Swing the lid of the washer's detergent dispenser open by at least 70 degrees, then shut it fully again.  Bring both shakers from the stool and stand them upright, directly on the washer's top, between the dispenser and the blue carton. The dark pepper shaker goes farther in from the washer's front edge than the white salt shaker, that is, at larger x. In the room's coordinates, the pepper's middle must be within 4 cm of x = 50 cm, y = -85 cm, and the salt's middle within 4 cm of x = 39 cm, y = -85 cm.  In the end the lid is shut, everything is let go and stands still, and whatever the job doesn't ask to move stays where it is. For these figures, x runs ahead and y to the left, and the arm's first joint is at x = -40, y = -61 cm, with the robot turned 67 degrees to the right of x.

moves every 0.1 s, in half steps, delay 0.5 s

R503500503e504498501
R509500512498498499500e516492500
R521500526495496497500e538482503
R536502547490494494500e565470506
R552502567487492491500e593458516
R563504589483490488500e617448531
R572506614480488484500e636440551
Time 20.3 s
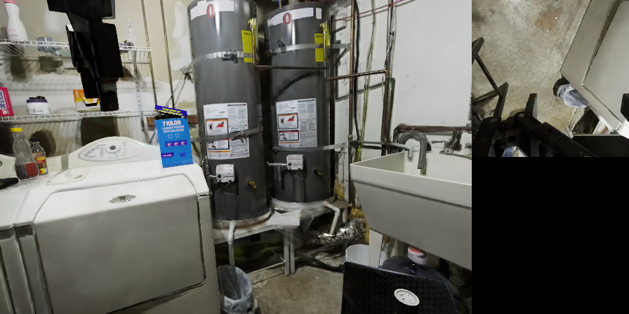C510 R451497337487596526435472570084e355418263

R573512643479486481500e646438575
R568516673480484476500e649440603
R555522705481480472500e644446633
R535528732481476466500e629454664
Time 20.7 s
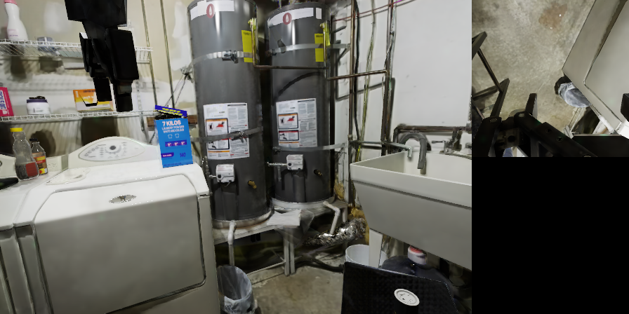C510 R455497346491597523430477568084e363415264

R509532760484472461500e605466690
R473538783489466457500e573480713
R479528707492476469500e543492664
R451532716498472466500e515504669
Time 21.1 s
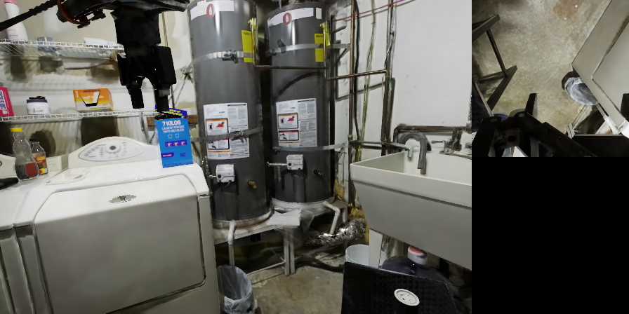C510 R461499369501599515423491563084e381408274

R414532734503466462500e488516674
R352536768510456458500e457530684
R374532705509468469500e460528644
R331544709511462468500e433540646
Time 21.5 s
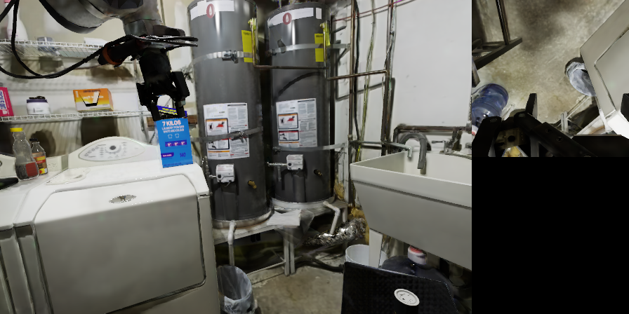C510 R455504407516598512413509549084e393403295

R290546709517454467500e403552642
R342528659514464474500e419544605
R293538654518460473500e397554600
R258546645522454474500e380566590
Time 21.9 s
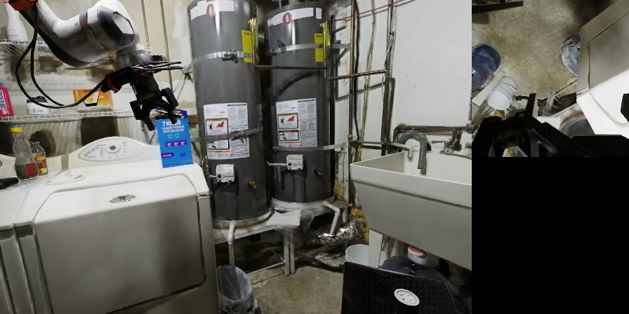C510 R437510439529594520408522532084e391405318

R315532610517464479500e405552565
R272544596518458481500e386564557
R248548581520454481500e377572545
R213554565524446482500e366580533
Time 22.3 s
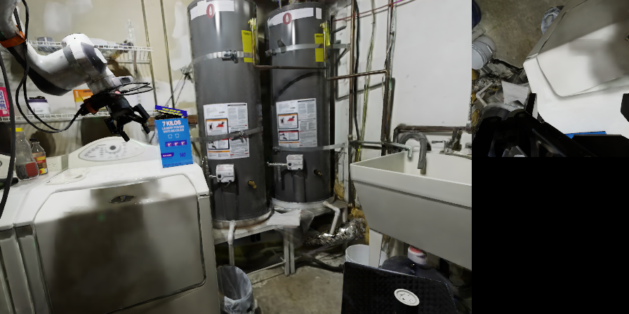C510 R405517463533588533406531513084e379411334

R288542544517462487500e397564524
R296544526516464490500e400566512
R315538517516464490500e411562506
R319534508517464492500e417560498
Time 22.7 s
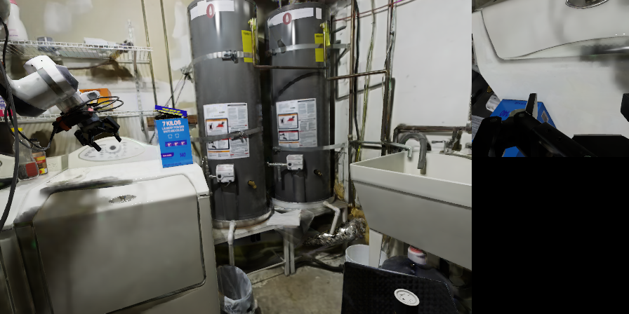C510 R373523475531583547407537497084e366418342

R339532499515470492500e427554496
R387522501511478495500e446542497
R443508512509488496500e469528501
R483496521508494498500
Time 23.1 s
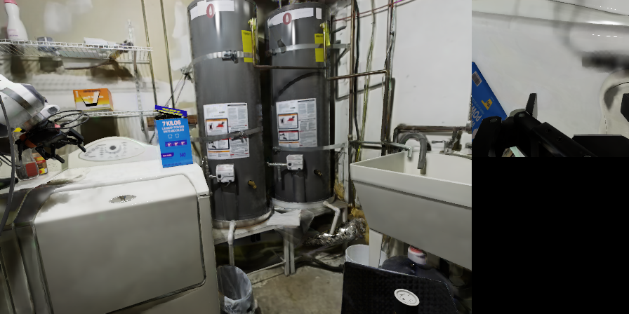C510 R331533478522577560413543477084e349427344

R504488524506498499500
R505486519
R502490516
R499492515
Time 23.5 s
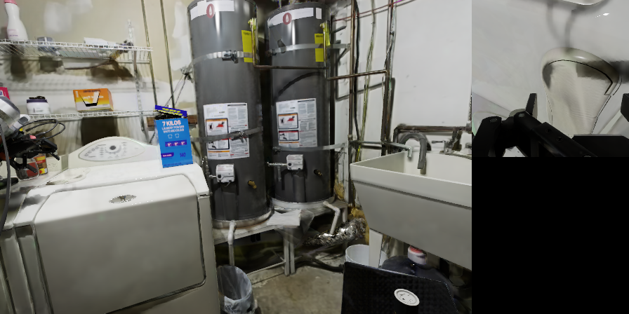C510 R309539474515574565417545467084e340433343

R501494512
R500496508
R499500504
hold
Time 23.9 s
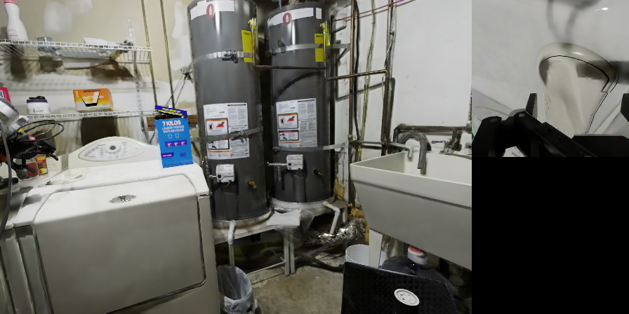C510 R309538476515574566418546467084e339434343

hold
hold
hold
hold
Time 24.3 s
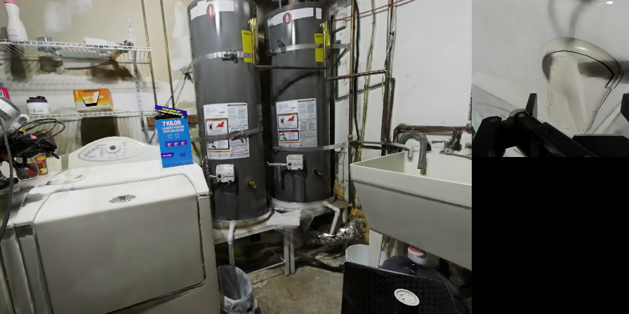C510 R310537477515573567418547467084e339434344

hold
R488516519
R475534541
R474538546
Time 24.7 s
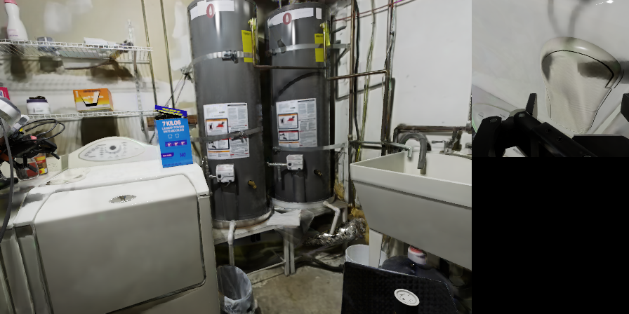C510 R309537477515573567418547467084e339435345

R471550557
R469550559
R469548557
R474534546
R480534534
R486532526
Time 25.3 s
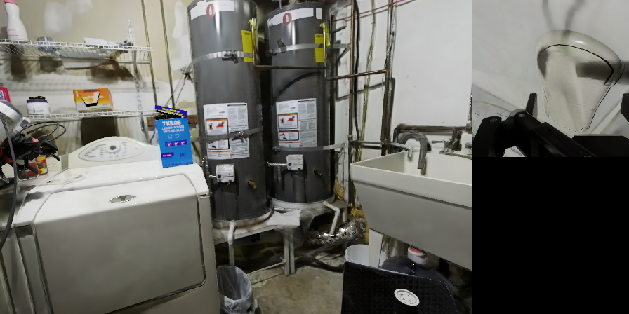C510 R307541482514572568418546467084e338440348

R490526517
R495526512
R496524507
R497518505
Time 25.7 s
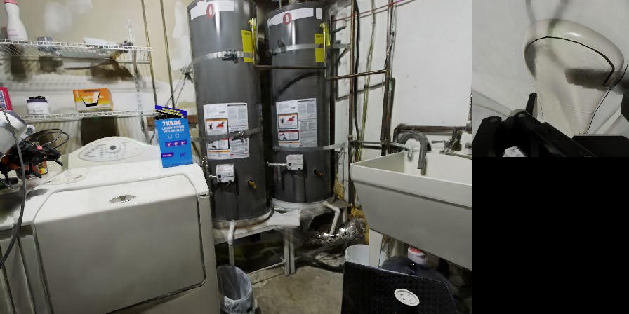C510 R303547489514572568417546468084e337447353

R499518502
R498520500
R500516500
R498518499
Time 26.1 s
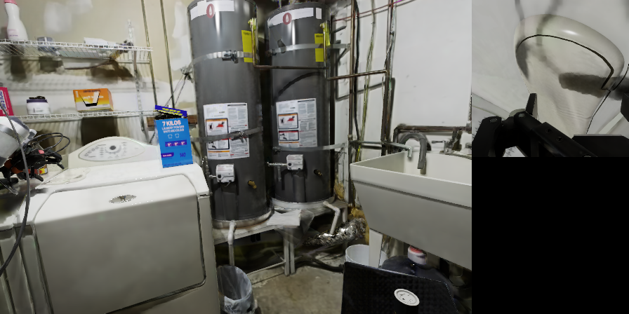C510 R302550491514571569418547468084e337452355

R498518500
R498518499
R500518498
R501518498
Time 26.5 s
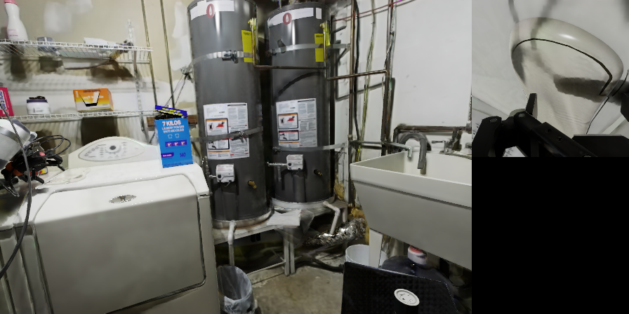C510 R302553491514571569418547468084e336453356

R501518496
R501518496
R501518496
R501516496
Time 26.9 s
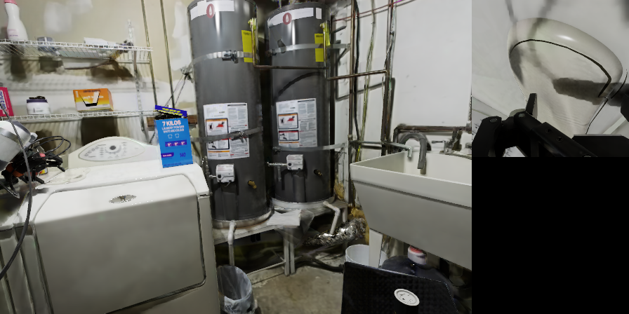C510 R302553492514571569418547467084e336454356

R501516496
R501516496
R501516496
R507516496
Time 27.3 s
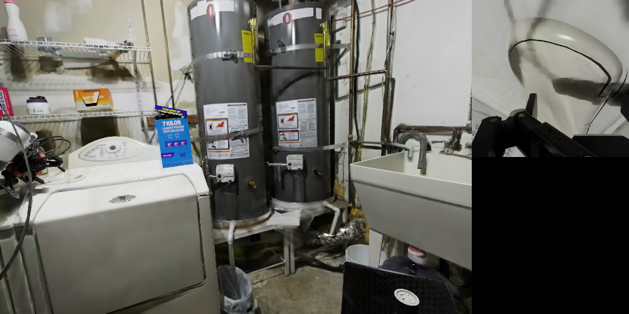C510 R302553492514571569418547468084e336454357

R514514499
R519514501
R525512502
R530512505
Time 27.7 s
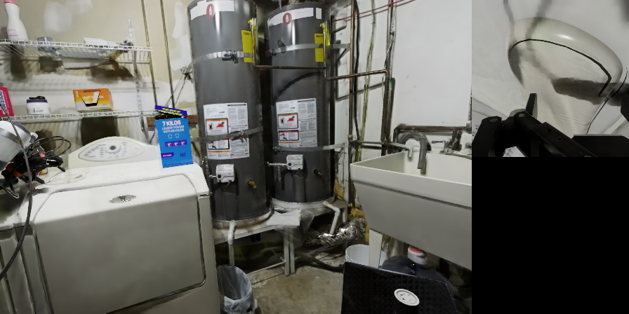C510 R301553492514572568417547468084e336455357

R532510504
R538510505
R541510506
R536510503
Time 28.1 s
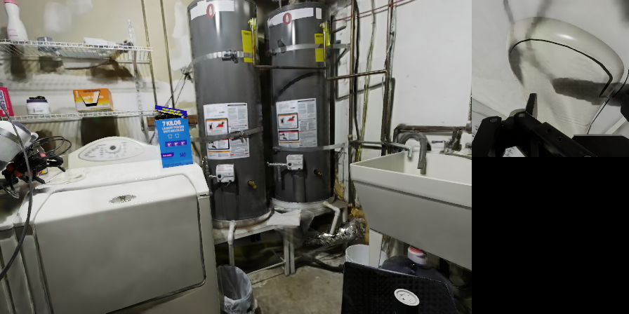C510 R302553492514572568417546468084e337455357

R531510501
R531498501
R531484499
R533472500
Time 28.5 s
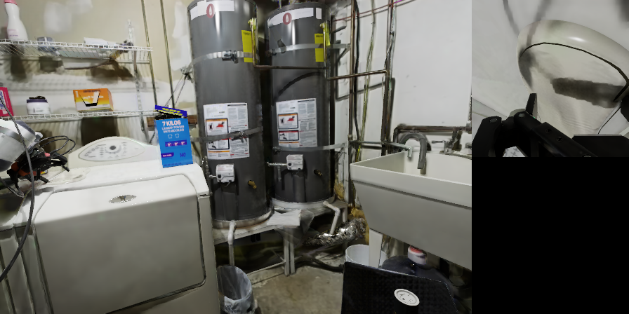C510 R305553494514572568417547468084e338455358

R535458500
R537446501
R542434502
R546424503
R550420504
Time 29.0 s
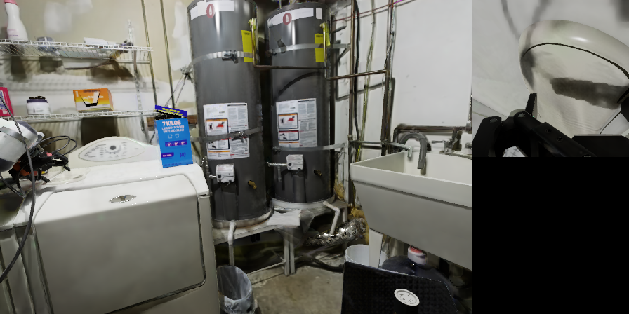C510 R305553494513572568417546467084e338454358

R557420504
R561422505
R570420507497504497500
R578418507497504497500
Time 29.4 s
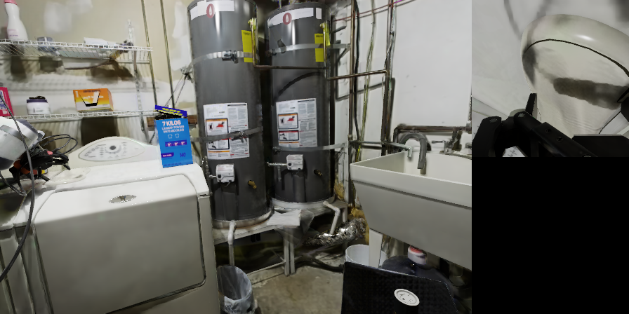C510 R305550495512572568418546466084e339453358

R589422509497504497500
R593426508497504497500
R585442502495504497500
R569456495495502497500
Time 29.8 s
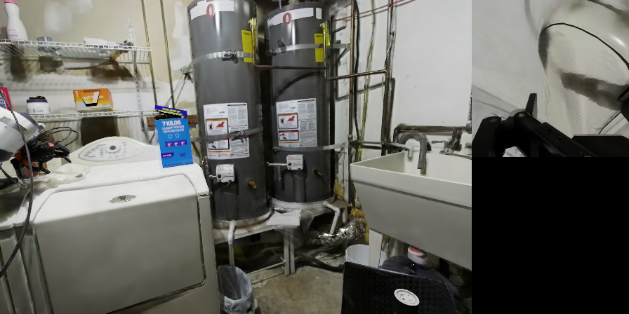C510 R307542497512572569418546466085e342448358

R551468489494500500500
R537474485
R531476484
R527476483
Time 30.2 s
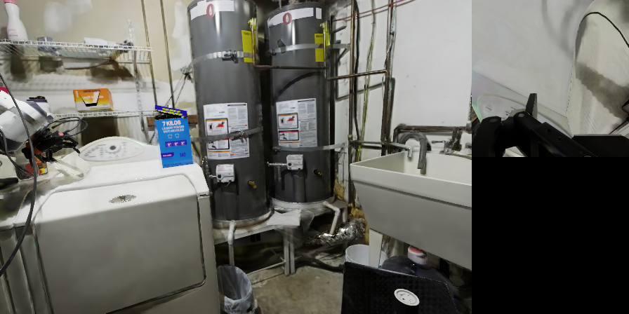C510 R318533502514571569418547468085e347444359

R527476483
R529478485
R529478485
R527478483
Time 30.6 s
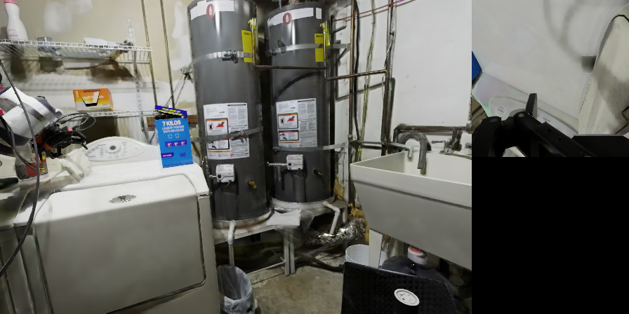C510 R323531503514571568418547468085e350443360

R522480482
R516480480
R511480479
R511482479
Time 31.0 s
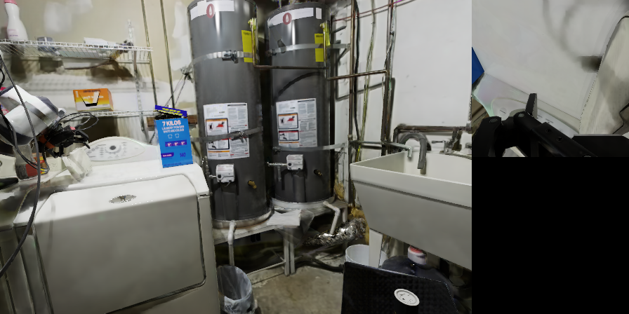C510 R326531504515572568418547468085e351442360

R511480479
R510482481
R506486484
R503492489
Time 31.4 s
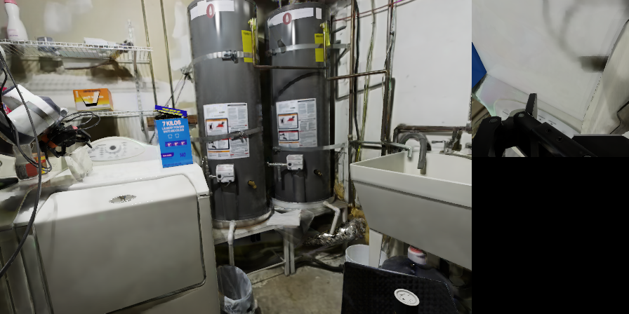C510 R327530504515572568418547468085e352442360

R500500494
R498506499
R497508503
R495506505
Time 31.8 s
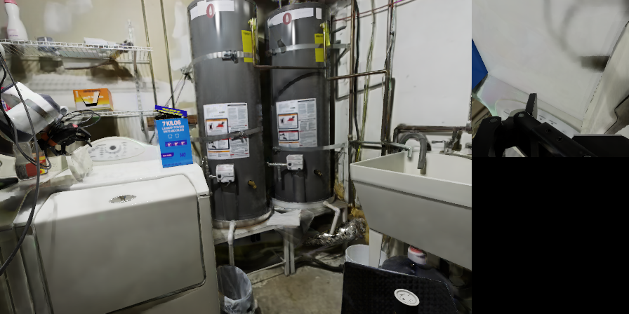C510 R328528503515572568418547467085e352440359

R496502507
R496502507
R496502507
R496502507
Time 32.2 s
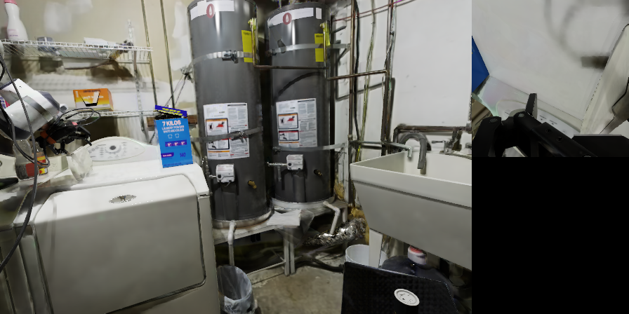C510 R329528501514573567418546467085e353438358

R498502507
R498502507
R498502507
R498500509
R500500506
R501498506
R503498503
R503498503
R504498501
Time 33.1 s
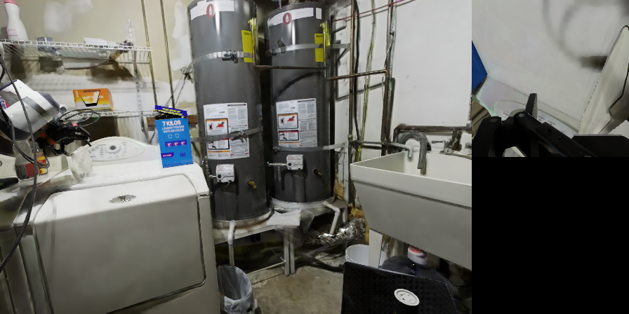C510 R328528501514573567418546466085e353438358

R504500501
hold
hold
hold
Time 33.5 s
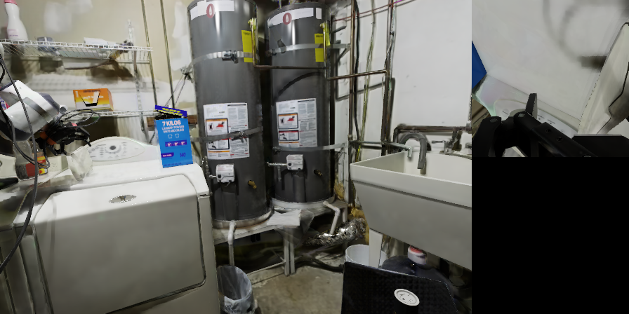C510 R328528502514573567418546466085e353439358

hold
R473514492498502507500
R447528484494500516500
R436534481492500518500
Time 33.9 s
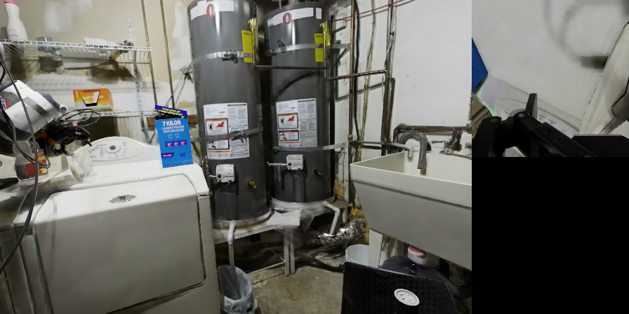C510 R328528502514573567418547467084e353439358

R420536477490498525500
R416532476488498528500
R425526480490498527500
R422516476489498530500
R417510473487496532500
R430504476490496527500
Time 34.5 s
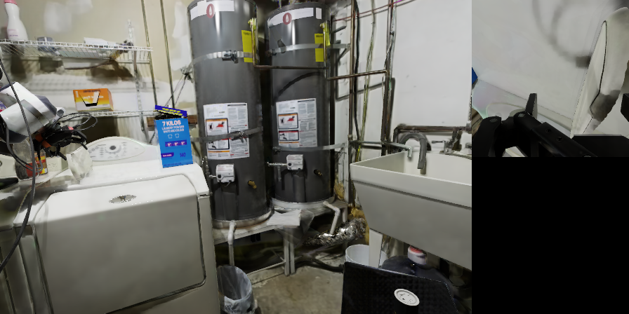C510 R322531500510575565415540467084e352440359

R427514473490494525500
R422528470490494527500
R420534468490494527500
R425554471491494523500
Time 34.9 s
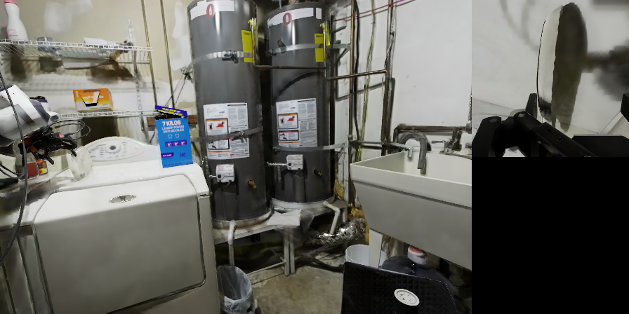C510 R309536496498580560409523466084e353441360

R436564475494494516500
R444566481497494511500
R458550488498494507500
R467542492499496504500
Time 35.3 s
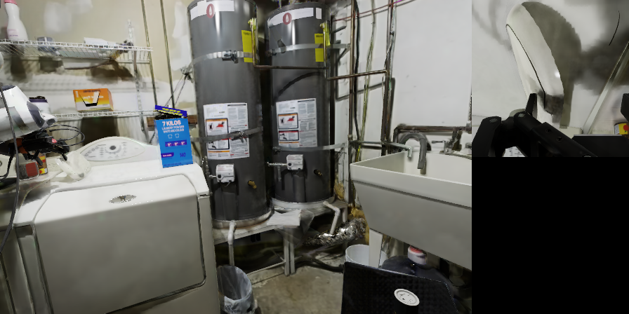C510 R301538493488582557407510466084e355442362

R474534494
R477524498
R479522497
R481522497
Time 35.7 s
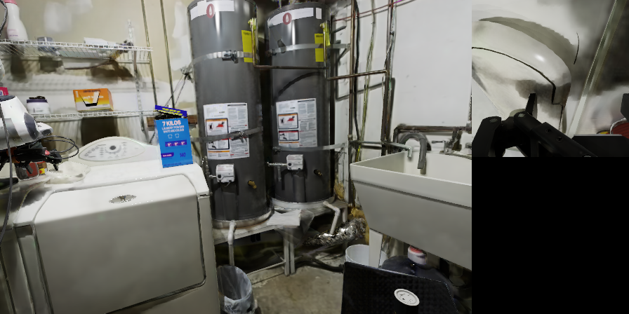C510 R292549488481582553407501465084e354447365

R483518496
R485518498
R485516498
R487518497
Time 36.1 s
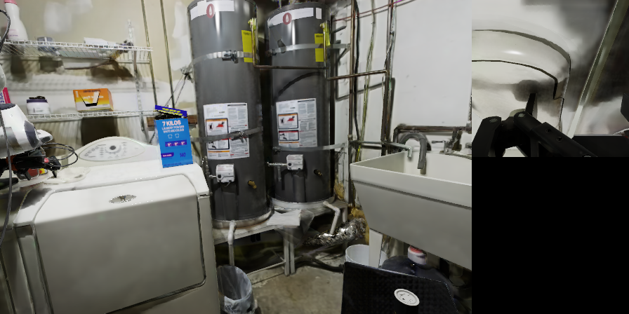C510 R291554488480583553407500464084e353451366

R488522495
R490528492
R492528492
R491528490
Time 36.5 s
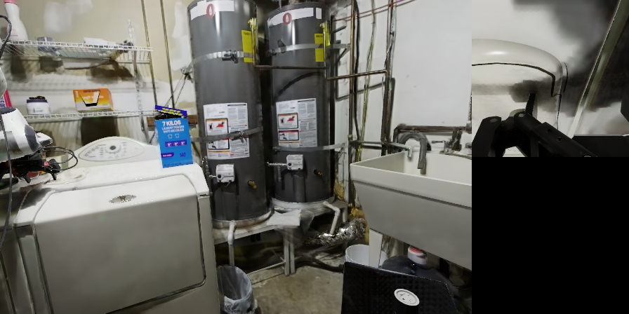C510 R290556488479582553407500464084e353452367

R493528489
R493528489
R493528487
R493528487
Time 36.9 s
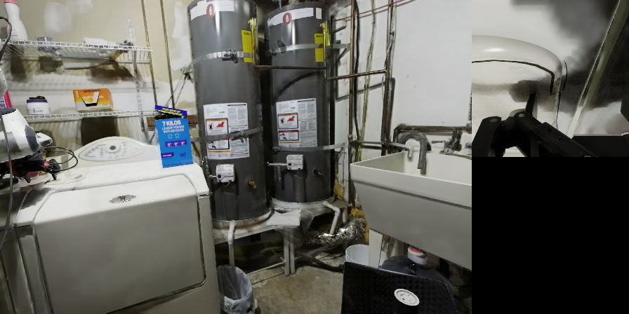C510 R289556489479582554407500464084e353453367

R493528487
R493528487
R500484484
R508442482
R531430468
R556424453
R571434437493502498500
R582454424493500496500
R585470413493498496500
R586482408493498498500
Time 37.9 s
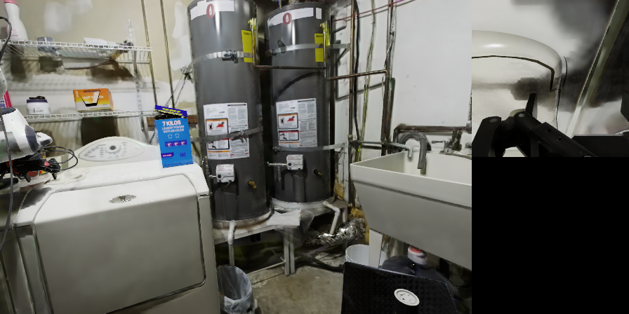C510 R290553490478581555407499464084e353451366

R588486406495496497500
R590486407495496497500
R588482408495496495500
R586480408495496495500
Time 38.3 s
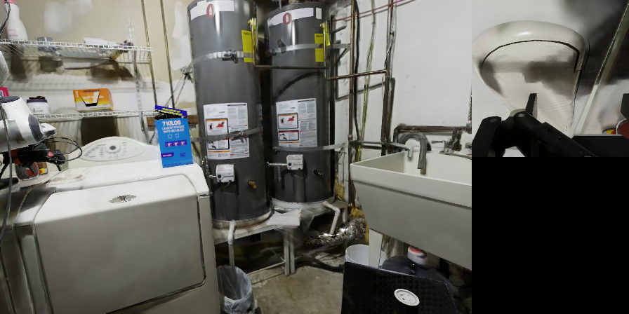C510 R300546487481582554405499467084e358442363

R584478407497494495500
R582478407497494497500
R582480407497494497500
R583480409497494497500
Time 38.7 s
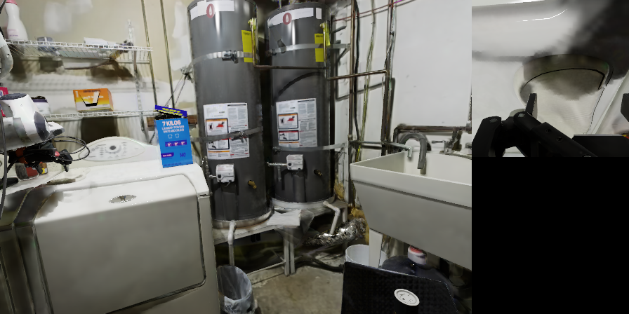C510 R312546480482582554405499470084e363435360

R581480412497494497500
R581480412497496497500
R579482412
R577482413497496497500
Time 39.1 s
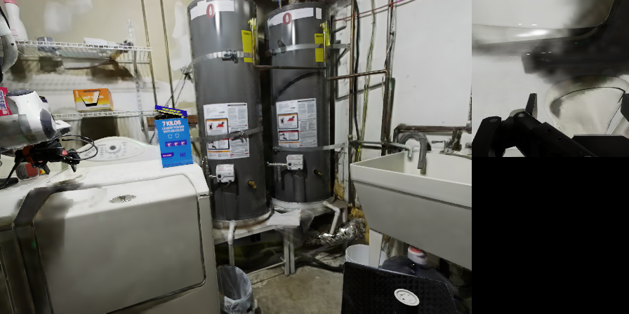C510 R327545472483583553404499472084e369428356

R577484411497498497500
R577486413497500497500
R575486413497500497500
R576488415497502497500
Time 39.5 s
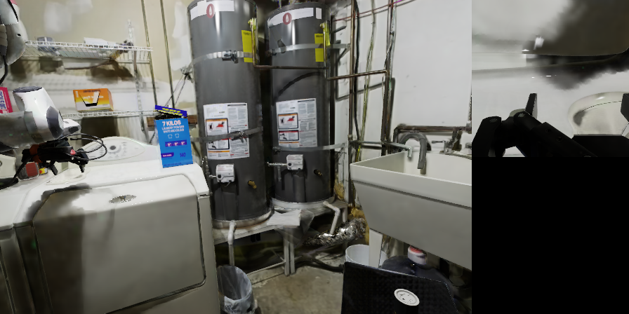C510 R341545465485584552404499474084e376422352

R576490415497504497500
R574490418497506497500
R574494418497506497500
R579496419497508497500
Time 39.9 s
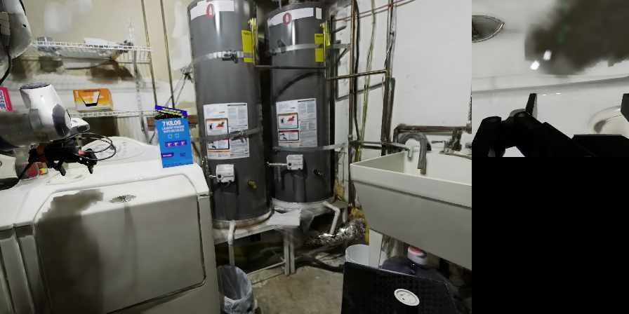C510 R354545457487585551403498478084e382419348

R579496421499510496500
R579498421500512498500
R575500422498514499500
R569502423498514499500
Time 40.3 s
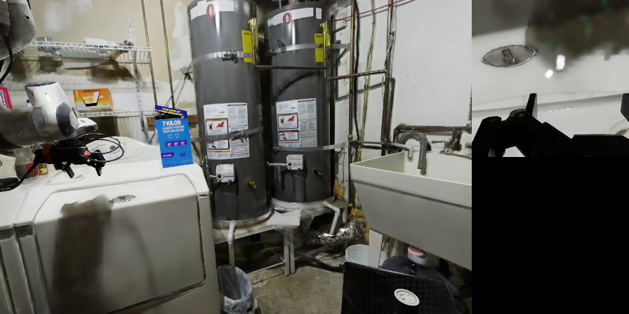C510 R366547450490586550401498484084e385416344

R568502423498516499500
R568502425498518500500
R566502426498518500500
R567502428498518500500
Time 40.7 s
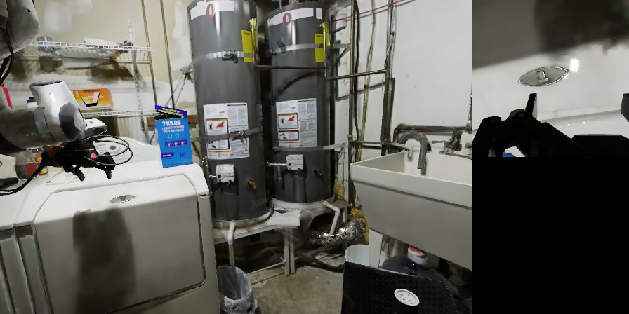C510 R380549442495586550400499493084e388414341

R568502427498518499500
R567502428498516499500
R565504430498516499500
R565504430498516500500
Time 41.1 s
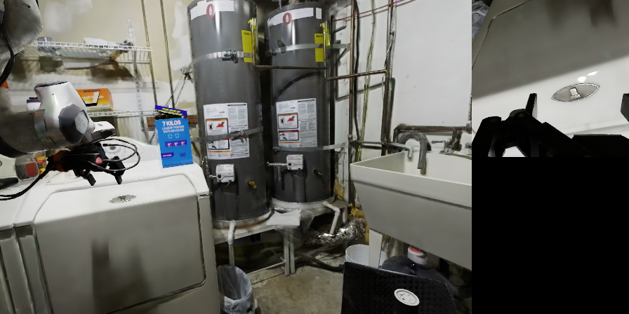C510 R391551436500587549400499503084e389413340

R566504432498516500500
R568506432498516500500
R570506433498518500500
R568508434498518500500
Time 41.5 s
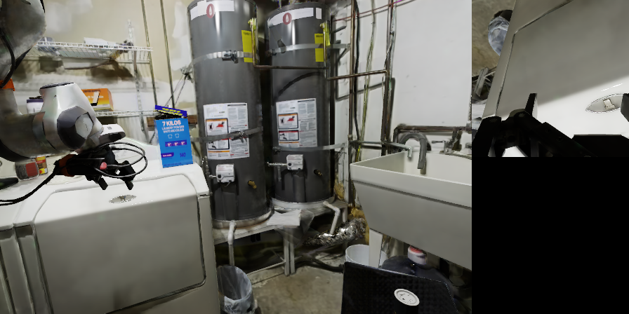C510 R406554427507588547401499516084e391413339

R568510436500518502500
R567514436500518502500
R565518438499518502500
R565520438499516502500
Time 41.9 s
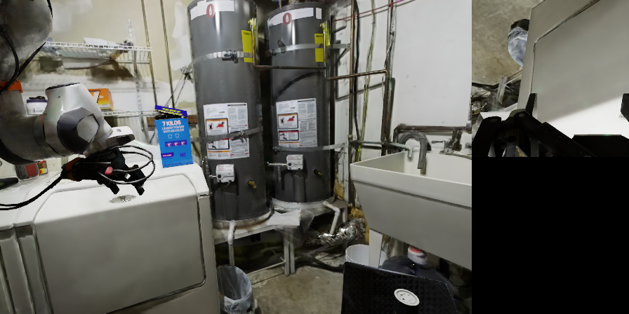C510 R419556420512588545404500527084e394413338

R564520441499516502500
R562518443500516502500
R562518443500516502500
R561520446500516502500
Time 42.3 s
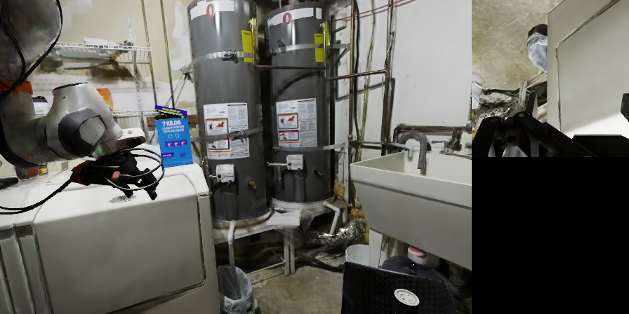C510 R432558412518589543407500538084e398413338

R561520448500516502500
R564520449500516502500
R567520453500516502500
R567520454500514502500
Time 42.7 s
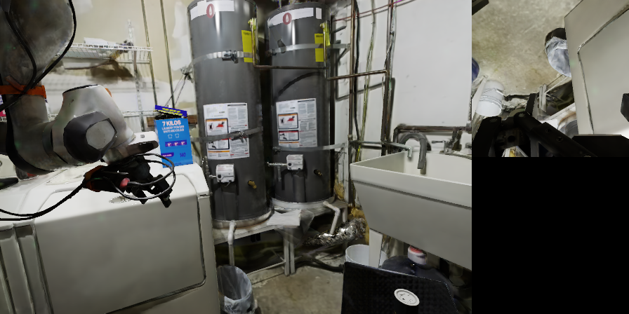C510 R445561404522589540412501548084e402415339

R567520456500514502500
R569520456503514503500
R568520458503514503500
R570522458502514501500
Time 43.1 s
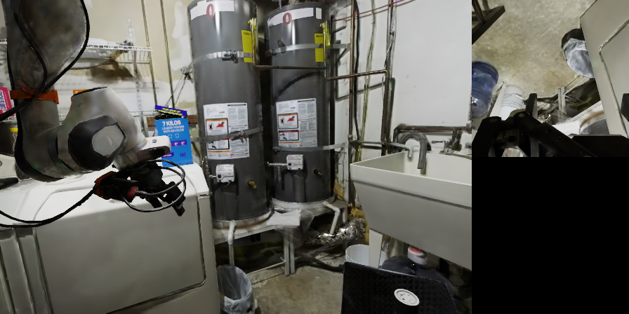C510 R457564396527589537418501557084e408417340

R570522458502516501500
R567522461502514501500
R567522463502514501500
R568522460502514501500
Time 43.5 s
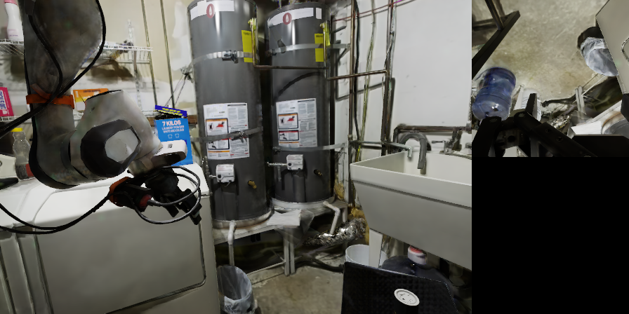C510 R469567389530589534423501564084e414420341

R569520462502514501500e555522480
R569520462502514501500e556522476
R569522462504512501500
R569522462502512501500
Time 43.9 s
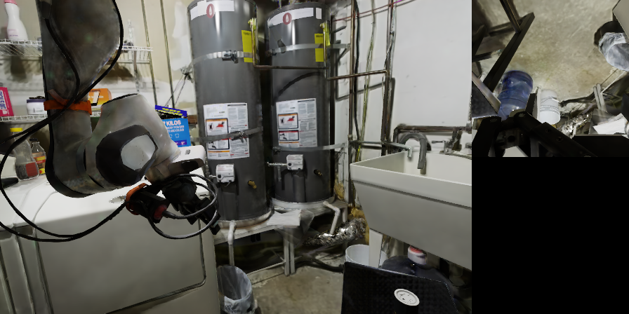C510 R482570381534589531430502571084e421423341

R569522464502512501500
R568524467500510502500
R566524469500510502500
R566524469500512502500
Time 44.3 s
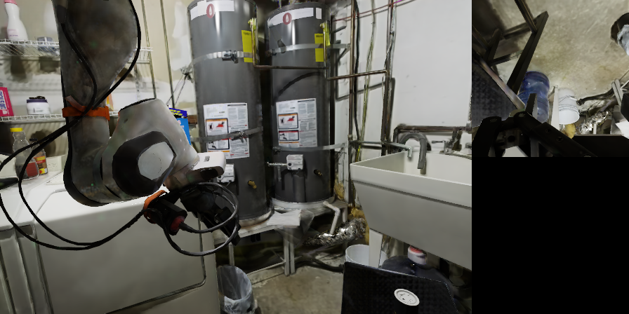C510 R495572374537588528438501578084e429427339

R568524469503514503500
R568524469503514503500
R570526468503514503500
R572526468503514503500
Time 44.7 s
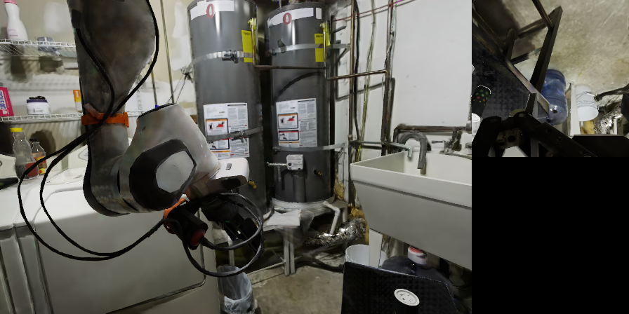C510 R507575366541588525444502583084e436431335

R571526470501512504500
R573524470500512502500
R575524469502514501500
R573524470502514501500
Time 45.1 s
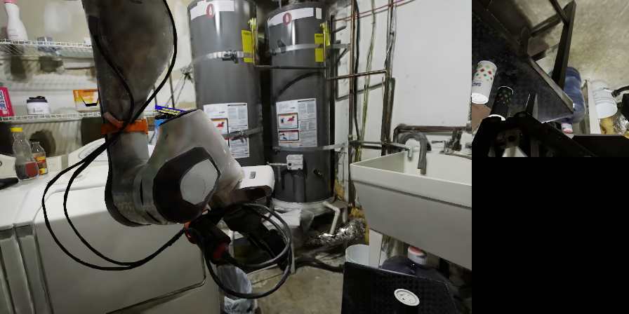C510 R520578359543587522452502588084e443435332

R573526470503514503500
R575526469503514503500
R577524471502512501500
R573522471502512501500
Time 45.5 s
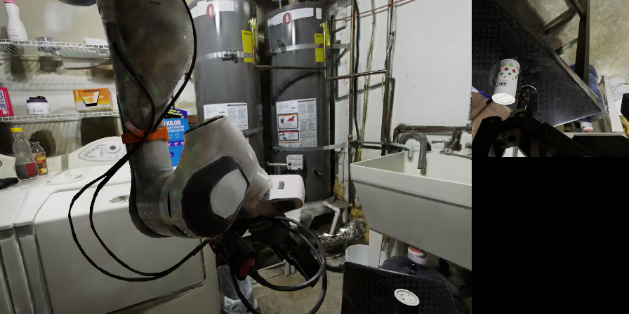C510 R532581352546587518460502592084e449440327

R565520478502510501500
R552518485502508501500
R543514491500506502500
R532512496
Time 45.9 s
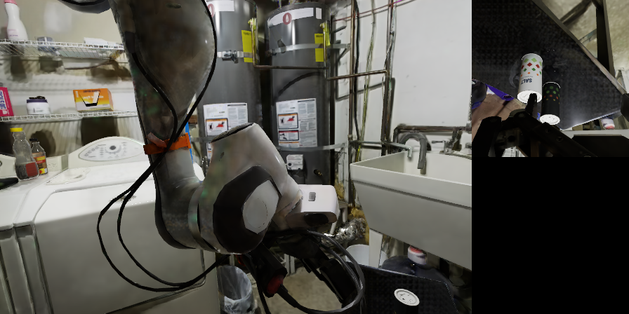C510 R544584345547587515468501595084e454445323

R525510500500504502500
R516506504
R511506503
R509506504
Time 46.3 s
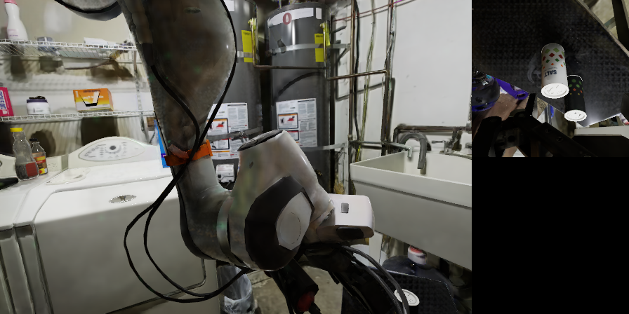C510 R554586340549586512475501597084e458450318

R511504501501502504500
R511504501
R511504501
R505502505
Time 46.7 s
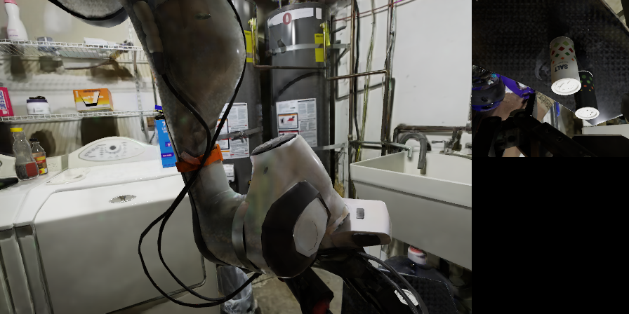C510 R558587338550586511477501597084e459453317

R500502508
R496502509
R494500510
R492500510
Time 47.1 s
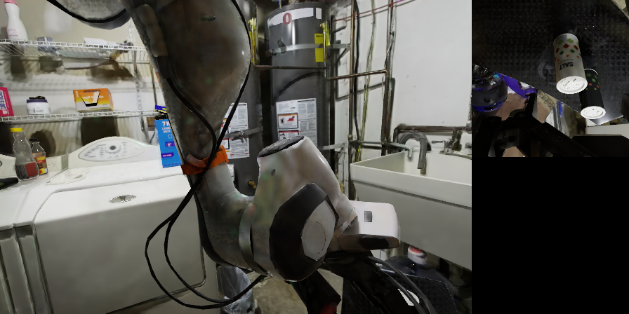C510 R560588337549586511479500598084e460454315

R492500510
R494498508
R495496503
R496496501
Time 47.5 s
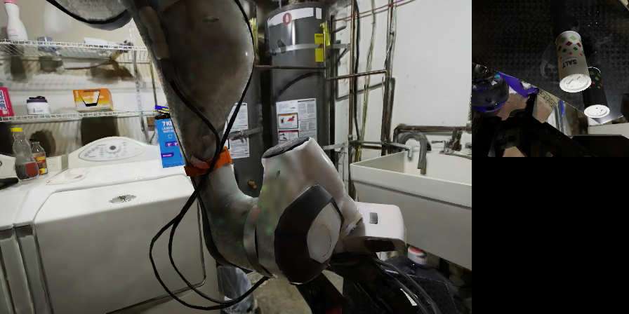C510 R561588337550586511479500598084e461455315

R498496499
R498496499
R498496500
R498494500
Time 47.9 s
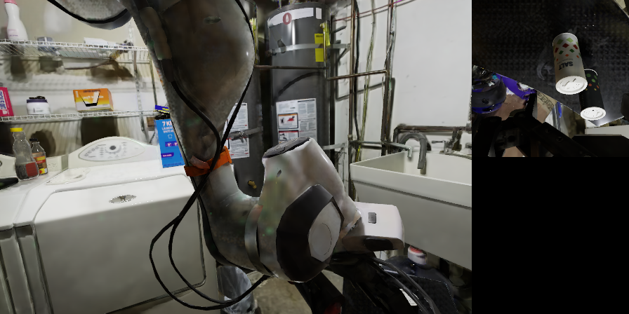C510 R560589338549587511478500597084e461455314

R498496500
R498496499
R496498499
R496500499
R496500499
R496500499
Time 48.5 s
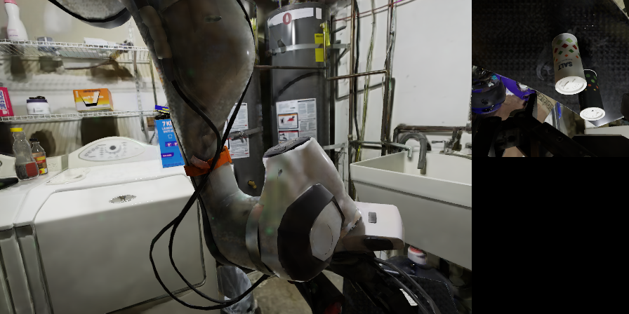C510 R560589338548587511478500597084e461454314

R496500499
R496500499
hold
hold
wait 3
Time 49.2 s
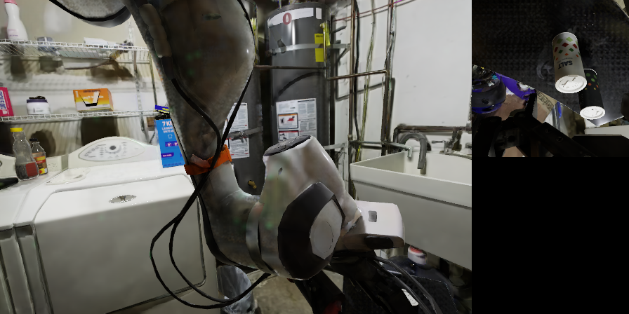C510 R560588338548587511478500597084e461454314

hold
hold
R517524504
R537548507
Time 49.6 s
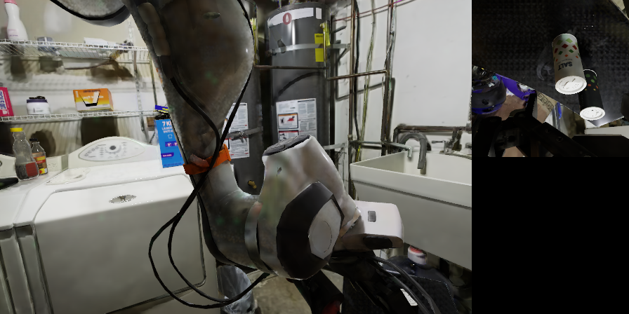C510 R560588338548587511478500598084e461455314

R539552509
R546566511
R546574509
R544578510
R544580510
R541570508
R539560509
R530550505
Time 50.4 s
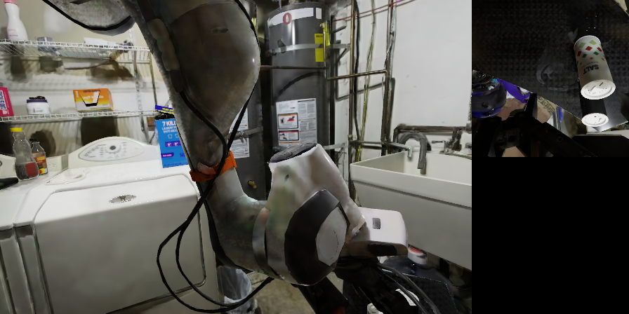C510 R562594339547588510478500598084e463459313

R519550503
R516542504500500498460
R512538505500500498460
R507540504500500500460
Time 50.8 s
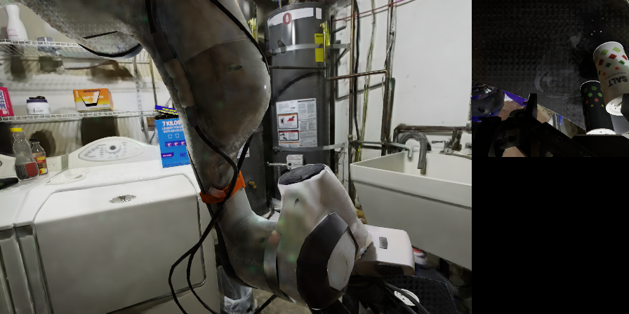C510 R565600339548587511478500598085e464466313

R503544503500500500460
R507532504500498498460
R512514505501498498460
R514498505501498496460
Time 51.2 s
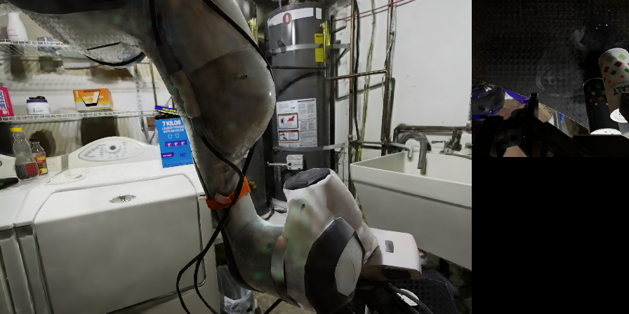C510 R568600339549587511478500598071e465469313

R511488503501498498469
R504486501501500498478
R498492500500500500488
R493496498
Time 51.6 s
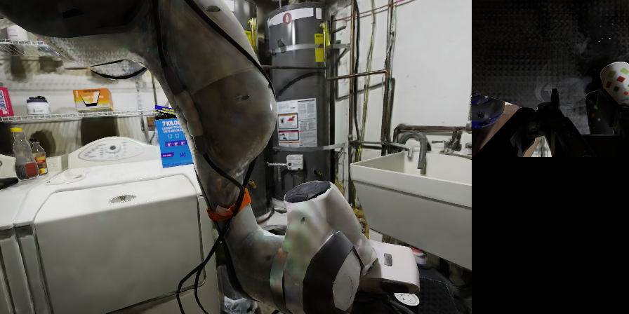C510 R567607339547587510479500598032e466473313

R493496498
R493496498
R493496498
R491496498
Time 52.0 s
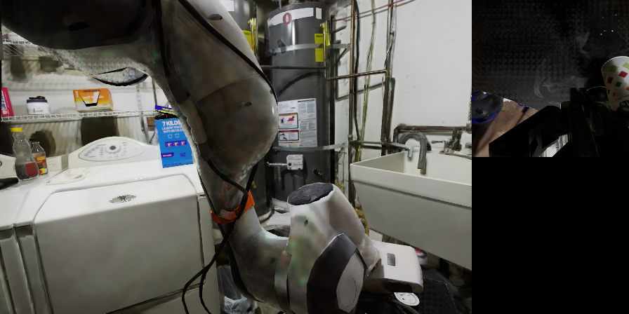C510 R569606340549587511478500598000e466475313

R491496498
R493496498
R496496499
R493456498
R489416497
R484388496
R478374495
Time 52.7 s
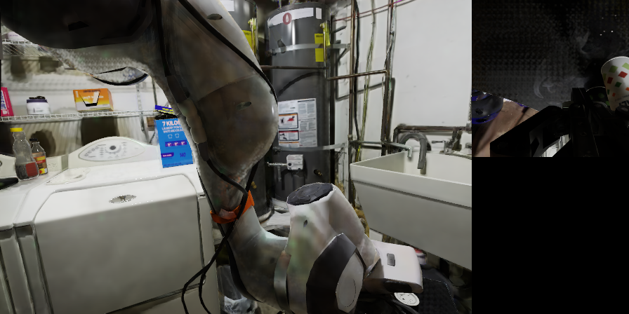C510 R569606340549587511478500598000e466474313

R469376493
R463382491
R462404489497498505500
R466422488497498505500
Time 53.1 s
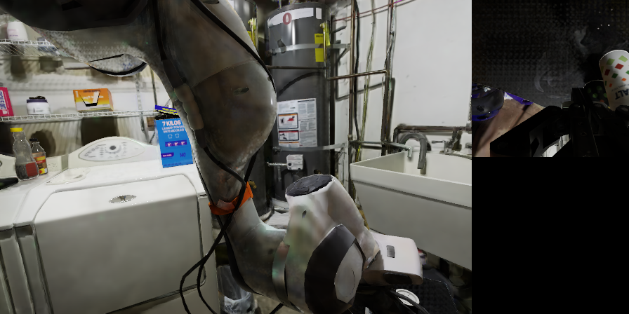C510 R569599340550586511479500598000e464467313

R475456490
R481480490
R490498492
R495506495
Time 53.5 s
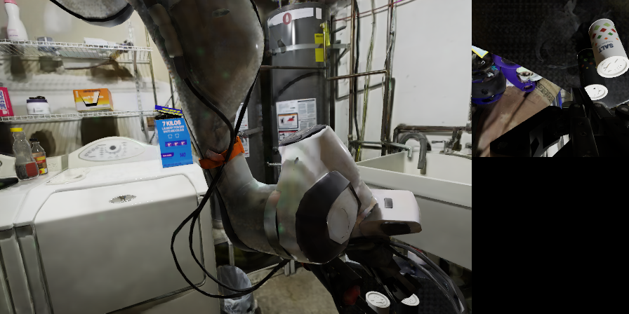C510 R567580340551586512479499598000e460453312

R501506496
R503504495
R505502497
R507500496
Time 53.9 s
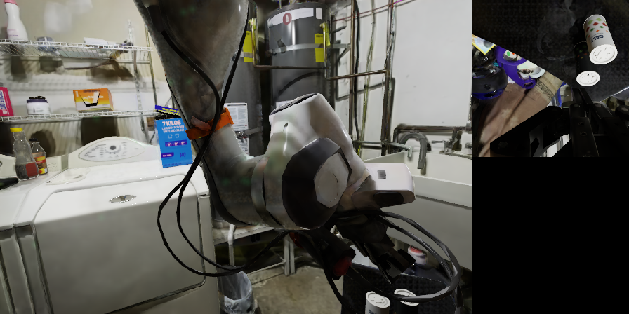C510 R564574339550586512478499598000e457445310

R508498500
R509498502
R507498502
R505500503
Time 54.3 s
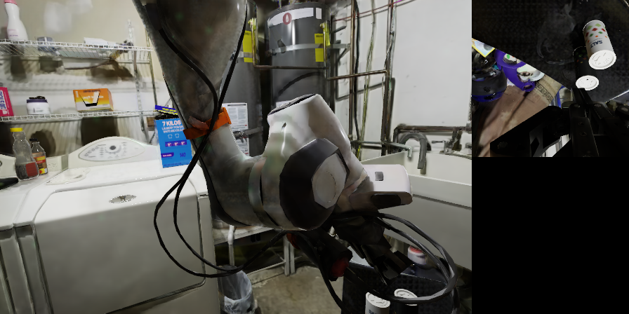C510 R563575339549587511477500597000e457445310

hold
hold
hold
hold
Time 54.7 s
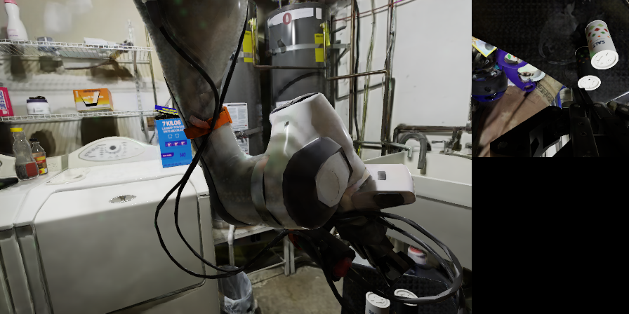C510 R564574339549587511477501597000e457445309

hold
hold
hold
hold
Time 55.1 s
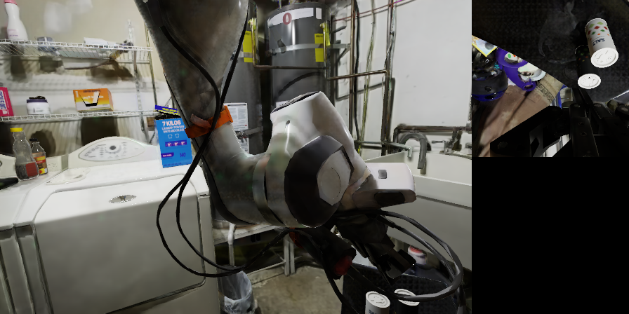C510 R564574339549587511478500598000e457445309

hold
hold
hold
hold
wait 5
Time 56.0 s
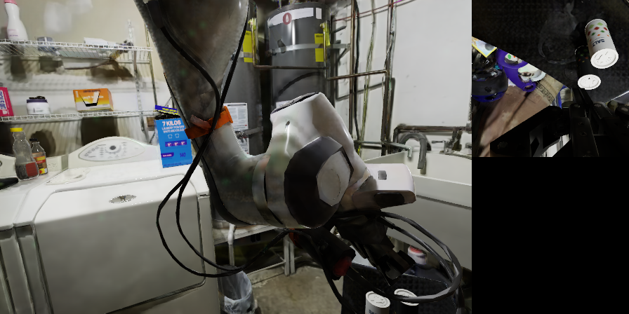C510 R564575339548587511478500598000e457445309

hold
R500500500500500500540
R500500500500500500540
R500500500500500500540
R500500500500500500540
R500500500500500500540
R500500500500500500540
R500500500500500500540
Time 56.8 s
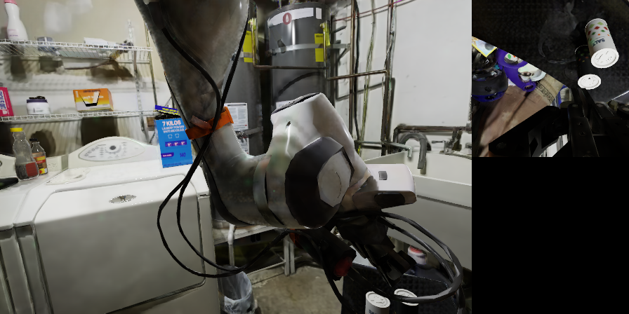C510 R564575339549587511478500598012e457445309

R500500500500500500534
R500500500500500500525
R500500500500500500516
R500500500500500500507
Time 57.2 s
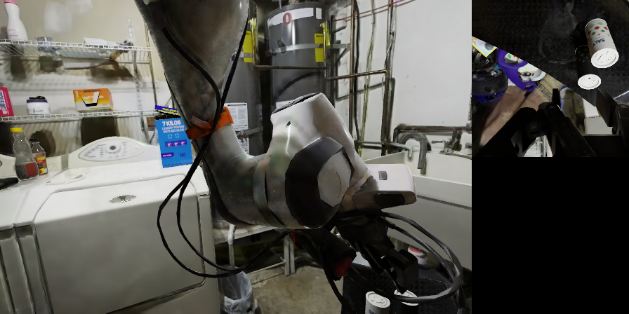C510 R564575339549587511478500598045e457445309

hold
hold
hold
hold
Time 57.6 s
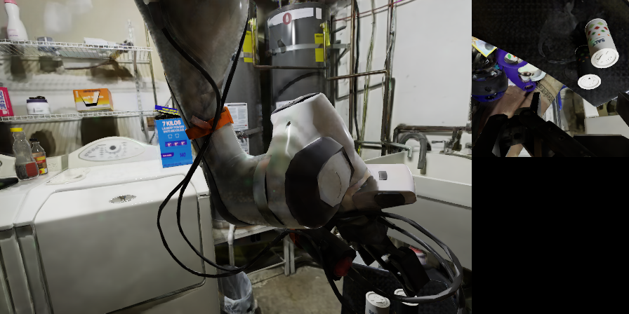C510 R564575339549587511478500598081e457445309

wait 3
R503520522
R504542542
R507552552
R511564561
R516568564
R522570563501504498500
R527578549
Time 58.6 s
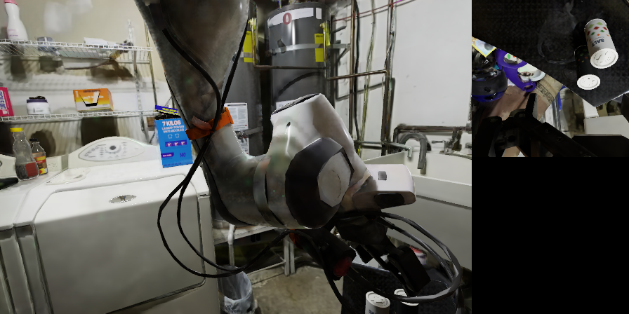C510 R564575340548587511478500597084e458446310

R531586534
R531576517
R532572504
R533564500
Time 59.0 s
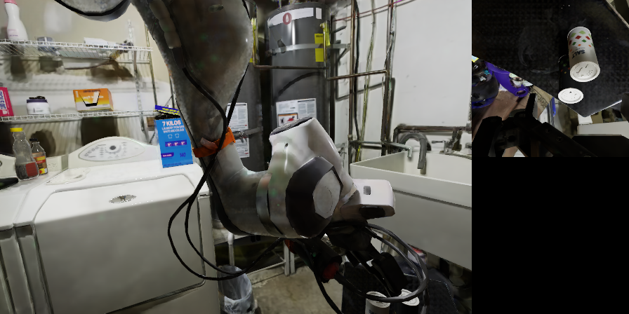C510 R564585351547587511477500597084e460455317

R533552500
R531544501
R525532500
R520520497
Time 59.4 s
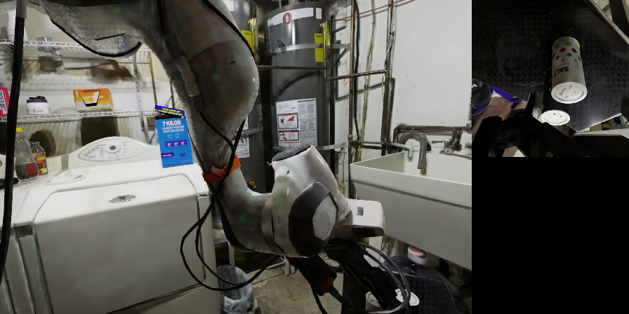C510 R565597356547588511478500597084e462465322

R517510496
R513504495
R511500493500504500460
R508500492500504500460
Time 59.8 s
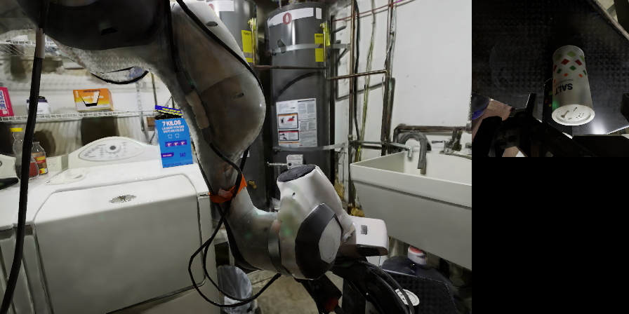C510 R568604356548587511478500597084e464473322

R506500490500504500460
R504502493500502500460
R502502493498500500460
R501502496498500500460
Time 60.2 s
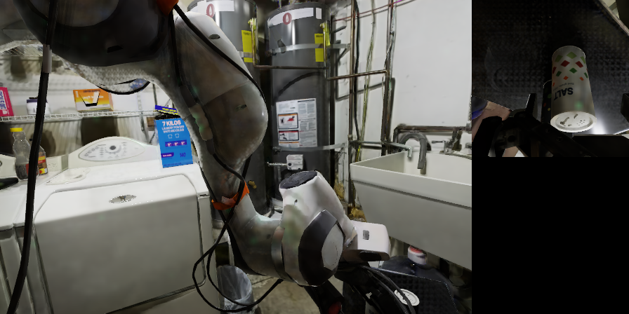C510 R569606357548587511478500597081e464476323

R500502498498498500460
R500502500500498500460
R498502500500498500460
hold
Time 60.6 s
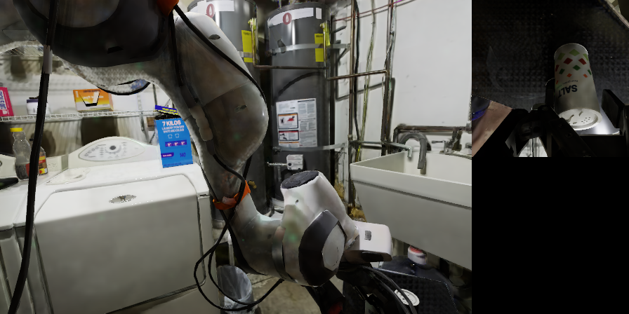C510 R570606356549587511480499598043e464476323

hold
hold
hold
R494460500
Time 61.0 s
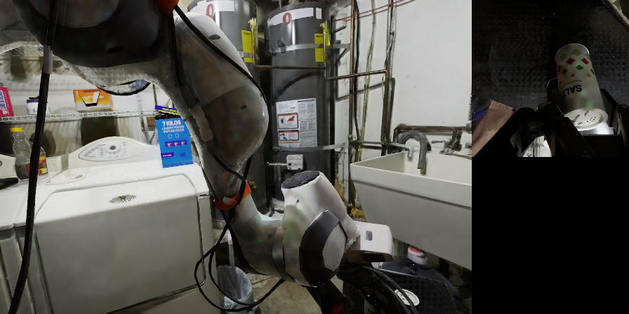C510 R570606356549587510479500598042e464476322

R489420499
R485386498
R476360496
R466350494
R453352493
R449374492500500506490
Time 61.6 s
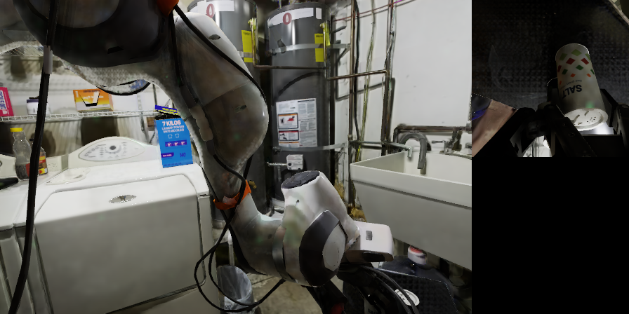C510 R570605356549587511479500598042e464474322

R446394491498500507490
R452428491498498507490
R457454492
R466472494
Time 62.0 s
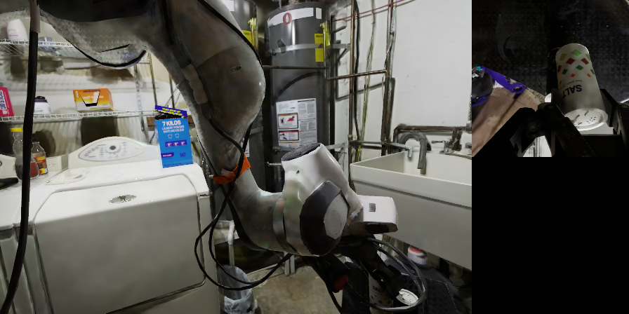C510 R572590356551585511479500598042e462465322

R470480495
R477480498
R479478499
R483476498
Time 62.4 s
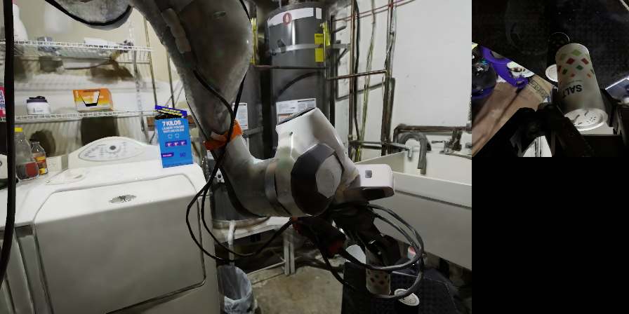C510 R569577355550586510479500598042e458453320

R487480497
R491488498
R496496499
hold
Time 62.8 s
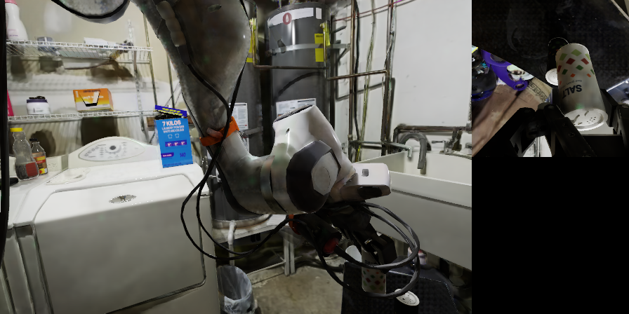C510 R567577355549587511478500598042e458450320

R502506501
R504506501
R507506502
R507504502
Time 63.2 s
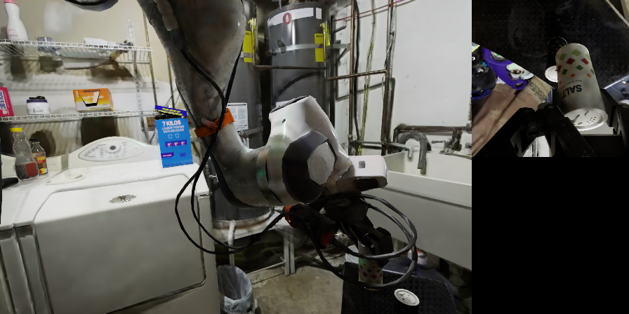C510 R565574355548587511478500597042e456447319

R507504502
R507504502
R507504502
R507504502
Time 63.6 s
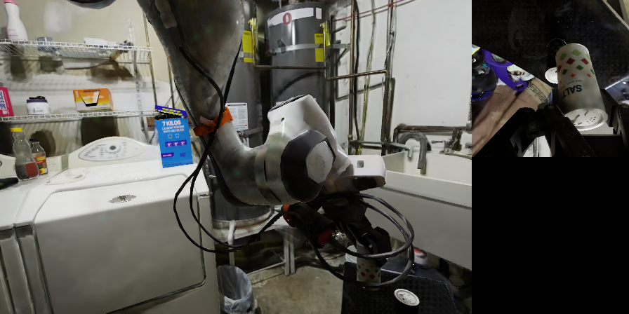C510 R565574355548587510479500598042e456447319

R507504502
R507504502
R507502502
R504502501
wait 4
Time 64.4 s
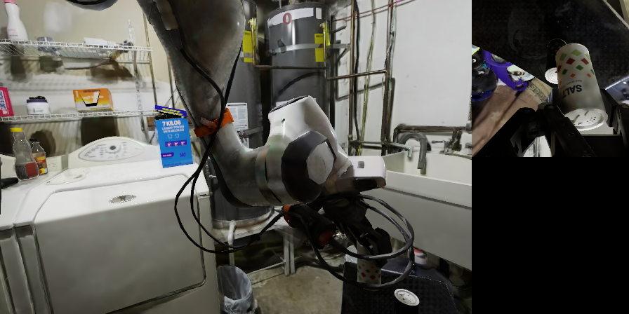C510 R565574355548587510479500598042e456447319

R476492518500496500490
R453484536500490500490
R441480544502488500490
R422474550502486500490
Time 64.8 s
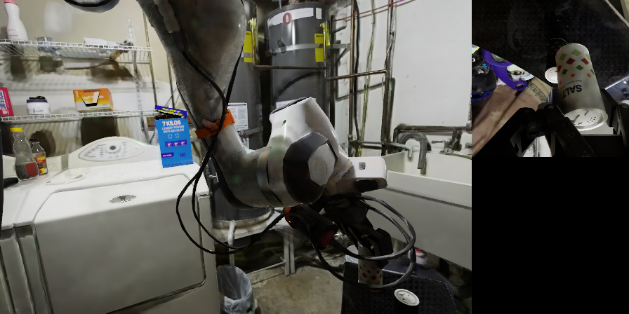C510 R565575355548587511478500598042e456448319

R411466547500484500490
R406460544498484500490
R401456541498484500490
R401454541498484500490
R401456539500484500490
R400456537500484500490
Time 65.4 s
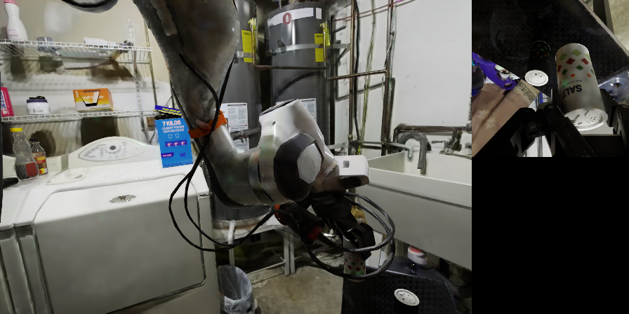C510 R559574364548587515471499596042e454446322

R400458537500482500490
R402458537500484500490
R404456538500484500490
R404456538500482500490
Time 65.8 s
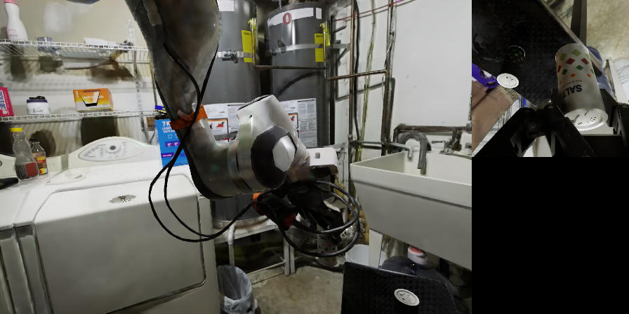C510 R547571374546587519462500593042e449440326

R404456538500482498490
R406456536500482498490
R404458536500482498490
R406458538498482500490
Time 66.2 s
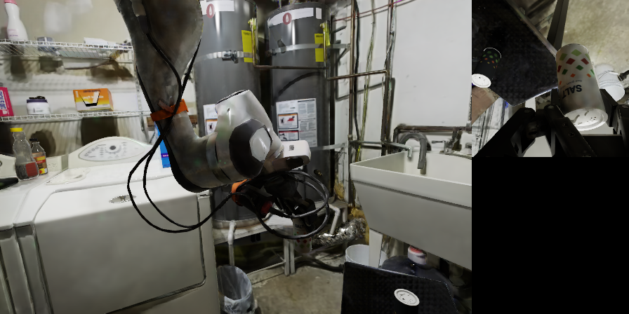C510 R536568382544587523454499589042e444435329

R406458538500482500490
R408456537500482498490
R408458535500482498490
R408458537500482498490
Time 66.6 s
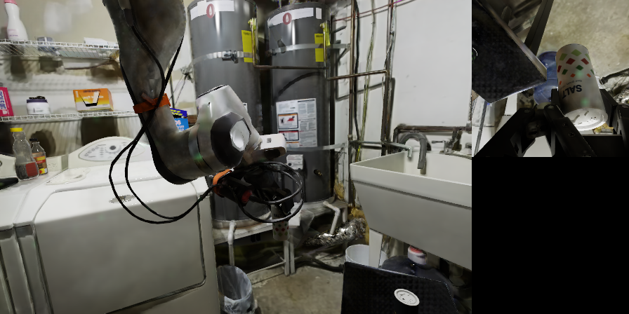C510 R524564391542587527446499584042e438431332

R408458537500482500490
R412458534500482498490
R412458534500482498490
R410458535498482499490
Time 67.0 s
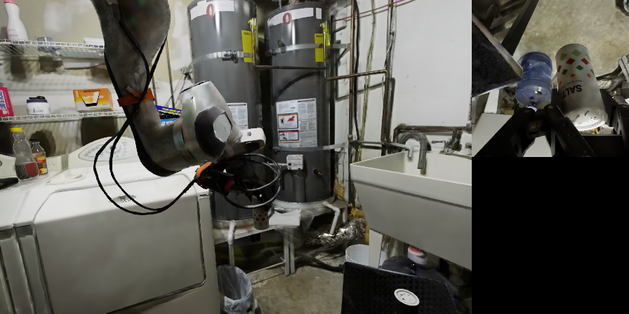C510 R512560400539587531439499579042e432427335

R412460534498482499490
R413460532498482499490
R413462532498482499490
R413462532496480499490
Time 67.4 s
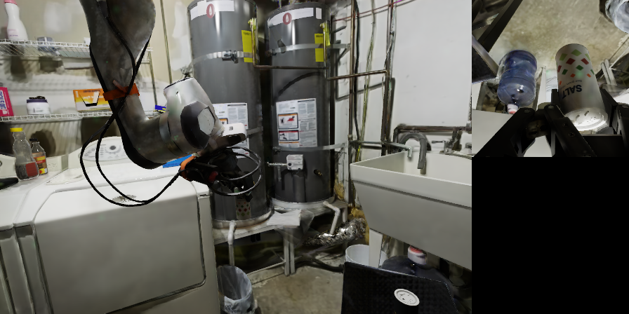C510 R501557409536587535432499573042e426424336

R411462532496480499490
R412462534496480499490
R416462533498482499490
R414464534498482499490
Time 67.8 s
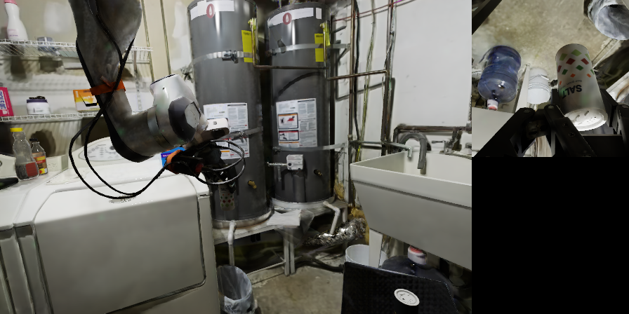C510 R489553418533586538426499567042e421421337

R414464534496480499490
R415466531496480499490
R417464533496480499490
R422464534497482497490
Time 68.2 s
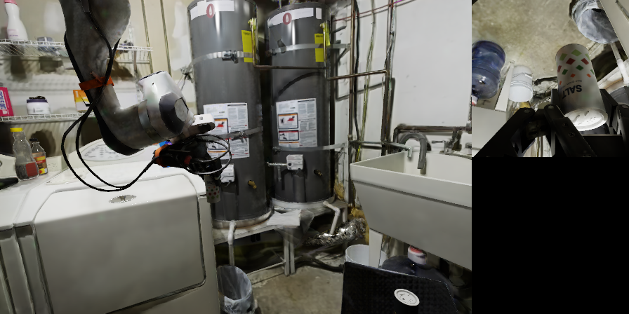C510 R477549427529586541420499560042e417419337

R426464535497482497490
R427464537497482497490e480484484
R424464542497480497490
R428464543497482497490
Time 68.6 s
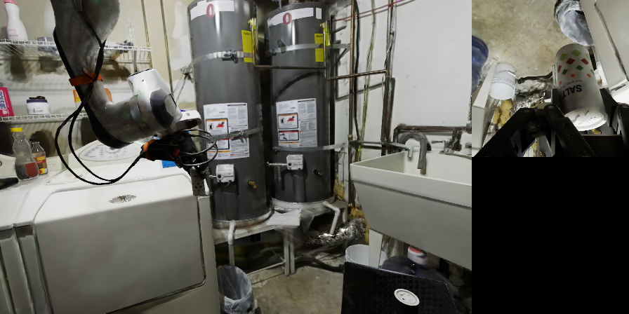C510 R464546435525587544415498552042e413417337

R430466542498482499490
R431466544498482499490
R433468544497482497490
R433470544497482497490
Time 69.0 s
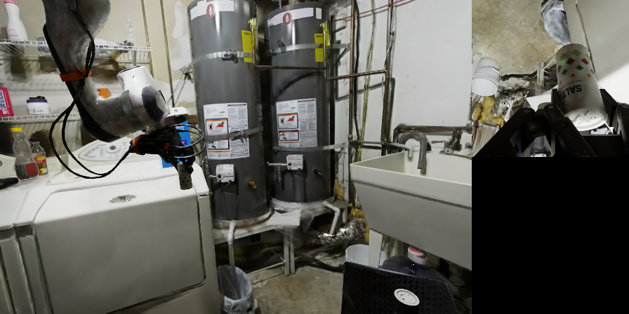C510 R452543443521587546410499544042e411416337

R429474546498482499490
R428476549498482499490
R426482551498484499490
R427486553498484499490
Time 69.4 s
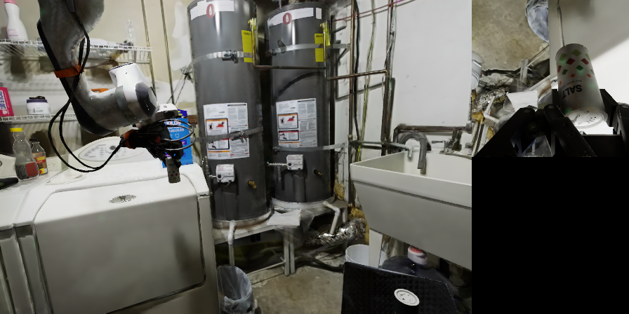C510 R441539451517587547407499536042e410416337

R425492556498484500490
R422496559498482500490
R420498561498482500490
R422500561498484500490
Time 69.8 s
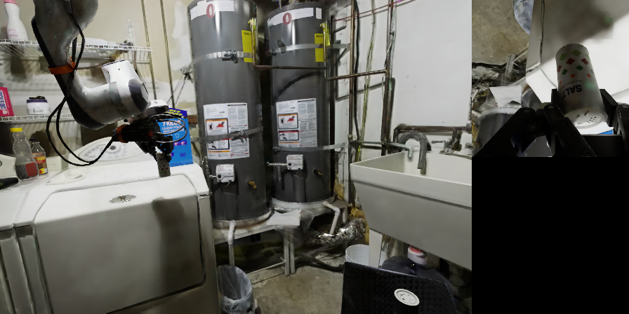C510 R430534459514586548404499528042e408416338

R421502563498484500490
R421504563498484500490
R421504563498484500490
R421506563498484500490
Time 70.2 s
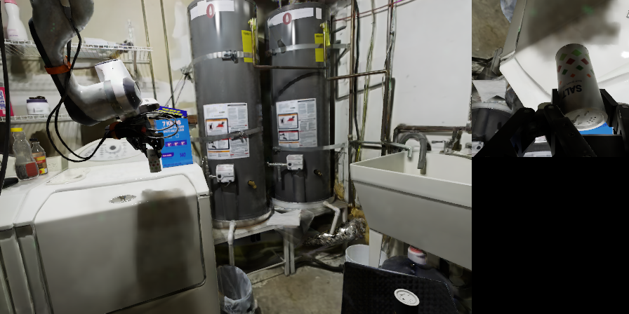C510 R418532467510586549402500521042e406417341

R421506565498484499490
R421508565498484499490e479532547
R419508565498484499490
R419508565498484500490
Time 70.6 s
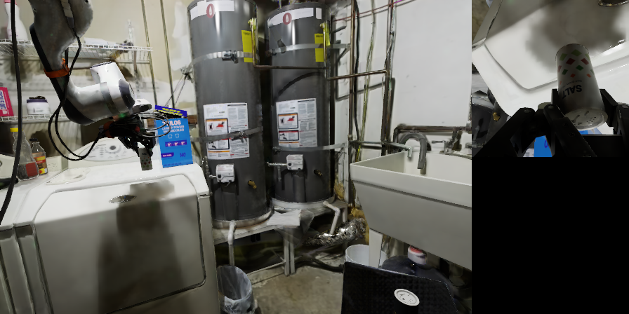C510 R407532476507586550401499514042e405420346

R423508564498484499490
R424508566498484499490
R422508567498484500490
R420508567498484500490
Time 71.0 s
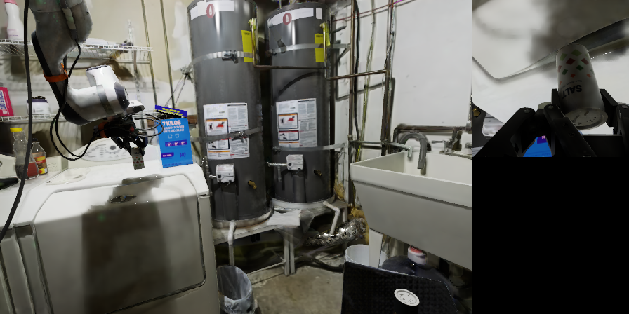C510 R395532484503586550400500508042e403424352

R420518569498484500490
R425526570498486500490
R432530564498486500490
R452540549499490502490
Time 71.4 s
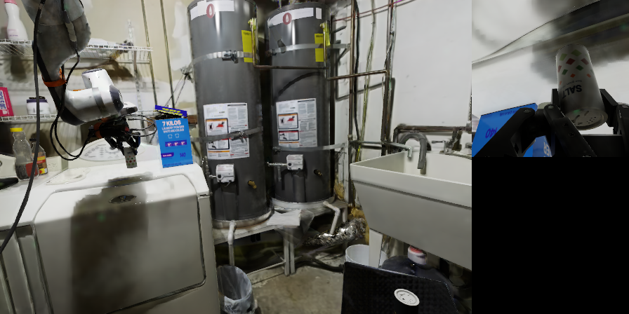C510 R384532493501586550400500501042e400429358

R471546534499492502490
R487538522498494500490
R493534512
R492530508
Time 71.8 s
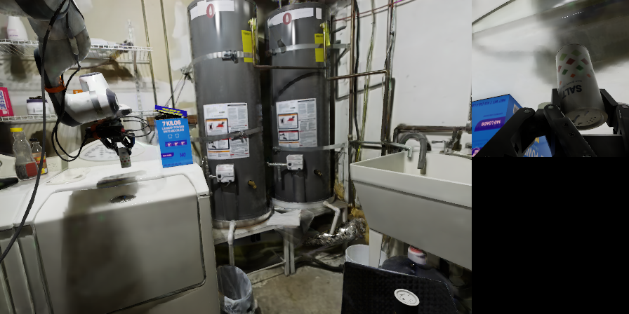C510 R373534502498586550400501496042e398436364

R489520507
R489520507
R491518506
R491514506501494498490
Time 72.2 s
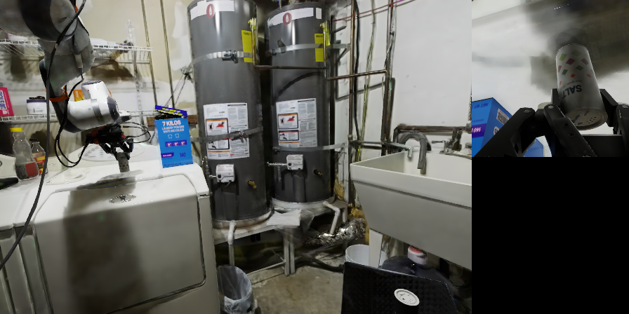C510 R371539505497587550400499494042e397441368

R493516504501494498490
R493516506503494497490
R493514506503494497490
R491518504503496497490
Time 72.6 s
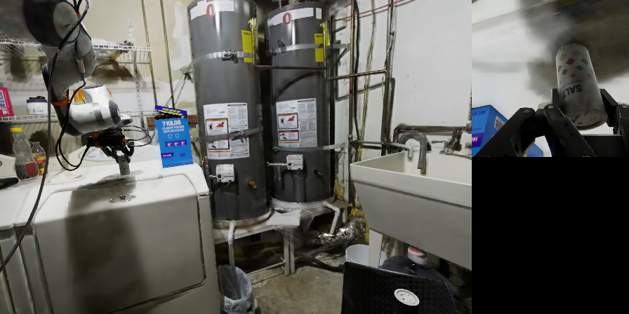C510 R371543505496587549400499494042e397444369

R490522502
R490522502
R492522500
R492522500
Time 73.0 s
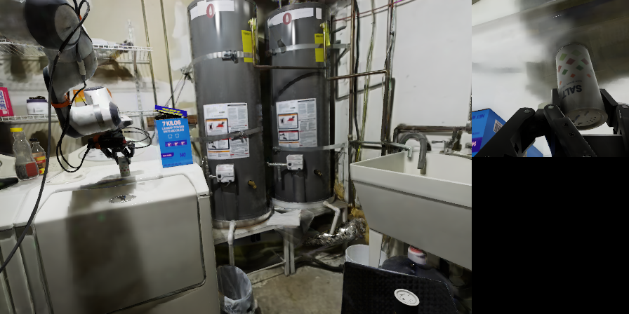C510 R371544506496587549400499494042e397445370

R492522500
R492522500
R492522500
R491522498
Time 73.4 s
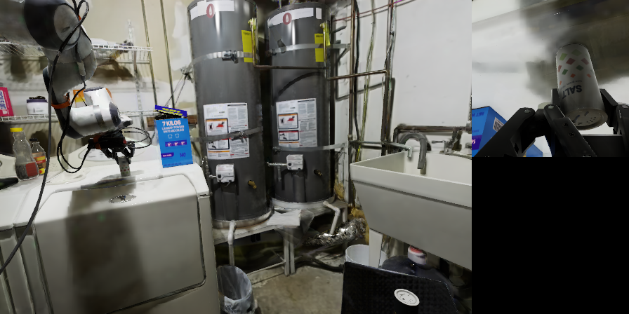C510 R371544506496587550400499494042e397445370

R493522496
R493522496
R495522495
R495522495
R495522495498498500540
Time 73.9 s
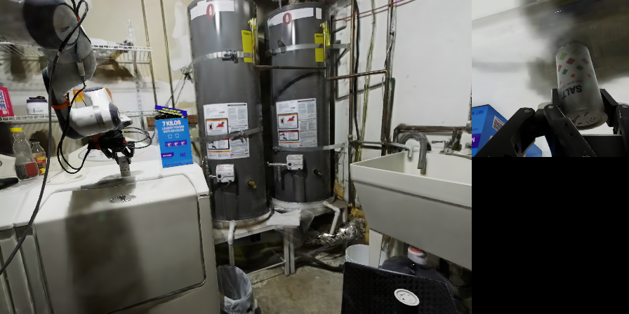C510 R371544507497586551400500493042e396445370

R495522495498498500540
R495522495496498501540
R495516497498498500535
R496498501500498500526
R497486505502498500517
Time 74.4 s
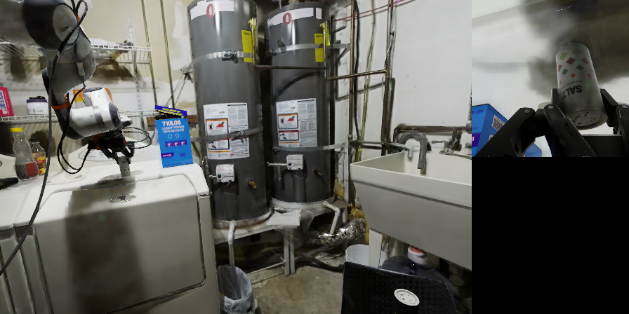C510 R371544507497586551400500493042e396445370

R501484504502498500507
R500488500
R501494496
R500496494
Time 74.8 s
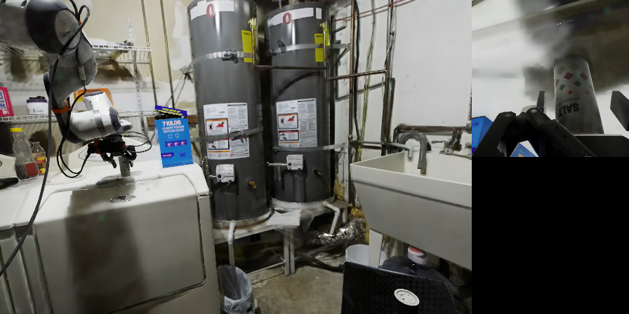C510 R370549506496587549400499493072e396447371

R500496494
R500496494
R500498494
R500498494
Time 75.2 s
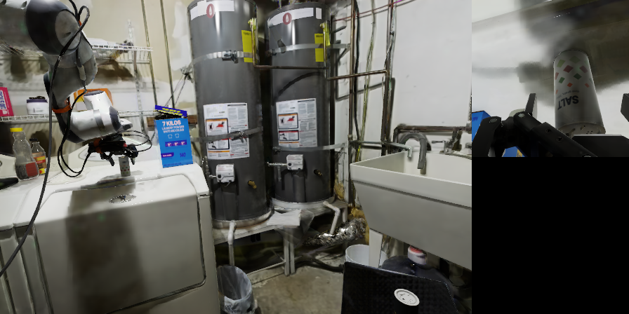C510 R370547507496587550400500492085e396447371

R502474485
R502450477
R508420465
R511400454
R534418438494502500500
R555444424491504498500
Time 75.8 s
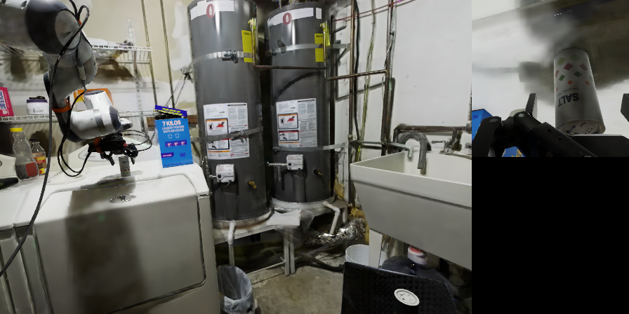C510 R370546507496586550400500492085e396445370

R565470420491506498500
R572496418491506498500
R573510420494506500500
R570514425494506500500
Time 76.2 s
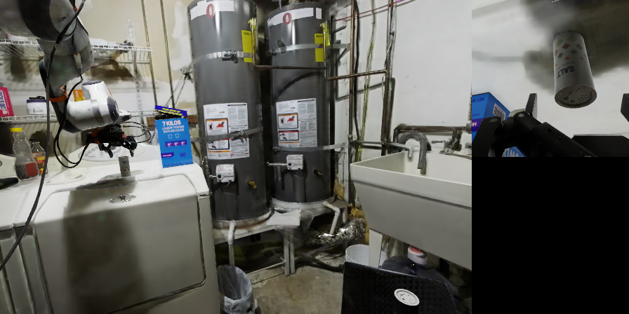C510 R371533505495585552400499492085e398439366

R571516429496506501500
R571512431496506501500
R570510433496506501500
R570510433498506500500
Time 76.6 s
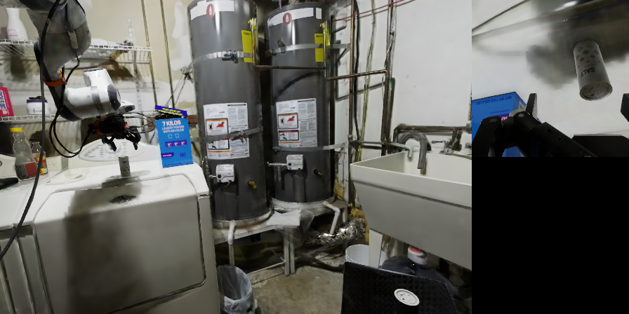C510 R382530495498587549400500496085e401430359

R568508436498506500500
R567510436499508502500
R567510436500510502500
R567510438500510502500
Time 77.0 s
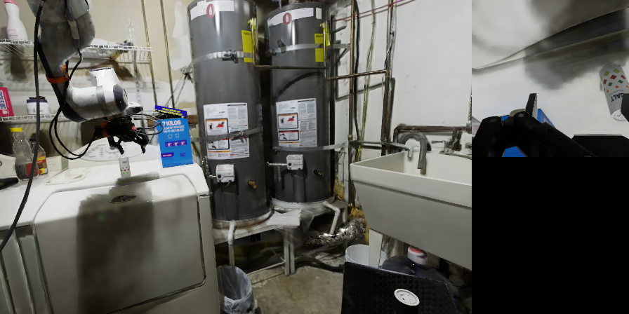C510 R395533486500588547400500500085e405426354

R567510438502510500500
R569512439502512500500e501478471
R572512441502514500500
R570512441502514500500
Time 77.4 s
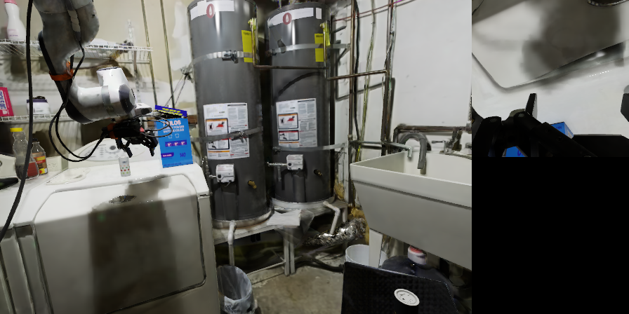C510 R407536477502589546400500504085e408423349

R570512441503514497500
R572514443503516497500
R572514443505518497500
R570516443506518499500
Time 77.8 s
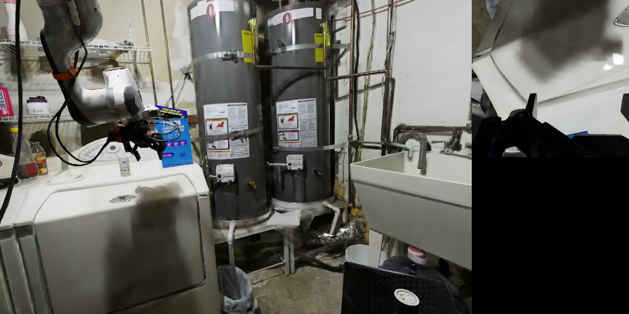C510 R418539469505589546401500511085e410421345

R567516444506520499500
R563516447506520499500
R564516449506520499500
R562518450506520499500
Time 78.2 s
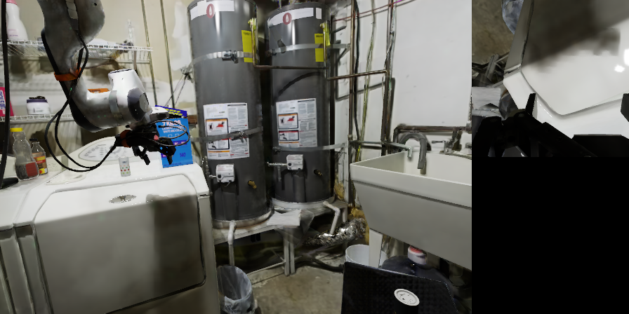C510 R430542460509588546402501518085e411419342

R560518450506520499500
R562518450506520499500
R560520452506520499500
R561522454506518499500
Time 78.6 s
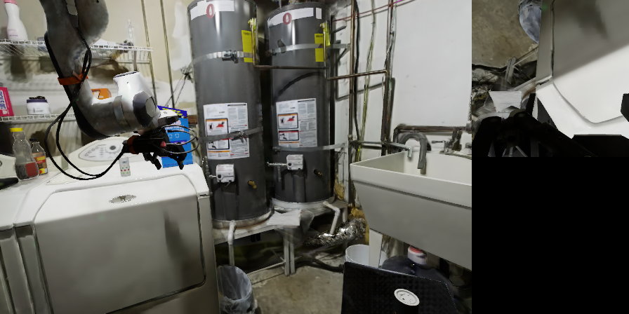C510 R443545451515587547404501528085e411419341

R563526455504518499500
R564530457504520501500
R566534459504520501500
R567536461506520500500
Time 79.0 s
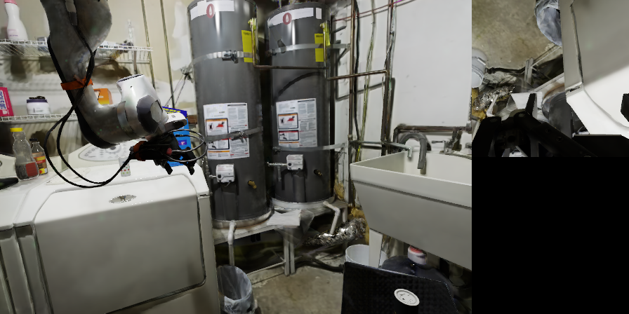C510 R454548443521585547408502538085e411419342

R567538461506518500500
R567540461506518500500
R567540463504518501500
R571538462504518501500
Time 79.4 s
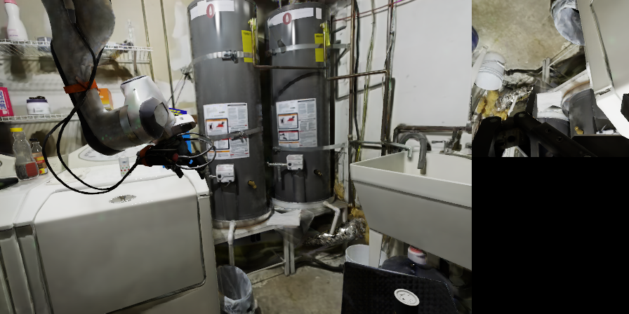C510 R466550434527584547412502547084e411419342

R573538461504518499500
R577536460506518499500
R577538462506516499500
R578540464506516499500
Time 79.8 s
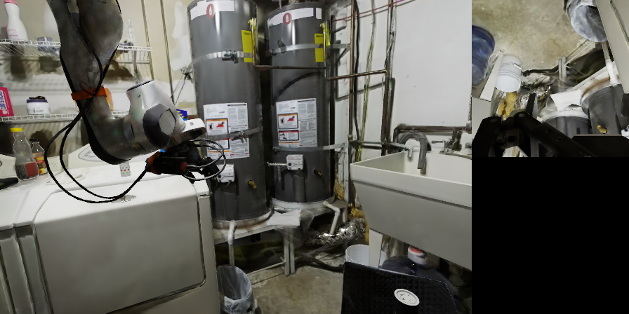C510 R476554425532583545417502555084e414422344

R580540466506516499500
R583540467506516499500
R583540471504516499500
R583540471504516499500
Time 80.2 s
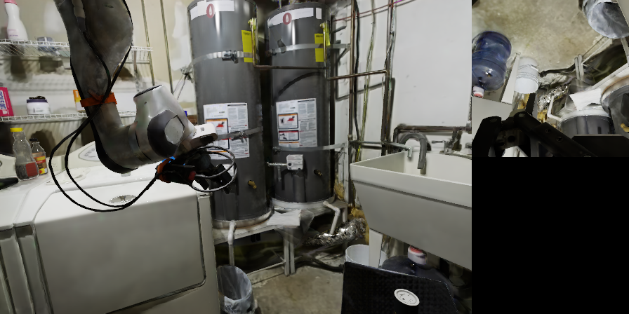C510 R486557418536582544422502562084e418424345

R585540471504516499500
R583540471506516499500
R585542469506514499500
R585544469506514499500
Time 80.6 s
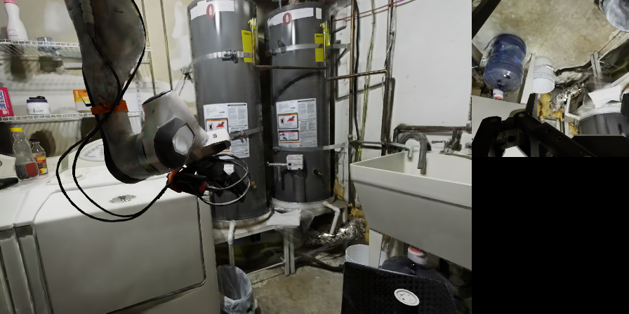C510 R499561408542581541428502569084e424428345

R585544469506514499500
R583544469506514500500
R583544471506514500500
R582544473504512501500
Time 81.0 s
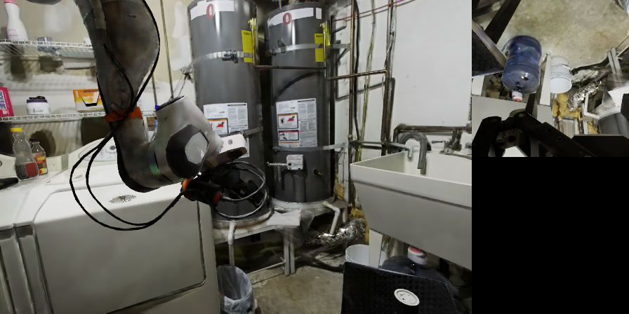C510 R510564400546581538434502575084e430432344

R581544476504512501500
R581546476504510501500
R578548474504510501500
R580550472504510501500
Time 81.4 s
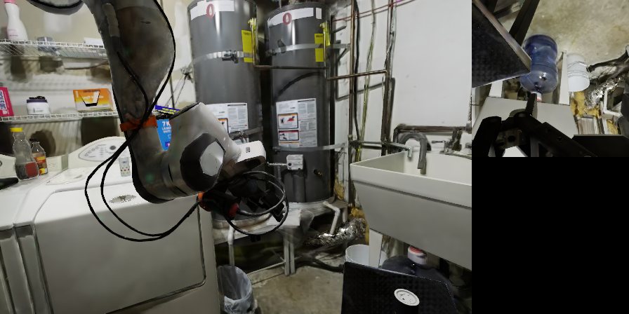C510 R522568391550580534441502581084e436437343

R582550471504512501500
R582550471505512503500
R582550473505512503500
R584550473505512503500
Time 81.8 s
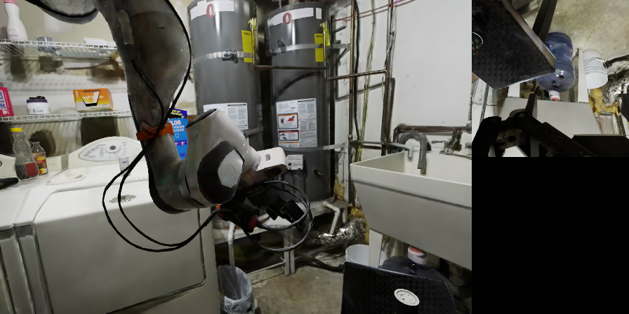C510 R534571383554579531447502585084e442442340

R583550471502512501500
R583552471502512501500
R583552471502512501500
R582552473505512503500
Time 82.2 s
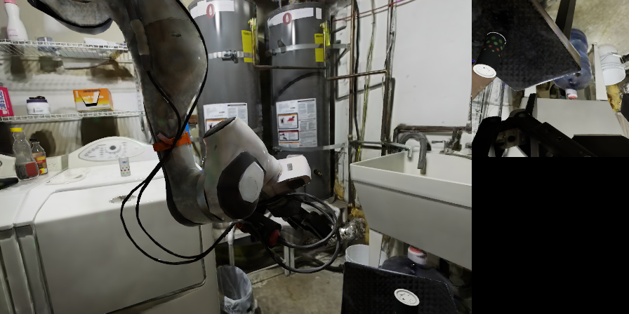C510 R546574375556578528454502589084e448447337

R584552473505512503500
R580550474504510501500
R573546478504510501500
R563544487504508501500
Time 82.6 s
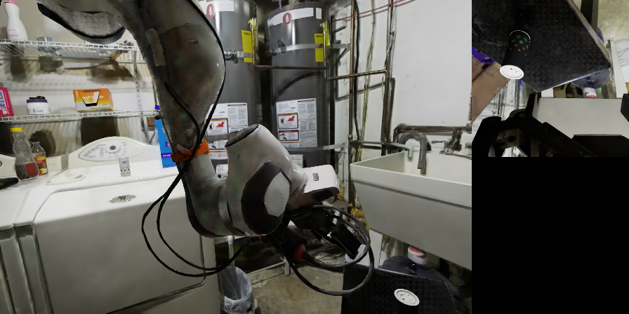C510 R556577367559577524460502592084e453452333

R544540502504504501500
R536536505504504501500
R531534507
R528532505
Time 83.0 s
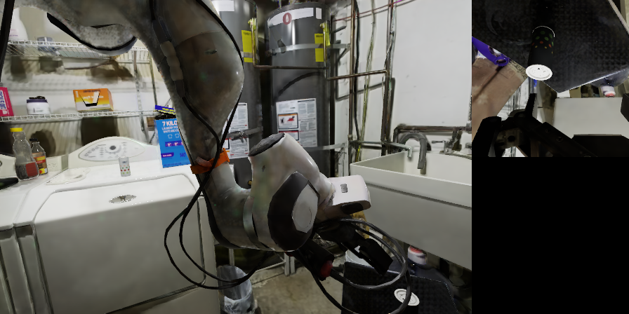C510 R568581359561577520467502594084e458459328

R526530504503502503500
R523530502
R523530502503502503500
R522530505
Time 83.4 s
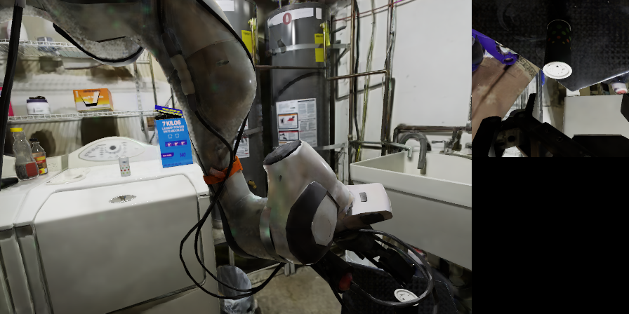C510 R574584356562576519470501595084e461464325

R516528508
R513528511500500502500
R511526512
R507526513
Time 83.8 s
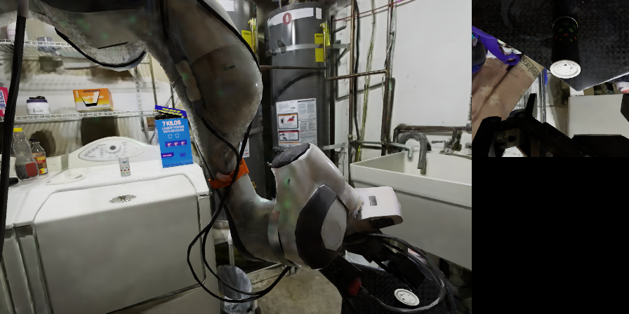C510 R577584354562576518471501596084e462466323

R507524513
R505524511
R505524511
R503524512
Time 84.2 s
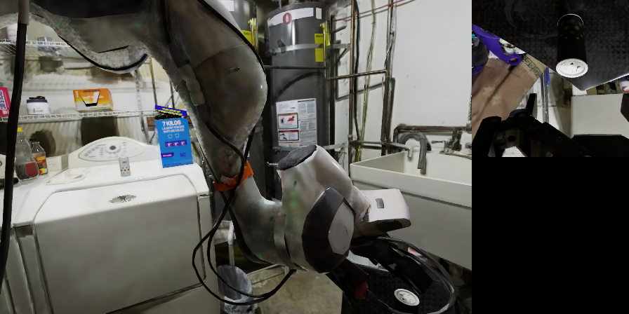C510 R578585353562576518472501596084e463467322

R503524512
R503522512
R504516509
R503508505
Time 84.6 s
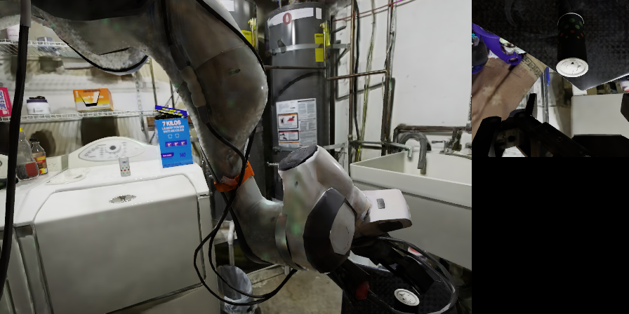C510 R579585353562576518472501596084e463468322

hold
hold
R500496500
R498496500
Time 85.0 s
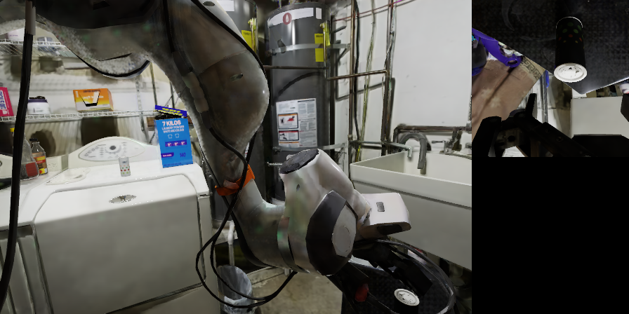C510 R579588355561577518472501596084e463470322

R496498501
R496498499
R496498499
R496498499
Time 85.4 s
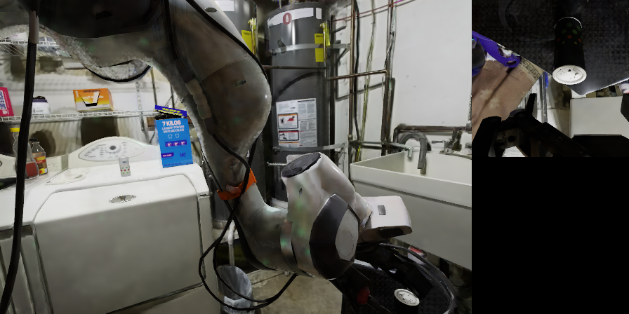C510 R580589355562577518472500596084e464471321

R496498499
R496498499
R496498499
R496498499
R496498499
R496498499
R496498499
R496498499
R498498499
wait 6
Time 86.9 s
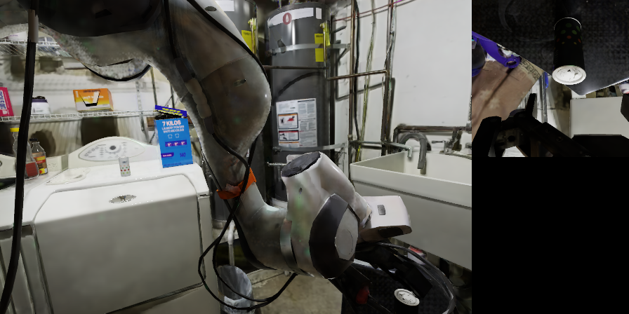C510 R579588355561577518472500596084e464471321

R513528503
R526554506
R529554507
R537564509
R541570508503500495500
R543570506503500495500
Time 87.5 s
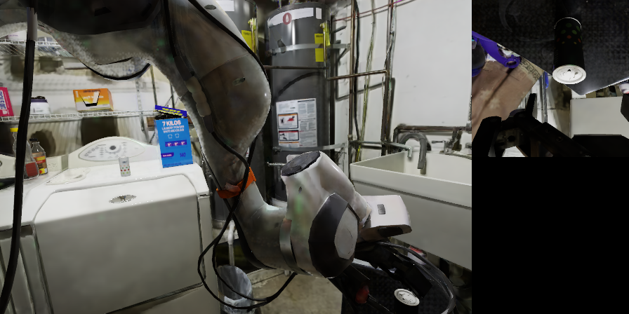C510 R579588355561577518472500596084e464471321

R545570507502500493500
R541558506504498493500
R539548507504498493500
R532534504504500493500
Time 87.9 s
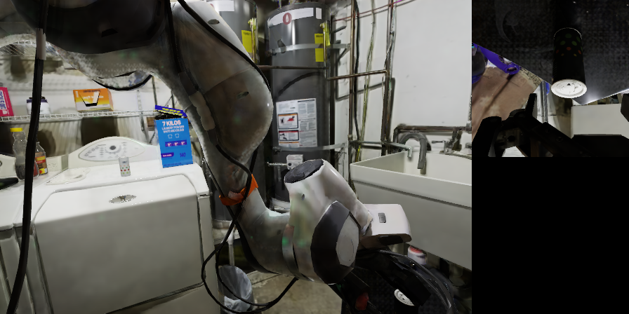C510 R580595355559579516473500596084e464477321

R529522501502500493500
R525514500502500493460
R521510501501500496460
R518510500501500496460
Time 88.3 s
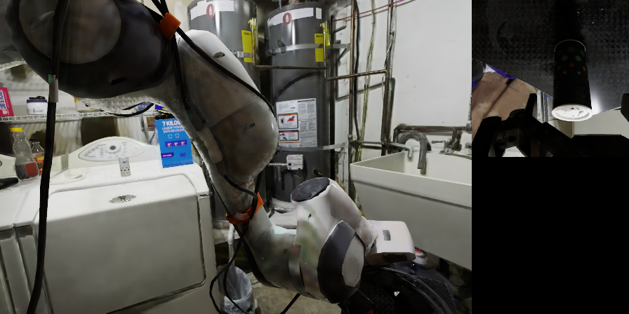C510 R582603356559579517473500596084e465485320

R516510500501500496460
R515510501503500495460
R515504502503500495460
R511498503503500495460
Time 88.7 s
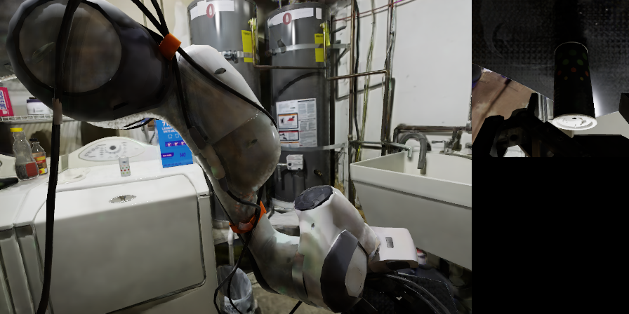C510 R584604356560578517473500596071e465489319

R507498502501498498460
R501498504500498498460
hold
hold
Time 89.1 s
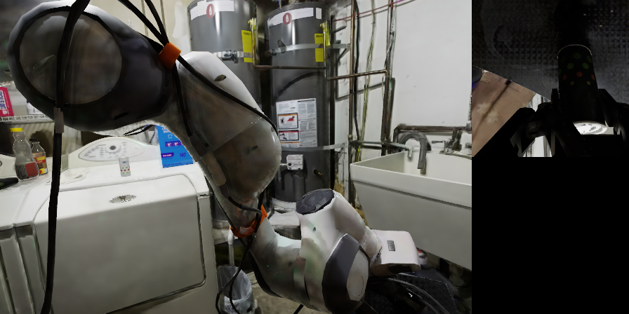C510 R585606356561578517473500596041e465492319

hold
hold
R492458500
R487418499
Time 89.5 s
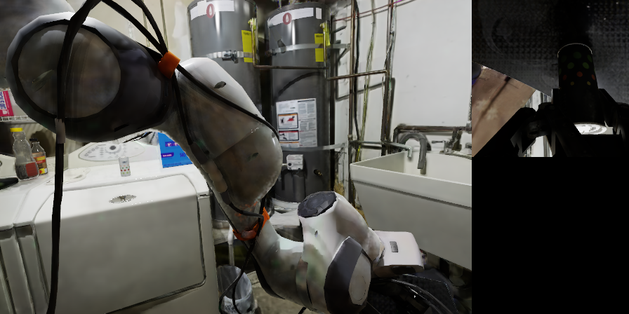C510 R586606356562577518472500596041e465493318

R480382493
R472354486
R468382481498504507490
R464420480498504509490
R462460481498504509490
R465486482496502509490
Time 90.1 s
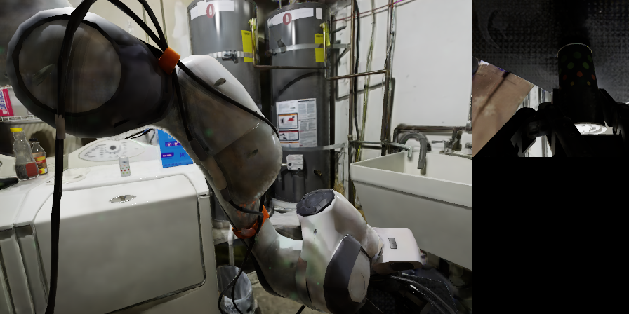C510 R587601358563575520471499596041e465489318

R472494486498502507490
R479490489497502505490
R484488492
R486490493
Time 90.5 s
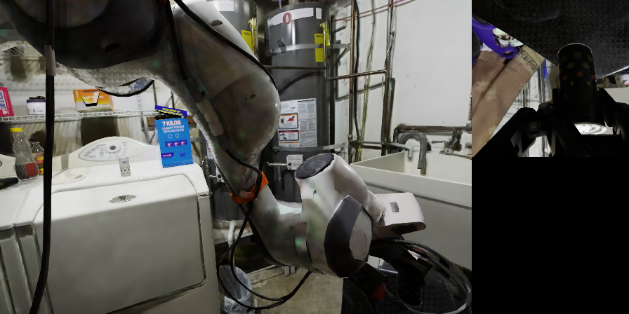C510 R587587357564574519471500596041e465477319

R489496497
R493502498
R498506499
R502506500
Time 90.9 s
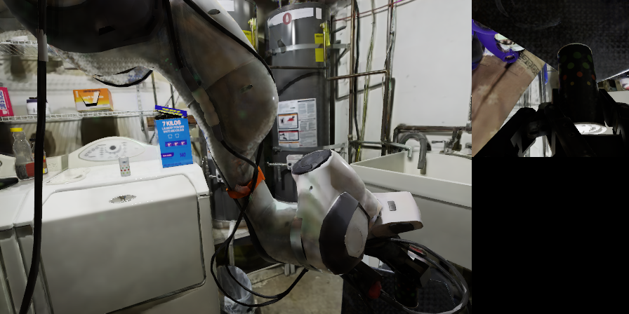C510 R584586356562576519472500596041e464473319

R504504501
R504502501
R504502501
R504502501
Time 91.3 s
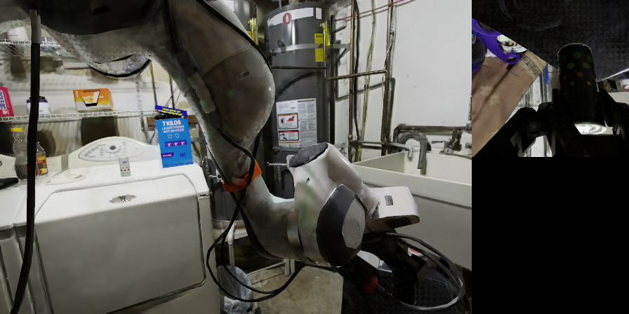C510 R583585355562577518472500596041e464470320

R504502501
R504502501
R504502501
R504502501
R504502501
R504502501
R504502501
R504504501
R502504501
R502504501
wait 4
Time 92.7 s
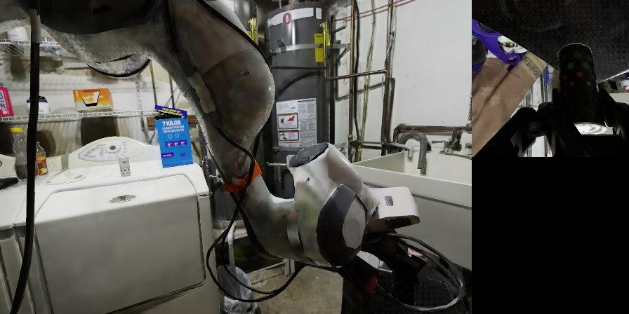C510 R583585355562577518472500596041e464470320

hold
hold
R478490518500496500490
R455480536500492500490
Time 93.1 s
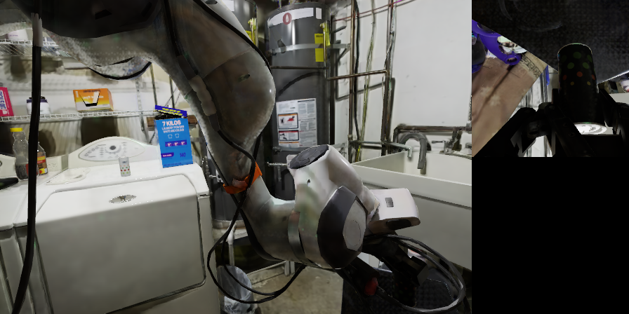C510 R583586355562577518472500596041e464471320

R443474545500490500490
R426466551500488502490
R416458550500488502490
R411452547500488502490
R404450544501488504490
R402450545501488504490
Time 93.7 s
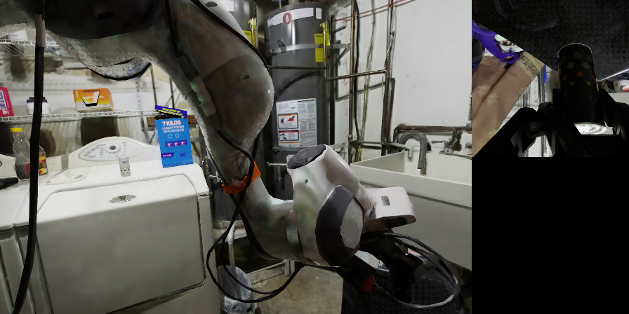C510 R581585360562576519469501595041e463470322

R401450543499490504490
R401450541499488502490
R400450544499488502490
R401450541500490502490
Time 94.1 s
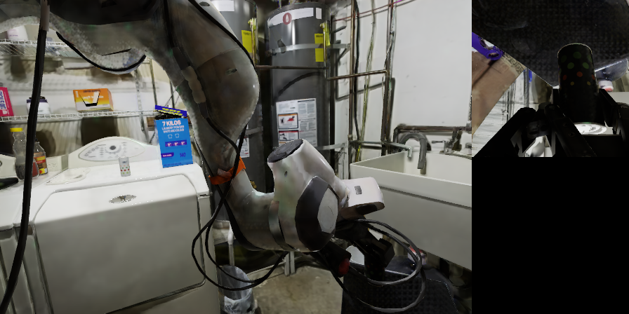C510 R572582370561576524463500593041e460464328

R403450541501490504490
R403450541500490502490
R406450538500490502490
R404450538500490502490
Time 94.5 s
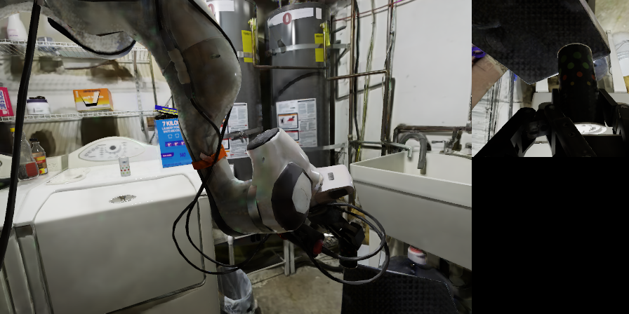C510 R563578378559576528457501590041e456458332

R404450538500488502490
R406450538498488500490
R406450538498488500490
R406450538498486500490
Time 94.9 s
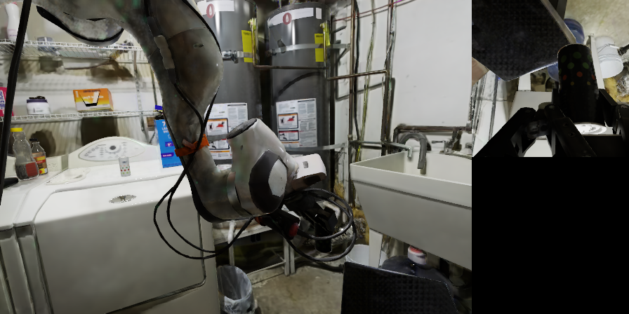C510 R552573387556576532451500587041e450451337

R406450538498486500490
R408450535500486498490
R407450533500486498490
R409452533498486499490
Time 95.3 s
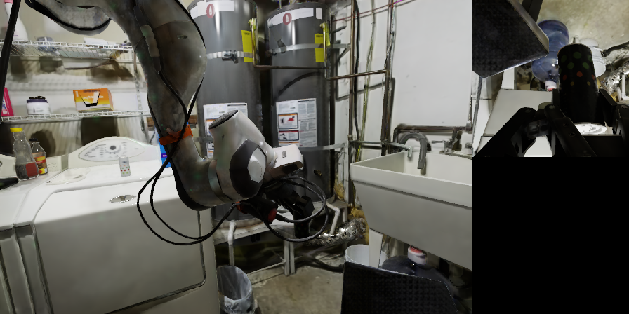C510 R539568397553577536445499583041e444444341

R407452533498486499490
R409450533498486499490
R409452533498486499490
R409452531498486500490
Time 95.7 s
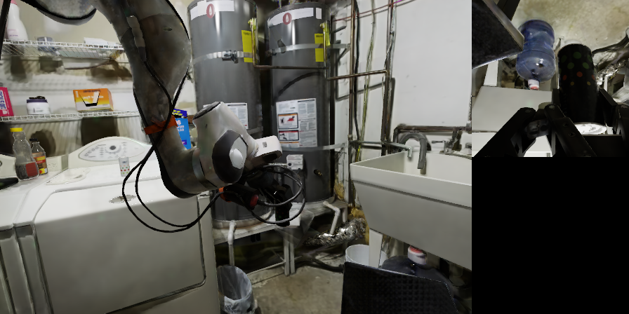C510 R528563407550577540439499579041e438439344

R409454531498486500490
R412456528498486500490
R410456529496486499490
R409456531496484499490
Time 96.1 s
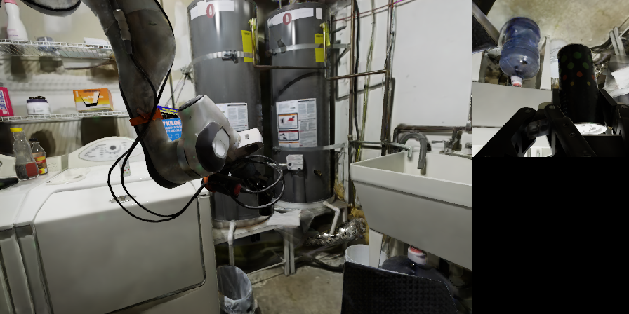C510 R517558416547576544433499574041e431435346

R409456531496484501490
R408456529496484501490
R408456529496484501490
R408458529496484501490
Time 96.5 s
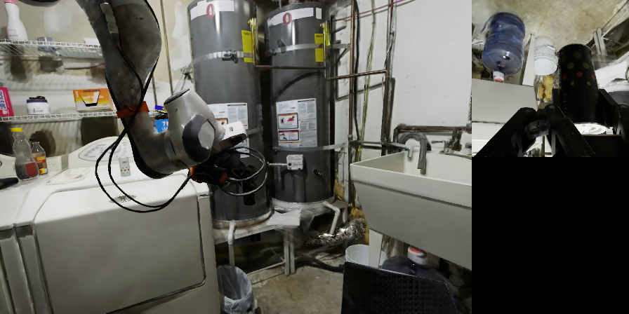C510 R506553424544576548428499569041e425430347

R406458529496484501490
R406458529496484499490
R408460529496484499490
R408460529496484499490
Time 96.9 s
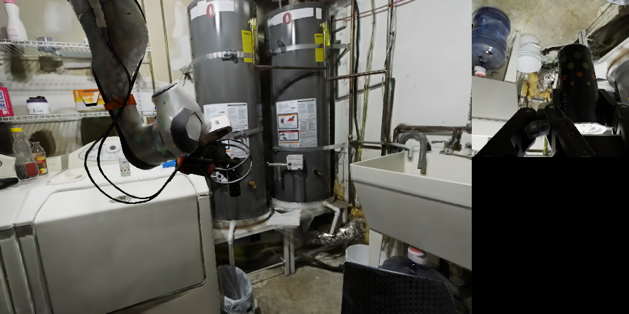C510 R494548432541576551423499563041e420427347

R408460529496484501490
R410460529496484501490
R410460529496484501490
R410460529496484499490
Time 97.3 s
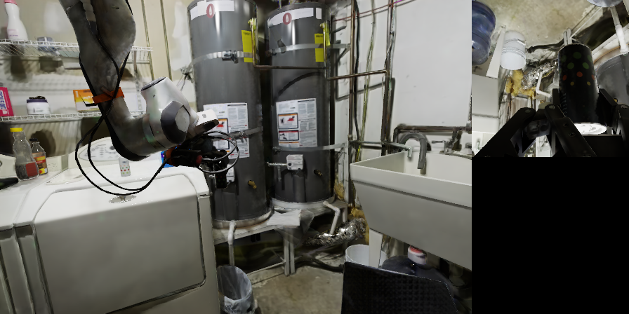C510 R483543441537576554418499557041e415424346

R413460530496482499490
R413460532496482499490
R414460534496482499490
R418458535496482499490
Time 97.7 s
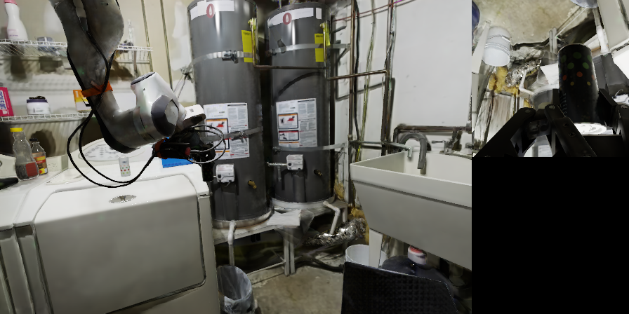C510 R471539449532576557414499550041e410421346

R417460539498482499490
R417460541498482499490
R419464541497480497490
R419466541497480497490
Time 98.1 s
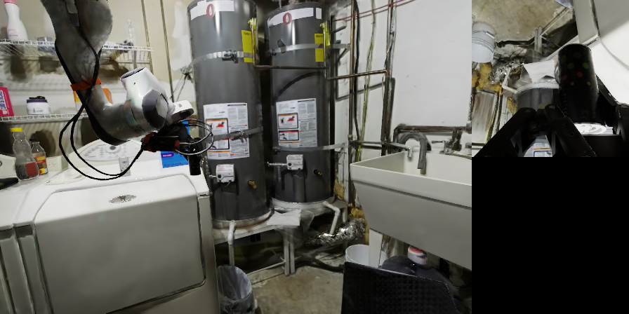C510 R459534456527576559410499544041e406419344

R420466543497480497490
R420466543497480497490
R420468545497480497490
R422470544497478497490
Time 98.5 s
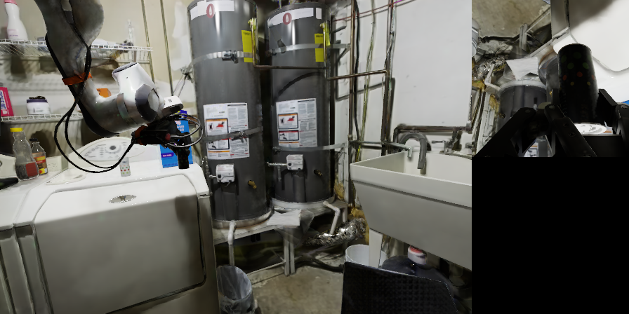C510 R447530464522576561407498537040e404418344

R425472545497478497490
R427476547497478497490
R428480551497478497490
R427484555499478496490
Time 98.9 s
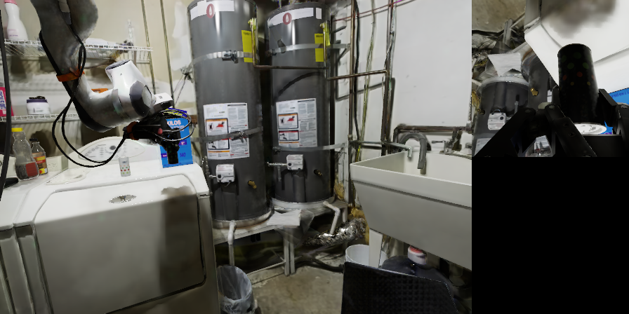C510 R434526472517576562404498529040e403418344

R426488558499478496490
R424490560500478498490
R424490560500478498490
R423488562500478498490
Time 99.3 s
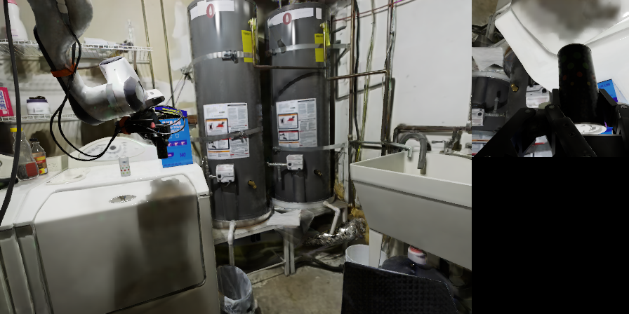C510 R423521479512577563402499520040e402418345

R423488564500478498490
R425488564500478498490
R423488564500478498490
R421488565500478498490
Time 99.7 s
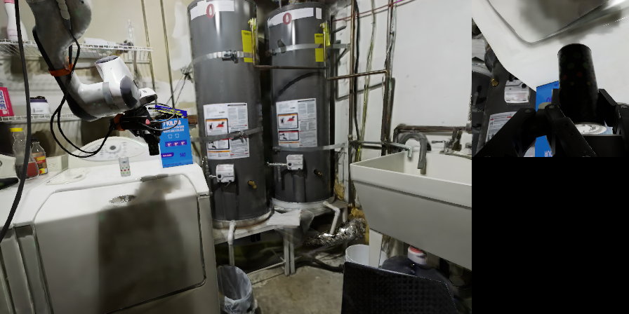C510 R411519488506576564401499511040e402420348

R421488565500478498490
R417490566500480498490
R416492568500482498490
R414494569500484498490
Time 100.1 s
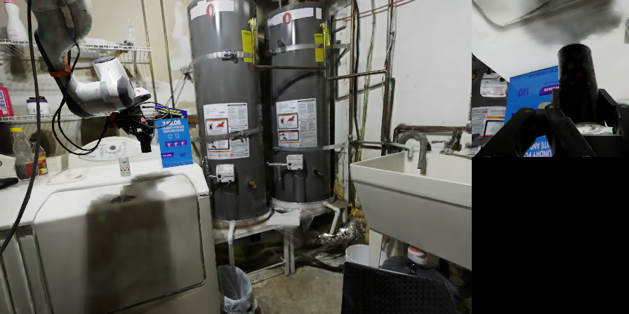C510 R400517496501576564400499502040e402424352

R412496569500486500490
R413498571500490500490
R416500570500492498490
R417502572500494498490
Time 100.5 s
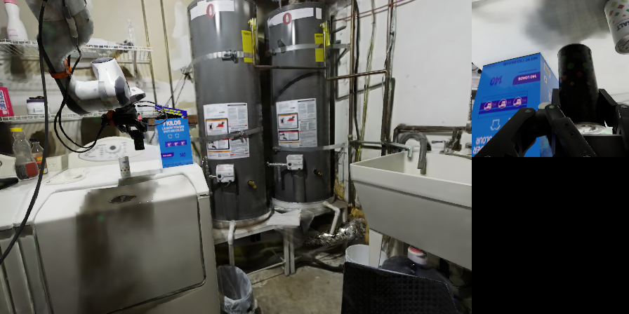C510 R389515505496577564400499495040e401429357

R417502572
R419502574
R431524571
R443546568
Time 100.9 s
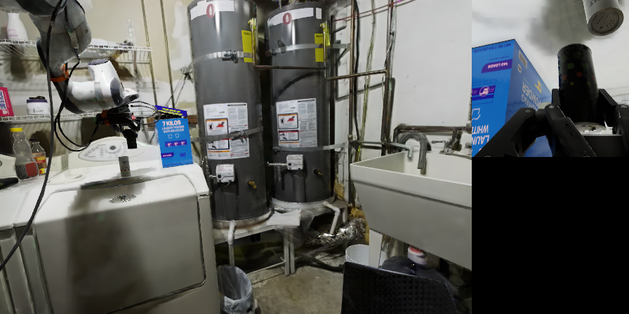C510 R377514513493577563400499490040e397435363

R456558563
R472576554
R483584548
R491572537
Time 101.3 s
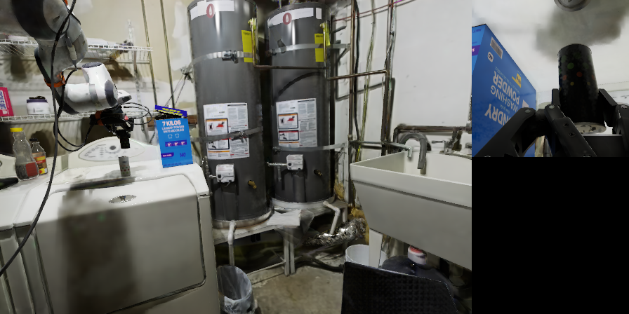C510 R365515522493578563401499489040e391443370

R494566534
R493558531
R492538525
R491532521506498499490
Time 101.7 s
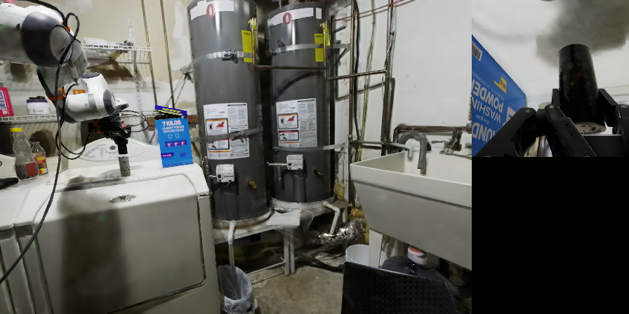C510 R361524527493578562401499489040e388453375

R490530517506496499490
R491518513506496499490
R490518511506496499490
R492518510506496499490
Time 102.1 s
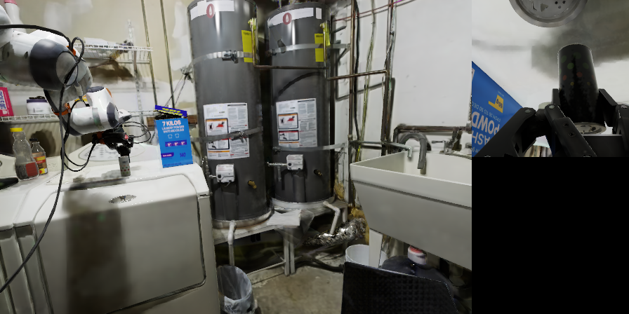C510 R361535531493578562401499490040e386464378

R492512508
R492512508
R492512508
R492512508
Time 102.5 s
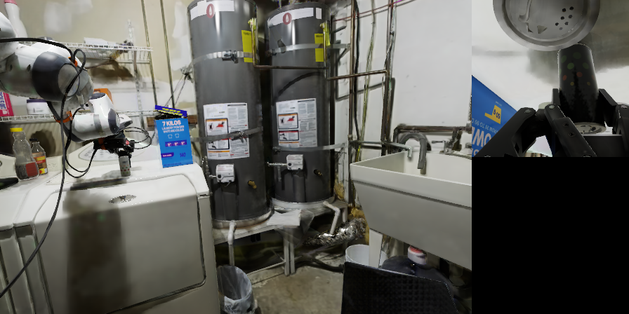C510 R360541532493578562400499490040e385469380

R491514506
R491514504
R491518504
R492522502
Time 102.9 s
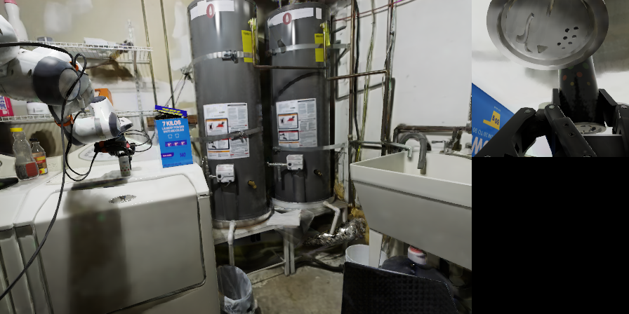C510 R361544532493578562400499490040e385471380

R492522502
R492522500
R492522500
R491522498
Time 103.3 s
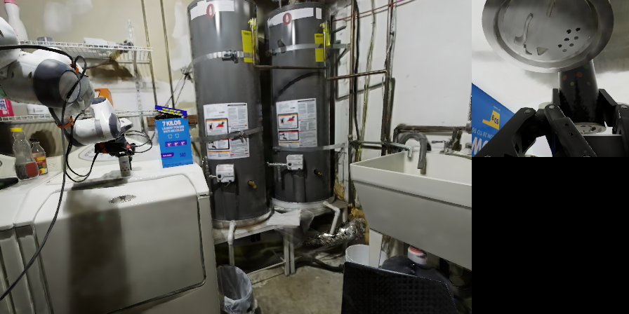C510 R360544533493577563401499490040e385473380

R491522498
R491522498
R491522498
R493522498
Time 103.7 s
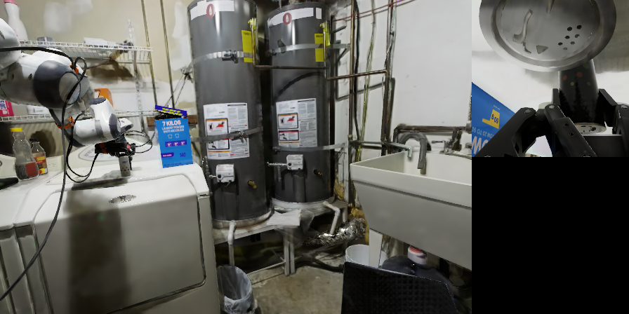C510 R360544533493577564400499490040e385473380

R493522496
R493522496
R493522496498498499540
R493522496498498499540
R493522496498498500540
R495514497500498500536
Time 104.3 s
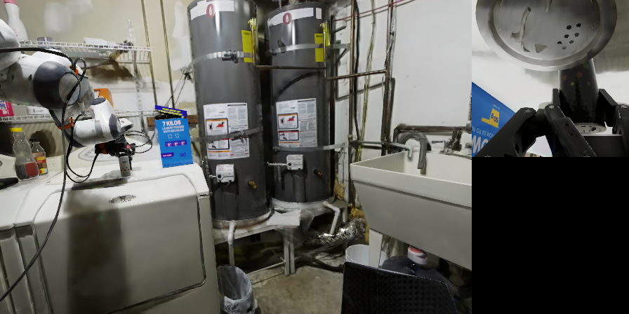C510 R360544533493576564401500490040e385474380

R497496503502498500527
R499484504502498500518
R499482504502498500508
R499488502
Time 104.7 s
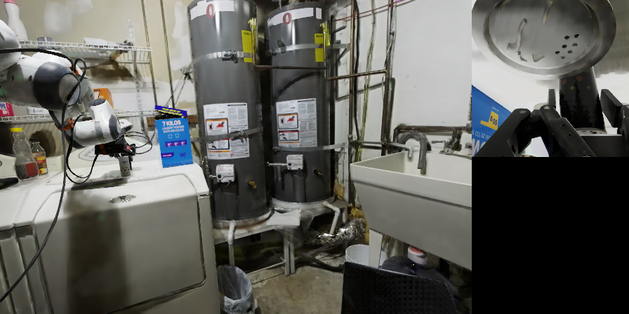C510 R360547533493577563401500490057e384474380

R500496498
hold
R499502496
R499502496
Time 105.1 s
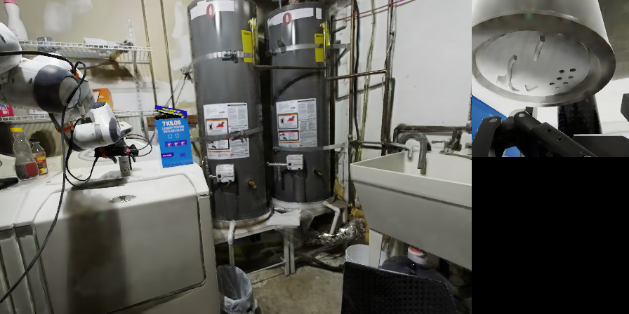C510 R360547533493577563401500489084e384475380

hold
hold
R500476492
R502450485
R506416474
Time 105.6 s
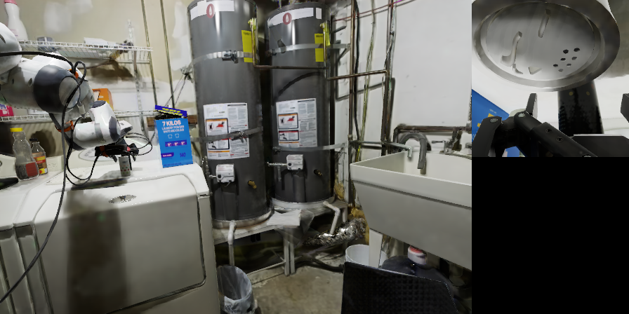C510 R360546533493577564401500489084e384475380

R509388463
R514382431
R516388399
R515406369494502501500
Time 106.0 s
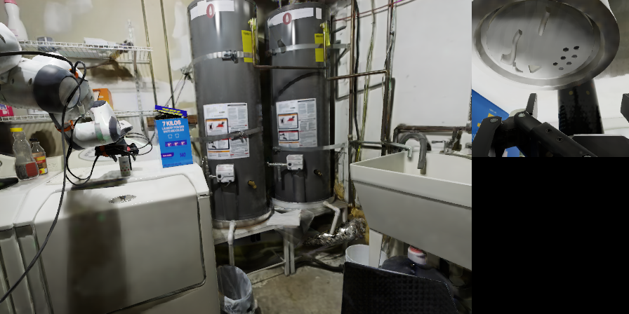C510 R359545533493576564401500489084e384473380

R515420344492502502500
R512452367492502502500
R511468386494502500500
R506480408
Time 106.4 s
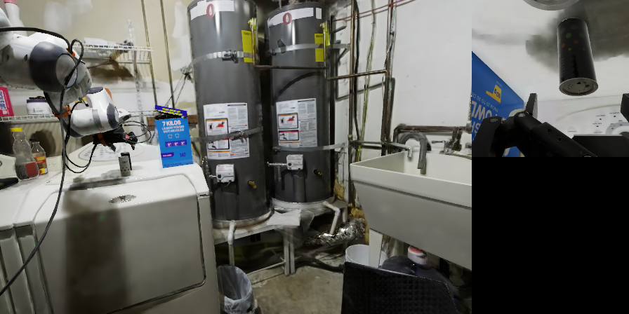C510 R361528531493575566401501488084e386459376

R501490436
R500496457
R499496471
R500496482
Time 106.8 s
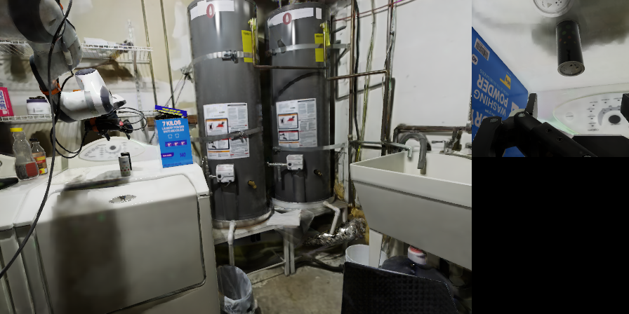C510 R363517517493576564401501488084e389440368

R499496488
R500494490
R499496494
R497496497
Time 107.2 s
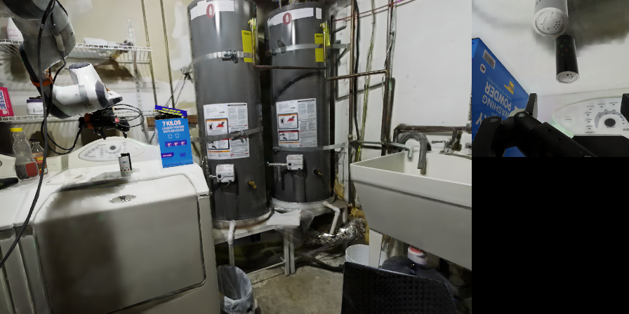C510 R363516510493577563401501488084e390433363

hold
hold
hold
hold
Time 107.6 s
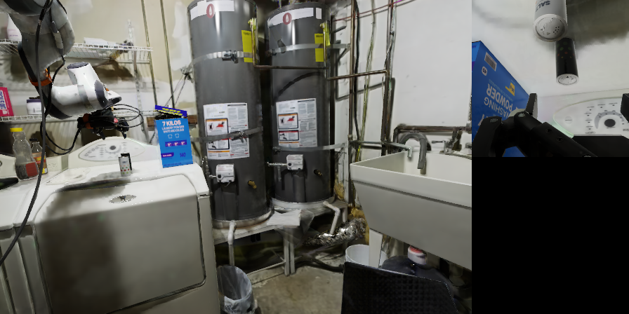C510 R363516509493577564401501489084e390432362

hold
hold
hold
hold
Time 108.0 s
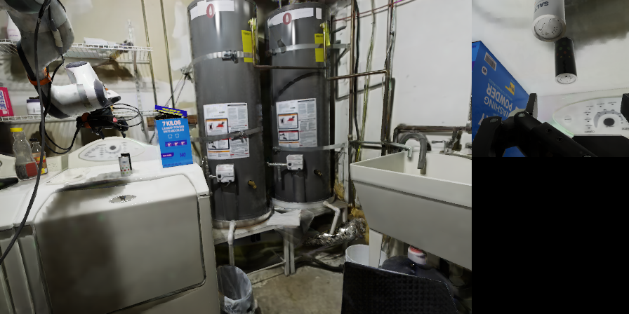C510 R363516508493577564401500489084e390432362

hold
hold
hold
hold
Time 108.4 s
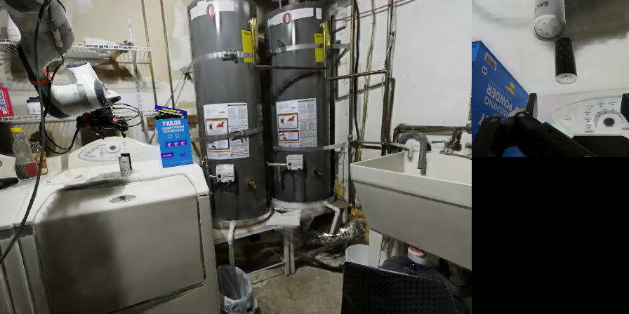C510 R363516508493577564401500489084e390431362

hold
hold
hold
hold
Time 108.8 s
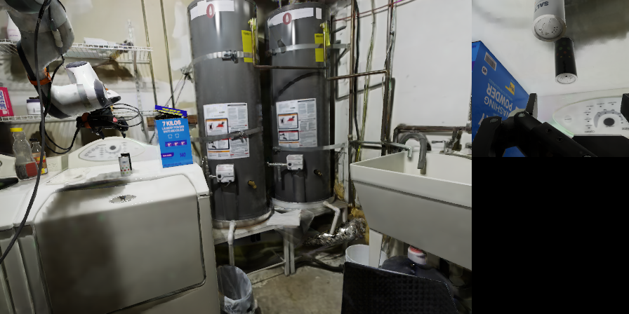C510 R363516508493577564401500489084e390431362

hold
hold
hold
hold
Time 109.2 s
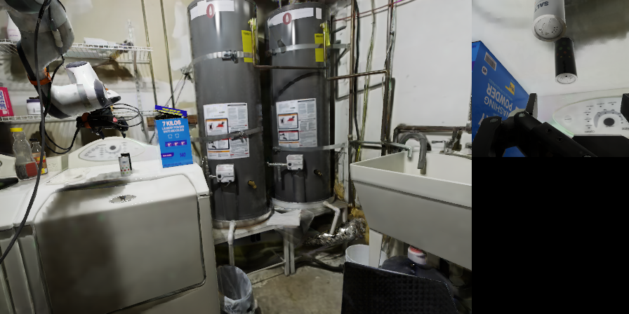C510 R363516508493577564401500489084e390431362

done
